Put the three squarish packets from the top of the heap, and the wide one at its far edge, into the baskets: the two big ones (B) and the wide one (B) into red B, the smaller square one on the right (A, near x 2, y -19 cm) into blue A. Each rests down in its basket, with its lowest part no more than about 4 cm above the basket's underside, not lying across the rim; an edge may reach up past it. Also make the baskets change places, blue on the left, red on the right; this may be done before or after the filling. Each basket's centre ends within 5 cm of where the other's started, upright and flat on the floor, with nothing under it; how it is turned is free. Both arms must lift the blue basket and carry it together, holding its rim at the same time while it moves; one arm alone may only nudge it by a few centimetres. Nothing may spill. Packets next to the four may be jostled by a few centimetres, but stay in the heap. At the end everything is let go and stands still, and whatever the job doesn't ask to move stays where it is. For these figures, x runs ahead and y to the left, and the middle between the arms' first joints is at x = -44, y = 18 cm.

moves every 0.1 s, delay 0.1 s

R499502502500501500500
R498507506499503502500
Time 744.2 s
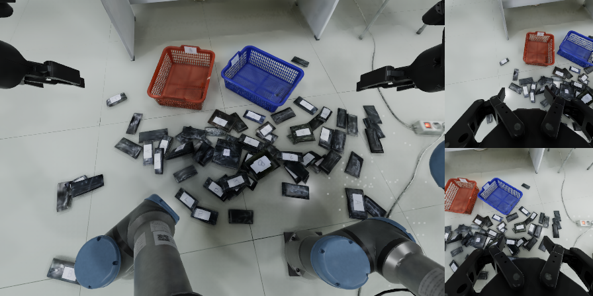C565 R593587329502587549600498499087 L410584329500586550600500500088

R496516513497507504500
R494525519495512506500
R492534524494516507500
R491541527493519509500
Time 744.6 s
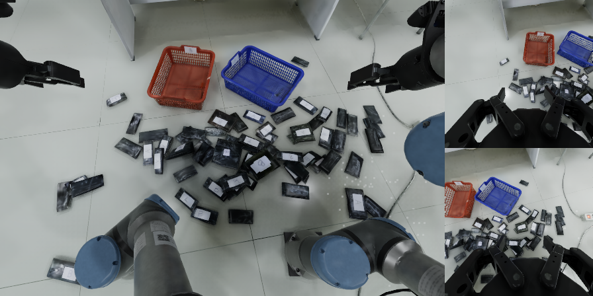C565 R592593334503589545599503488087 L410584329500586550600500500088

R491549529491521510500
R491556530490524510500
R492562529490526509500
R493567526490528509500
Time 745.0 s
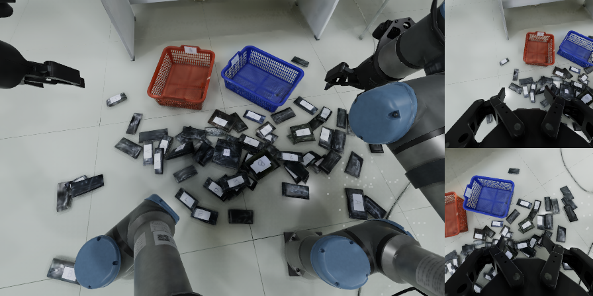C565 R589611345502594534591512460087 L410584329500586550600500500088

R495570523490529509500
R496572519489529508500
R497572515489529507500
R499571510490529506500
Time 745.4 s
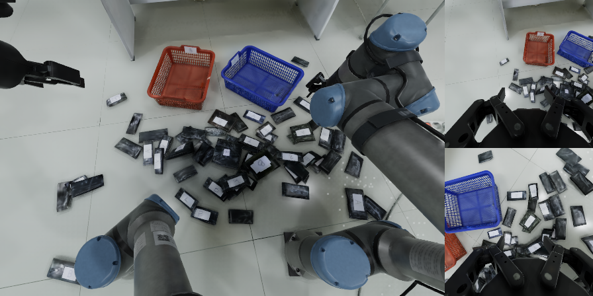C565 R587637353502598520569513429087 L410584329500586550600500500088

R500569506491528505500
R501564502491526504500
R501558499491523503500
R501550497492520502500
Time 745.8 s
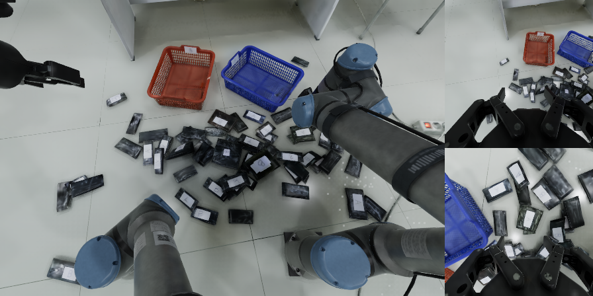C565 R587662355501600508539507408087 L410584329500586550600500500088

R501541496494517501500
R501530496496513501500
R501519497497508500500
R501509499499503500500
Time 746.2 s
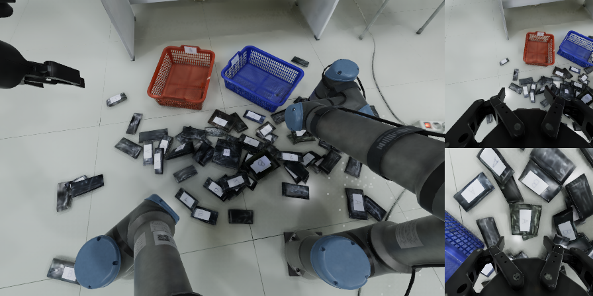C565 R587676354500600501520501402087 L410584329500586550600500500088

R501502500
hold
hold
hold
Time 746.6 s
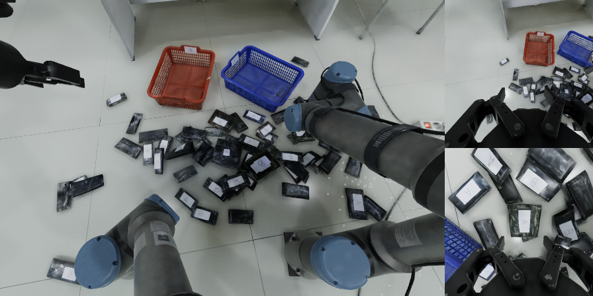C565 R587677354500600500518500402087 L410584329500586550600500500088

R500505499
R500510498
R500513498
R500512498
R500511498
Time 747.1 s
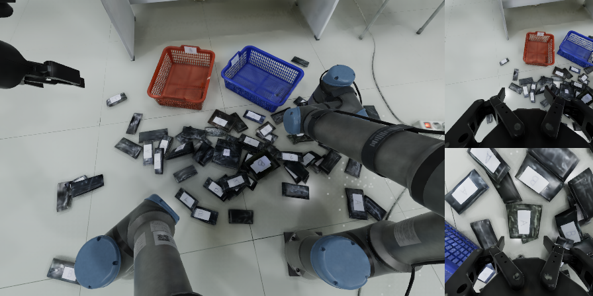C565 R587680353500600500518500402087 L410584329500586550600500500088

R500511498
R500509499
R500508500
R500507500
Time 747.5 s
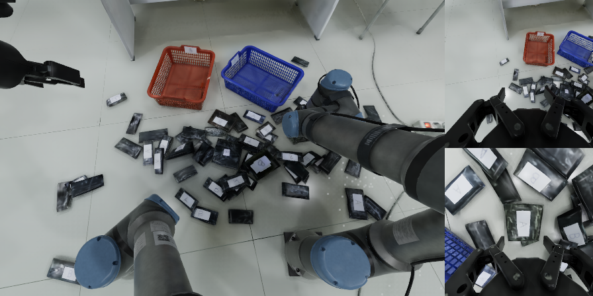C565 R587683353500600500518500402087 L410584329500586550600500500088

R500507500
R500507499
R500506500
R500506499
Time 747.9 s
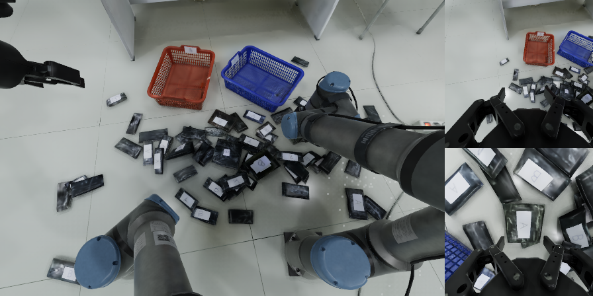C565 R587686353500600500518500402087 L410584329500586550600500500088

R500505500
R500505500
R500504500
R500504500
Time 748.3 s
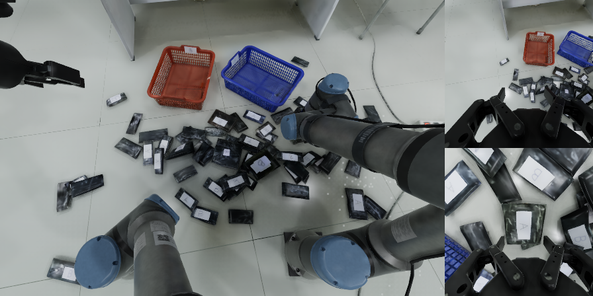C565 R587687353500600500518500402087 L410584329500586550600500500088

R500504500
R500504500
R500504499
R500504499
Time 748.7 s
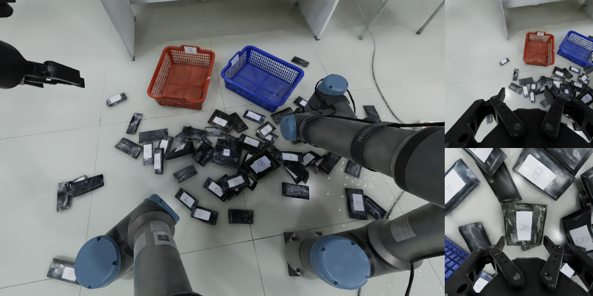C565 R587688353500600500518500402087 L410584329500586550600500500088

R500504500
R500504500
R500504500
R500503500
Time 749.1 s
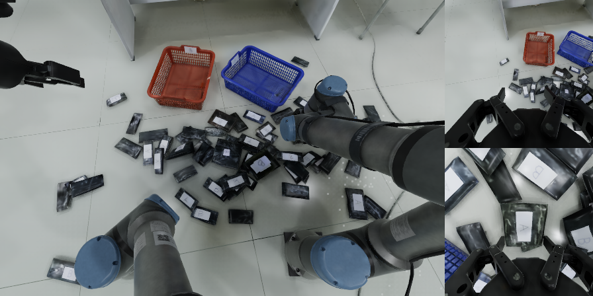C565 R587689353500600500518500402087 L410584329500586550600500500088

R500503500
R500503500
R500502500
hold
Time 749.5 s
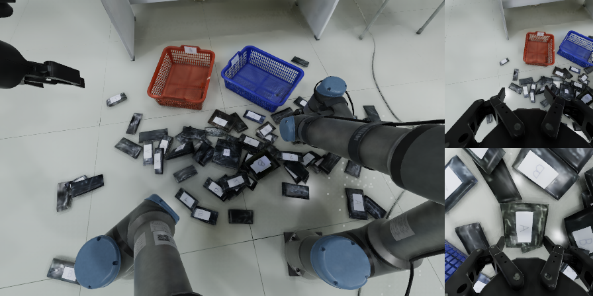C565 R587690353500600500518500402087 L410584329500586550600500500088

hold
hold
R500501500499499500460
R500501500499499500460
R500500500500500500460
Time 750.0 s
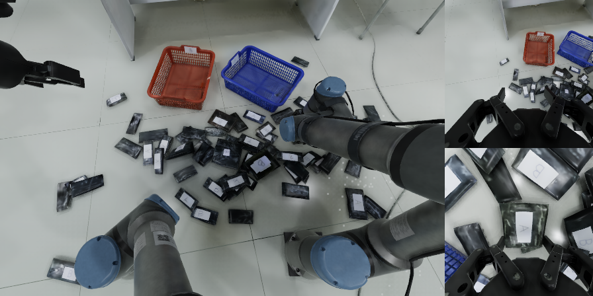C565 R587690353500600500519500402084 L410584329500586550600500500088

R500500500500500500460
R500500500500500500460
R500500500500500500460
hold
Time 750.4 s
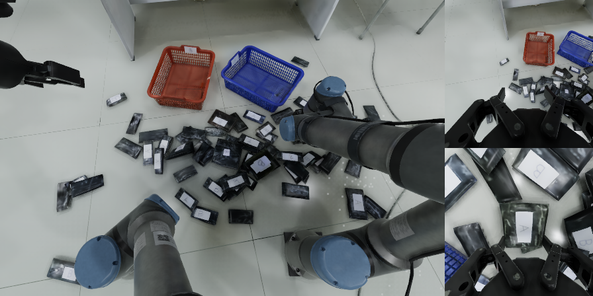C565 R587690353500600500519500402082 L410584329500586550600500500088

hold
hold
hold
R500488499
R500477499
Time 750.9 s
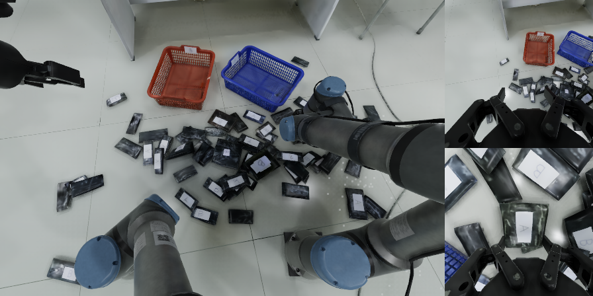C565 R587690353500600500519500402082 L410584329500586550600500500088

R499458502
R498450504
R491449517500494500490
R484456528500489500490
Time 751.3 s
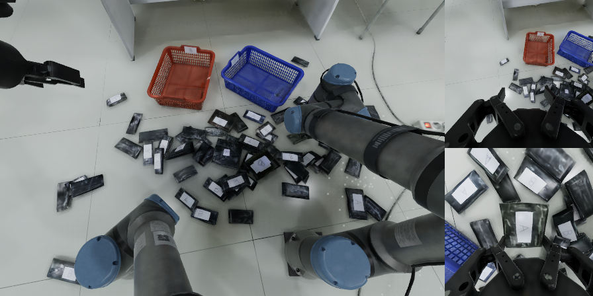C565 R587676353500600499519499402082 L410584329500586550600500500088

R478462539500484500490
R476466540501483500490
R475467542500483500490
R475467542500483500490
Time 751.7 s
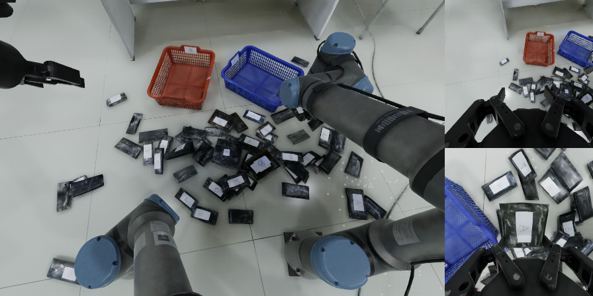C565 R579662366500600499538499407082 L410584329500586550600500500088

R476466543500483500490
R476467542501483500490
R476467542500483500490
R475467542500483500490
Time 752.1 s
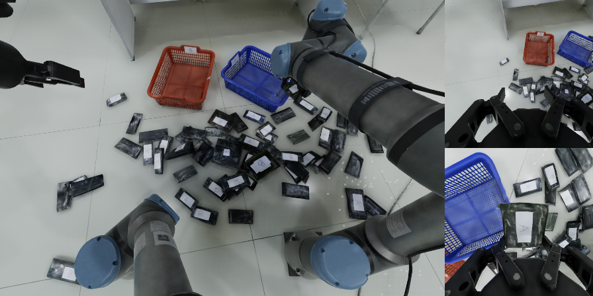C565 R571650382500600500557499418082 L410584329500586550600500500088

R484479527500489500490
R493492511500495500490
hold
hold
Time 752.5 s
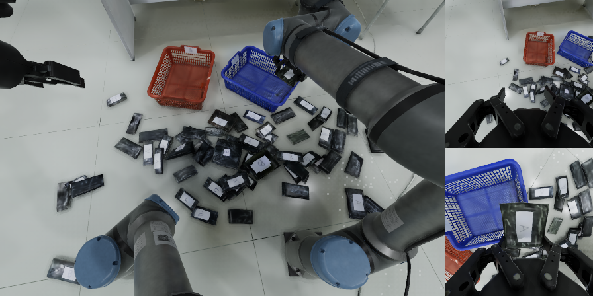C565 R566643390501600499567499425082 L410584329500586550600500500088

hold
R495502510501498501490
R483512532501494501490
R469526557500488500490
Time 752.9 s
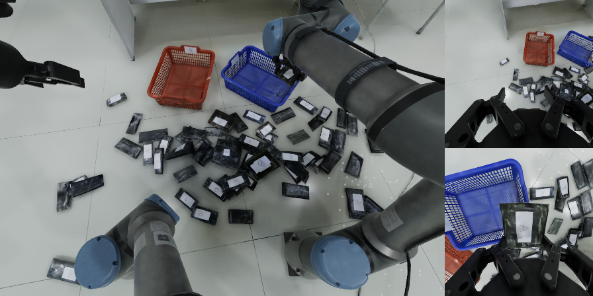C565 R565644393500600500568500427082 L410584329500586550600500500088

R459538571500484500490
R461542565500484500490
R472533544500488500490
R486517520500494500490
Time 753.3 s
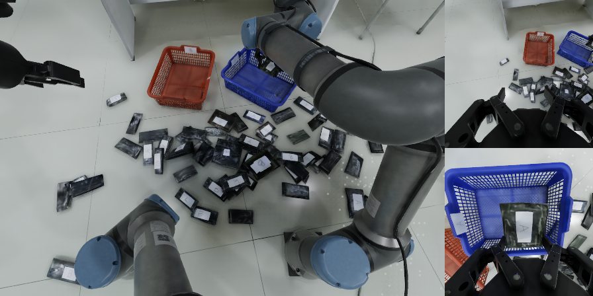C565 R552657416500600500580500440082 L410584329500586550600500500088

R496504505
hold
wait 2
R500518501
R499556502
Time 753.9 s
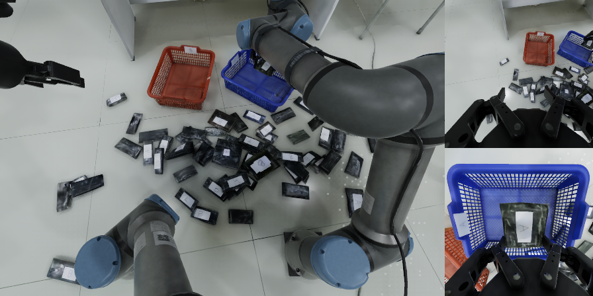C565 R550660419500600500582500443082 L410584329500586550600500500088

R500590500
R501584498
R501545497
R500512499
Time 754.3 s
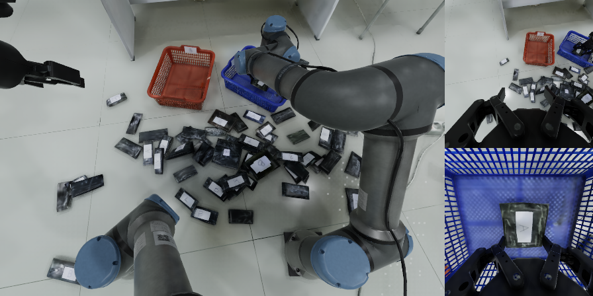C565 R550685419500600500582500443082 L410584329500586550600500500088

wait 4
R500501500
R500503500
R500504500
R500505499
R501505499
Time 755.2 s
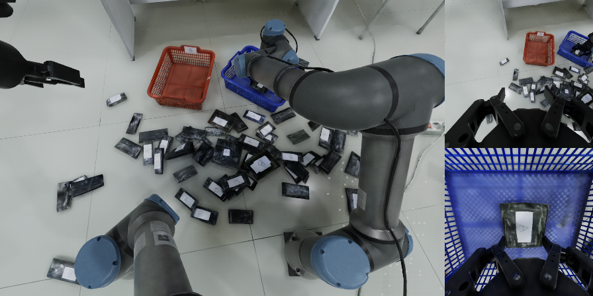C565 R550687419500600500582500443082 L410584329500586550600500500088

R501505499
R500505499
R500504499
R500504499
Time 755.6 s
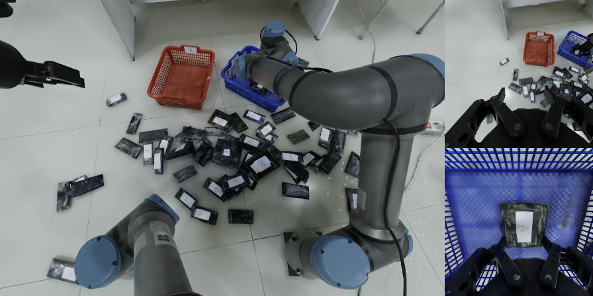C565 R550688419500600500582500443082 L410584329500586550600500500088

R501505499
R501505499
R501505499
R500505499
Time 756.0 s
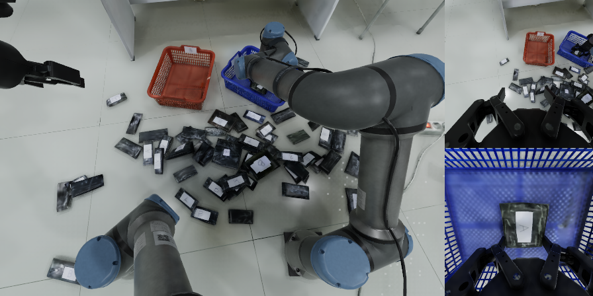C565 R550689419500600500582500443082 L410584329500586550600500500088

R500504499
R500503499
R501502500
R501502500
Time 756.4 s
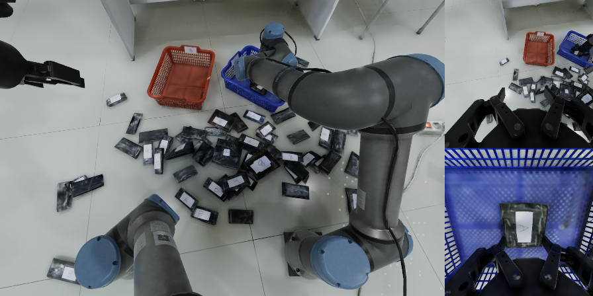C565 R550690419500600500582500443082 L410584329500586550600500500088

hold
hold
hold
R500500500500500500514
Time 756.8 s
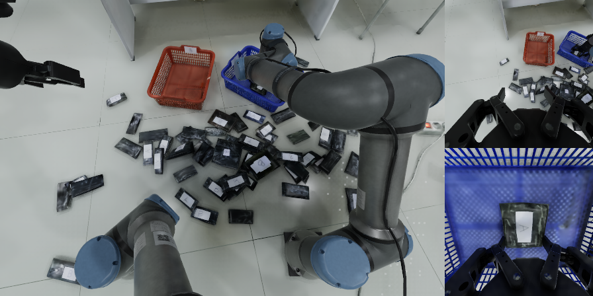C565 R550690419500600500582500443082 L410584329500586550600500500088

R500500500500500500505
R500500500500500500505
hold
hold
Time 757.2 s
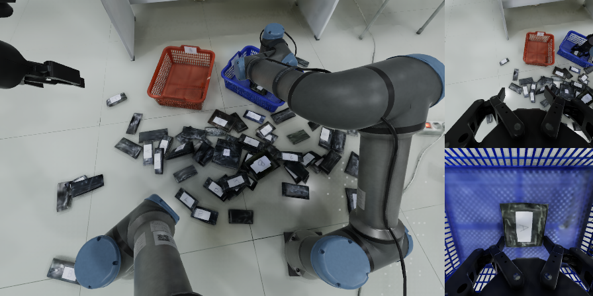C565 R550690419500600500582500443087 L410584329500586550600500500088

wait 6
R500478500
R500455500
R499436501
R499436501
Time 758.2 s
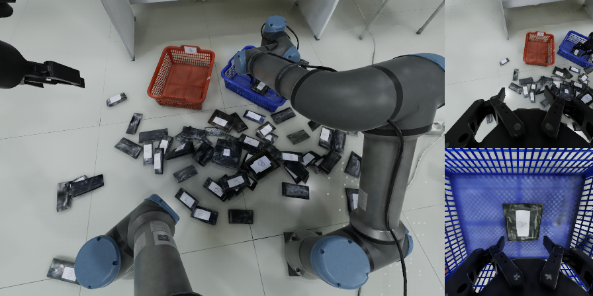C565 R550681419500600499582500443087 L410584329500586550600500500088

R502438500
R505439500
R521446499502492502500
R534452499504485503500
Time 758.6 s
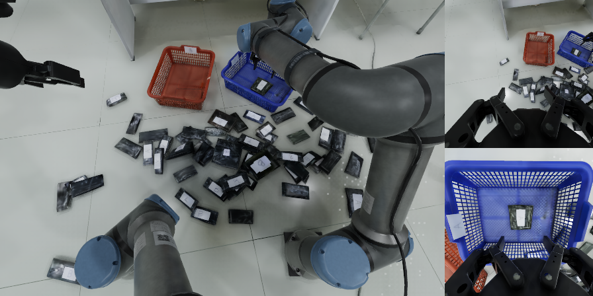C565 R551659419500600500583500444087 L410584329500586550600500500088

R544457498505480504500
R544458498505481504500
R546459497504481504500
R546458497504482503500
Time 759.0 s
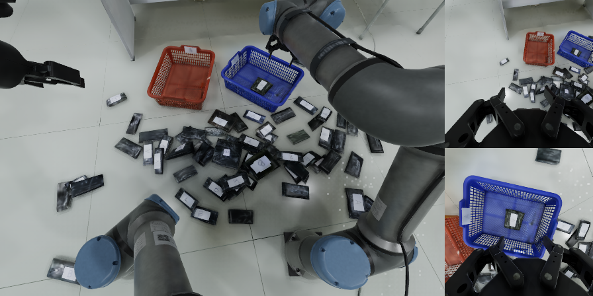C565 R567644418494600504593507464087 L410584329500586550600500500088

R528472498503489502500
R511487499502495501500
R499497500
hold
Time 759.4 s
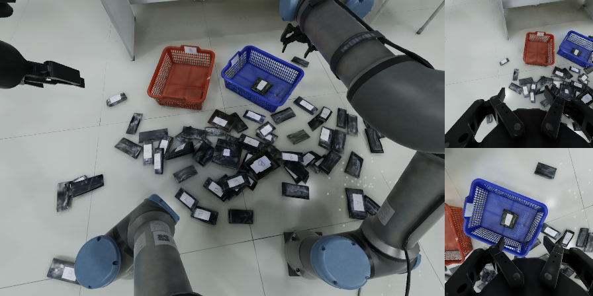C565 R576636417491599506597510477087 L410584329500586550600500500088

R500498499
R500498499
hold
hold
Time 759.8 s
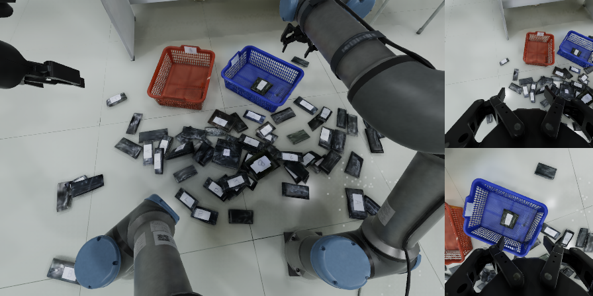C565 R576635417491599507597510477087 L410584329500586550600500500088

hold
R500500502
R500502505500496501500
R499504511500491502500
R499508517500486503500
R499511522501483503500
R499513525501480504500
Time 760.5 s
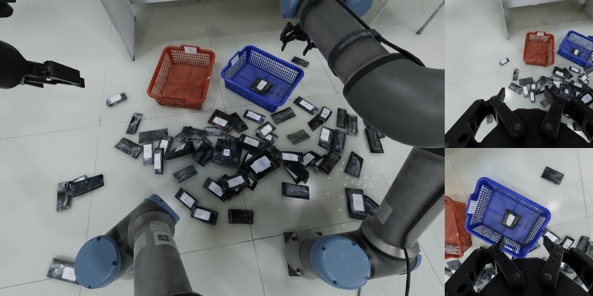C565 R575636421488599506599513490087 L410584329500586550600500500088

R500515528502477505500
R500517530503475505500
R501520530504473506500
R502521530505473506500
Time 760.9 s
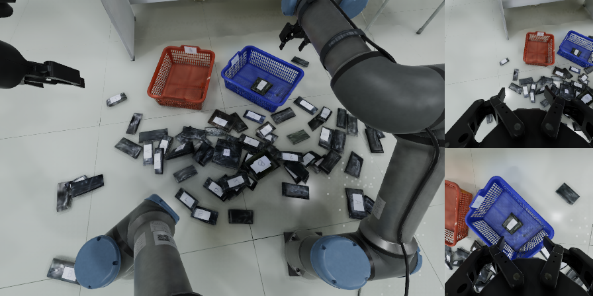C565 R575641432480598505596519520087 L410584329500586550600500500088

R503522529506473507500
R504522528506474506500
R504522525507474506500
R504521523507476506500
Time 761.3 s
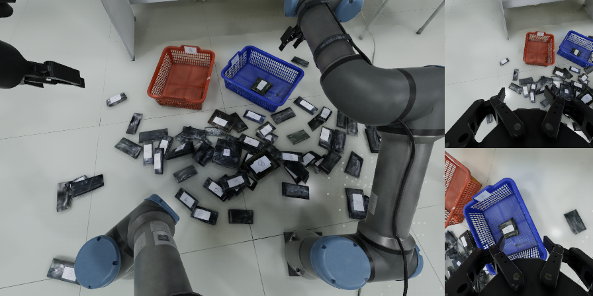C565 R576648442470595504582523553087 L410584329500586550600500500088

R504520519507478506500
R505518517506482505500
R504516513506485503500
R503513510504489502500
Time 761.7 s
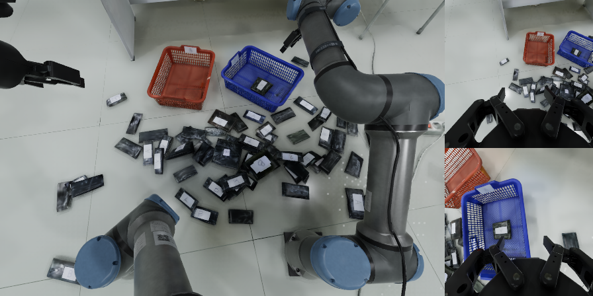C565 R578655449463593504563522574087 L410584329500586550600500500088

R502509506503493502500
R502505503501497501500
R501503500
hold
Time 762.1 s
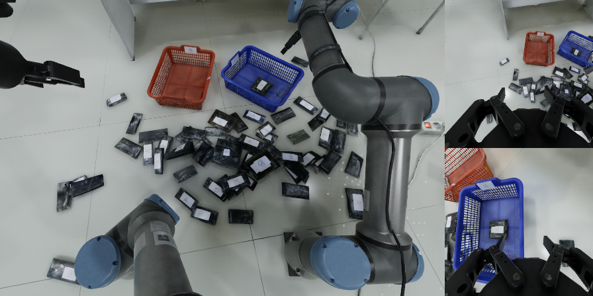C565 R578657451461592504556521580087 L410584329500586550600500500088

hold
hold
hold
L499502503500502501500
L498507511498508503500
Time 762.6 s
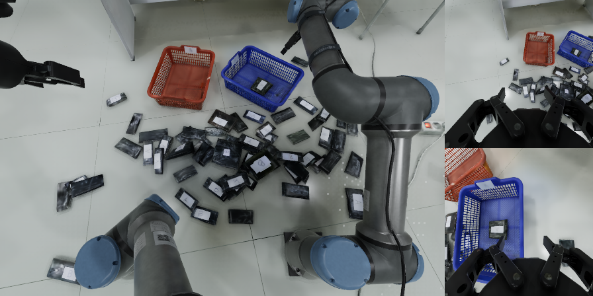C565 R578657451461592504556521580087 L410584329500586550600500500088

L496515523496516506500
L496524536495524509500
L499534548494531512500
L505544557493537514500
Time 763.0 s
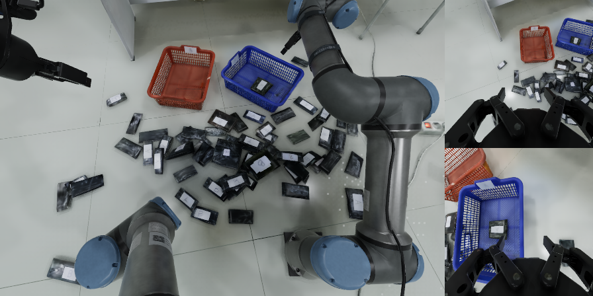C565 R578657451461592504556521580087 L409590338503589546597508478088

L514555564493541516500
L524565567493544516500
L536574566493546517500
L545579562493547516500
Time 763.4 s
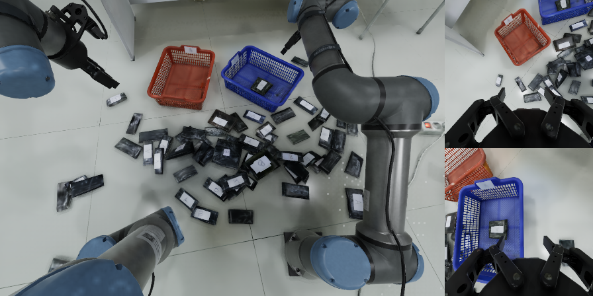C565 R578657451461592504556521580087 L416611362506593535569521431088

L552582554494546515500
L555581545495543514500
L554576534496538512500
L549565524497532510500
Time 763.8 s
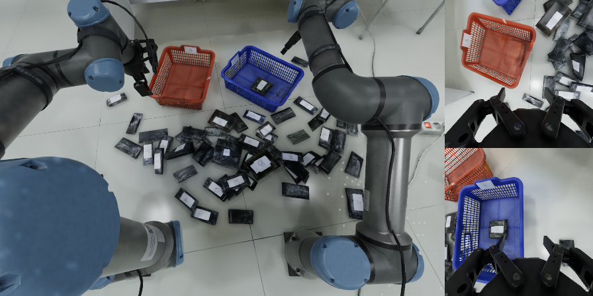C565 R578657451461592504556521580087 L435641381505597525515524404088

L538551515497524507500
L524532508498515505500
L510514504499506502500
L503503502
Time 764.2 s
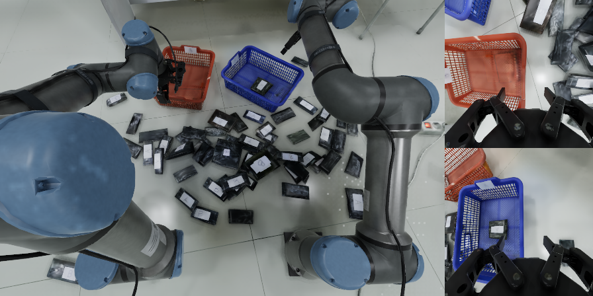C565 R578657451461592504556521580087 L447658386503598520486520403088

hold
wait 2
L500506501
L500512502
L500516501
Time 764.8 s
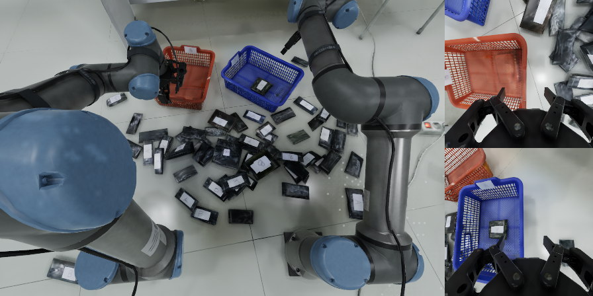C565 R578657451461592504556521580087 L448659386503598520485521403088

L500517501
L500513500
L500513501
L501514501
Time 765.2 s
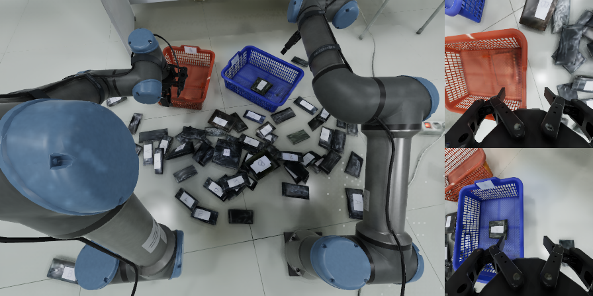C565 R578657451461592504556521580087 L448664387503598521485521403088

L501517501500499500500
L501517501
L500513500
L499507500500500500460
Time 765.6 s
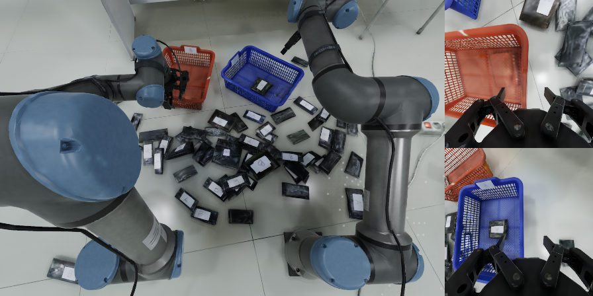C565 R578657451461592504556521580087 L448670388503598521486521403088

L499502499500500500460
L499501499500500500460
L500501499500500500460
L500501499500500500460
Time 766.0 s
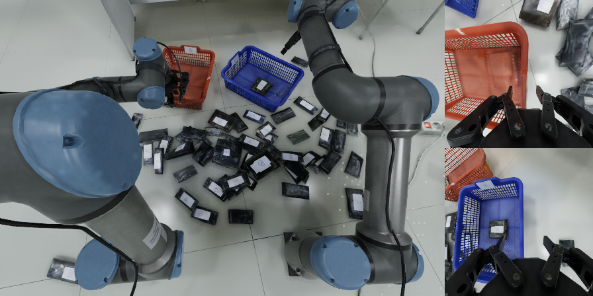C565 R578657451461592504556521580087 L448671388503598521486521403052

L500500500500500500460
L500500500500500500464
L500500500500500500479
L500500500500500500484
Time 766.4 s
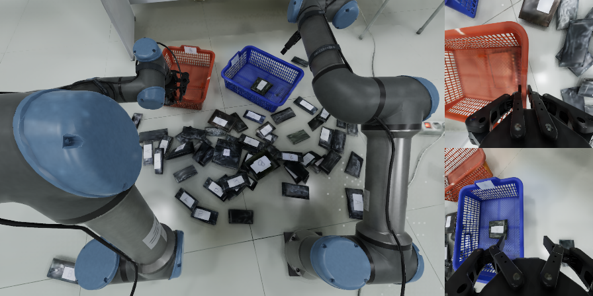C565 R578657451461592504556521580087 L448671388503598521486521403016

L500500500500500500484
L500500500500500500484
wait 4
L500488500502500500490
L500475500505500500490
L499460500505500499490
L498455500503500499490
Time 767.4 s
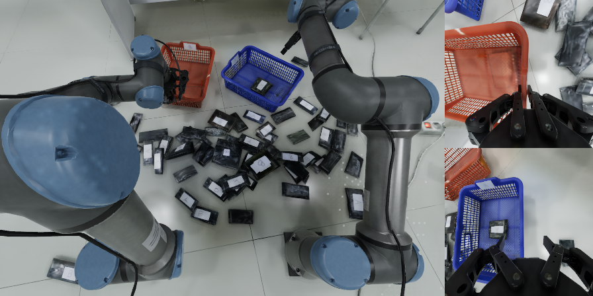C565 R578657451461592504556521580087 L448666387503597524486524404016

L489452496501494500490
L482452493501488500490
L484469494501489500490
L494486498501496500490
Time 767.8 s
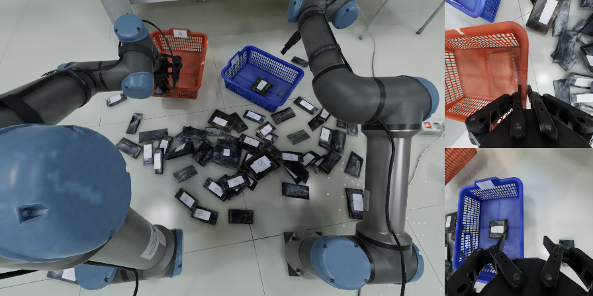C565 R578657451461592504556521580087 L444650386502597526495526403016

hold
hold
hold
hold
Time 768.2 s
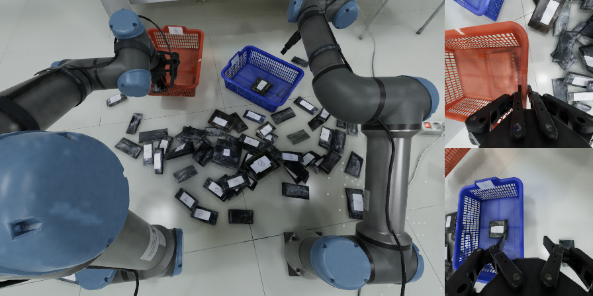C565 R578657451461592504556521580087 L443648385501597526496526404016

L493499500500499500490
L473500499500497500490
L443502497499495500490
L415503492499493500490
L394504484499491500490
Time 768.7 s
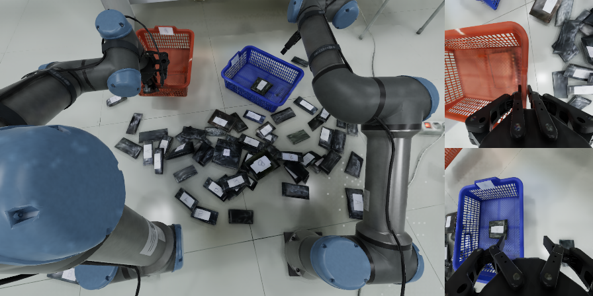C565 R578657451461592504556521580087 L430648385500597526500526403016

L381505472500489500490
L373505459500488500490
L372505447500488500490
L377505436500487500490
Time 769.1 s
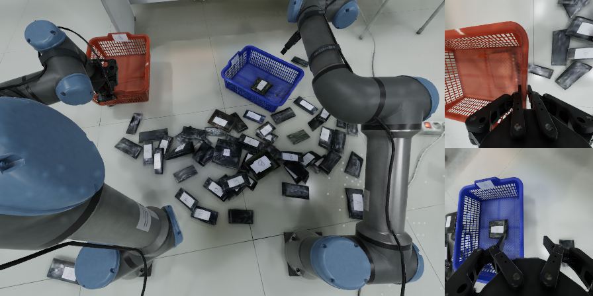C565 R578657451461592504556521580087 L386650374496597525514525404016

L388506428500487500490
L402505425500488500490
L418504428501490500490
L436504436501492500490
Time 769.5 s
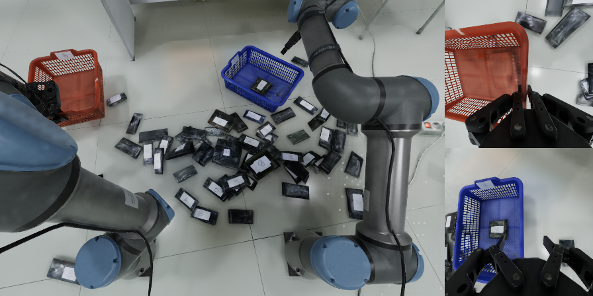C565 R578657451461592504556521580087 L345652348492597524529525408016

L455503449501493500490
L473502468500496500490
L489500486
L498500497
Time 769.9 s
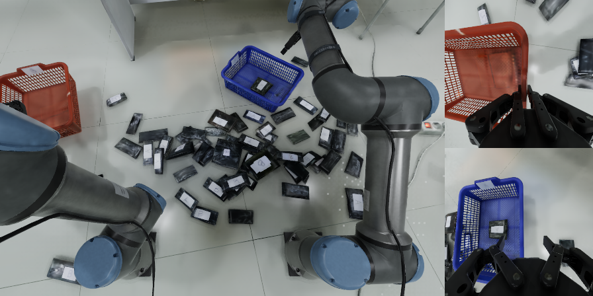C565 R578657451461592504556521580087 L330653331490597524536526410016

hold
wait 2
L499510500
L499529500
L500538499
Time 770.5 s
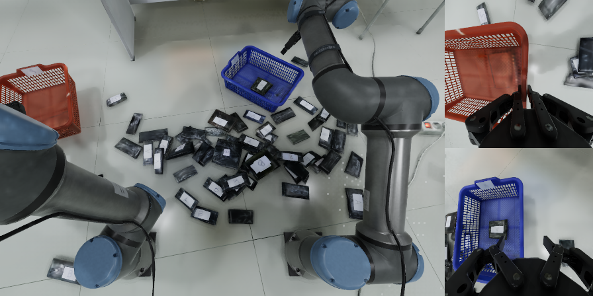C565 R578657451461592504556521580087 L329655331490597524536526410016

L501526499
L501509500
hold
hold
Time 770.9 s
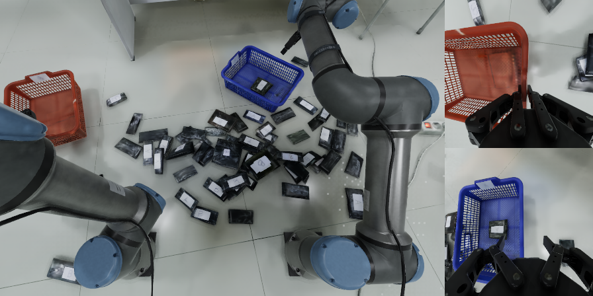C565 R578657451461592504556521580087 L329663331490597524536526410016

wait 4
L500503500
L500506500
L500507500499500499490
L500507499
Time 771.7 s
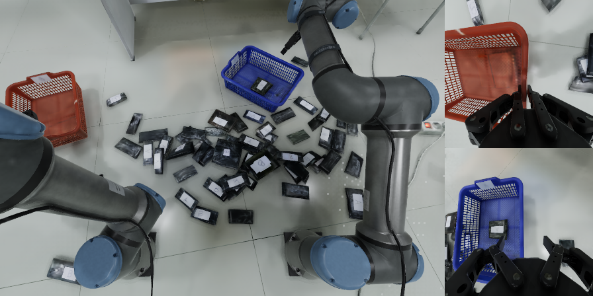C565 R578657451461592504556521580087 L329665331491597524536526410016

L499506499
L499505499499499500490
L499504500
L500504500
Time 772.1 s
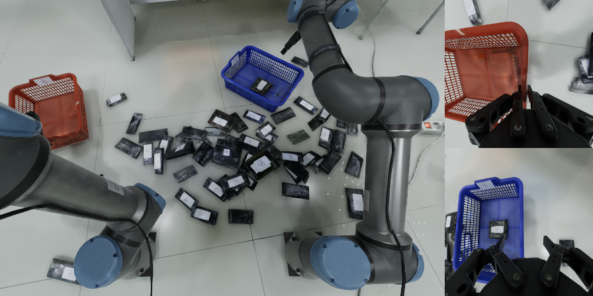C565 R578657451461592504556521580087 L329667331491597523536524410016

L499503500
L500503500499500500490
L500503499
L500503500
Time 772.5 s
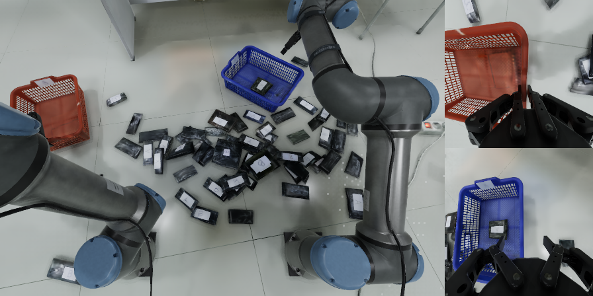C565 R578657451461592504556521580087 L330668331491597522537523410016

L499503500
L499503500
L500503499
L500503499499500499490
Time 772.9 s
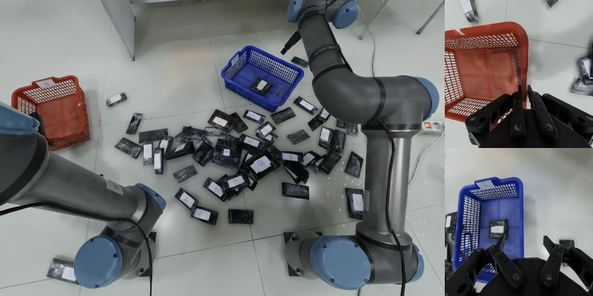C565 R578657451461592504556521580087 L329669331491597521537523410016

L500503499
L499502500
L499502500
L499502500
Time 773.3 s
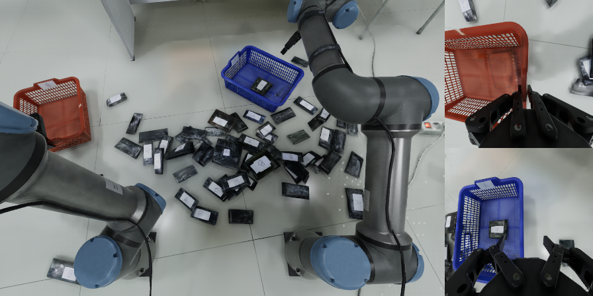C565 R578657451461592504556521580087 L330670331492598521537522410016

L499502500
hold
hold
hold
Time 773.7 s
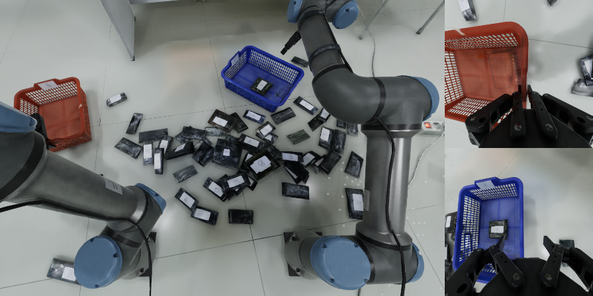C565 R578657451461592504556521580087 L329671331492598521537522410016

hold
L500500499499500500540
L500500499499500500540
L500500500500500500540
L500500500500500500540
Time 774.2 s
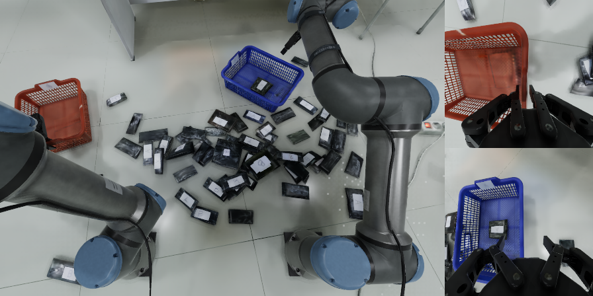C565 R578657451461592504556521580087 L329671331492598520537521409031

L500500500500500500533
L500500499500500500520
L500500500500500500508
hold
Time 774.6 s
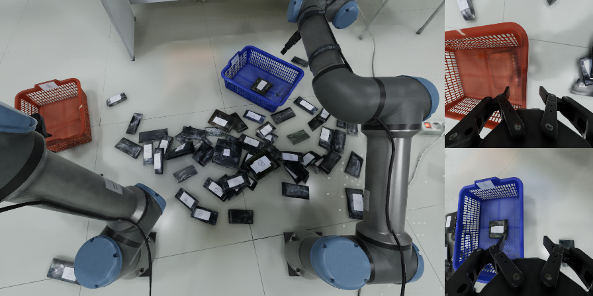C565 R578657451461592504556521580087 L329671331492598520537522410070

hold
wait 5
L501486498500500500518
L502473495500500500518
L502462493500500500517
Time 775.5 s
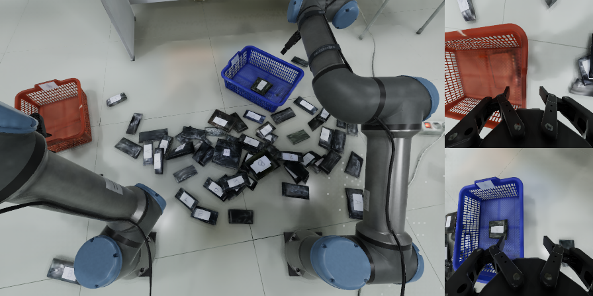C565 R578657451461592504556521580087 L330669330492598520537521410076

L502463492500500500505
L501476495
L501489498
hold
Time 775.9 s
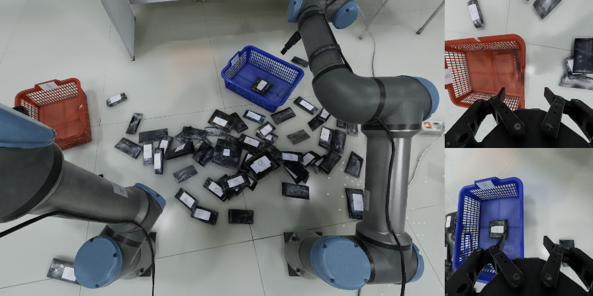C565 R578657451461592504556521580087 L330658328493598520537521410088

hold
L501499504
L506498514500503500500
L513497529500505500500
L522497544500508500500
L532496557500510500500
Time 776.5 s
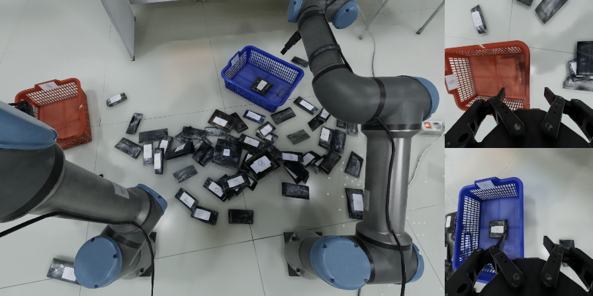C565 R578657451461592504556521580087 L334657335493598520533521408088

L544496568500512500500
L557496577499514500500
L571496583499515500500
L586496587499517500500
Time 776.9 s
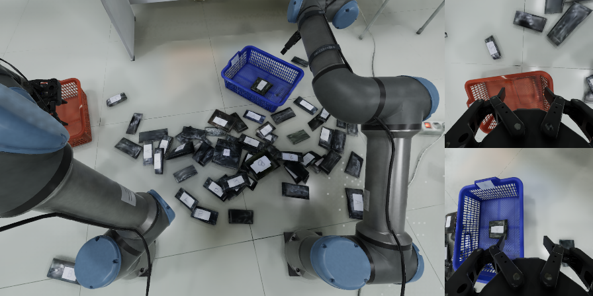C565 R578657451461592504556521580087 L351655360496598521518521404088

L602497587500517500500
L617498582500518500500
L632499574500519500500
L644500565499520500500
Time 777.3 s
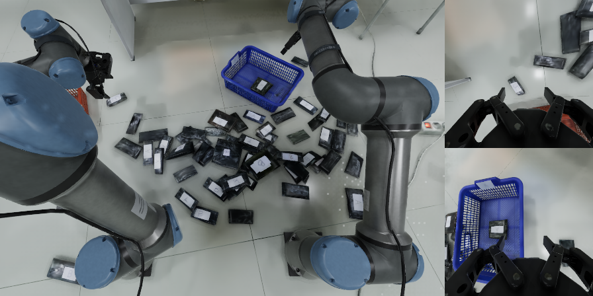C565 R578657451461592504556521580087 L390653391501598521496521402088

L594501537499512500500
L598502528499512500500
L617502523500513500500
L604502520500512500500
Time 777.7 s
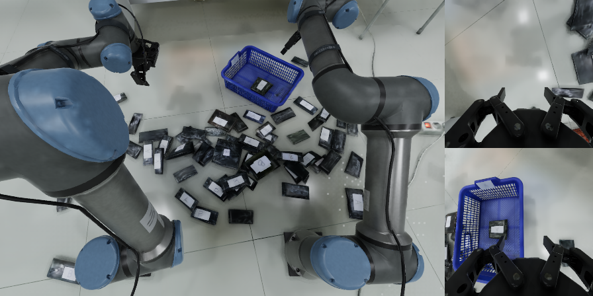C565 R578657451461592504556521580087 L431653407505598520478520405088

L601503509500511500500
L614504502500513500500
L601504501500511500500
L592505493500510500500
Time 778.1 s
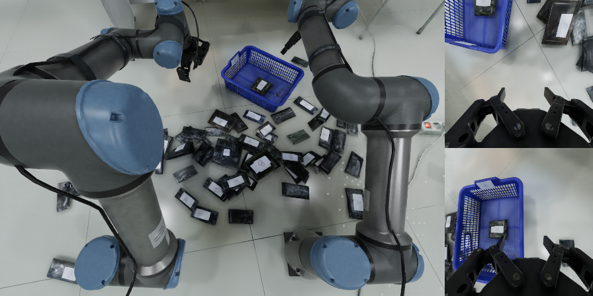C565 R578657451461592504556521580087 L474654410508598519462521410088

L599505485500510500500
L628506476500514500500
L607505473500511500500
L587505474500509500500
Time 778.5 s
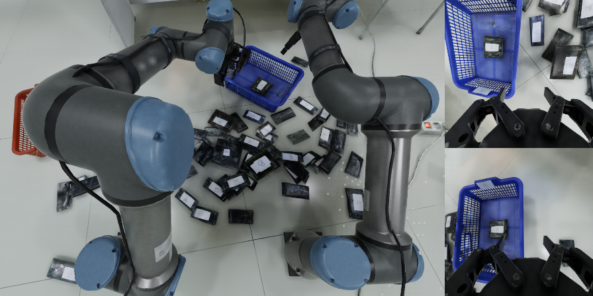C565 R578657451461592504556521580087 L512655404511598518450521416088

L563504478500506500500
L538503485500504500500
L516502493
L504502498
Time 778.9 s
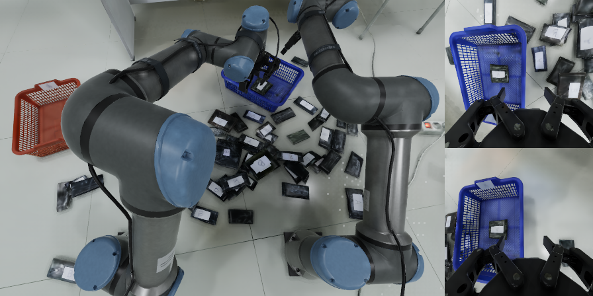C565 R578657451461592504556521580087 L533656397512598517444521420088

hold
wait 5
R498506500 L500506501
R495511500 L500512502
R493515500 L500516503
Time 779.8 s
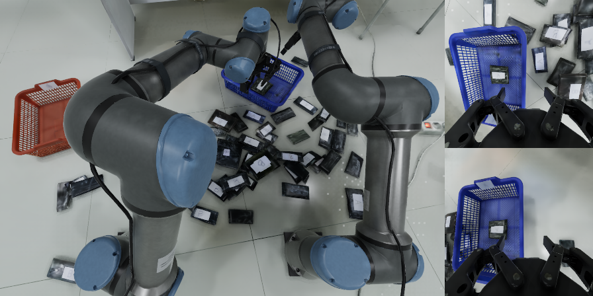C565 R578658451461592504556521580087 L534657397512598517444521420088

R493514500500501500500 L500516503499501501500
R493514500 L500516503
R495511500 L500513503
R495510501 L501512503
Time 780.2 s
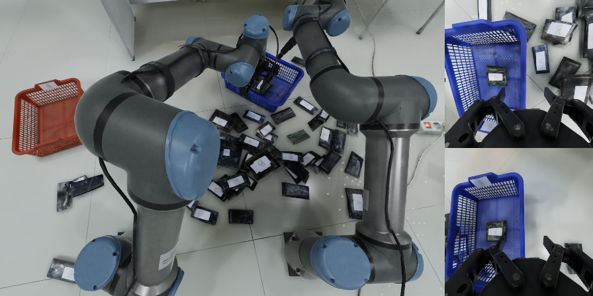C565 R575664451461592504557521580087 L534663398512598516443520420088

R494511501 L500514502
R493514500 L500516502
R494515499 L500515502
R495514500 L500513503
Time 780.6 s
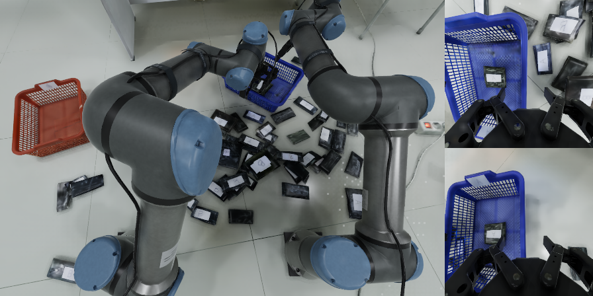C565 R573668452461592504557520580087 L535668399512598516443520420088

R495513500499501500500 L500511503
R496511500 L500510502
R498507499499501500460 L500505501500501500460
R499504500500500500460 L499502500500501500460
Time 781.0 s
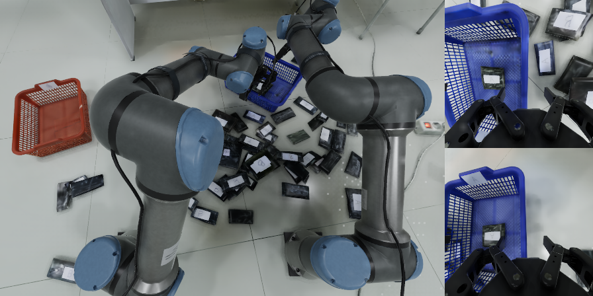C565 R572671452461592504557521579086 L535672399512598516443520420087

R500502500500500500460 L499500500500500500460
R500502500500500500460 L499500500500500500460
R500502499500500500460 L500499501500500500460
R500502499500500500460 L500499500500500500460
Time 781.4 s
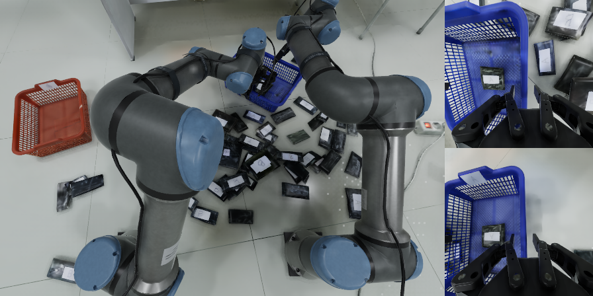C565 R572672452461592504558521579036 L535673399512598516442520421042

R500500500500500500472 L500499500500500500464
R500498501500500500485 L499500500500500500479
R500498501500500500485 L500500500500500500484
R500500500500500500485 L500500500500500500484
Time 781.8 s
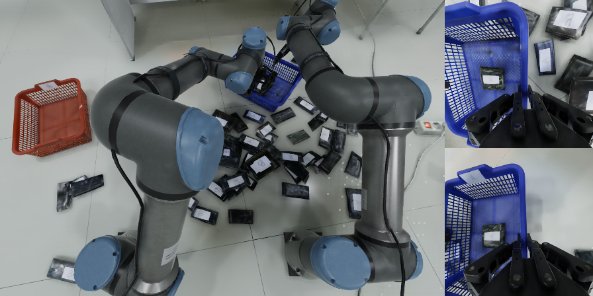C565 R571672451461592504557521579016 L535672400512598516442520421016

L500500499500500500484
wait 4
R500492500 L500492500
R500484500 L500484500
R500476501 L500477500
R500474501 L500476500
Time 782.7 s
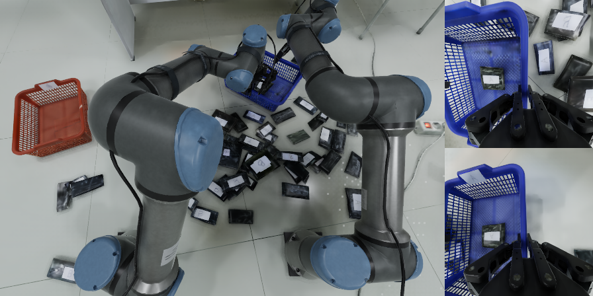C565 R571670451461592503557522579016 L535670399512598516442520421016

R501483501 L500484500
R501491501 L500492500
R501497501 L500498500
R501497500
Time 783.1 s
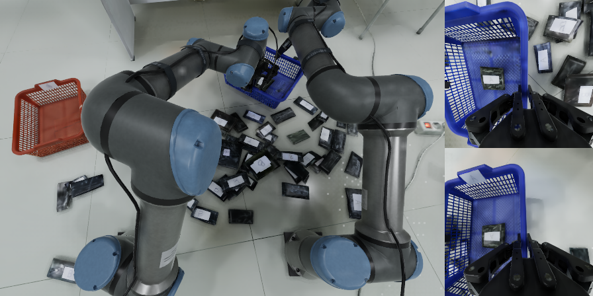C565 R571665451461592503557522579016 L535665399512598516442520421016

R501498500
R501498500
R501498501
R501498501
R483485499501501500490 L480485501500501500490
R466473498500503500490 L460473502500503500490
R465475498 L459475502
R478488499 L474489501
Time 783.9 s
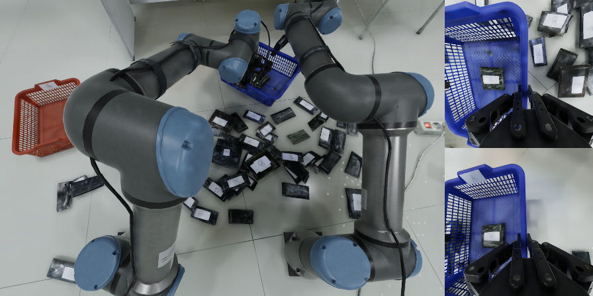C565 R564660451461592504559521578016 L526659400512598516441520422016

R487497499501501500490 L485498500
R486498499 L484499501500501500490
R487497499500502500490 L484498501
R486498499 L483498501500502500490
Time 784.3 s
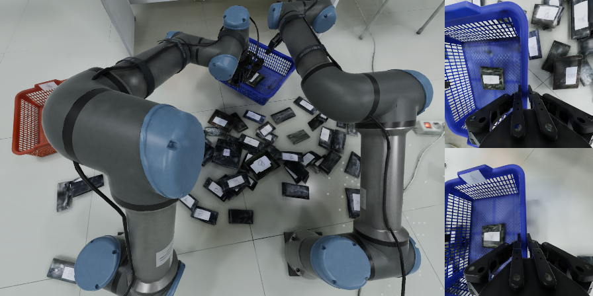C565 R558658451461592505560521577016 L519658400512598516440520423016

R486498499 L483498501
R486498499501501500490 L483499501
R490498499 L489498501
R491497499 L488498501500501500490
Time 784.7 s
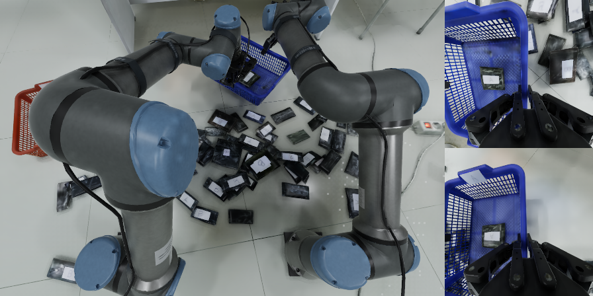C565 R552658451461592506561521576016 L513658400512598515439520424016

R489498500500501500490 L487498501
R486498499 L483499501
R486499499500502500490 L484499501501501499490
R486498499 L484499501
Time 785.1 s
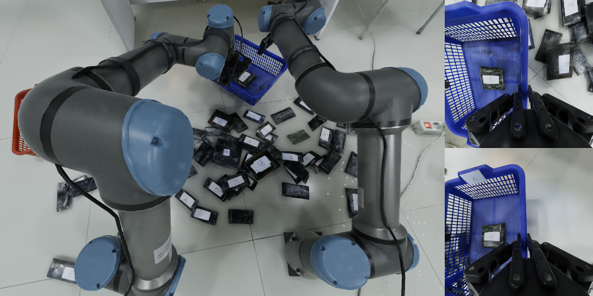C565 R548658450461592506562521576016 L508658400512598515438520424016

R486498499 L483499501501502500490
R486498499500501500490 L484498501
R486499499 L484499501
R490499499 L488499501
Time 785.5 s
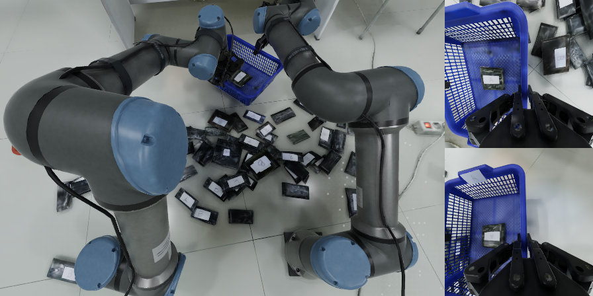C565 R543658450461592507563522575016 L502658401513598515436520426016

R490499499500501500490 L488499501500501500490
R489498499 L486498502
R486498499500502500490 L483498502
R486498499 L483499501500501500490
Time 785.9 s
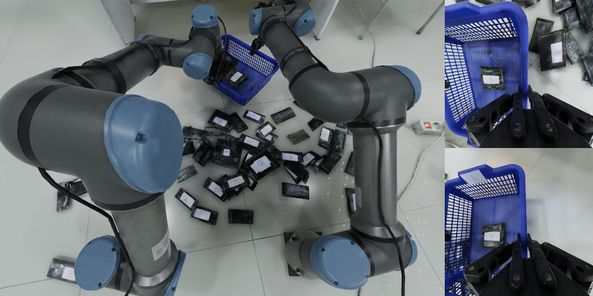C565 R539659450461592507564522574016 L497659401513598515436520426016

R486498499 L483499501
R486498499500501500490 L484499501500502499490
R486499499 L484499501
R485499499500502500490 L484499501
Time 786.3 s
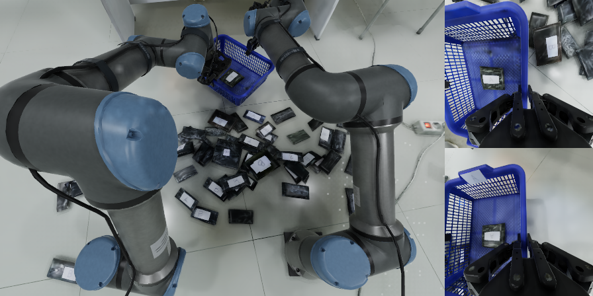C565 R533659450461592507565522573016 L491659401514598515435520427016

R489499499 L488499501
R490499499 L488499501501501500490
R489498499500501500490 L487498502
R486498499 L483498502
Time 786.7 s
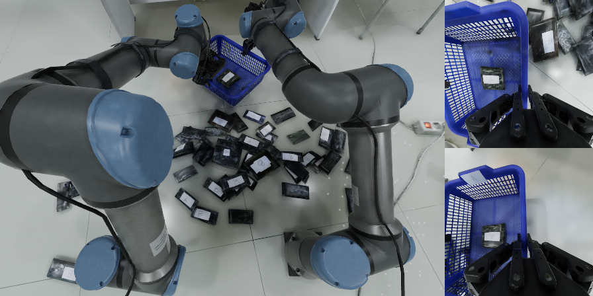C565 R529659449461592508566522572016 L487659402514598515434520428016

R486499499500502499490 L483498502500501500490
R485499498 L483499501
R485500499 L483499501500502500490
R485499499501501500490 L484499501
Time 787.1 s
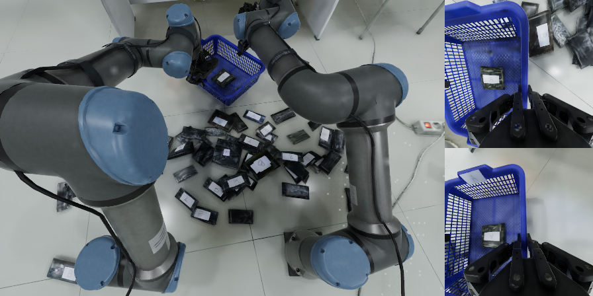C565 R524659449462592509567521571016 L480659402514598514433520429016

R485499499 L484499501
R489500499 L488499500
R490499499500501500490 L488498501501501500490
R488499499 L487499502
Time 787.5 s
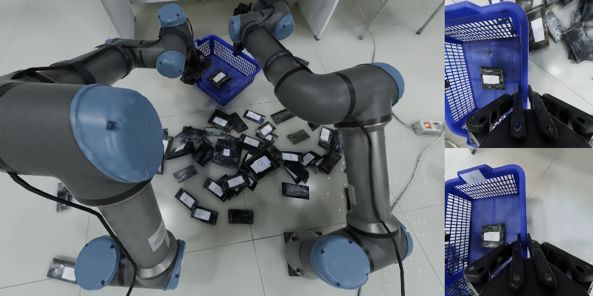C565 R519659449462592510568521570016 L475659402514598514432520429016

R486500499 L484499502
R485500498499501500490 L484499501500501500490
R485500499 L483499501
R485501498499502500490 L483499501500502500490
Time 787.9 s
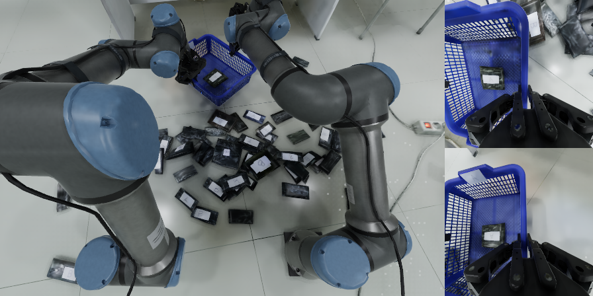C565 R514659448462592510569521569016 L470659403514598514431520430016

R485501499 L484499501
R485501499 L484499501
R489500499 L488499501
R489501499500501500490 L488499501500501500490
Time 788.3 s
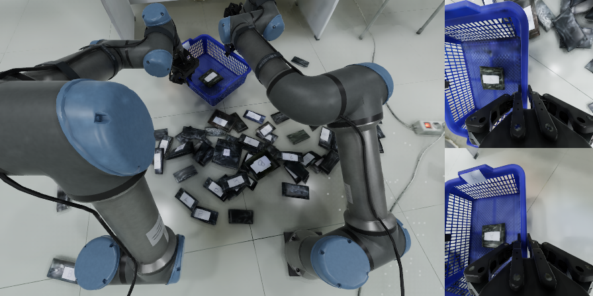C565 R509659448462592510570521568016 L464659403514598514430520431016

R488501499 L486499501
R485501499500502500490 L483499501500502500490
R485502498 L484499502
R485501499 L484499502
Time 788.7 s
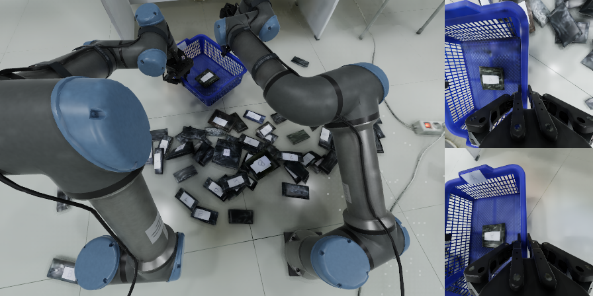C565 R504659448462592511571521567016 L459660403515598513429520432016

R485501499500501500490 L484499501501501500490
R484501499 L483498501
R485501499 L484498502
R489502499500501500490 L489498502
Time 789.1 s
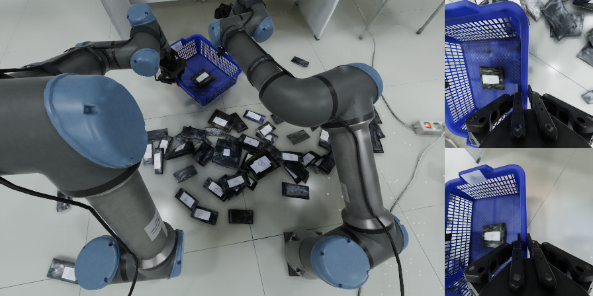C565 R499659448462592512572521567016 L453660403515598514428520433016

R489503499 L488500502500501500490
R488504498 L487500501
R485503498500501500490 L484501502500502500490
R485504498 L484502502
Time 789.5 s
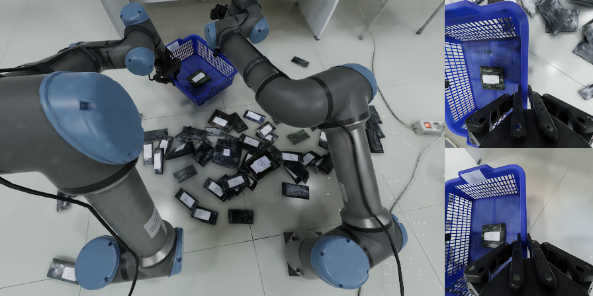C565 R495659447462592512572521566016 L448660404515598513427520434016

R485504499499502500490 L484503502
R485504499 L484503502501501500490
R485504498 L484503501
R486504498500501500490 L485503501500502500490
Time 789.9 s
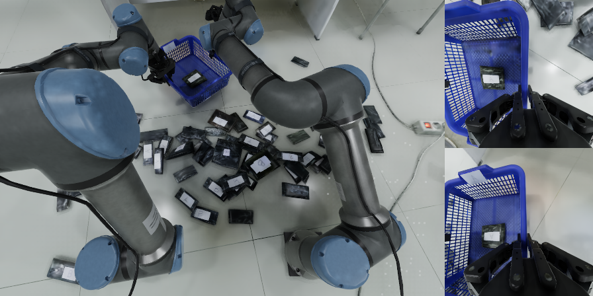C565 R490660447463592512573521564016 L442661404515598513426520435016

R488506499 L487505501
R490509499 L490508502
R492512499 L491510501
R493511499 L492509501
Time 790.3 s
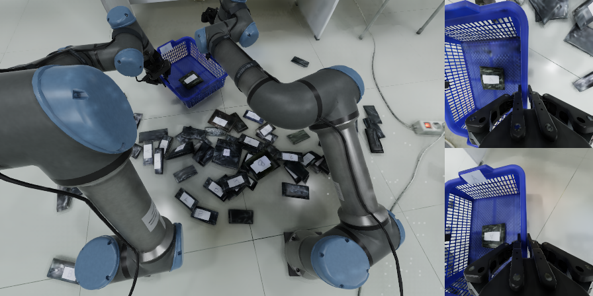C565 R485662447463592513574521564016 L437663404515598513426520436016

R493510499500501500490 L492508501
R494508499 L493508502
R494508499 L494508501500501500490
R495507499 L495507501
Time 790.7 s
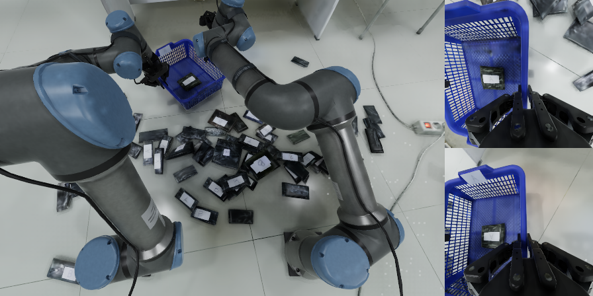C565 R483665447463592514575521563016 L435666404515598513425520436016

R495507499 L495506501
R495506499 L496505501
R496506499 L496505501
R496505499 L496504501
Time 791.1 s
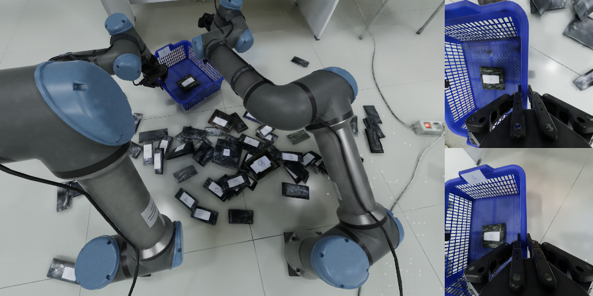C565 R482667447463592514575521563016 L433668405515598513425520437016

R497505499499501500490 L497504501
R497505499 L497504501
R497504499 L497504501
R497503499 L497503501
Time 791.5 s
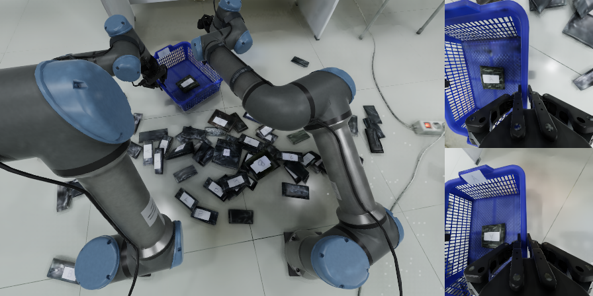C565 R481669446463592514575521562016 L432669405515598513425520437016

R498503499 L498503501
R499504500 L500503501
R499505499 L500504500
R499505499 L500504500
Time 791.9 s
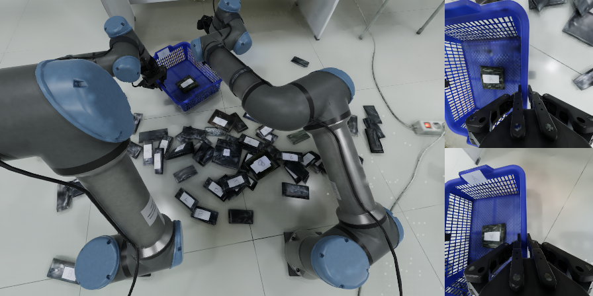C565 R480669446463592514575521562016 L431670405515598513425520437016

R499504499 L500503500
R499503500 L500502501
R499504499 L500503501
R499504499 L500503501
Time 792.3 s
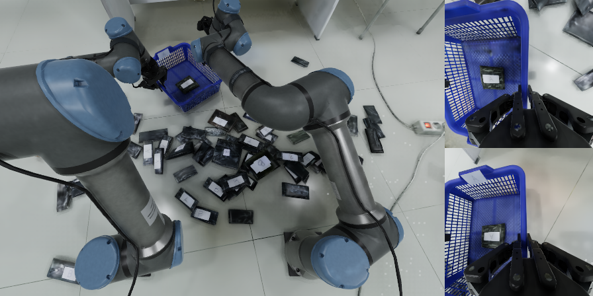C565 R480670446463592514575521563016 L431670405515598513425520437016

R499504499 L500503501
R499504499 L500503501
R499505499 L500504501
R499504499 L500503500
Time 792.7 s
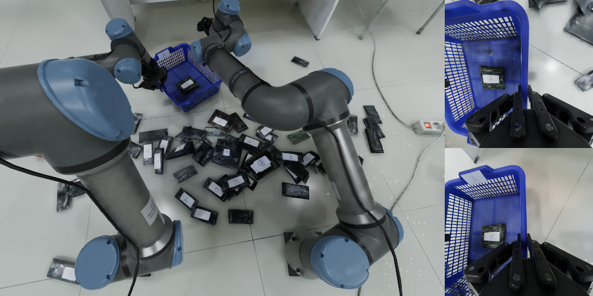C565 R480671447463592514575521562016 L431671405515598513425520437016

R499503499 L500502500
R499502499
hold
hold
R500501499500500500540 L500500501500501499540
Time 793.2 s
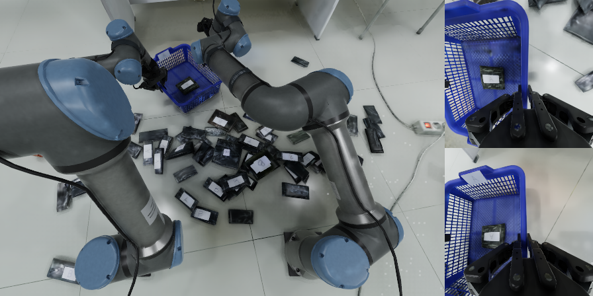C565 R480672446463592514575521562016 L431672405515598513425520437016

R500501499500500500540 L500500501500501499540
R500500499500500500540 L500500501500500500540
R501497501500500500540 L499500500500500501540
R501497501500500500529 L500500500500500500533
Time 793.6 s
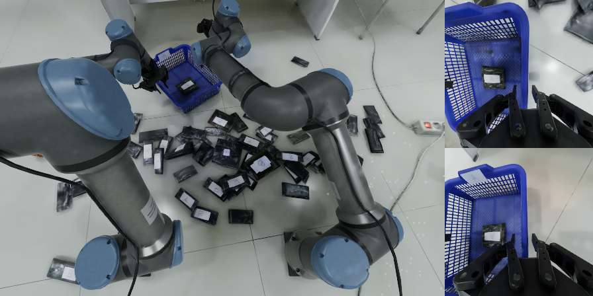C565 R480673446463592513575521562047 L431672405515598513425520437044

R500498501500500500516 L501500500500500499520
L500500500500500500508
hold
hold
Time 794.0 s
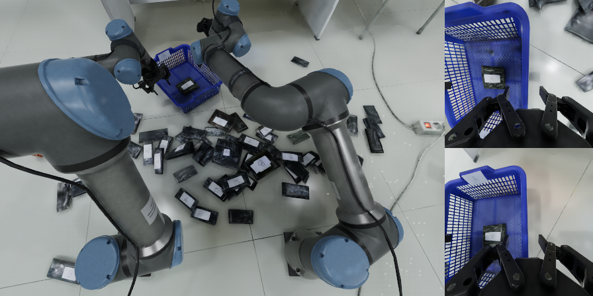C565 R480672446463592513575522562069 L431672405516598513425520437070

hold
hold
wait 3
R508481497500500500518 L497480497500500500518
R516462494500500500518 L494459494500500500518
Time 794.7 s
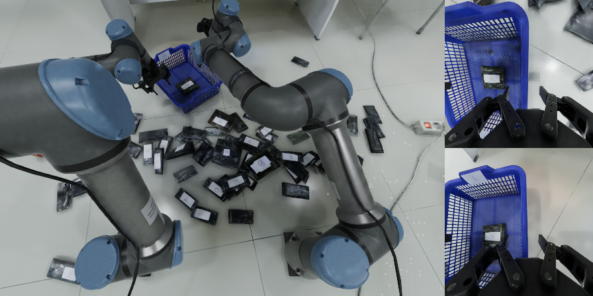C565 R480672446463592513575521562070 L431672405515598513424520438070

R521447488500500500517 L487445488501500500517
R520448484 L482448484501500500505
R520450479 L478452479
R520451476 L476453476
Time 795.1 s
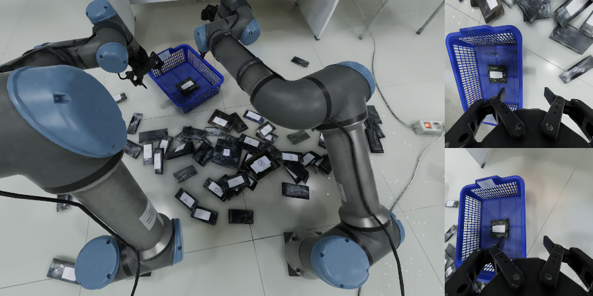C565 R487655442463592513575521562087 L427655400515598513424520438088

R520451474 L475453476
R520452474 L475453475
R521452475 L476453475
R521452475 L475453475
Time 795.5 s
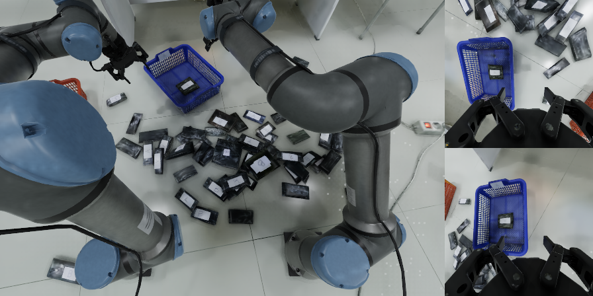C565 R494638433463592513575521562087 L418638391515598513424520438088

R513468484 L484470485
R505485493 L493486494
hold
hold
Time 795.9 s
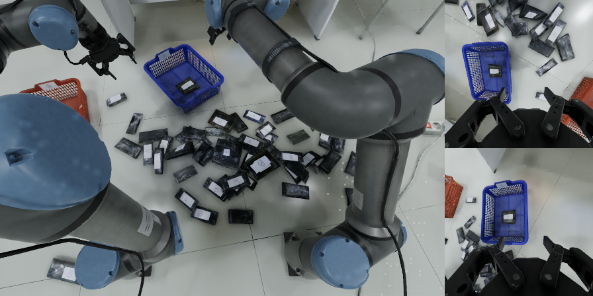C565 R499628428463592513575521562087 L413629386515598513424520438088

R513496500501501499500
R550488500501505498500
R604476496501511496500
R654465485500516494500
R610475486500511496500
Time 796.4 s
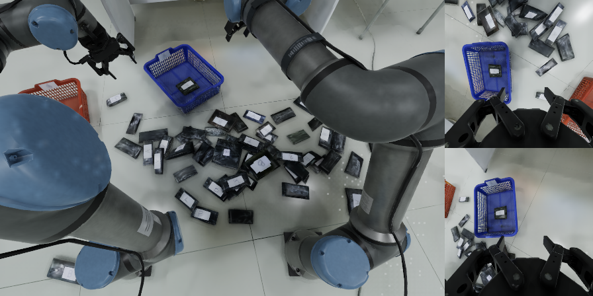C565 R523623427468593517581518556087 L413628386515598513424520438088

R625474470500513495500
R653473446499517493500
R635475450499515494500
R627478433498515494500
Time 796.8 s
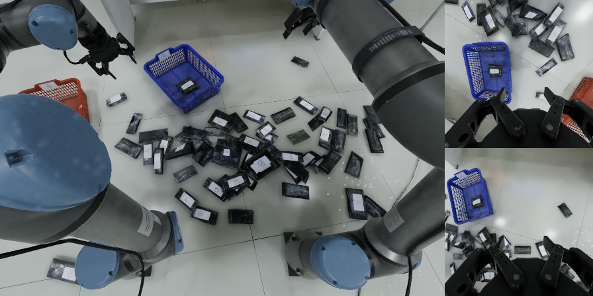C565 R575613413478595521591512539087 L413628386515598513424520438088

R634482408497517494500
R617483418498515494500
R594488413498514495500
R588494401497515495500
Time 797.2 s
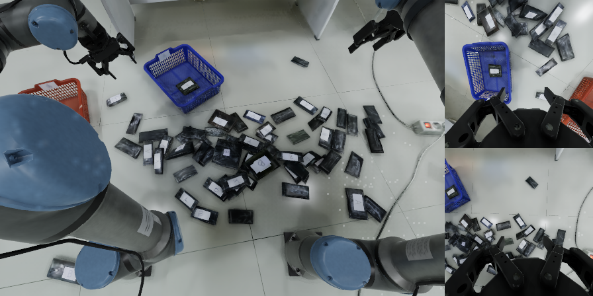C565 R617607385489597521598506521087 L413628386515598513424520438088

R576494413497513496500
R552497426497510496500
R540500433497509497500
R539499432498509497500
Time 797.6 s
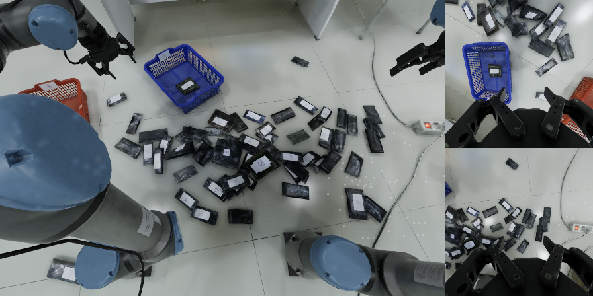C565 R642606354497598518600502505087 L413628386515598513424520438088

R515499471499504499500
R503500493
hold
hold
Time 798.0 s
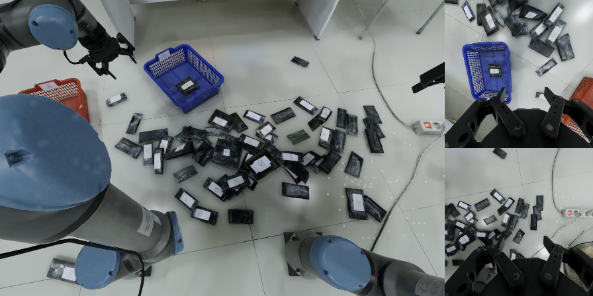C565 R649605342500599517600500499087 L413628386515598513424520438088

hold
L491503498500497500500
L468510492500489500500
L435520482500478500500
L407529468499468500500
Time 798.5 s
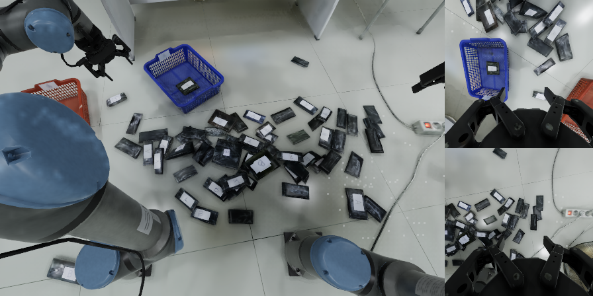C565 R649605342500599517600500499087 L406630385514598515430520432088

L389535453499460500500
L383539436499455500500
L386540423500452500500
L397540414500453500500
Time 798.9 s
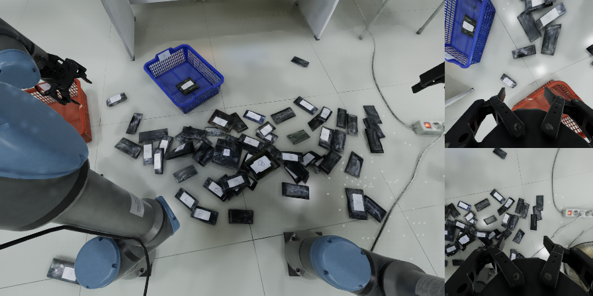C565 R649605342500599517600500499087 L366643366506598519473520406088

L413536412501456500500
L433531418501462500500
L453524433501470500500
L473515457500481500500
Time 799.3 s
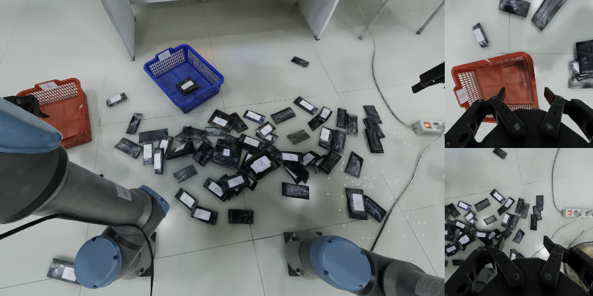C565 R649605342500599517600500499087 L335655336495598520525521405088

L489507481500491500500
L498502495
hold
hold
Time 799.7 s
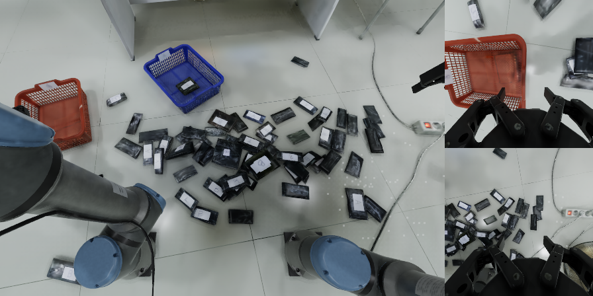C565 R649605342500599517600500499087 L330658329492598520537521409088

hold
L500507500
L499512501
L499517502
L499517503
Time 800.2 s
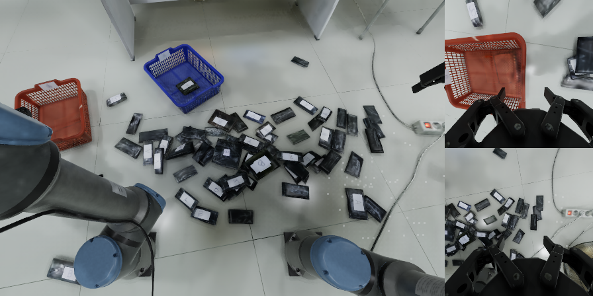C565 R649605342500599517600500499087 L330660329492598520537521409088

L500514502
L500514502499500500500
L500515502
L500518503
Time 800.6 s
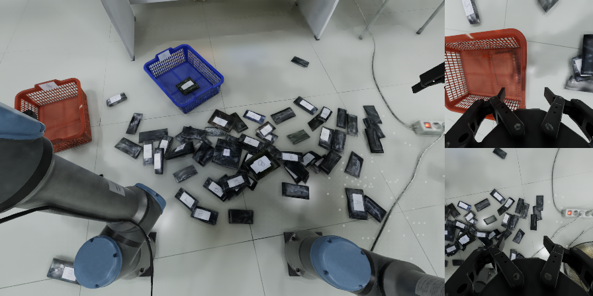C565 R649605342500599517600500499087 L330665330492598519537521409088

L500517502
L500513502
L500507501499499500460
L500503500499499500460
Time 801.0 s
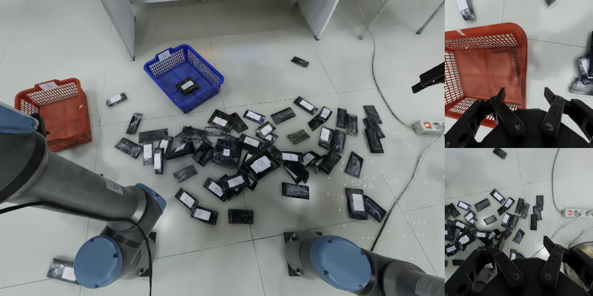C565 R649605342500599517600500499087 L329670330492598519537521409087

L500501500500499500460
L500501500500500500460
L500501500500500500460
L501501500500500500460
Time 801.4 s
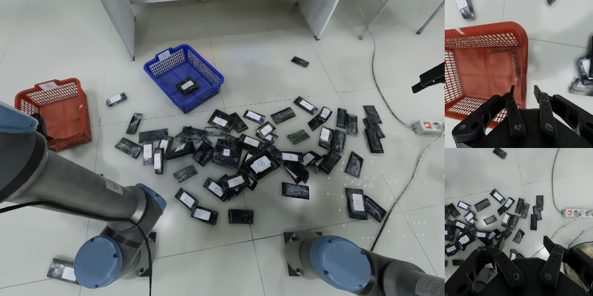C565 R649605342500599517600500499087 L329671330492598519537520410042

L500501500500500500463
L500501500500500500478
L500501500500500500485
L500500500500500500485
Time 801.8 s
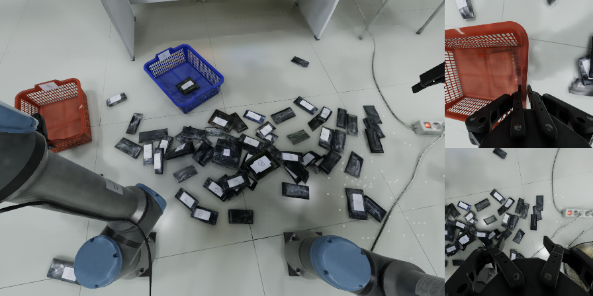C565 R649605342500599517600500499087 L329671330492598519537520410016

L500500500500500500485
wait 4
L500487500502500501490
L500474500505500502490
L502458502505501502490
L505454502503501501490
L519455507501506501490
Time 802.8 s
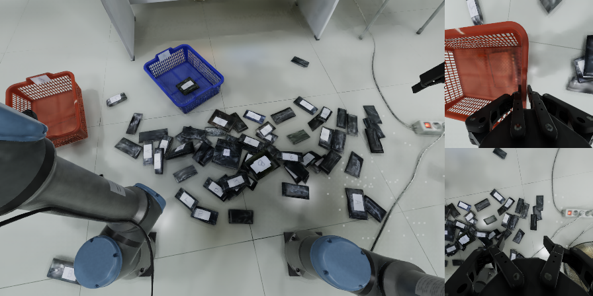C565 R649605342500599517600500499087 L330661330491597523537525410016

L532460510501511501490
L542464513500515500490
L543465513500515500490
L544466514500515500490
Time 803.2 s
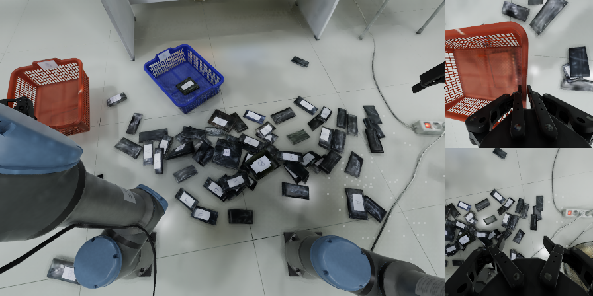C565 R649605342500599517600500499087 L342647334494597524524525406016

L544466514501515501490
L544466514501514501490
L544466514501514501490
L544466514500514500490
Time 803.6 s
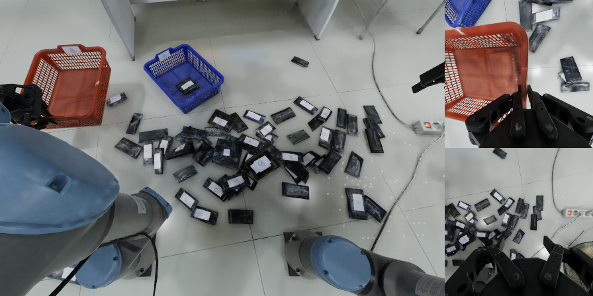C565 R649605342500599517600500499087 L359636338498597525507525403016

L544466513500515500490
L528478509501509500490
L512490504501504501490
hold
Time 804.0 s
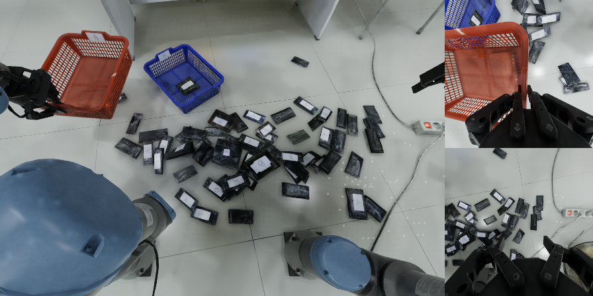C565 R649605342500599517600500499087 L372626342502597525492525404016

hold
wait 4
L502499503
L507498511
L516497524499502500490
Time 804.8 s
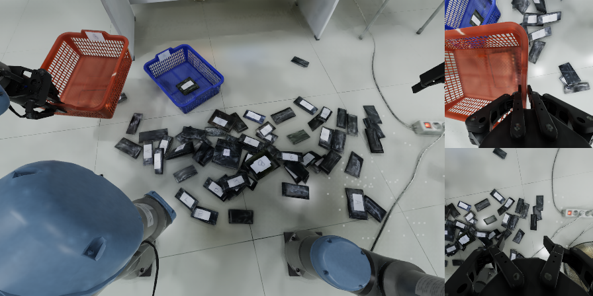C565 R649605342500599517600500499087 L372625343502597525492525404016

L526497537
L538497549498503499490
L551497557498503499490
L565498564498504500490
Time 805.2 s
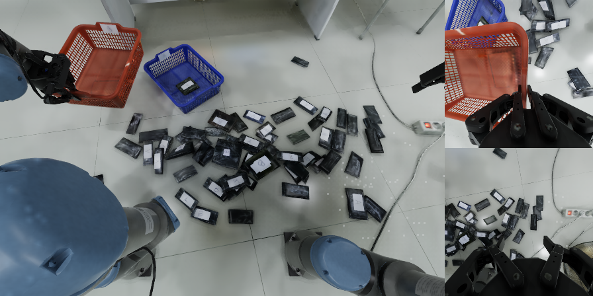C565 R649605342500599517600500499087 L383624357503597524489524404016

L580501567498504501490
L595503568499504501490
L611505565499504500490
L625508558500504500490
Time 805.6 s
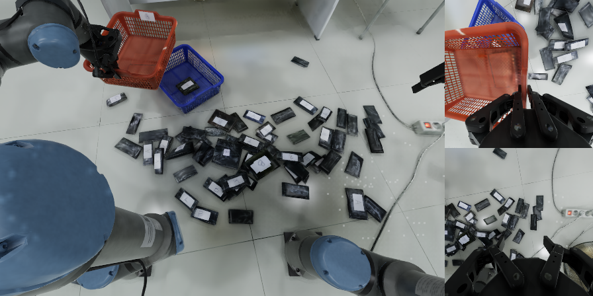C565 R649605342500599517600500499087 L414624381503598522484522404016

L636511548500505501490
L643514535501505501490
L647516522501504500490
L646517509501503499490
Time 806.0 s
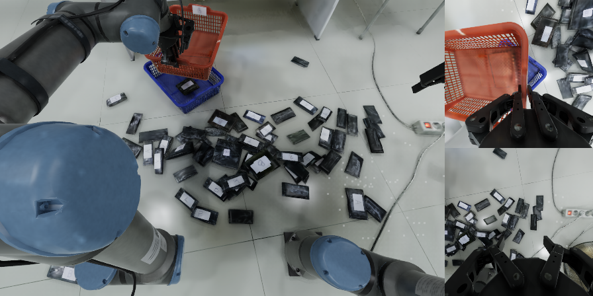C565 R649605342500599517600500499087 L465628397504597522478522405016

L640518497501503499490
L628518487502503500490
L612517481502503500490
L593515478501503500490
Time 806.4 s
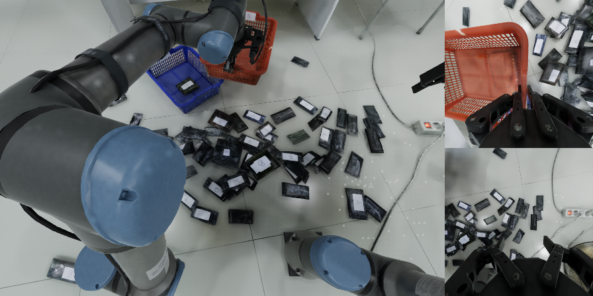C565 R649605342500599517600500499087 L515635395506597524475524406016

L568512481
L541508487501501499490
L517504495
L504501500
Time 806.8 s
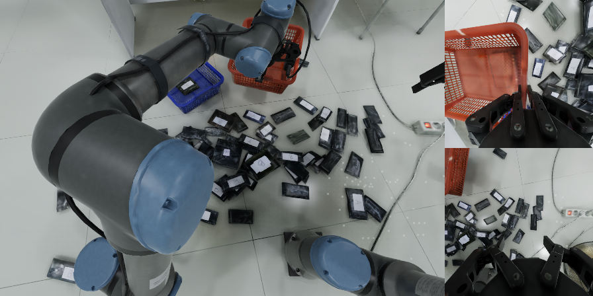C565 R649605342500599517600500499087 L539638388507597525473526407016

hold
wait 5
L501517501
L501551502
L500582500
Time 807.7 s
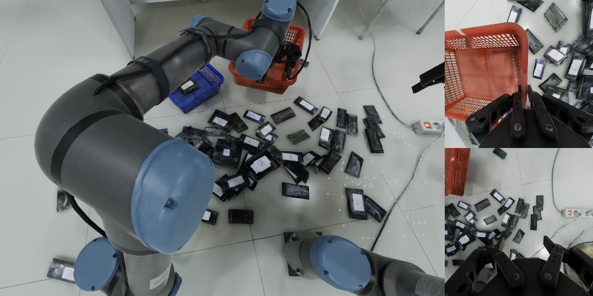C565 R649605342500599517600500499087 L539642389508596525473526407016

L499575498
L499540498
L500510499
hold
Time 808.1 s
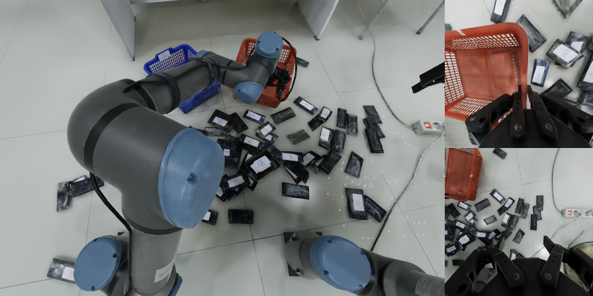C565 R649605342500599517600500499087 L539663388508597525473526407016

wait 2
L499503499499500501490
L500506499
L500507500
L500507500499500500490
L499507500
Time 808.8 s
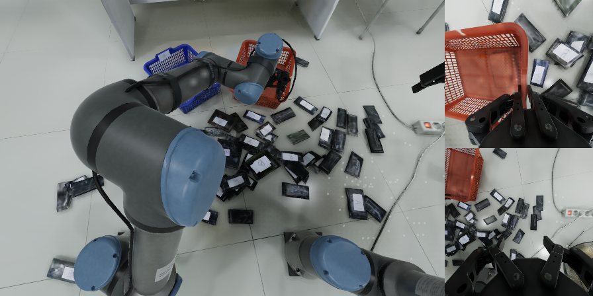C565 R649605342500599517600500499087 L539665388507597524473525407016

L499507500
L499505500499500501490
L500505500
L500505500
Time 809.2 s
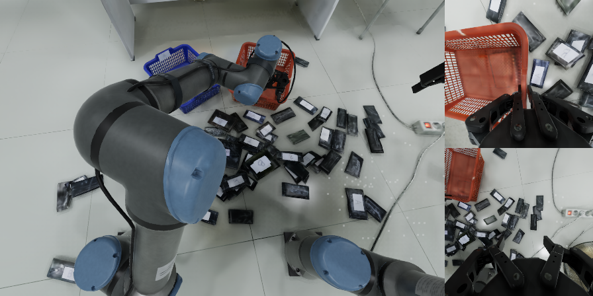C565 R649605342500599517600500499087 L539667388506597523473524407016

L500504500
L500503500499500500490
L499504500
L500504500
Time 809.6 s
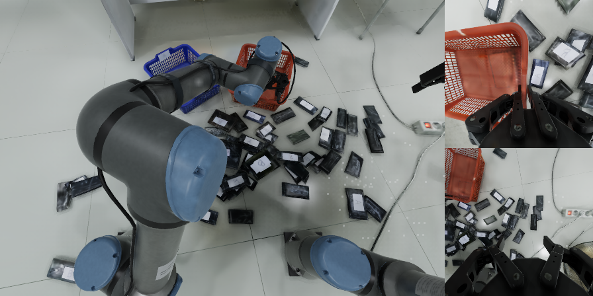C565 R649605342500599517600500499087 L539668388506597522473523407016

L499503501
L500503500
L500503500
L500504500499500500490
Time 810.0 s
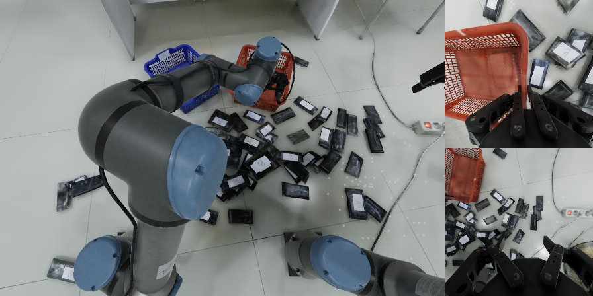C565 R649605342500599517600500499087 L539669388506597522473523406016

L500504500
L500504500
L499503501
L499503501
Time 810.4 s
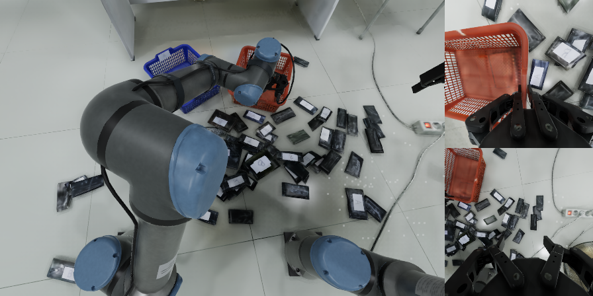C565 R649605342500599517600500499087 L539670388506598521473522406016

L499502500
L499502500
L499502499
L499502500
L499502500
L499502500
L499502499
L499502500
L499502500499500501540
L499502500499500501540
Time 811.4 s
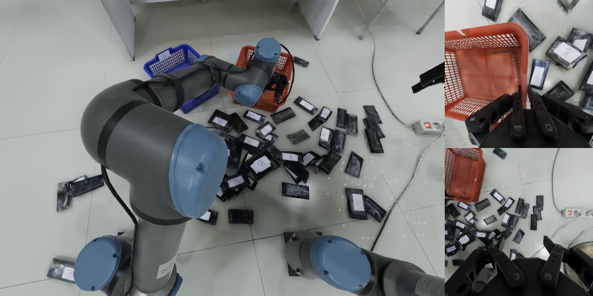C565 R649605342500599517600500499087 L539670388506598521473522406016

L499502499499500501540
L500500500500500500540
L500500500500500500532
L500500500500500500520
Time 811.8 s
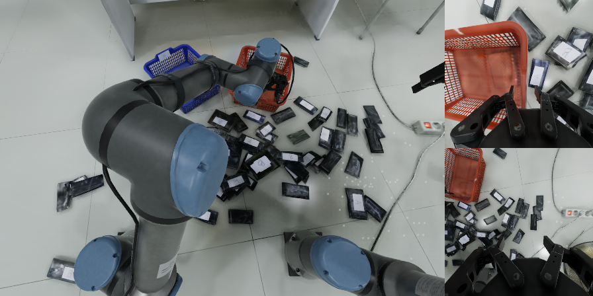C565 R649605342500599517600500499087 L539671388506598520473521406056

L500500500500500500508
hold
hold
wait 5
L499480495500500500460
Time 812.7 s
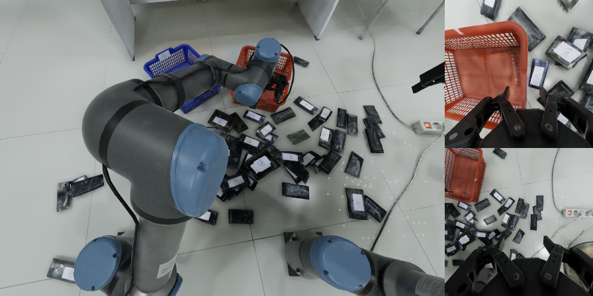C565 R649605342500599517600500499087 L539671388506598520473521406070

L498461491500500500460
L493449483504501499461
L489454477508501497476
L484461468513502496491
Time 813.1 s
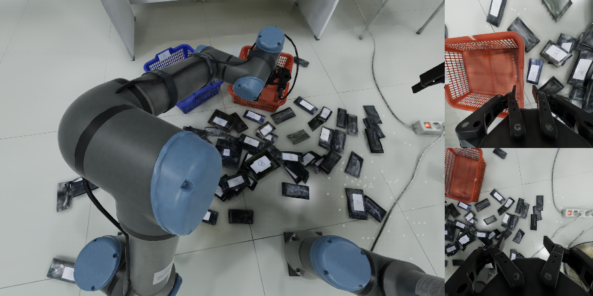C565 R649605342500599517600500499087 L537659384506597522472523407035

L482464465516503495500
L480466462517503495500
L480466462517503494500
L488478476510502496500
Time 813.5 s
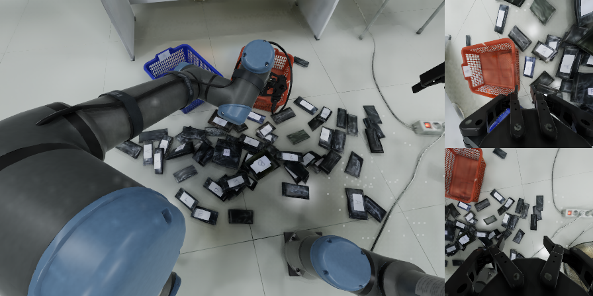C565 R649605342500599517600500499087 L530646371513591540471542414030

L495490491505501498500
hold
hold
hold
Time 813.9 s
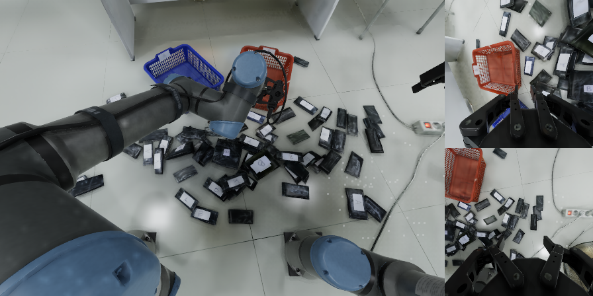C565 R649605342500599517600500499087 L528642367516587546471549418030

hold
L499503498
L497510494
L494519488502500499500
L491527481504501499500
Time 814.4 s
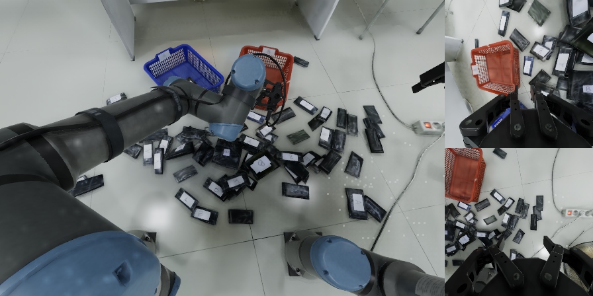C565 R649605342500599517600500499087 L527645365516587546472549418030

L487533473505501499500
L483537466505501499500
L479538459506501498500
L476536453506501497500
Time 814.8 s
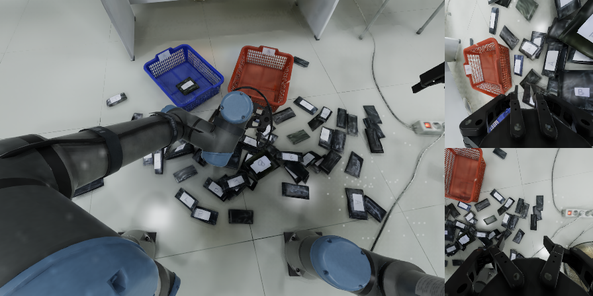C565 R649605342500599517600500499087 L522658355518584551472554421030

L474532448506501497500
L472527446506501498500
L471522445506501498500
L471516446506501498500
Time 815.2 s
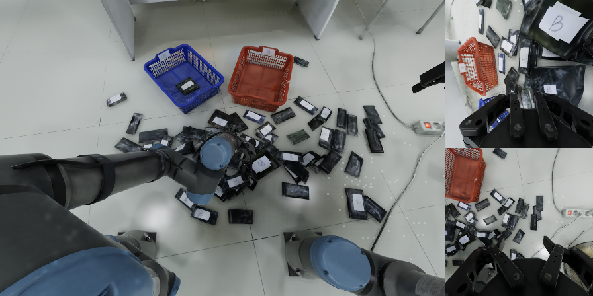C565 R649605342500599517600500499087 L512670336521579557473561425030

L474510451505501498500
L478505458505501499500
L483502468504501499500
L490500480
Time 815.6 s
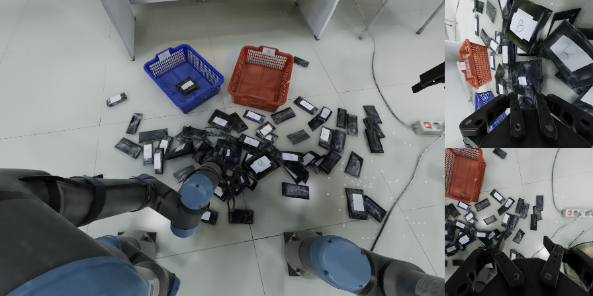C565 R649605342500599517600500499087 L502674319523575562473566430030

L496500491
hold
hold
hold
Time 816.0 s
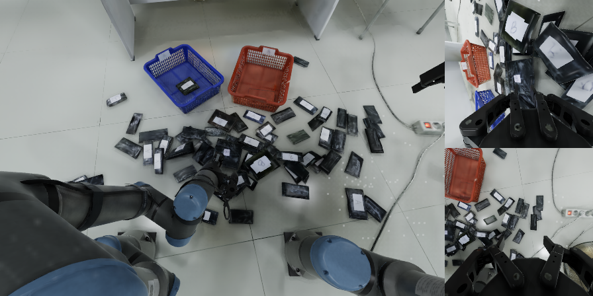C565 R649605342500599517600500499087 L500674315524574562473567431030

hold
L500504500
L500509500
L500513500
L500512500
L500511500
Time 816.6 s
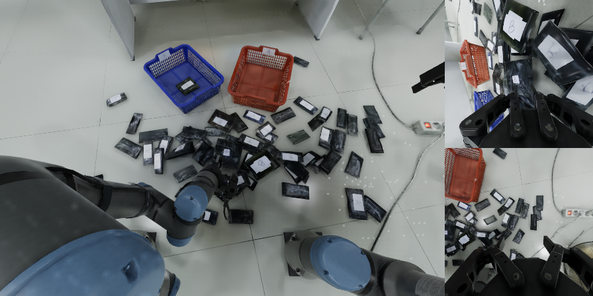C565 R649605342500599517600500499087 L500677315524574563473567431030

L500510499
L500509500
L500507500
L500506501
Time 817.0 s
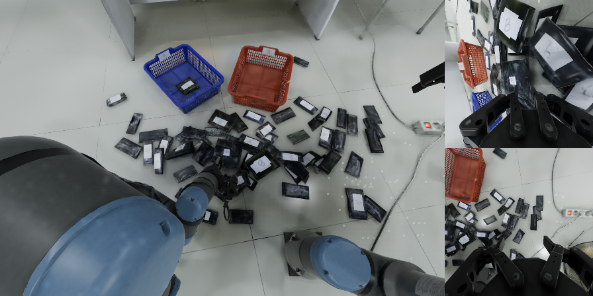C565 R649605342500599517600500499087 L500680315524574563473567431030

L501505503
L501505504
L501504504501499500500
L501503503
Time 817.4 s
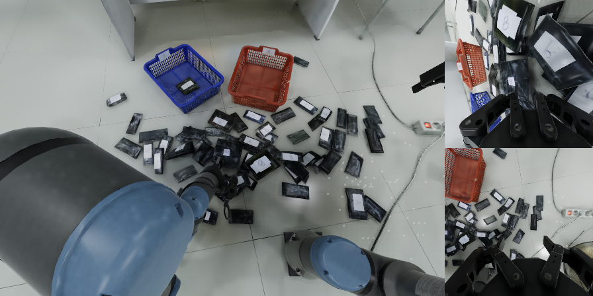C565 R649605342500599517600500499087 L501682316524574563473567431030

L501503503
L501503503
L501503502
L501503502
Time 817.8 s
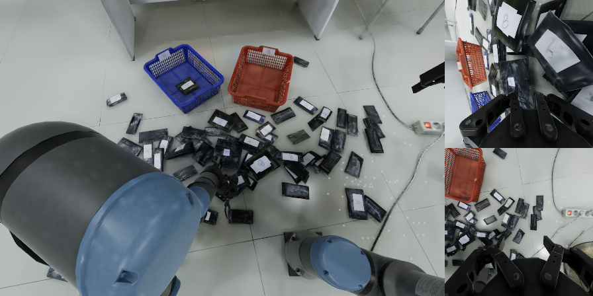C565 R649605342500599517600500499087 L501683317524574563474568431030

L501502502
L501502503
L501502503
L501503502
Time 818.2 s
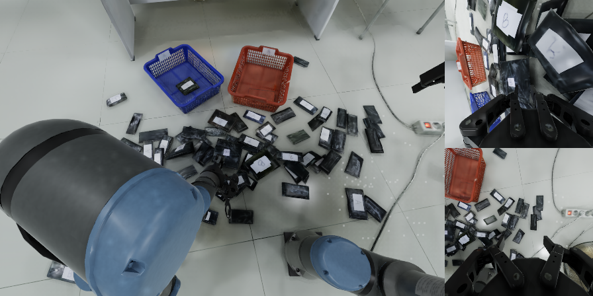C565 R649605342500599517600500499087 L501683317524574563474568431030

L501503502
L501503502
L501502502
L501502502
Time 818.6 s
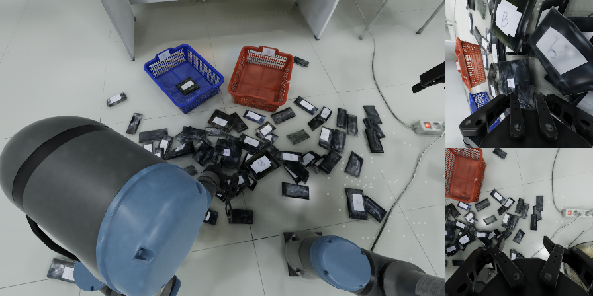C565 R649605342500599517600500499087 L501684318524574563474568431030

L500502502
L500502501
hold
hold
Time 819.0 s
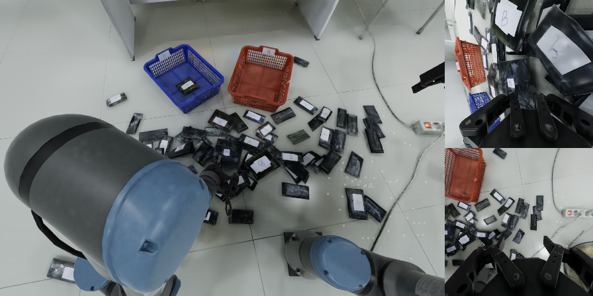C565 R649605342500599517600500499087 L502685319524574563474568431030

hold
L500501501
L501501502
L501502502
L501502502
L500502502
L501501502
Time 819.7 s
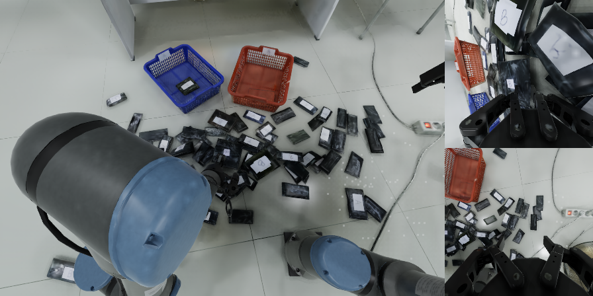C565 R649605342500599517600500499087 L502685319524574563474568431030

L501502502
L501502502
L500501502
L500501502
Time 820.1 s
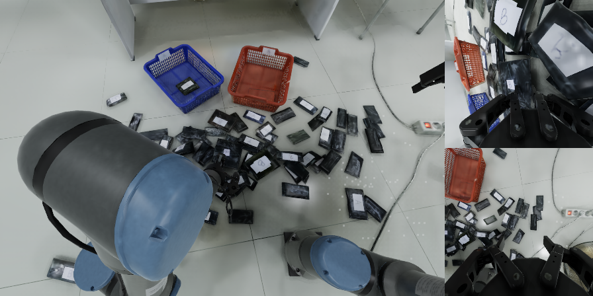C565 R649605342500599517600500499087 L502686320524574563474568431030

L501501502
L501502502
L501502502
L500502501
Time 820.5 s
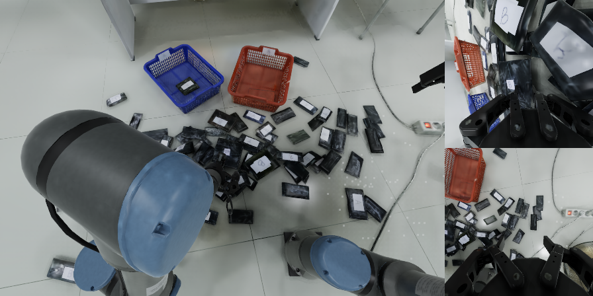C565 R649605342500599517600500499087 L502686321524573564474568431031

L500500500
L500500500
L500499500
L500498500
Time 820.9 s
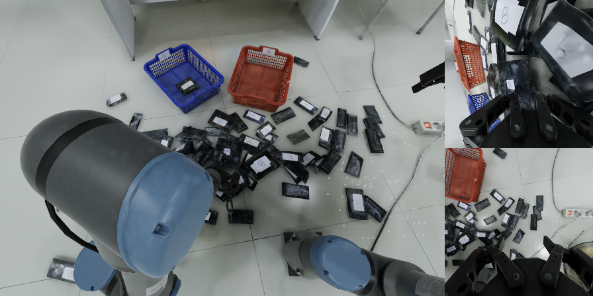C565 R649605342500599517600500499087 L503686321524574563474568431030

L500497500
L500498500
hold
hold
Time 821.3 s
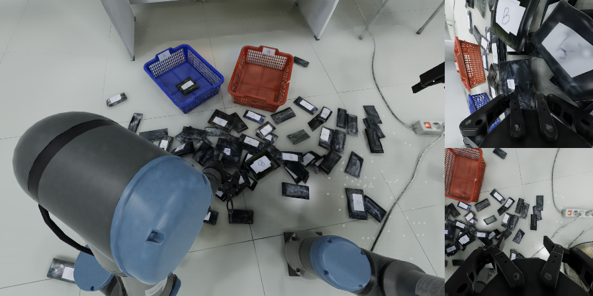C565 R649605342500599517600500499087 L503685321524574563474568431030

hold
L500499500501500500470
L500499500501500500470
L500500500500500500470
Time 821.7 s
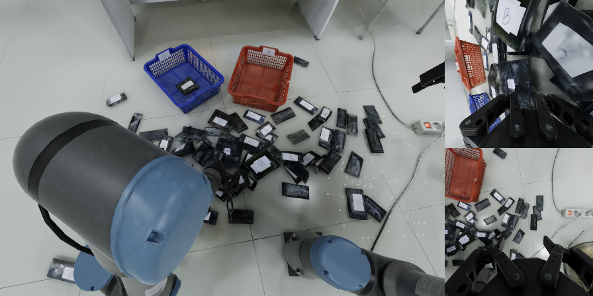C565 R649605342500599517600500499087 L503685321524573564474568432028

L499502499499500500475
L500502499499500500475
L500501499500500500475
hold
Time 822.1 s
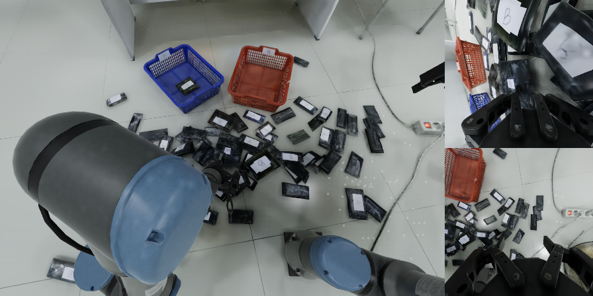C565 R649605342500599517600500499087 L503685321524573564474568432025

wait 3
L500494501505500498490
L500487502509500496490
L501477504510500496490
L502472505507500498480
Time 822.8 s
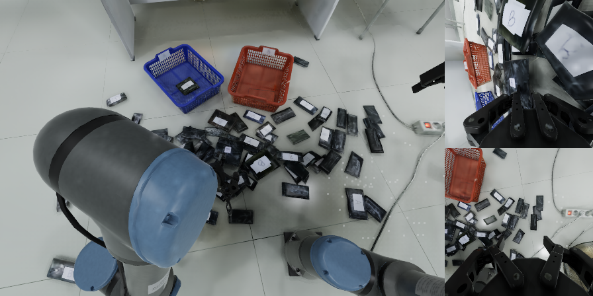C565 R649605342500599517600500499087 L503682321526568569476574436020

L504463510504500499482
L505458513502500500485
L509452523501500500487
L511450530500499500487
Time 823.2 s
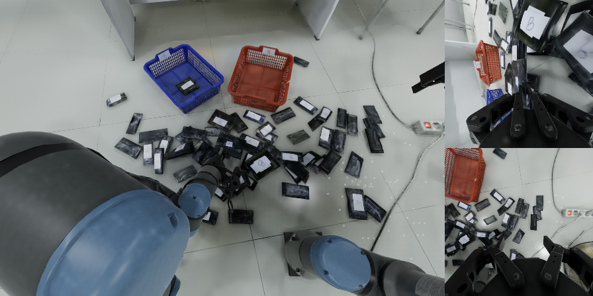C565 R649605342500599517600500499087 L504669325527565572477576440013

L515454541500498500487
L517459545499498500490
L519464549499498500490
L518462549499497500490
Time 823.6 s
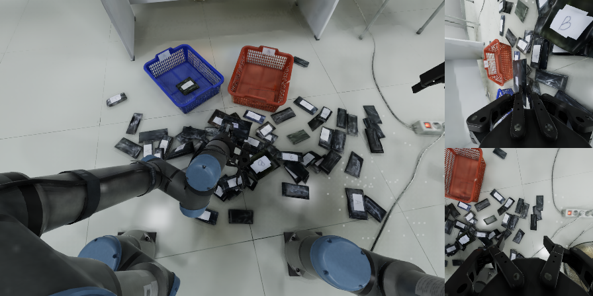C565 R649605342500599517600500499087 L510653339525566571478576438013

L519463549
L518462548499497500490
L512477530
L505490513
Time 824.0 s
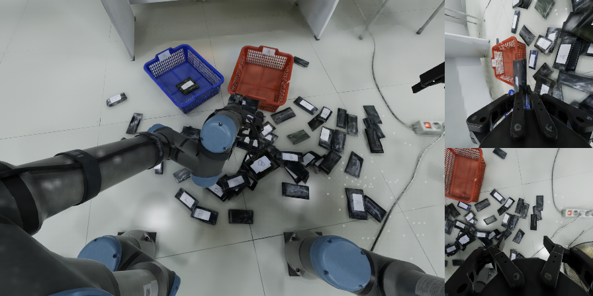C565 R649605342500599517600500499087 L517640357523567571480575437013

hold
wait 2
L501500504
L506498513
L512495527
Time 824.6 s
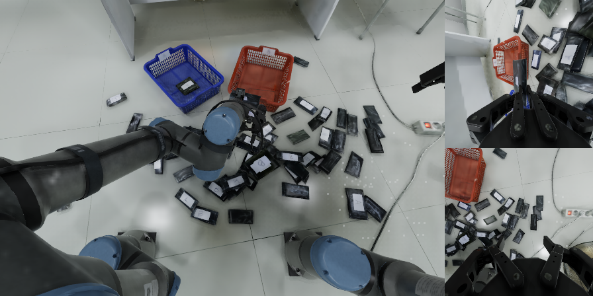C565 R649605342500599517600500499087 L518639359522567571480574436013

L519492541
L523492553
L528492562
L529493568499500501490
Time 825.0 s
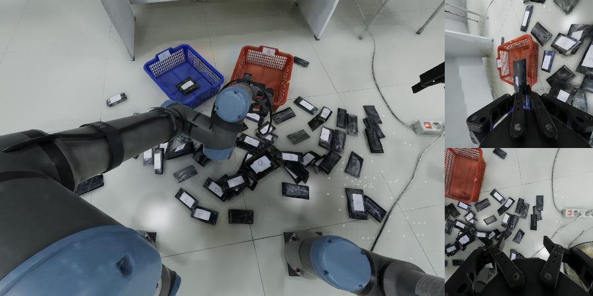C565 R649605342500599517600500499087 L525636375522567571480575436013

L531494572
L530496574
L530499573499499500490
L527502571
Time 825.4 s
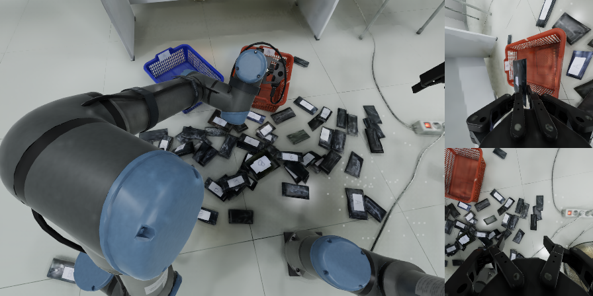C565 R649605342500599517600500499087 L536634401522567571480574436013

L525504566
L521506560
L519506552
L515507545
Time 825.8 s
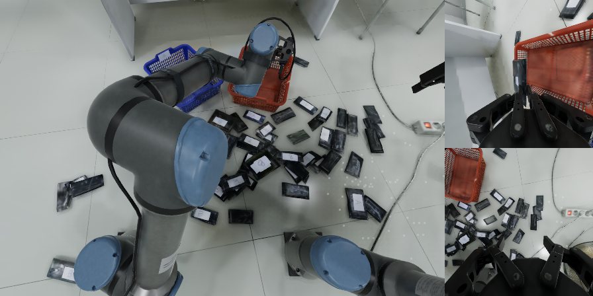C565 R649605342500599517600500499087 L546635425521568570480574435013

L511507536499499500490
L508507526
L505505515
L502502507
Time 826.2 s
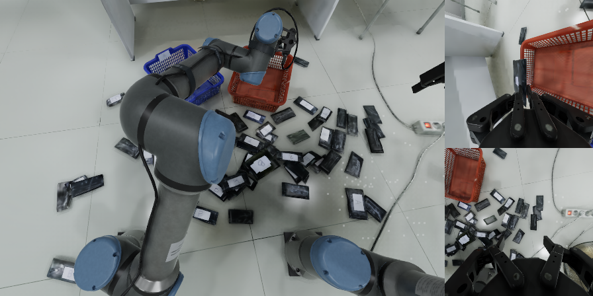C565 R649605342500599517600500499087 L550637437521568570481573434013

hold
hold
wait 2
L501529501
L501582501
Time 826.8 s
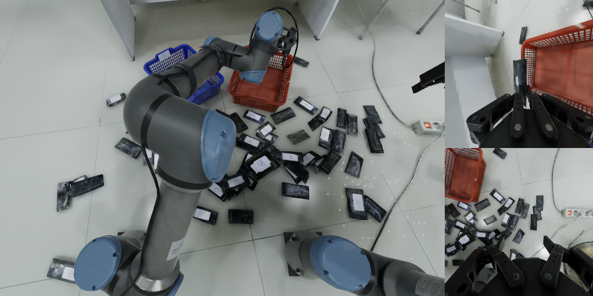C565 R649605342500599517600500499087 L550638438520568570481573434013

L499604499
L499567498
L499519499
hold
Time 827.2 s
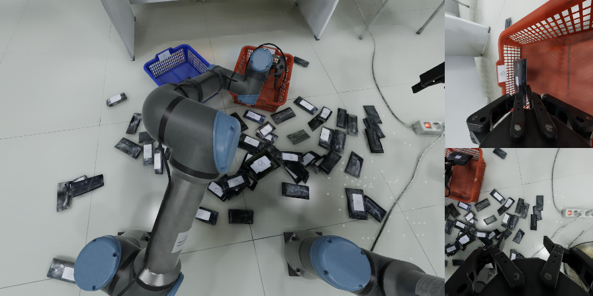C565 R649605342500599517600500499087 L550665438520568570481573434012

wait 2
L500505497
L499510495
L499514493
L499516492
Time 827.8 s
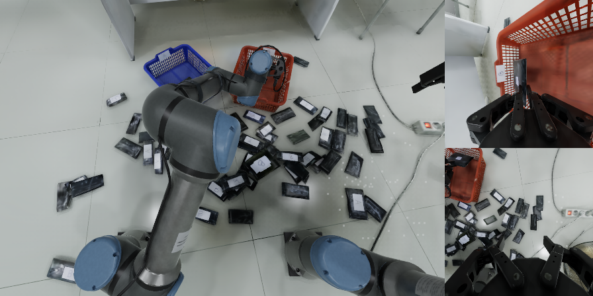C565 R649605342500599517600500499087 L549667437520568570481573434012

L499516492
L499514493
L499512495
L499512496
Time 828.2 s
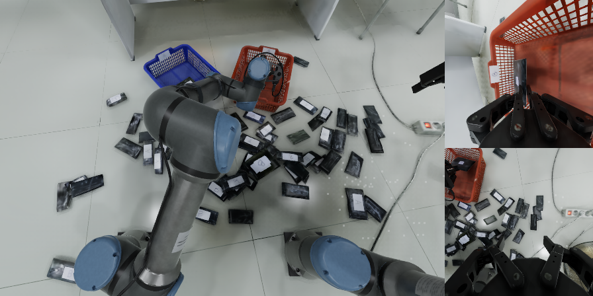C565 R649605342500599517600500499087 L549672435521568570481573434012

L499511496
L499510496
L500509496
L500509496
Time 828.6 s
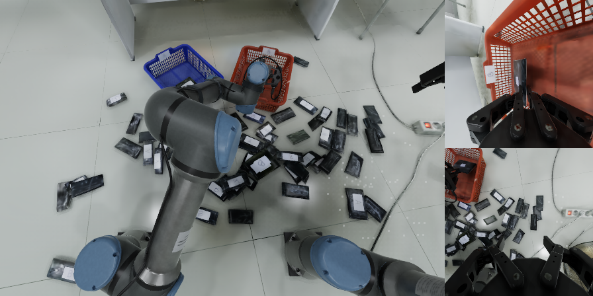C565 R649605342500599517600500499087 L548675434521568570481573434012

L500508496
L499508497
L500509497
L500509497
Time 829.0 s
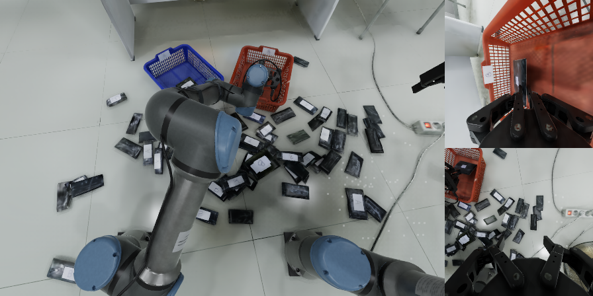C565 R649605342500599517600500499087 L548676433521568571481573435013

L500509496
L500509496
L500509497
L500509497
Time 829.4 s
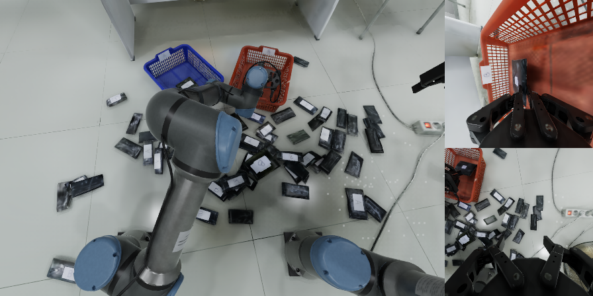C565 R649605342500599517600500499087 L548678433521568571481574435013

L499509497
L499508496
L499508497
L500508497
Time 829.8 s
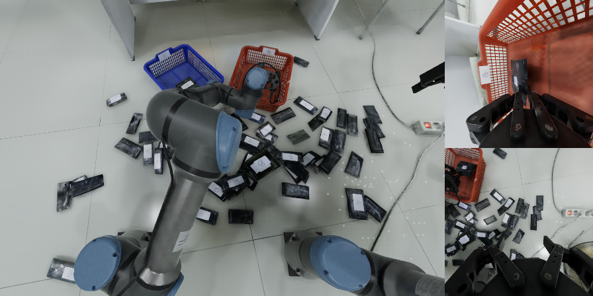C565 R649605342500599517600500499087 L548679432521568571481574435013

L500508497
L500508497
L500509497
L500508497
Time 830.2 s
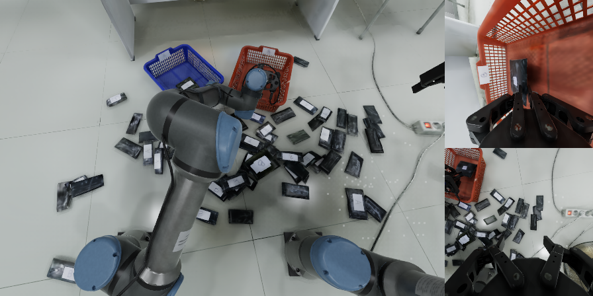C565 R649605342500599517600500499087 L548679432521568571481574435014

L499509497
L499508497
L500507497
L500506498
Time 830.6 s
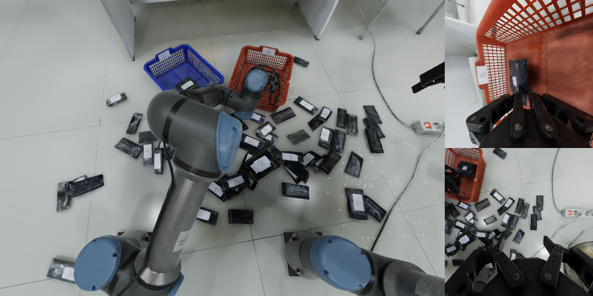C565 R649605342500599517600500499087 L548680431521568571481574435014

L500506498
L500506498
L500505498
L500505498
L500505498
L500505498
L500505498499500501526
L500505498499500501526
L500505498499500501526
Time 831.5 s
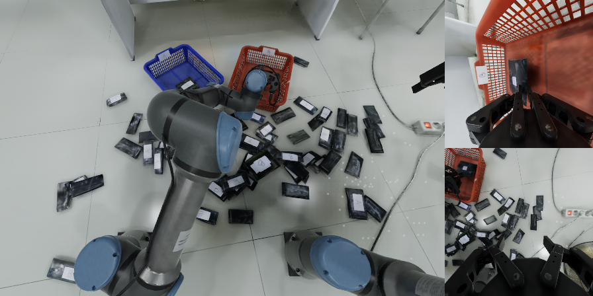C565 R649605342500599517600500499087 L548681431520568570481573435018

L500503499500500500519
L500502499500500500506
hold
hold
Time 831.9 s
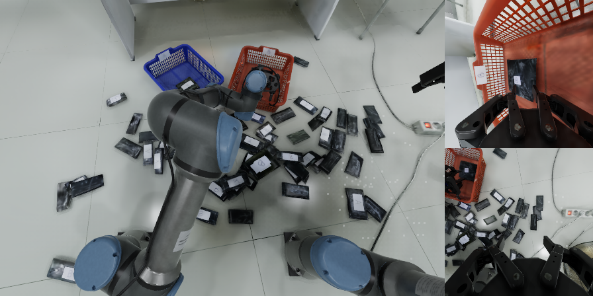C565 R649605342500599517600500499087 L548681431520568570481573435040

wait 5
L498483492
L496464484
L496444487
L499438495
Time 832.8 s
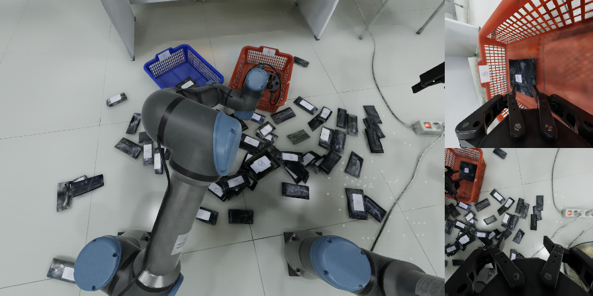C565 R649605342500599517600500499087 L547675427520569570481573434040

L500437499
L500436499
L501443485500494499500
L501451472500488499500
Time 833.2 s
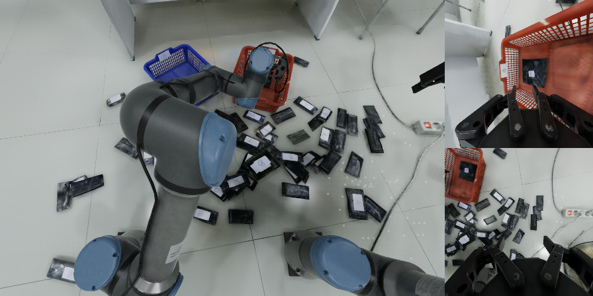C565 R649605342500599517600500499087 L547654426520569570481572434040

L502458458499483499500
L501461454499482500500
L502462451499481500500
L502462451499481500500
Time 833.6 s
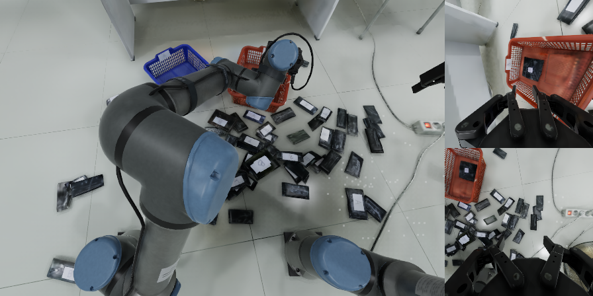C565 R649605342500599517600500499087 L547639411505570571495571430040

L502462452499481499500
L502462452498481499500
L502461452499481499500
L502461452499481499500
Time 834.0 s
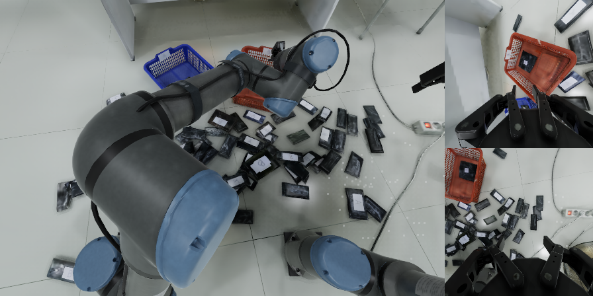C565 R649605342500599517600500499087 L548627393488572568513569429040

L501474469500488499500
L500486488500495499500
L500496500
L500497501
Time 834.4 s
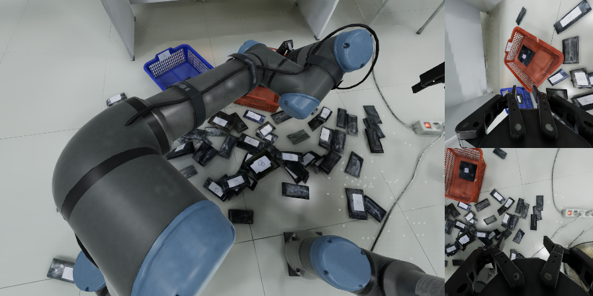C565 R649605342500599517600500499087 L548620383479573565522569431040

L500496501
L500496501
L500497500
L500498500
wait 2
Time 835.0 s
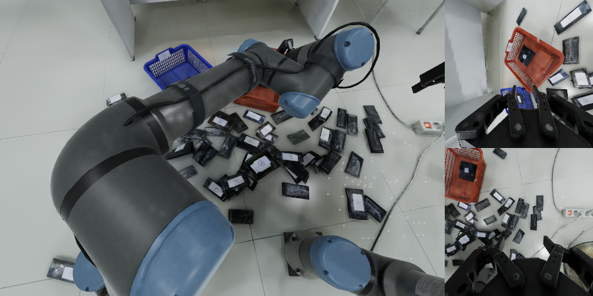C565 R649605342500599517600500499087 L548619383479573565523569431040

hold
L502504495
L508517482499498499500
L515534461498496499500
L520551441496494499500
L521563425496493499500
L518569414496492499500
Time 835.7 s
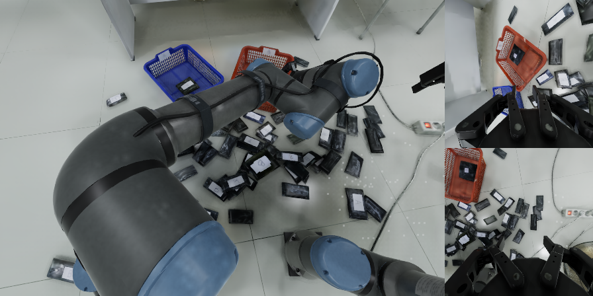C565 R649605342500599517600500499087 L553632368477575562528566430040

L512571407498491500500
L504569405499491501500
L496564408500491502500
L489556416501492502500
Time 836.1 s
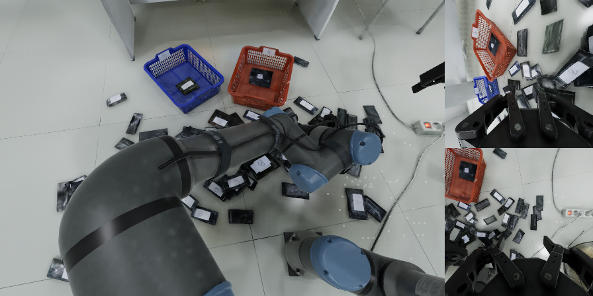C565 R649605342500599517600500499087 L557657334471577557536564432040

L486546429502493502500
L486534446502495502500
L490521467501497502500
L494510485
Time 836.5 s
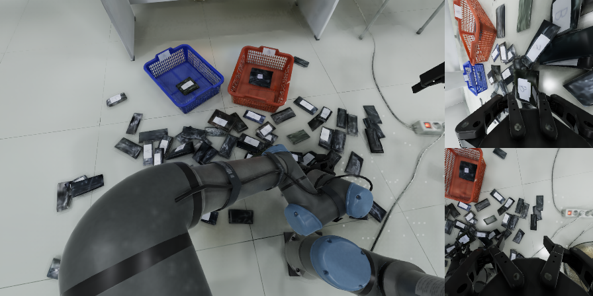C565 R649605342500599517600500499087 L553672310465575556540566437040

L498504496
L499503499
L499502500
L499502500
L499502500
L499502500
hold
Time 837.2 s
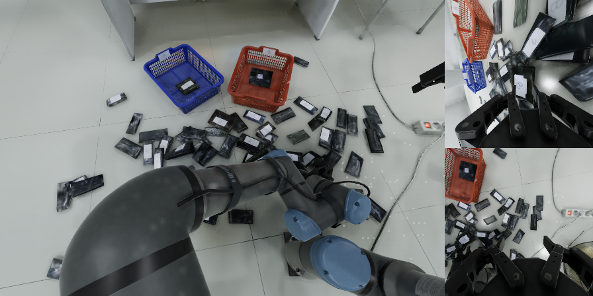C565 R649605342500599517600500499087 L552673308464574556540567437040

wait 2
L499506500499501499500
L499510501
L498513501498501498500
L498512501497500499500
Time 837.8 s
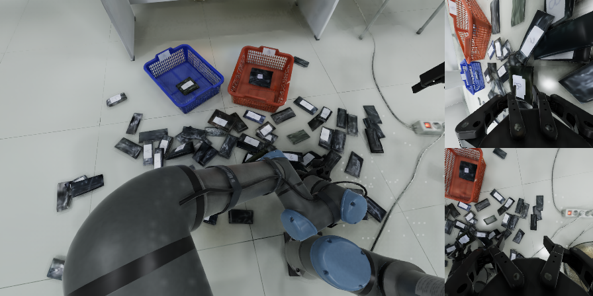C565 R649605342500599517600500499087 L551676308465575556540566436040

L498511500497500499500
L499509501498500499500
L499508501
L499507501499500499500
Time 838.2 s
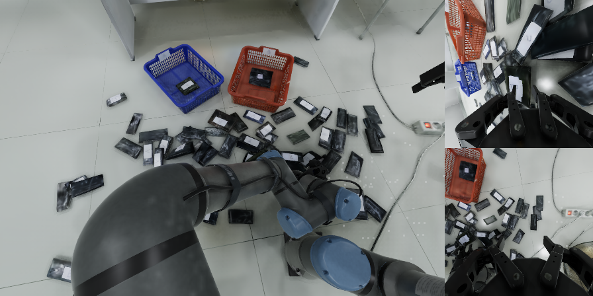C565 R649605342500599517600500499087 L551679308466577554541564434040

L498506501
L498504503499500499500
L497504503
L498504503
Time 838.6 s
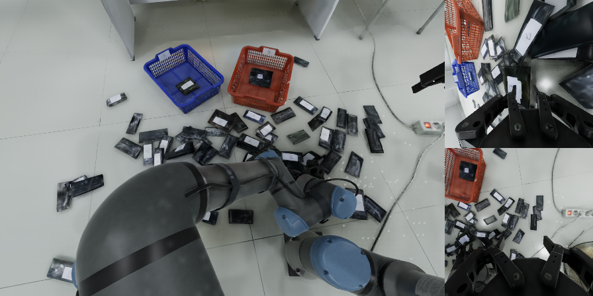C565 R649605342500599517600500499087 L550681309467578553541563434040

L498503503499501500500
L498503503
L498503503
L499502502
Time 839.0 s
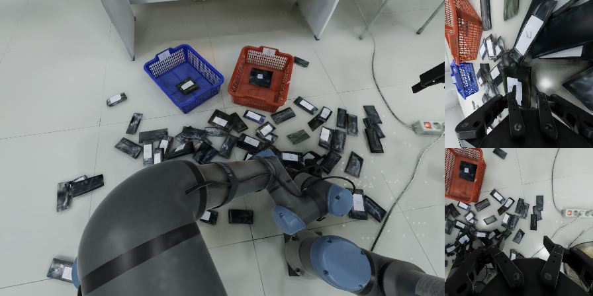C565 R649605342500599517600500499087 L549683310467578553541562433040

L499502502
L499502501499500499500
L499502502
L499502502
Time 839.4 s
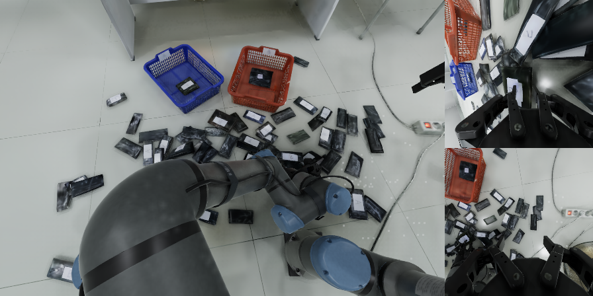C565 R649605342500599517600500499087 L549684311468579552541561433040

L499500502
L499501501
L498502501
L499502502
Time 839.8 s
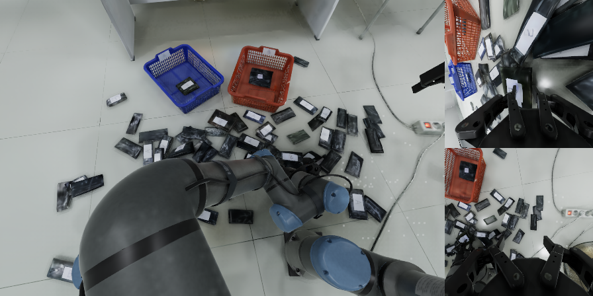C565 R649605342500599517600500499087 L548684311468579552541561432040

L498502502
L499502502
L499501501
hold
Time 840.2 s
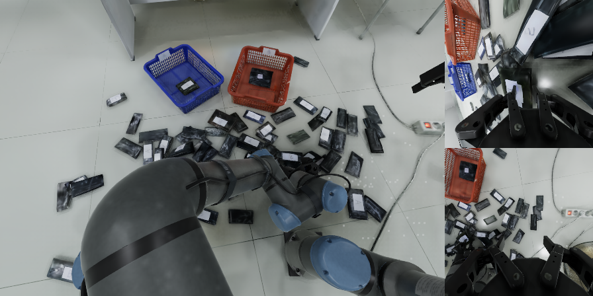C565 R649605342500599517600500499087 L548685312468579552541561432040

hold
hold
hold
L500501501
hold
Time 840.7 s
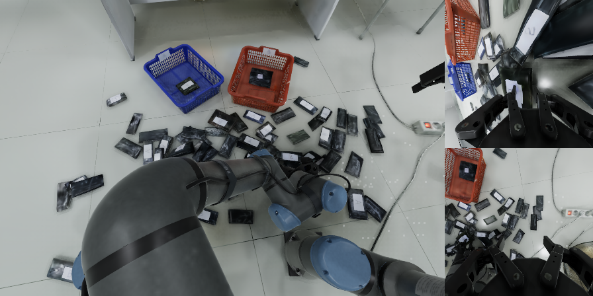C565 R649605342500599517600500499087 L548685312468579552541561432040

L499502502
L499502501
L499502501
L499502501
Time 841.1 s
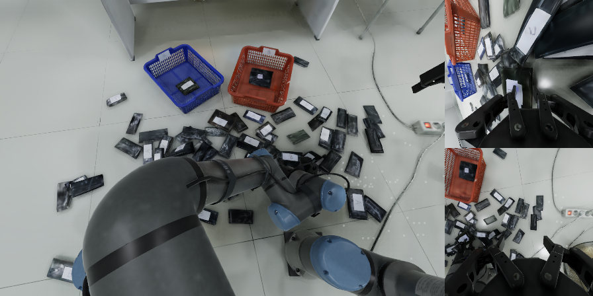C565 R649605342500599517600500499087 L548685312468579552541561432040

L499502501
L500500500
L500500500
L500499500
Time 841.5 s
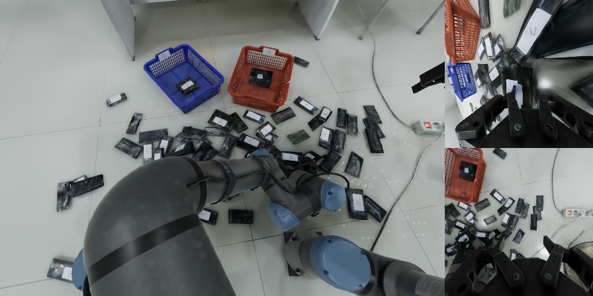C565 R649605342500599517600500499087 L548685313468579552541561432040

L501498500
L501497500
L501497500
L501498500
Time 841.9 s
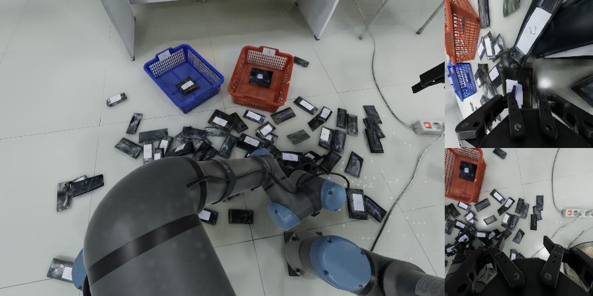C565 R649605342500599517600500499087 L547685313468579552541561432040

L501498500
L501498500500500499460
L501498500500500499460
L501499500500500500461
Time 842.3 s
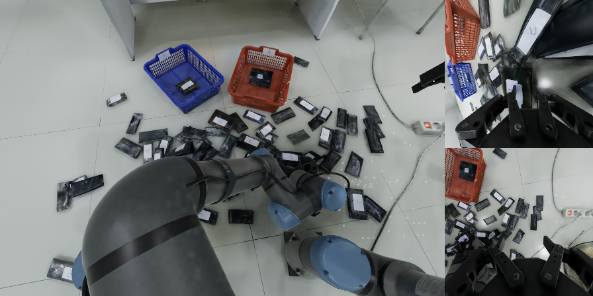C565 R649605342500599517600500499087 L548685313468579552541561432037

L499501499500500500465
L499501500500500500465
L499502499500500500466
hold
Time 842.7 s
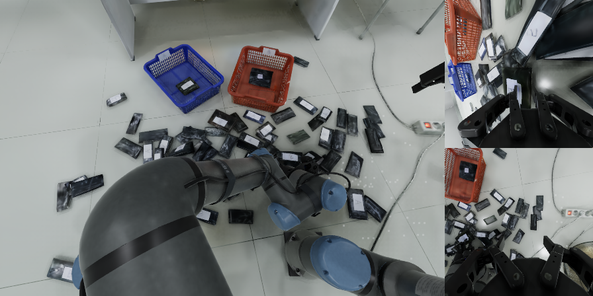C565 R649605342500599517600500499087 L548684313469579552542561433034

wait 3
L499495501504500503490
L498488501508499506490
L497478504511499507490
L496473505510499507473
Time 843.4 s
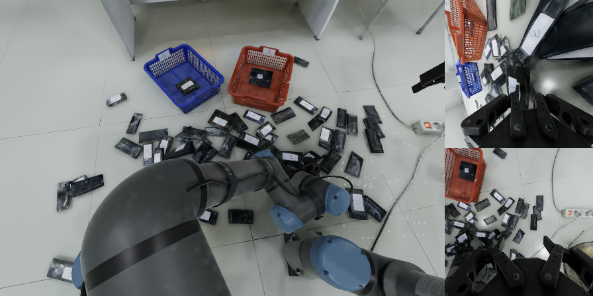C565 R649605342500599517600500499087 L547681313465574557539567437024

L494465509509500506478
L493458511508500505481
L492451519504503502485
L493447524501506501487
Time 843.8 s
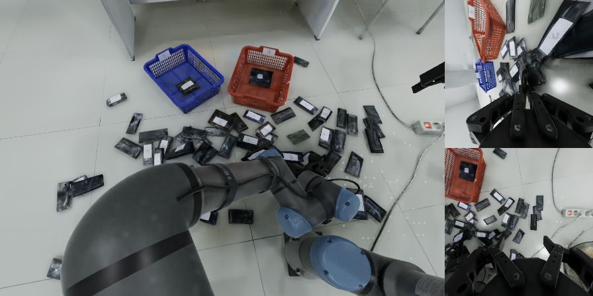C565 R649605342500599517600500499087 L545668316460565565534576445013

L497446532499513500487
L501449534499517500487
L503449536499520500490
L503449536499520500490
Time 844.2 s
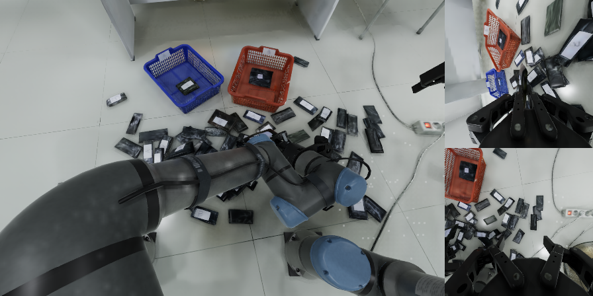C565 R649605342500599517600500499087 L545648328472565570525576439013

L501468522499513500490
L500487510500505500490
hold
hold
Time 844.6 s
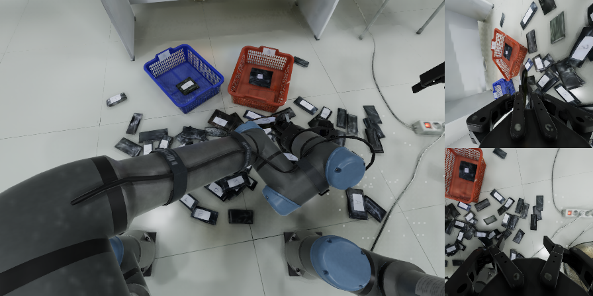C565 R649605342500599517600500499087 L546638335482566573516575436013

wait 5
L503501504499501500490
L509502518498502500490
L518503538495504500490
L525504559494507499490
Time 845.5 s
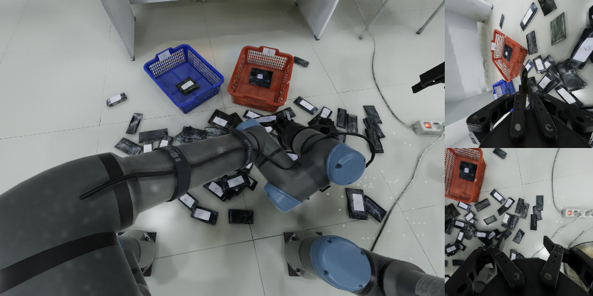C565 R649605342500599517600500499087 L548638339483567572515574435013

L529505577493510499490
L529506592494512498490
L526505605495514498490
L519504612497516498490
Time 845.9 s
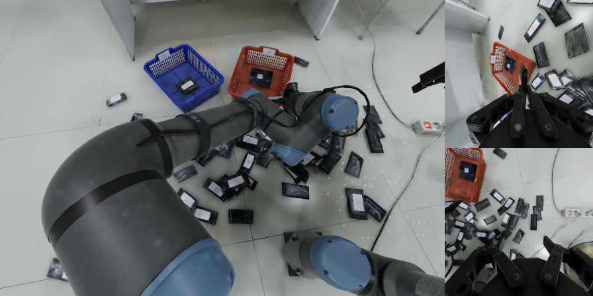C565 R649605342500599517600500499087 L558640368493573568507569428013

L510502616499517499490
L500501613501517499490
L492499607503516499490
L486499595505515500490
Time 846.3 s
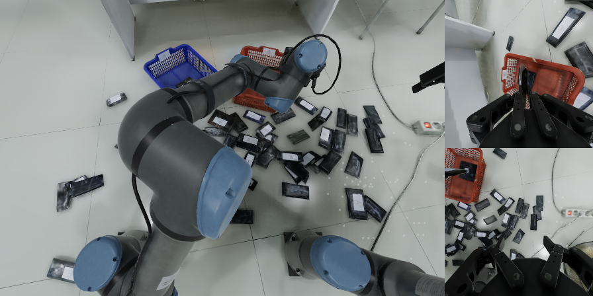C565 R649605342500599517600500499087 L562640410509573567493568427013

L483498579506513501490
L484499559505510501490
L488499536503506500490
L495500516
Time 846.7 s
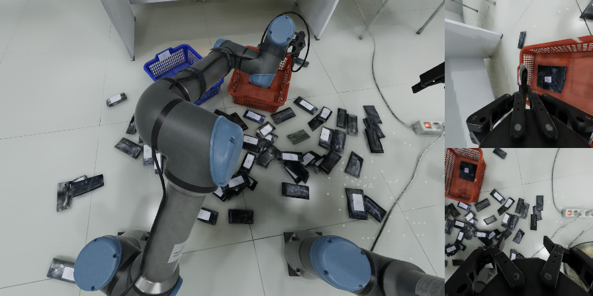C565 R649605342500599517600500499087 L557640437519569570482572434013

L498500504
hold
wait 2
L500529501
L500582501
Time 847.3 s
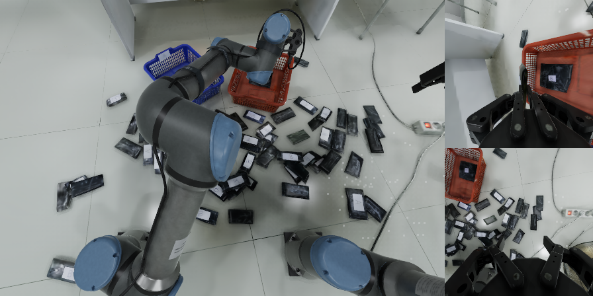C565 R649605342500599517600500499087 L556640440521568570481573434013

L500603499
L499568498
L499520499
hold
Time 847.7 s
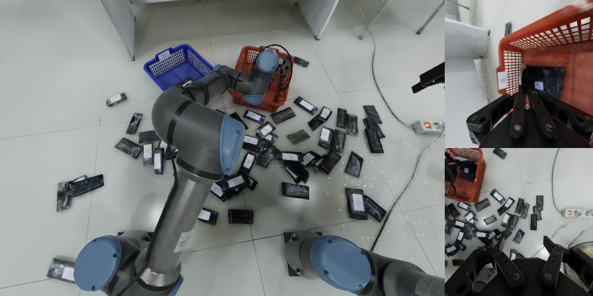C565 R649605342500599517600500499087 L556667439520568570481573434013

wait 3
L500504499
L500508497
L499511496
L499512496
L500511497
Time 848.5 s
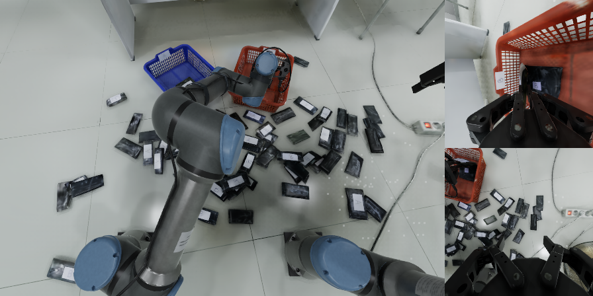C565 R649605342500599517600500499087 L556669439521568570481573434013

L500510497
L500508497
L500510496
L499510496
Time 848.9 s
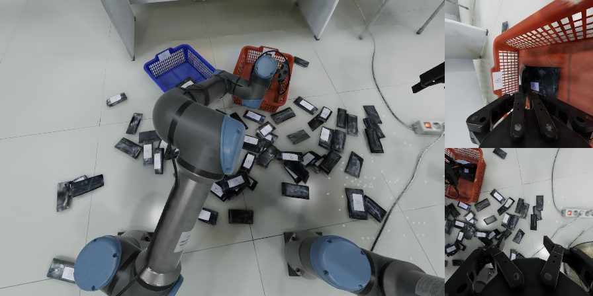C565 R649605342500599517600500499087 L555671438521568571481574435013

L499511496
L499512496
L500511496
L500511496
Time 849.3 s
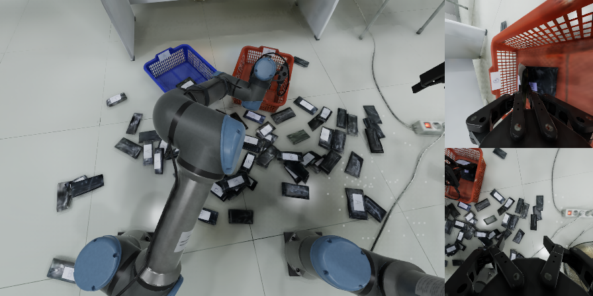C565 R649605342500599517600500499087 L555673437521568571481574435014

L500510496
L500509497
L500509496
L500509497
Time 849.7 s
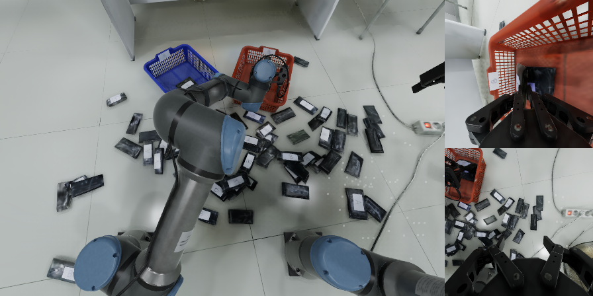C565 R649605342500599517600500499087 L555674437521568571481574435015

L499509497
L500508497
L499509497
L500508497
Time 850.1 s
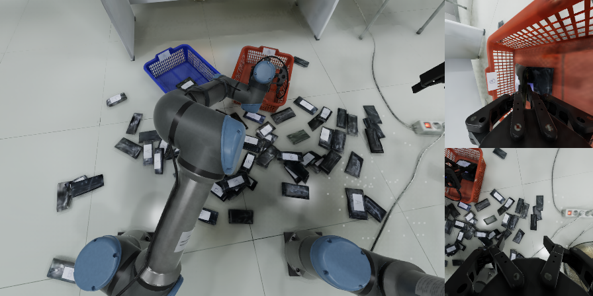C565 R649605342500599517600500499087 L555675436521568571481574435015

L500508497
L500509497
L500509497
L500509497
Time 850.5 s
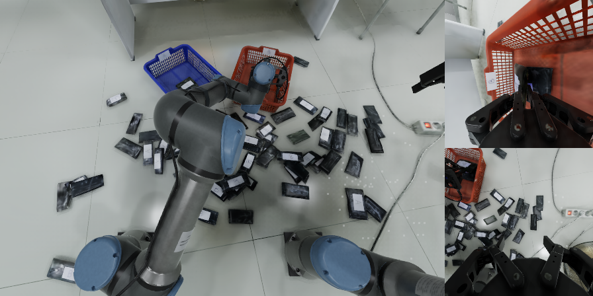C565 R649605342500599517600500499087 L555676436521568571481574435016

L499508497
L500508497
L500507497
L500505498
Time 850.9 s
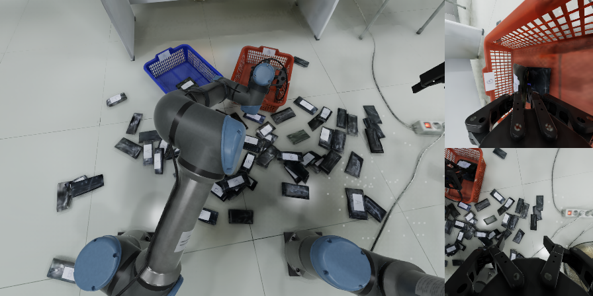C565 R649605342500599517600500499087 L555677435521568570481573435016

L500505498
L500505499
L500505499
L500505499
L500505499
L500504499499500501524
L500504499499500501524
L500504498500500500524
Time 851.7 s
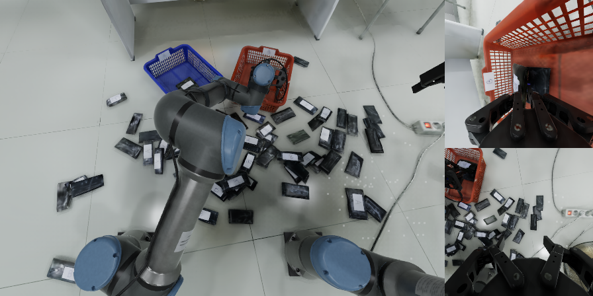C565 R649605342500599517600500499087 L555677435521568570481573435020

L501502499500500500517
L501502499500500500505
hold
hold
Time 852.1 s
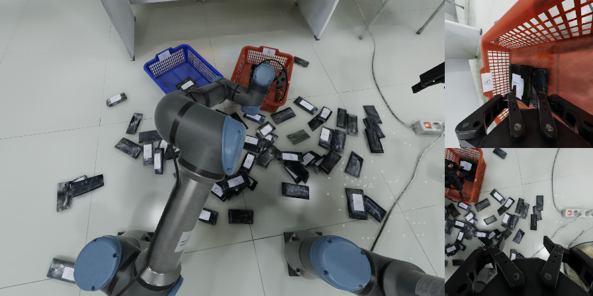C565 R649605342500599517600500499087 L555678435520569570481573434040

hold
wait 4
L497479492
L495459485
L496438487
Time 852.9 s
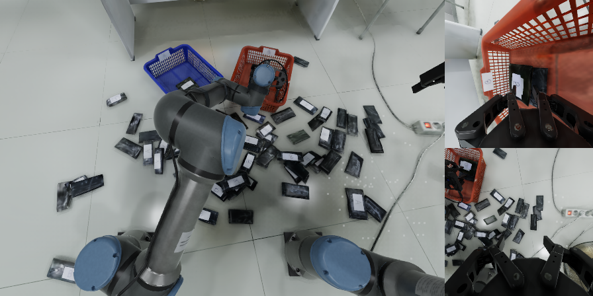C565 R649605342500599517600500499087 L554675433520569570480573434040

L499433495
L497433498
L495433496499499500500
L479444487493495501540
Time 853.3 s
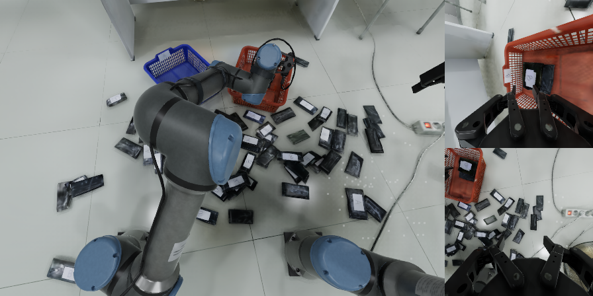C565 R649605342500599517600500499087 L553653430520569570480572434040

L465452479486491501540
L471471483489493501540
L488486493496497500535
L500498500501500500522
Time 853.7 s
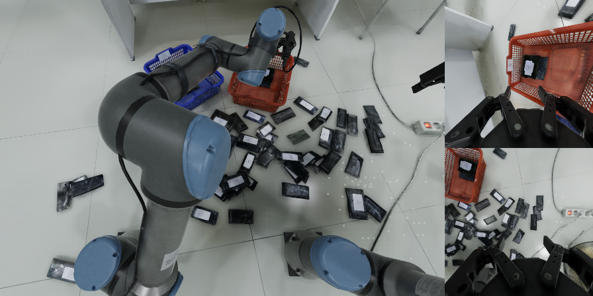C565 R649605342500599517600500499087 L544638425514577562485563424071

L500499500500500500510
hold
hold
hold
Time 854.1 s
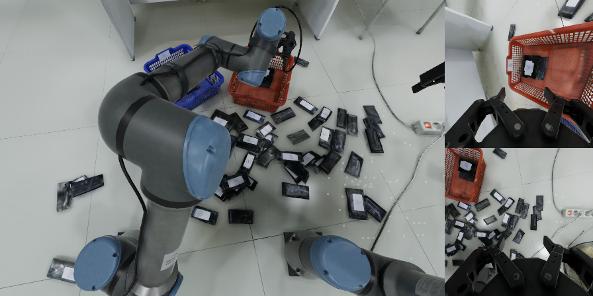C565 R649605342500599517600500499087 L544639425514577562485563424088

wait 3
L493496501
L473488502499499501500
L444477503497498503500
L414466500495497504500
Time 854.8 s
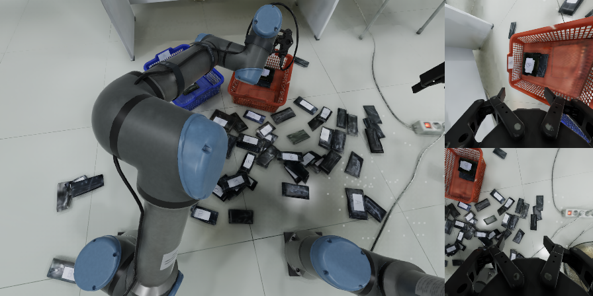C565 R649605342500599517600500499087 L538636425513578561485563424088

L390458492494496505500
L373454479493496504500
L363453464492495504500
L361456448491495503500
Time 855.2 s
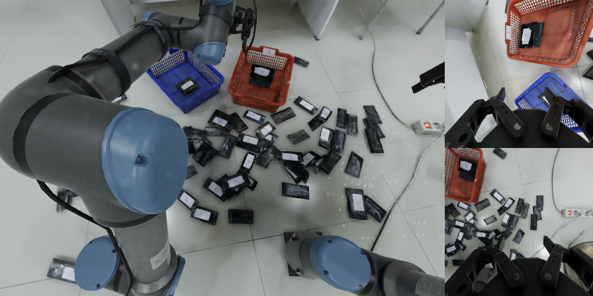C565 R649605342500599517600500499087 L497621421505583555485555418088

L365461431491495503500
L376469417491495502500
L391477407491495500500
L410486403492495499500
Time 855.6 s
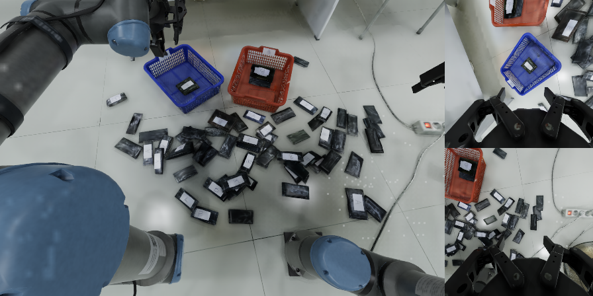C565 R649605342500599517600500499087 L448607396499589545489545411088

L429494404493495498500
L447501411494496498500
L462505422495496497500
L475507436496497497500
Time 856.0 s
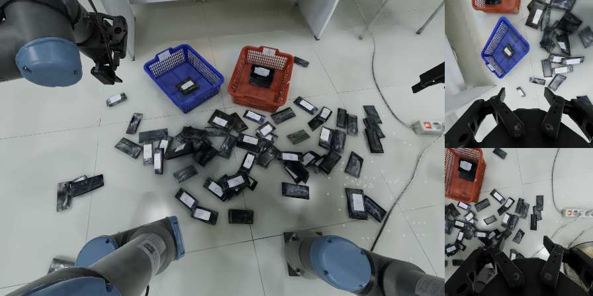C565 R649605342500599517600500499087 L422605362499593537496537407088

L485508452498497498500
L493506471
L497504487
L500501497
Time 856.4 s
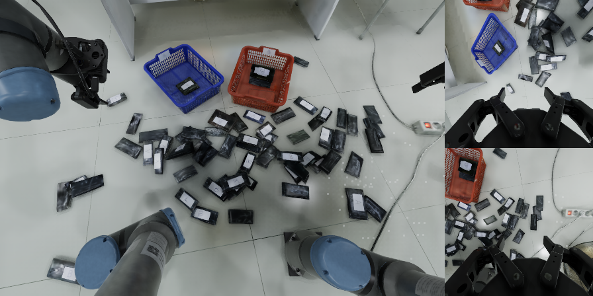C565 R649605342500599517600500499087 L417607346500594535500535406088

hold
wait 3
R495503506500498500500
R482509520499494500500
R461520540498489500500
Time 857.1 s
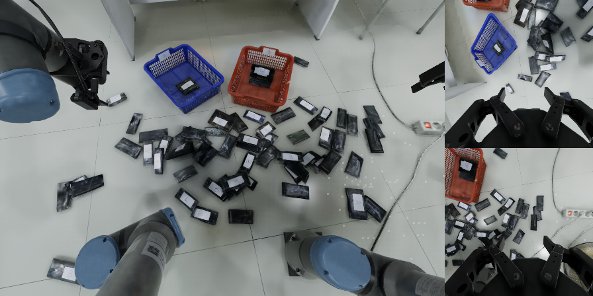C565 R648606343500599517600500501087 L417608346500594535500535406088

R438530558497484500500
R415538569497479500500
R392547572496475499500
R370553568496473499500
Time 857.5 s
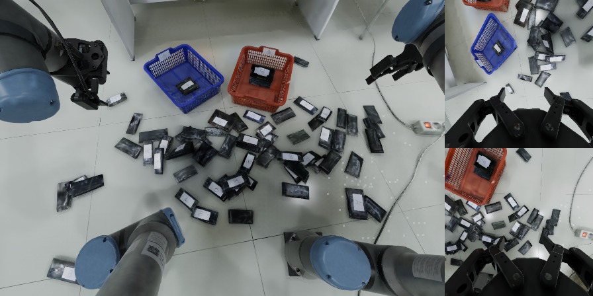C565 R624617364497599513597500522087 L417608346500594535500535406088

R412536541497482499500
R403538532497482499500
R381546526497478498500
R394540521498481498500
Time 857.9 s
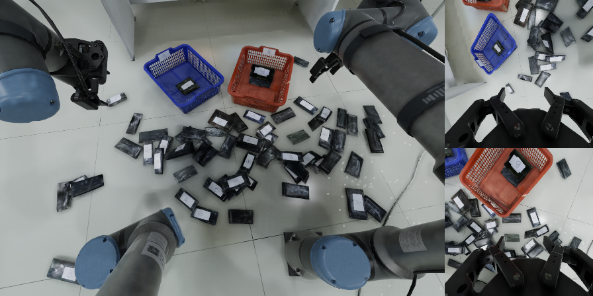C565 R585633381495600507588501548087 L417608346500594535500535406088

R397540508498481498500
R384546497497479497500
R398541496497482498500
R409536488498484498500
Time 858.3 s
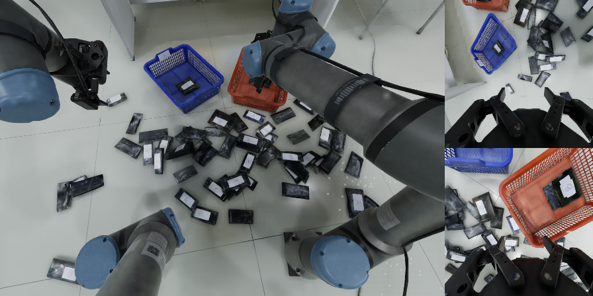C565 R541650385497600503571500570087 L417608346500594535500535406088

R408537480499484498500
R387546469498479497500
R419535472499485498500
R452523480499491499500
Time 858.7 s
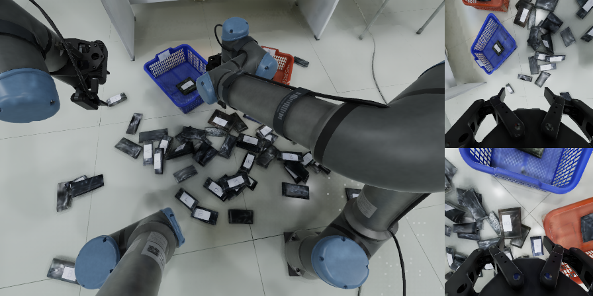C565 R507663377499600500555500584087 L417608346500594535500535406088

R479510492500496500500
R496504498
hold
hold
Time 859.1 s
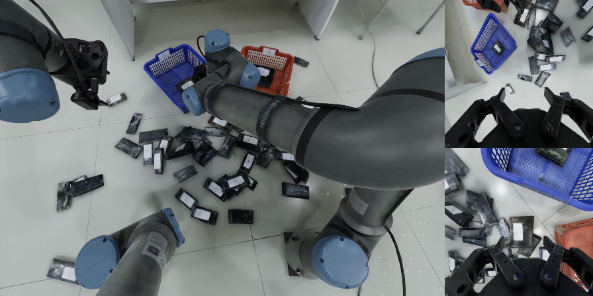C565 R498667374500600500550500587087 L417608346500594535500535406088

hold
R500512500
R499533499500501500500
R500541498
R500527498
R500508499
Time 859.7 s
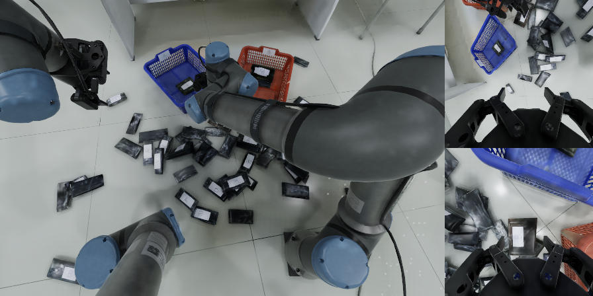C565 R498677374500600500551500586087 L417608346500594535500535406088

hold
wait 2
R500505499
R500509499
R500511499
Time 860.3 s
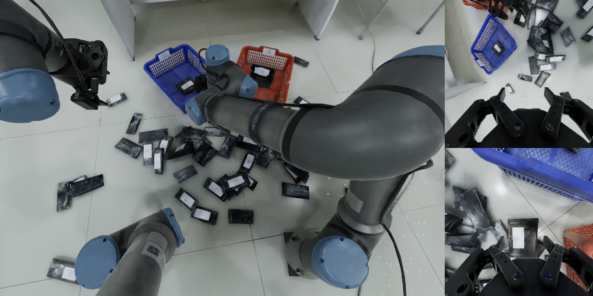C565 R498679373500600500551500586087 L417608346500594535500535406088

R500510500
R500509500
R500508500
R500507500
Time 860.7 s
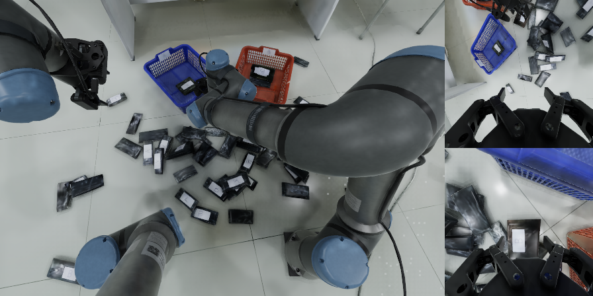C565 R498683373500600500551500586087 L417608346500594535500535406088

R500507500
R500506500
R500506500
R500505500
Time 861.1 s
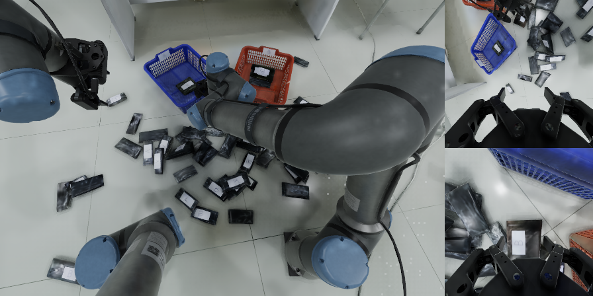C565 R498685373500600500551500586087 L417608346500594535500535406088

R500505500500500499500
R500504500
R500503500
R499502501
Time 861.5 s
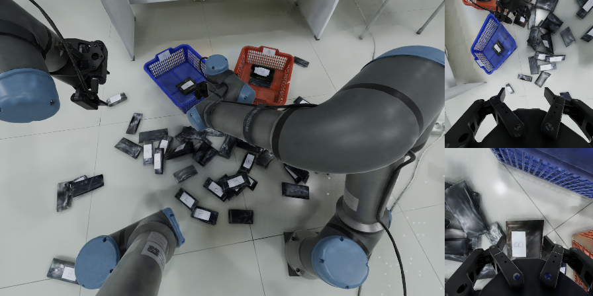C565 R499687373501600500551500586087 L417608346500594535500535406088

R499502501
R499503500
R500502500
R500503500
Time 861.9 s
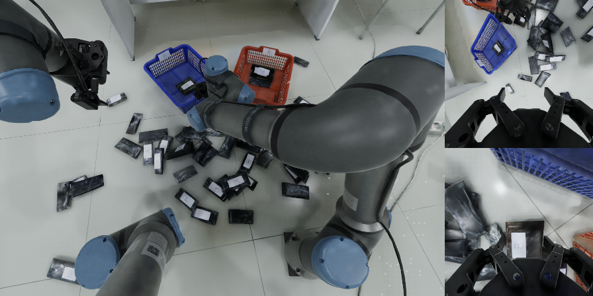C565 R498688373501600500551500586087 L417608346500594535500535406088

R500503500
R500503500
R500502500
R500502500
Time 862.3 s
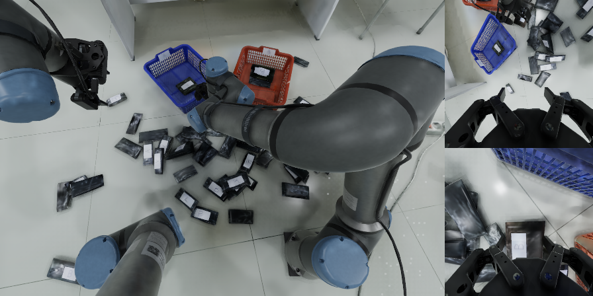C565 R498689373501600500551500586087 L417608346500594535500535406088

R500503500
R500503500
hold
hold
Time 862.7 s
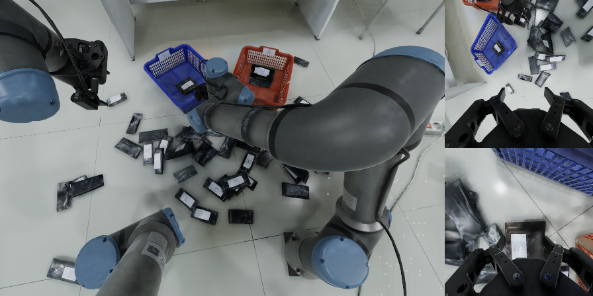C565 R498690373501600500551500586087 L417608346500594535500535406088

hold
hold
R500500500500500500460
R500500500500500500460
R500500500500500500460
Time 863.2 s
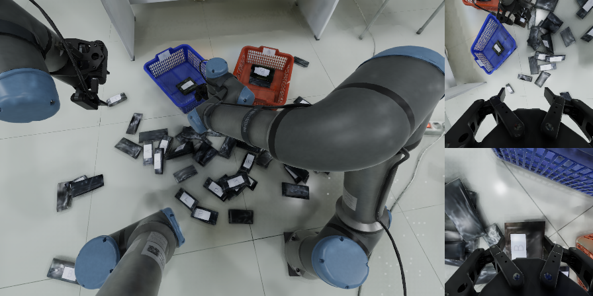C565 R498690373501600500551500586084 L417608346500594535500535406088

R500500500500500500460
R500500500500500500460
R500500500500500500460
hold
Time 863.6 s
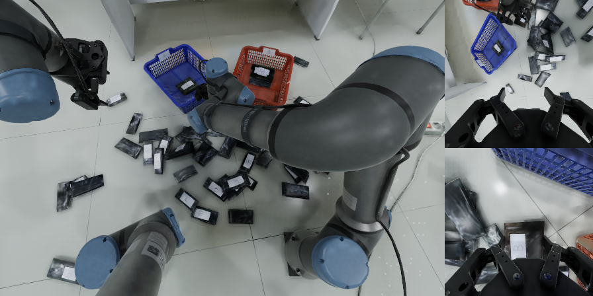C565 R498690373501600500551500586083 L417608346500594535500535406088

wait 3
R500489500
R500478500
R500459501
R499450502
R506445508500496500490
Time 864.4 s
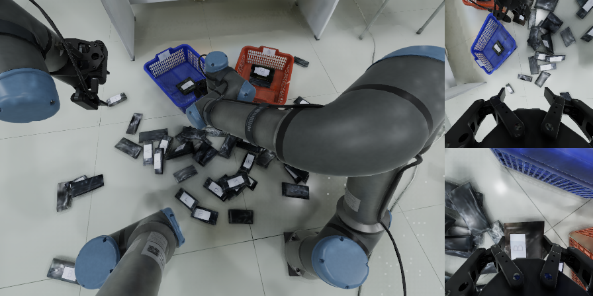C565 R499681372501600499551500586083 L417608346500594535500535406088

R512448514500492500490
R520450520500487501490
R522451522501486501490
R515468515501490501490
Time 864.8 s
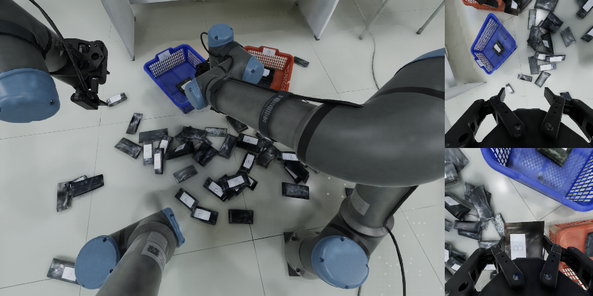C565 R503663377501600499541500591083 L417608346500594535500535406088

R505485507501496500490
R500497501
R500497500
R500497501
R500497501
R500498501
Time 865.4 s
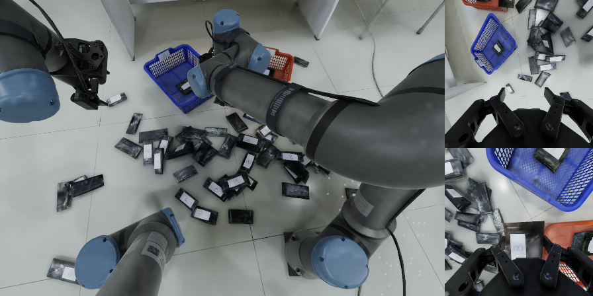C565 R506658380501600500535500594083 L417608346500594535500535406088

hold
hold
R508499511
R530500537500498500490
R559503566500496500490
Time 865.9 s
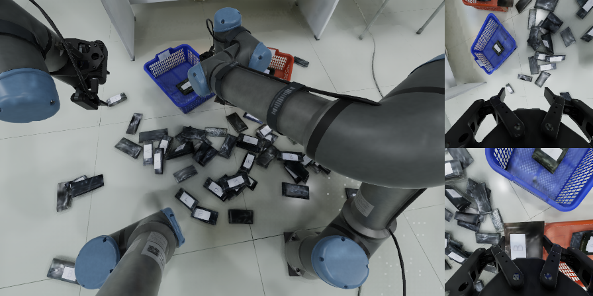C565 R508657383501600500535500594083 L417608346500594535500535406088

R583507581499494500490
R587508575499494500490
R566507551499496501490
R532505522
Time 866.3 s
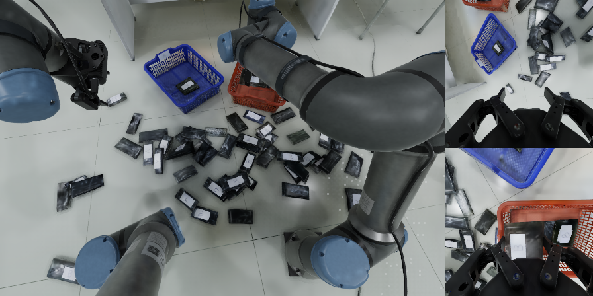C565 R536658409500600500529500596083 L417608346500594535500535406088

R508504504
R500503499
R499503500
R499502500
R500502500
R500502500
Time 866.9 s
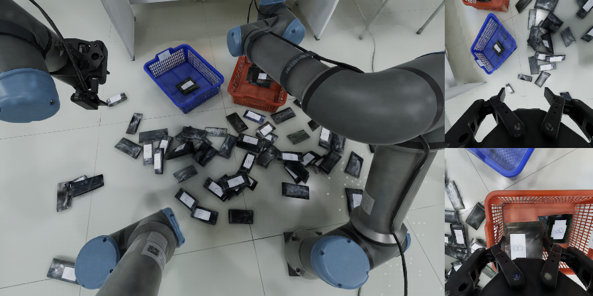C565 R541659412500600500528501596083 L417608346500594535500535406088

R500501500
hold
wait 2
R499518501
R499557502
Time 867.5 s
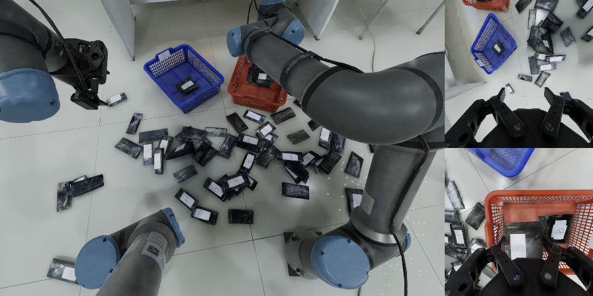C565 R541659412500600499528501596083 L417608346500594535500535406088

R500590500
R501583497
R501544497
R500512499
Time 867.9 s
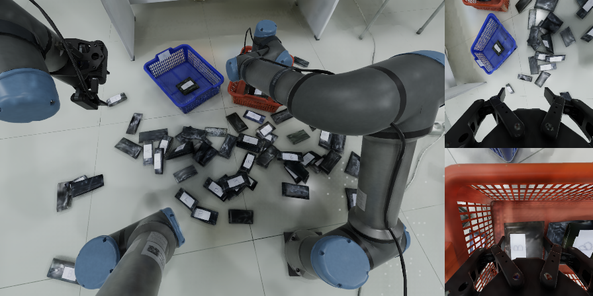C565 R541685412500600499528501596083 L417608346500594535500535406088

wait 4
R500501500
R500503500
R500503500
R500503500
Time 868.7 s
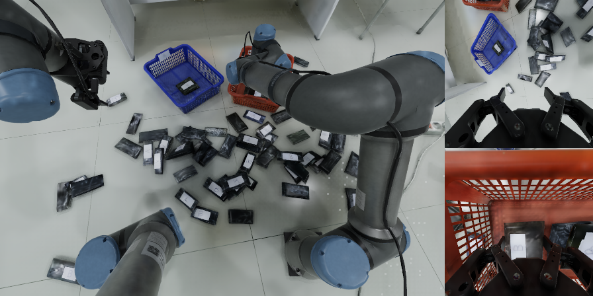C565 R541687412500600499528501596083 L417608346500594535500535406088

R500503499
R500504499
R501504499
R501504499
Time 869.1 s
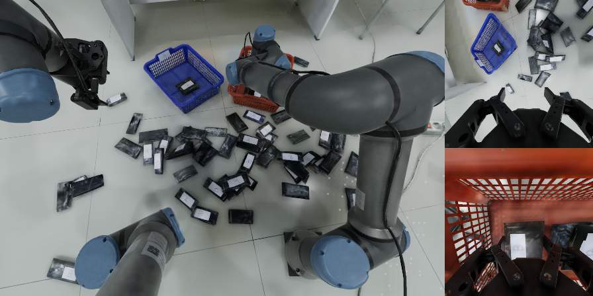C565 R541688412500600499528501596083 L417608346500594535500535406088

R501504499
R500504499
R500504499
R501503499
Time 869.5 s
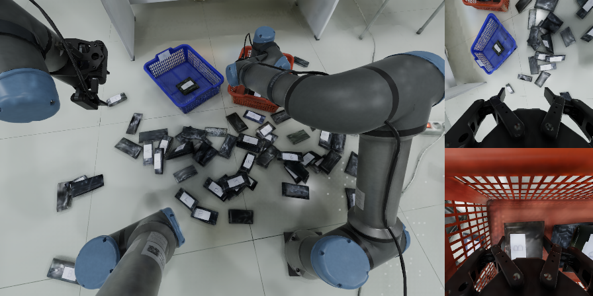C565 R541689412500600499528501596083 L417608346500594535500535406088

R501503500
R501503500
R501502500
hold
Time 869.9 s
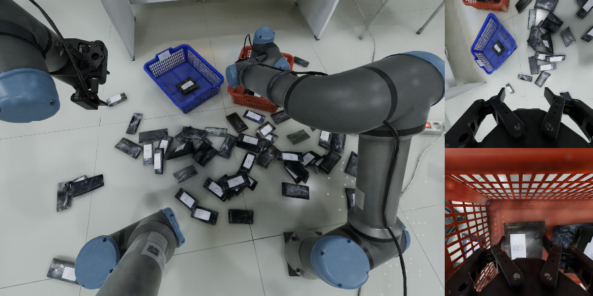C565 R541690412500600499528501596083 L417608346500594535500535406088

hold
hold
R501501500500500499514
R500501500500500499505
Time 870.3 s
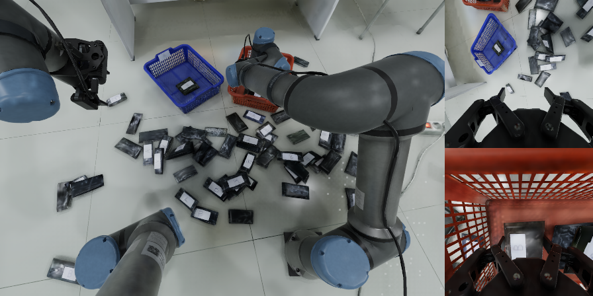C565 R541690412500600499528501596083 L417608346500594535500535406088

R500501499500500500505
hold
hold
hold
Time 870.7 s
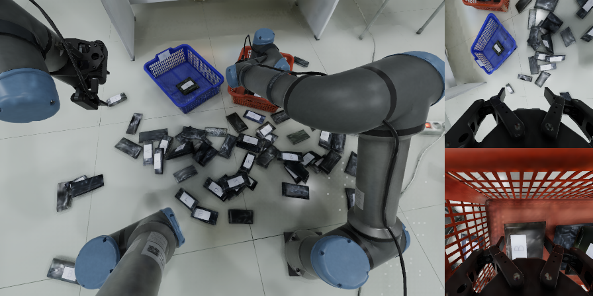C565 R541691412500600499528501596087 L417608346500594535500535406088

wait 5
R500477500
R500454500
R500436501
R500437501
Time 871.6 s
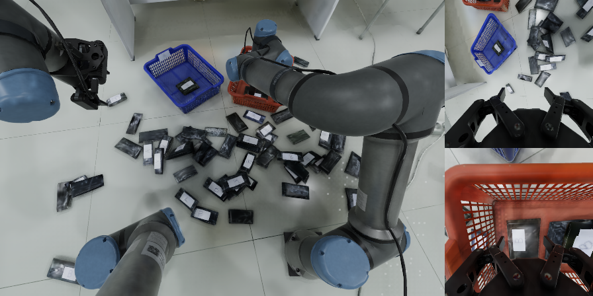C565 R541680412500600499528501596087 L417608346500594535500535406088

R500439498
R501440495
R504446480
R506451468
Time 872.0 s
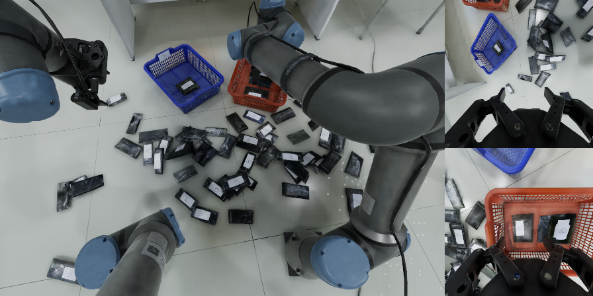C565 R541658410500600499528501596087 L417608346500594535500535406088

R508455458
R508456458
R505473473
R502489489
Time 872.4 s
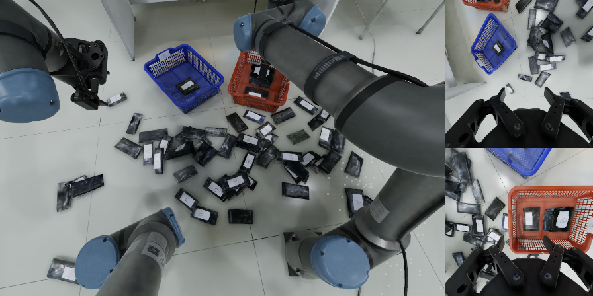C565 R544641396500600500528500596087 L417608346500594535500535406088

hold
R499502500
R499502500
R499502500
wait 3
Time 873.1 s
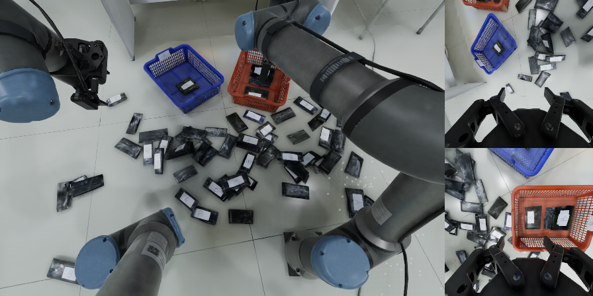C565 R544640395500600500528501596087 L417608346500594535500535406088

hold
hold
hold
hold
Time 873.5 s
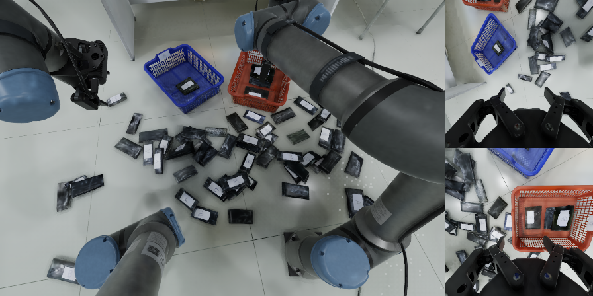C565 R544640395500600500528501596087 L417608346500594535500535406088

hold
hold
hold
hold
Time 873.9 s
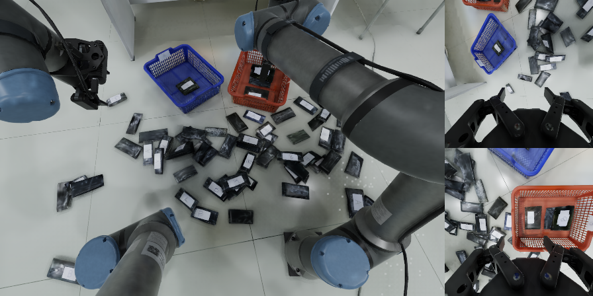C565 R544640395500600500528501596087 L417608346500594535500535406088

hold
hold
hold
hold
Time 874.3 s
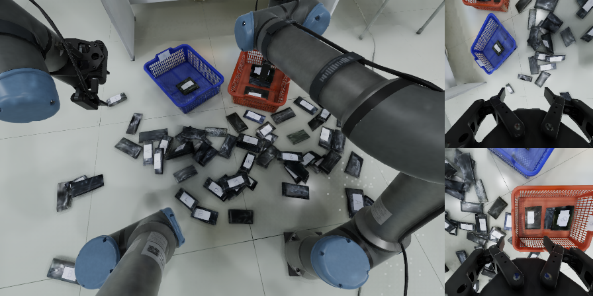C565 R544640395500600499528501596087 L417608346500594535500535406088

done
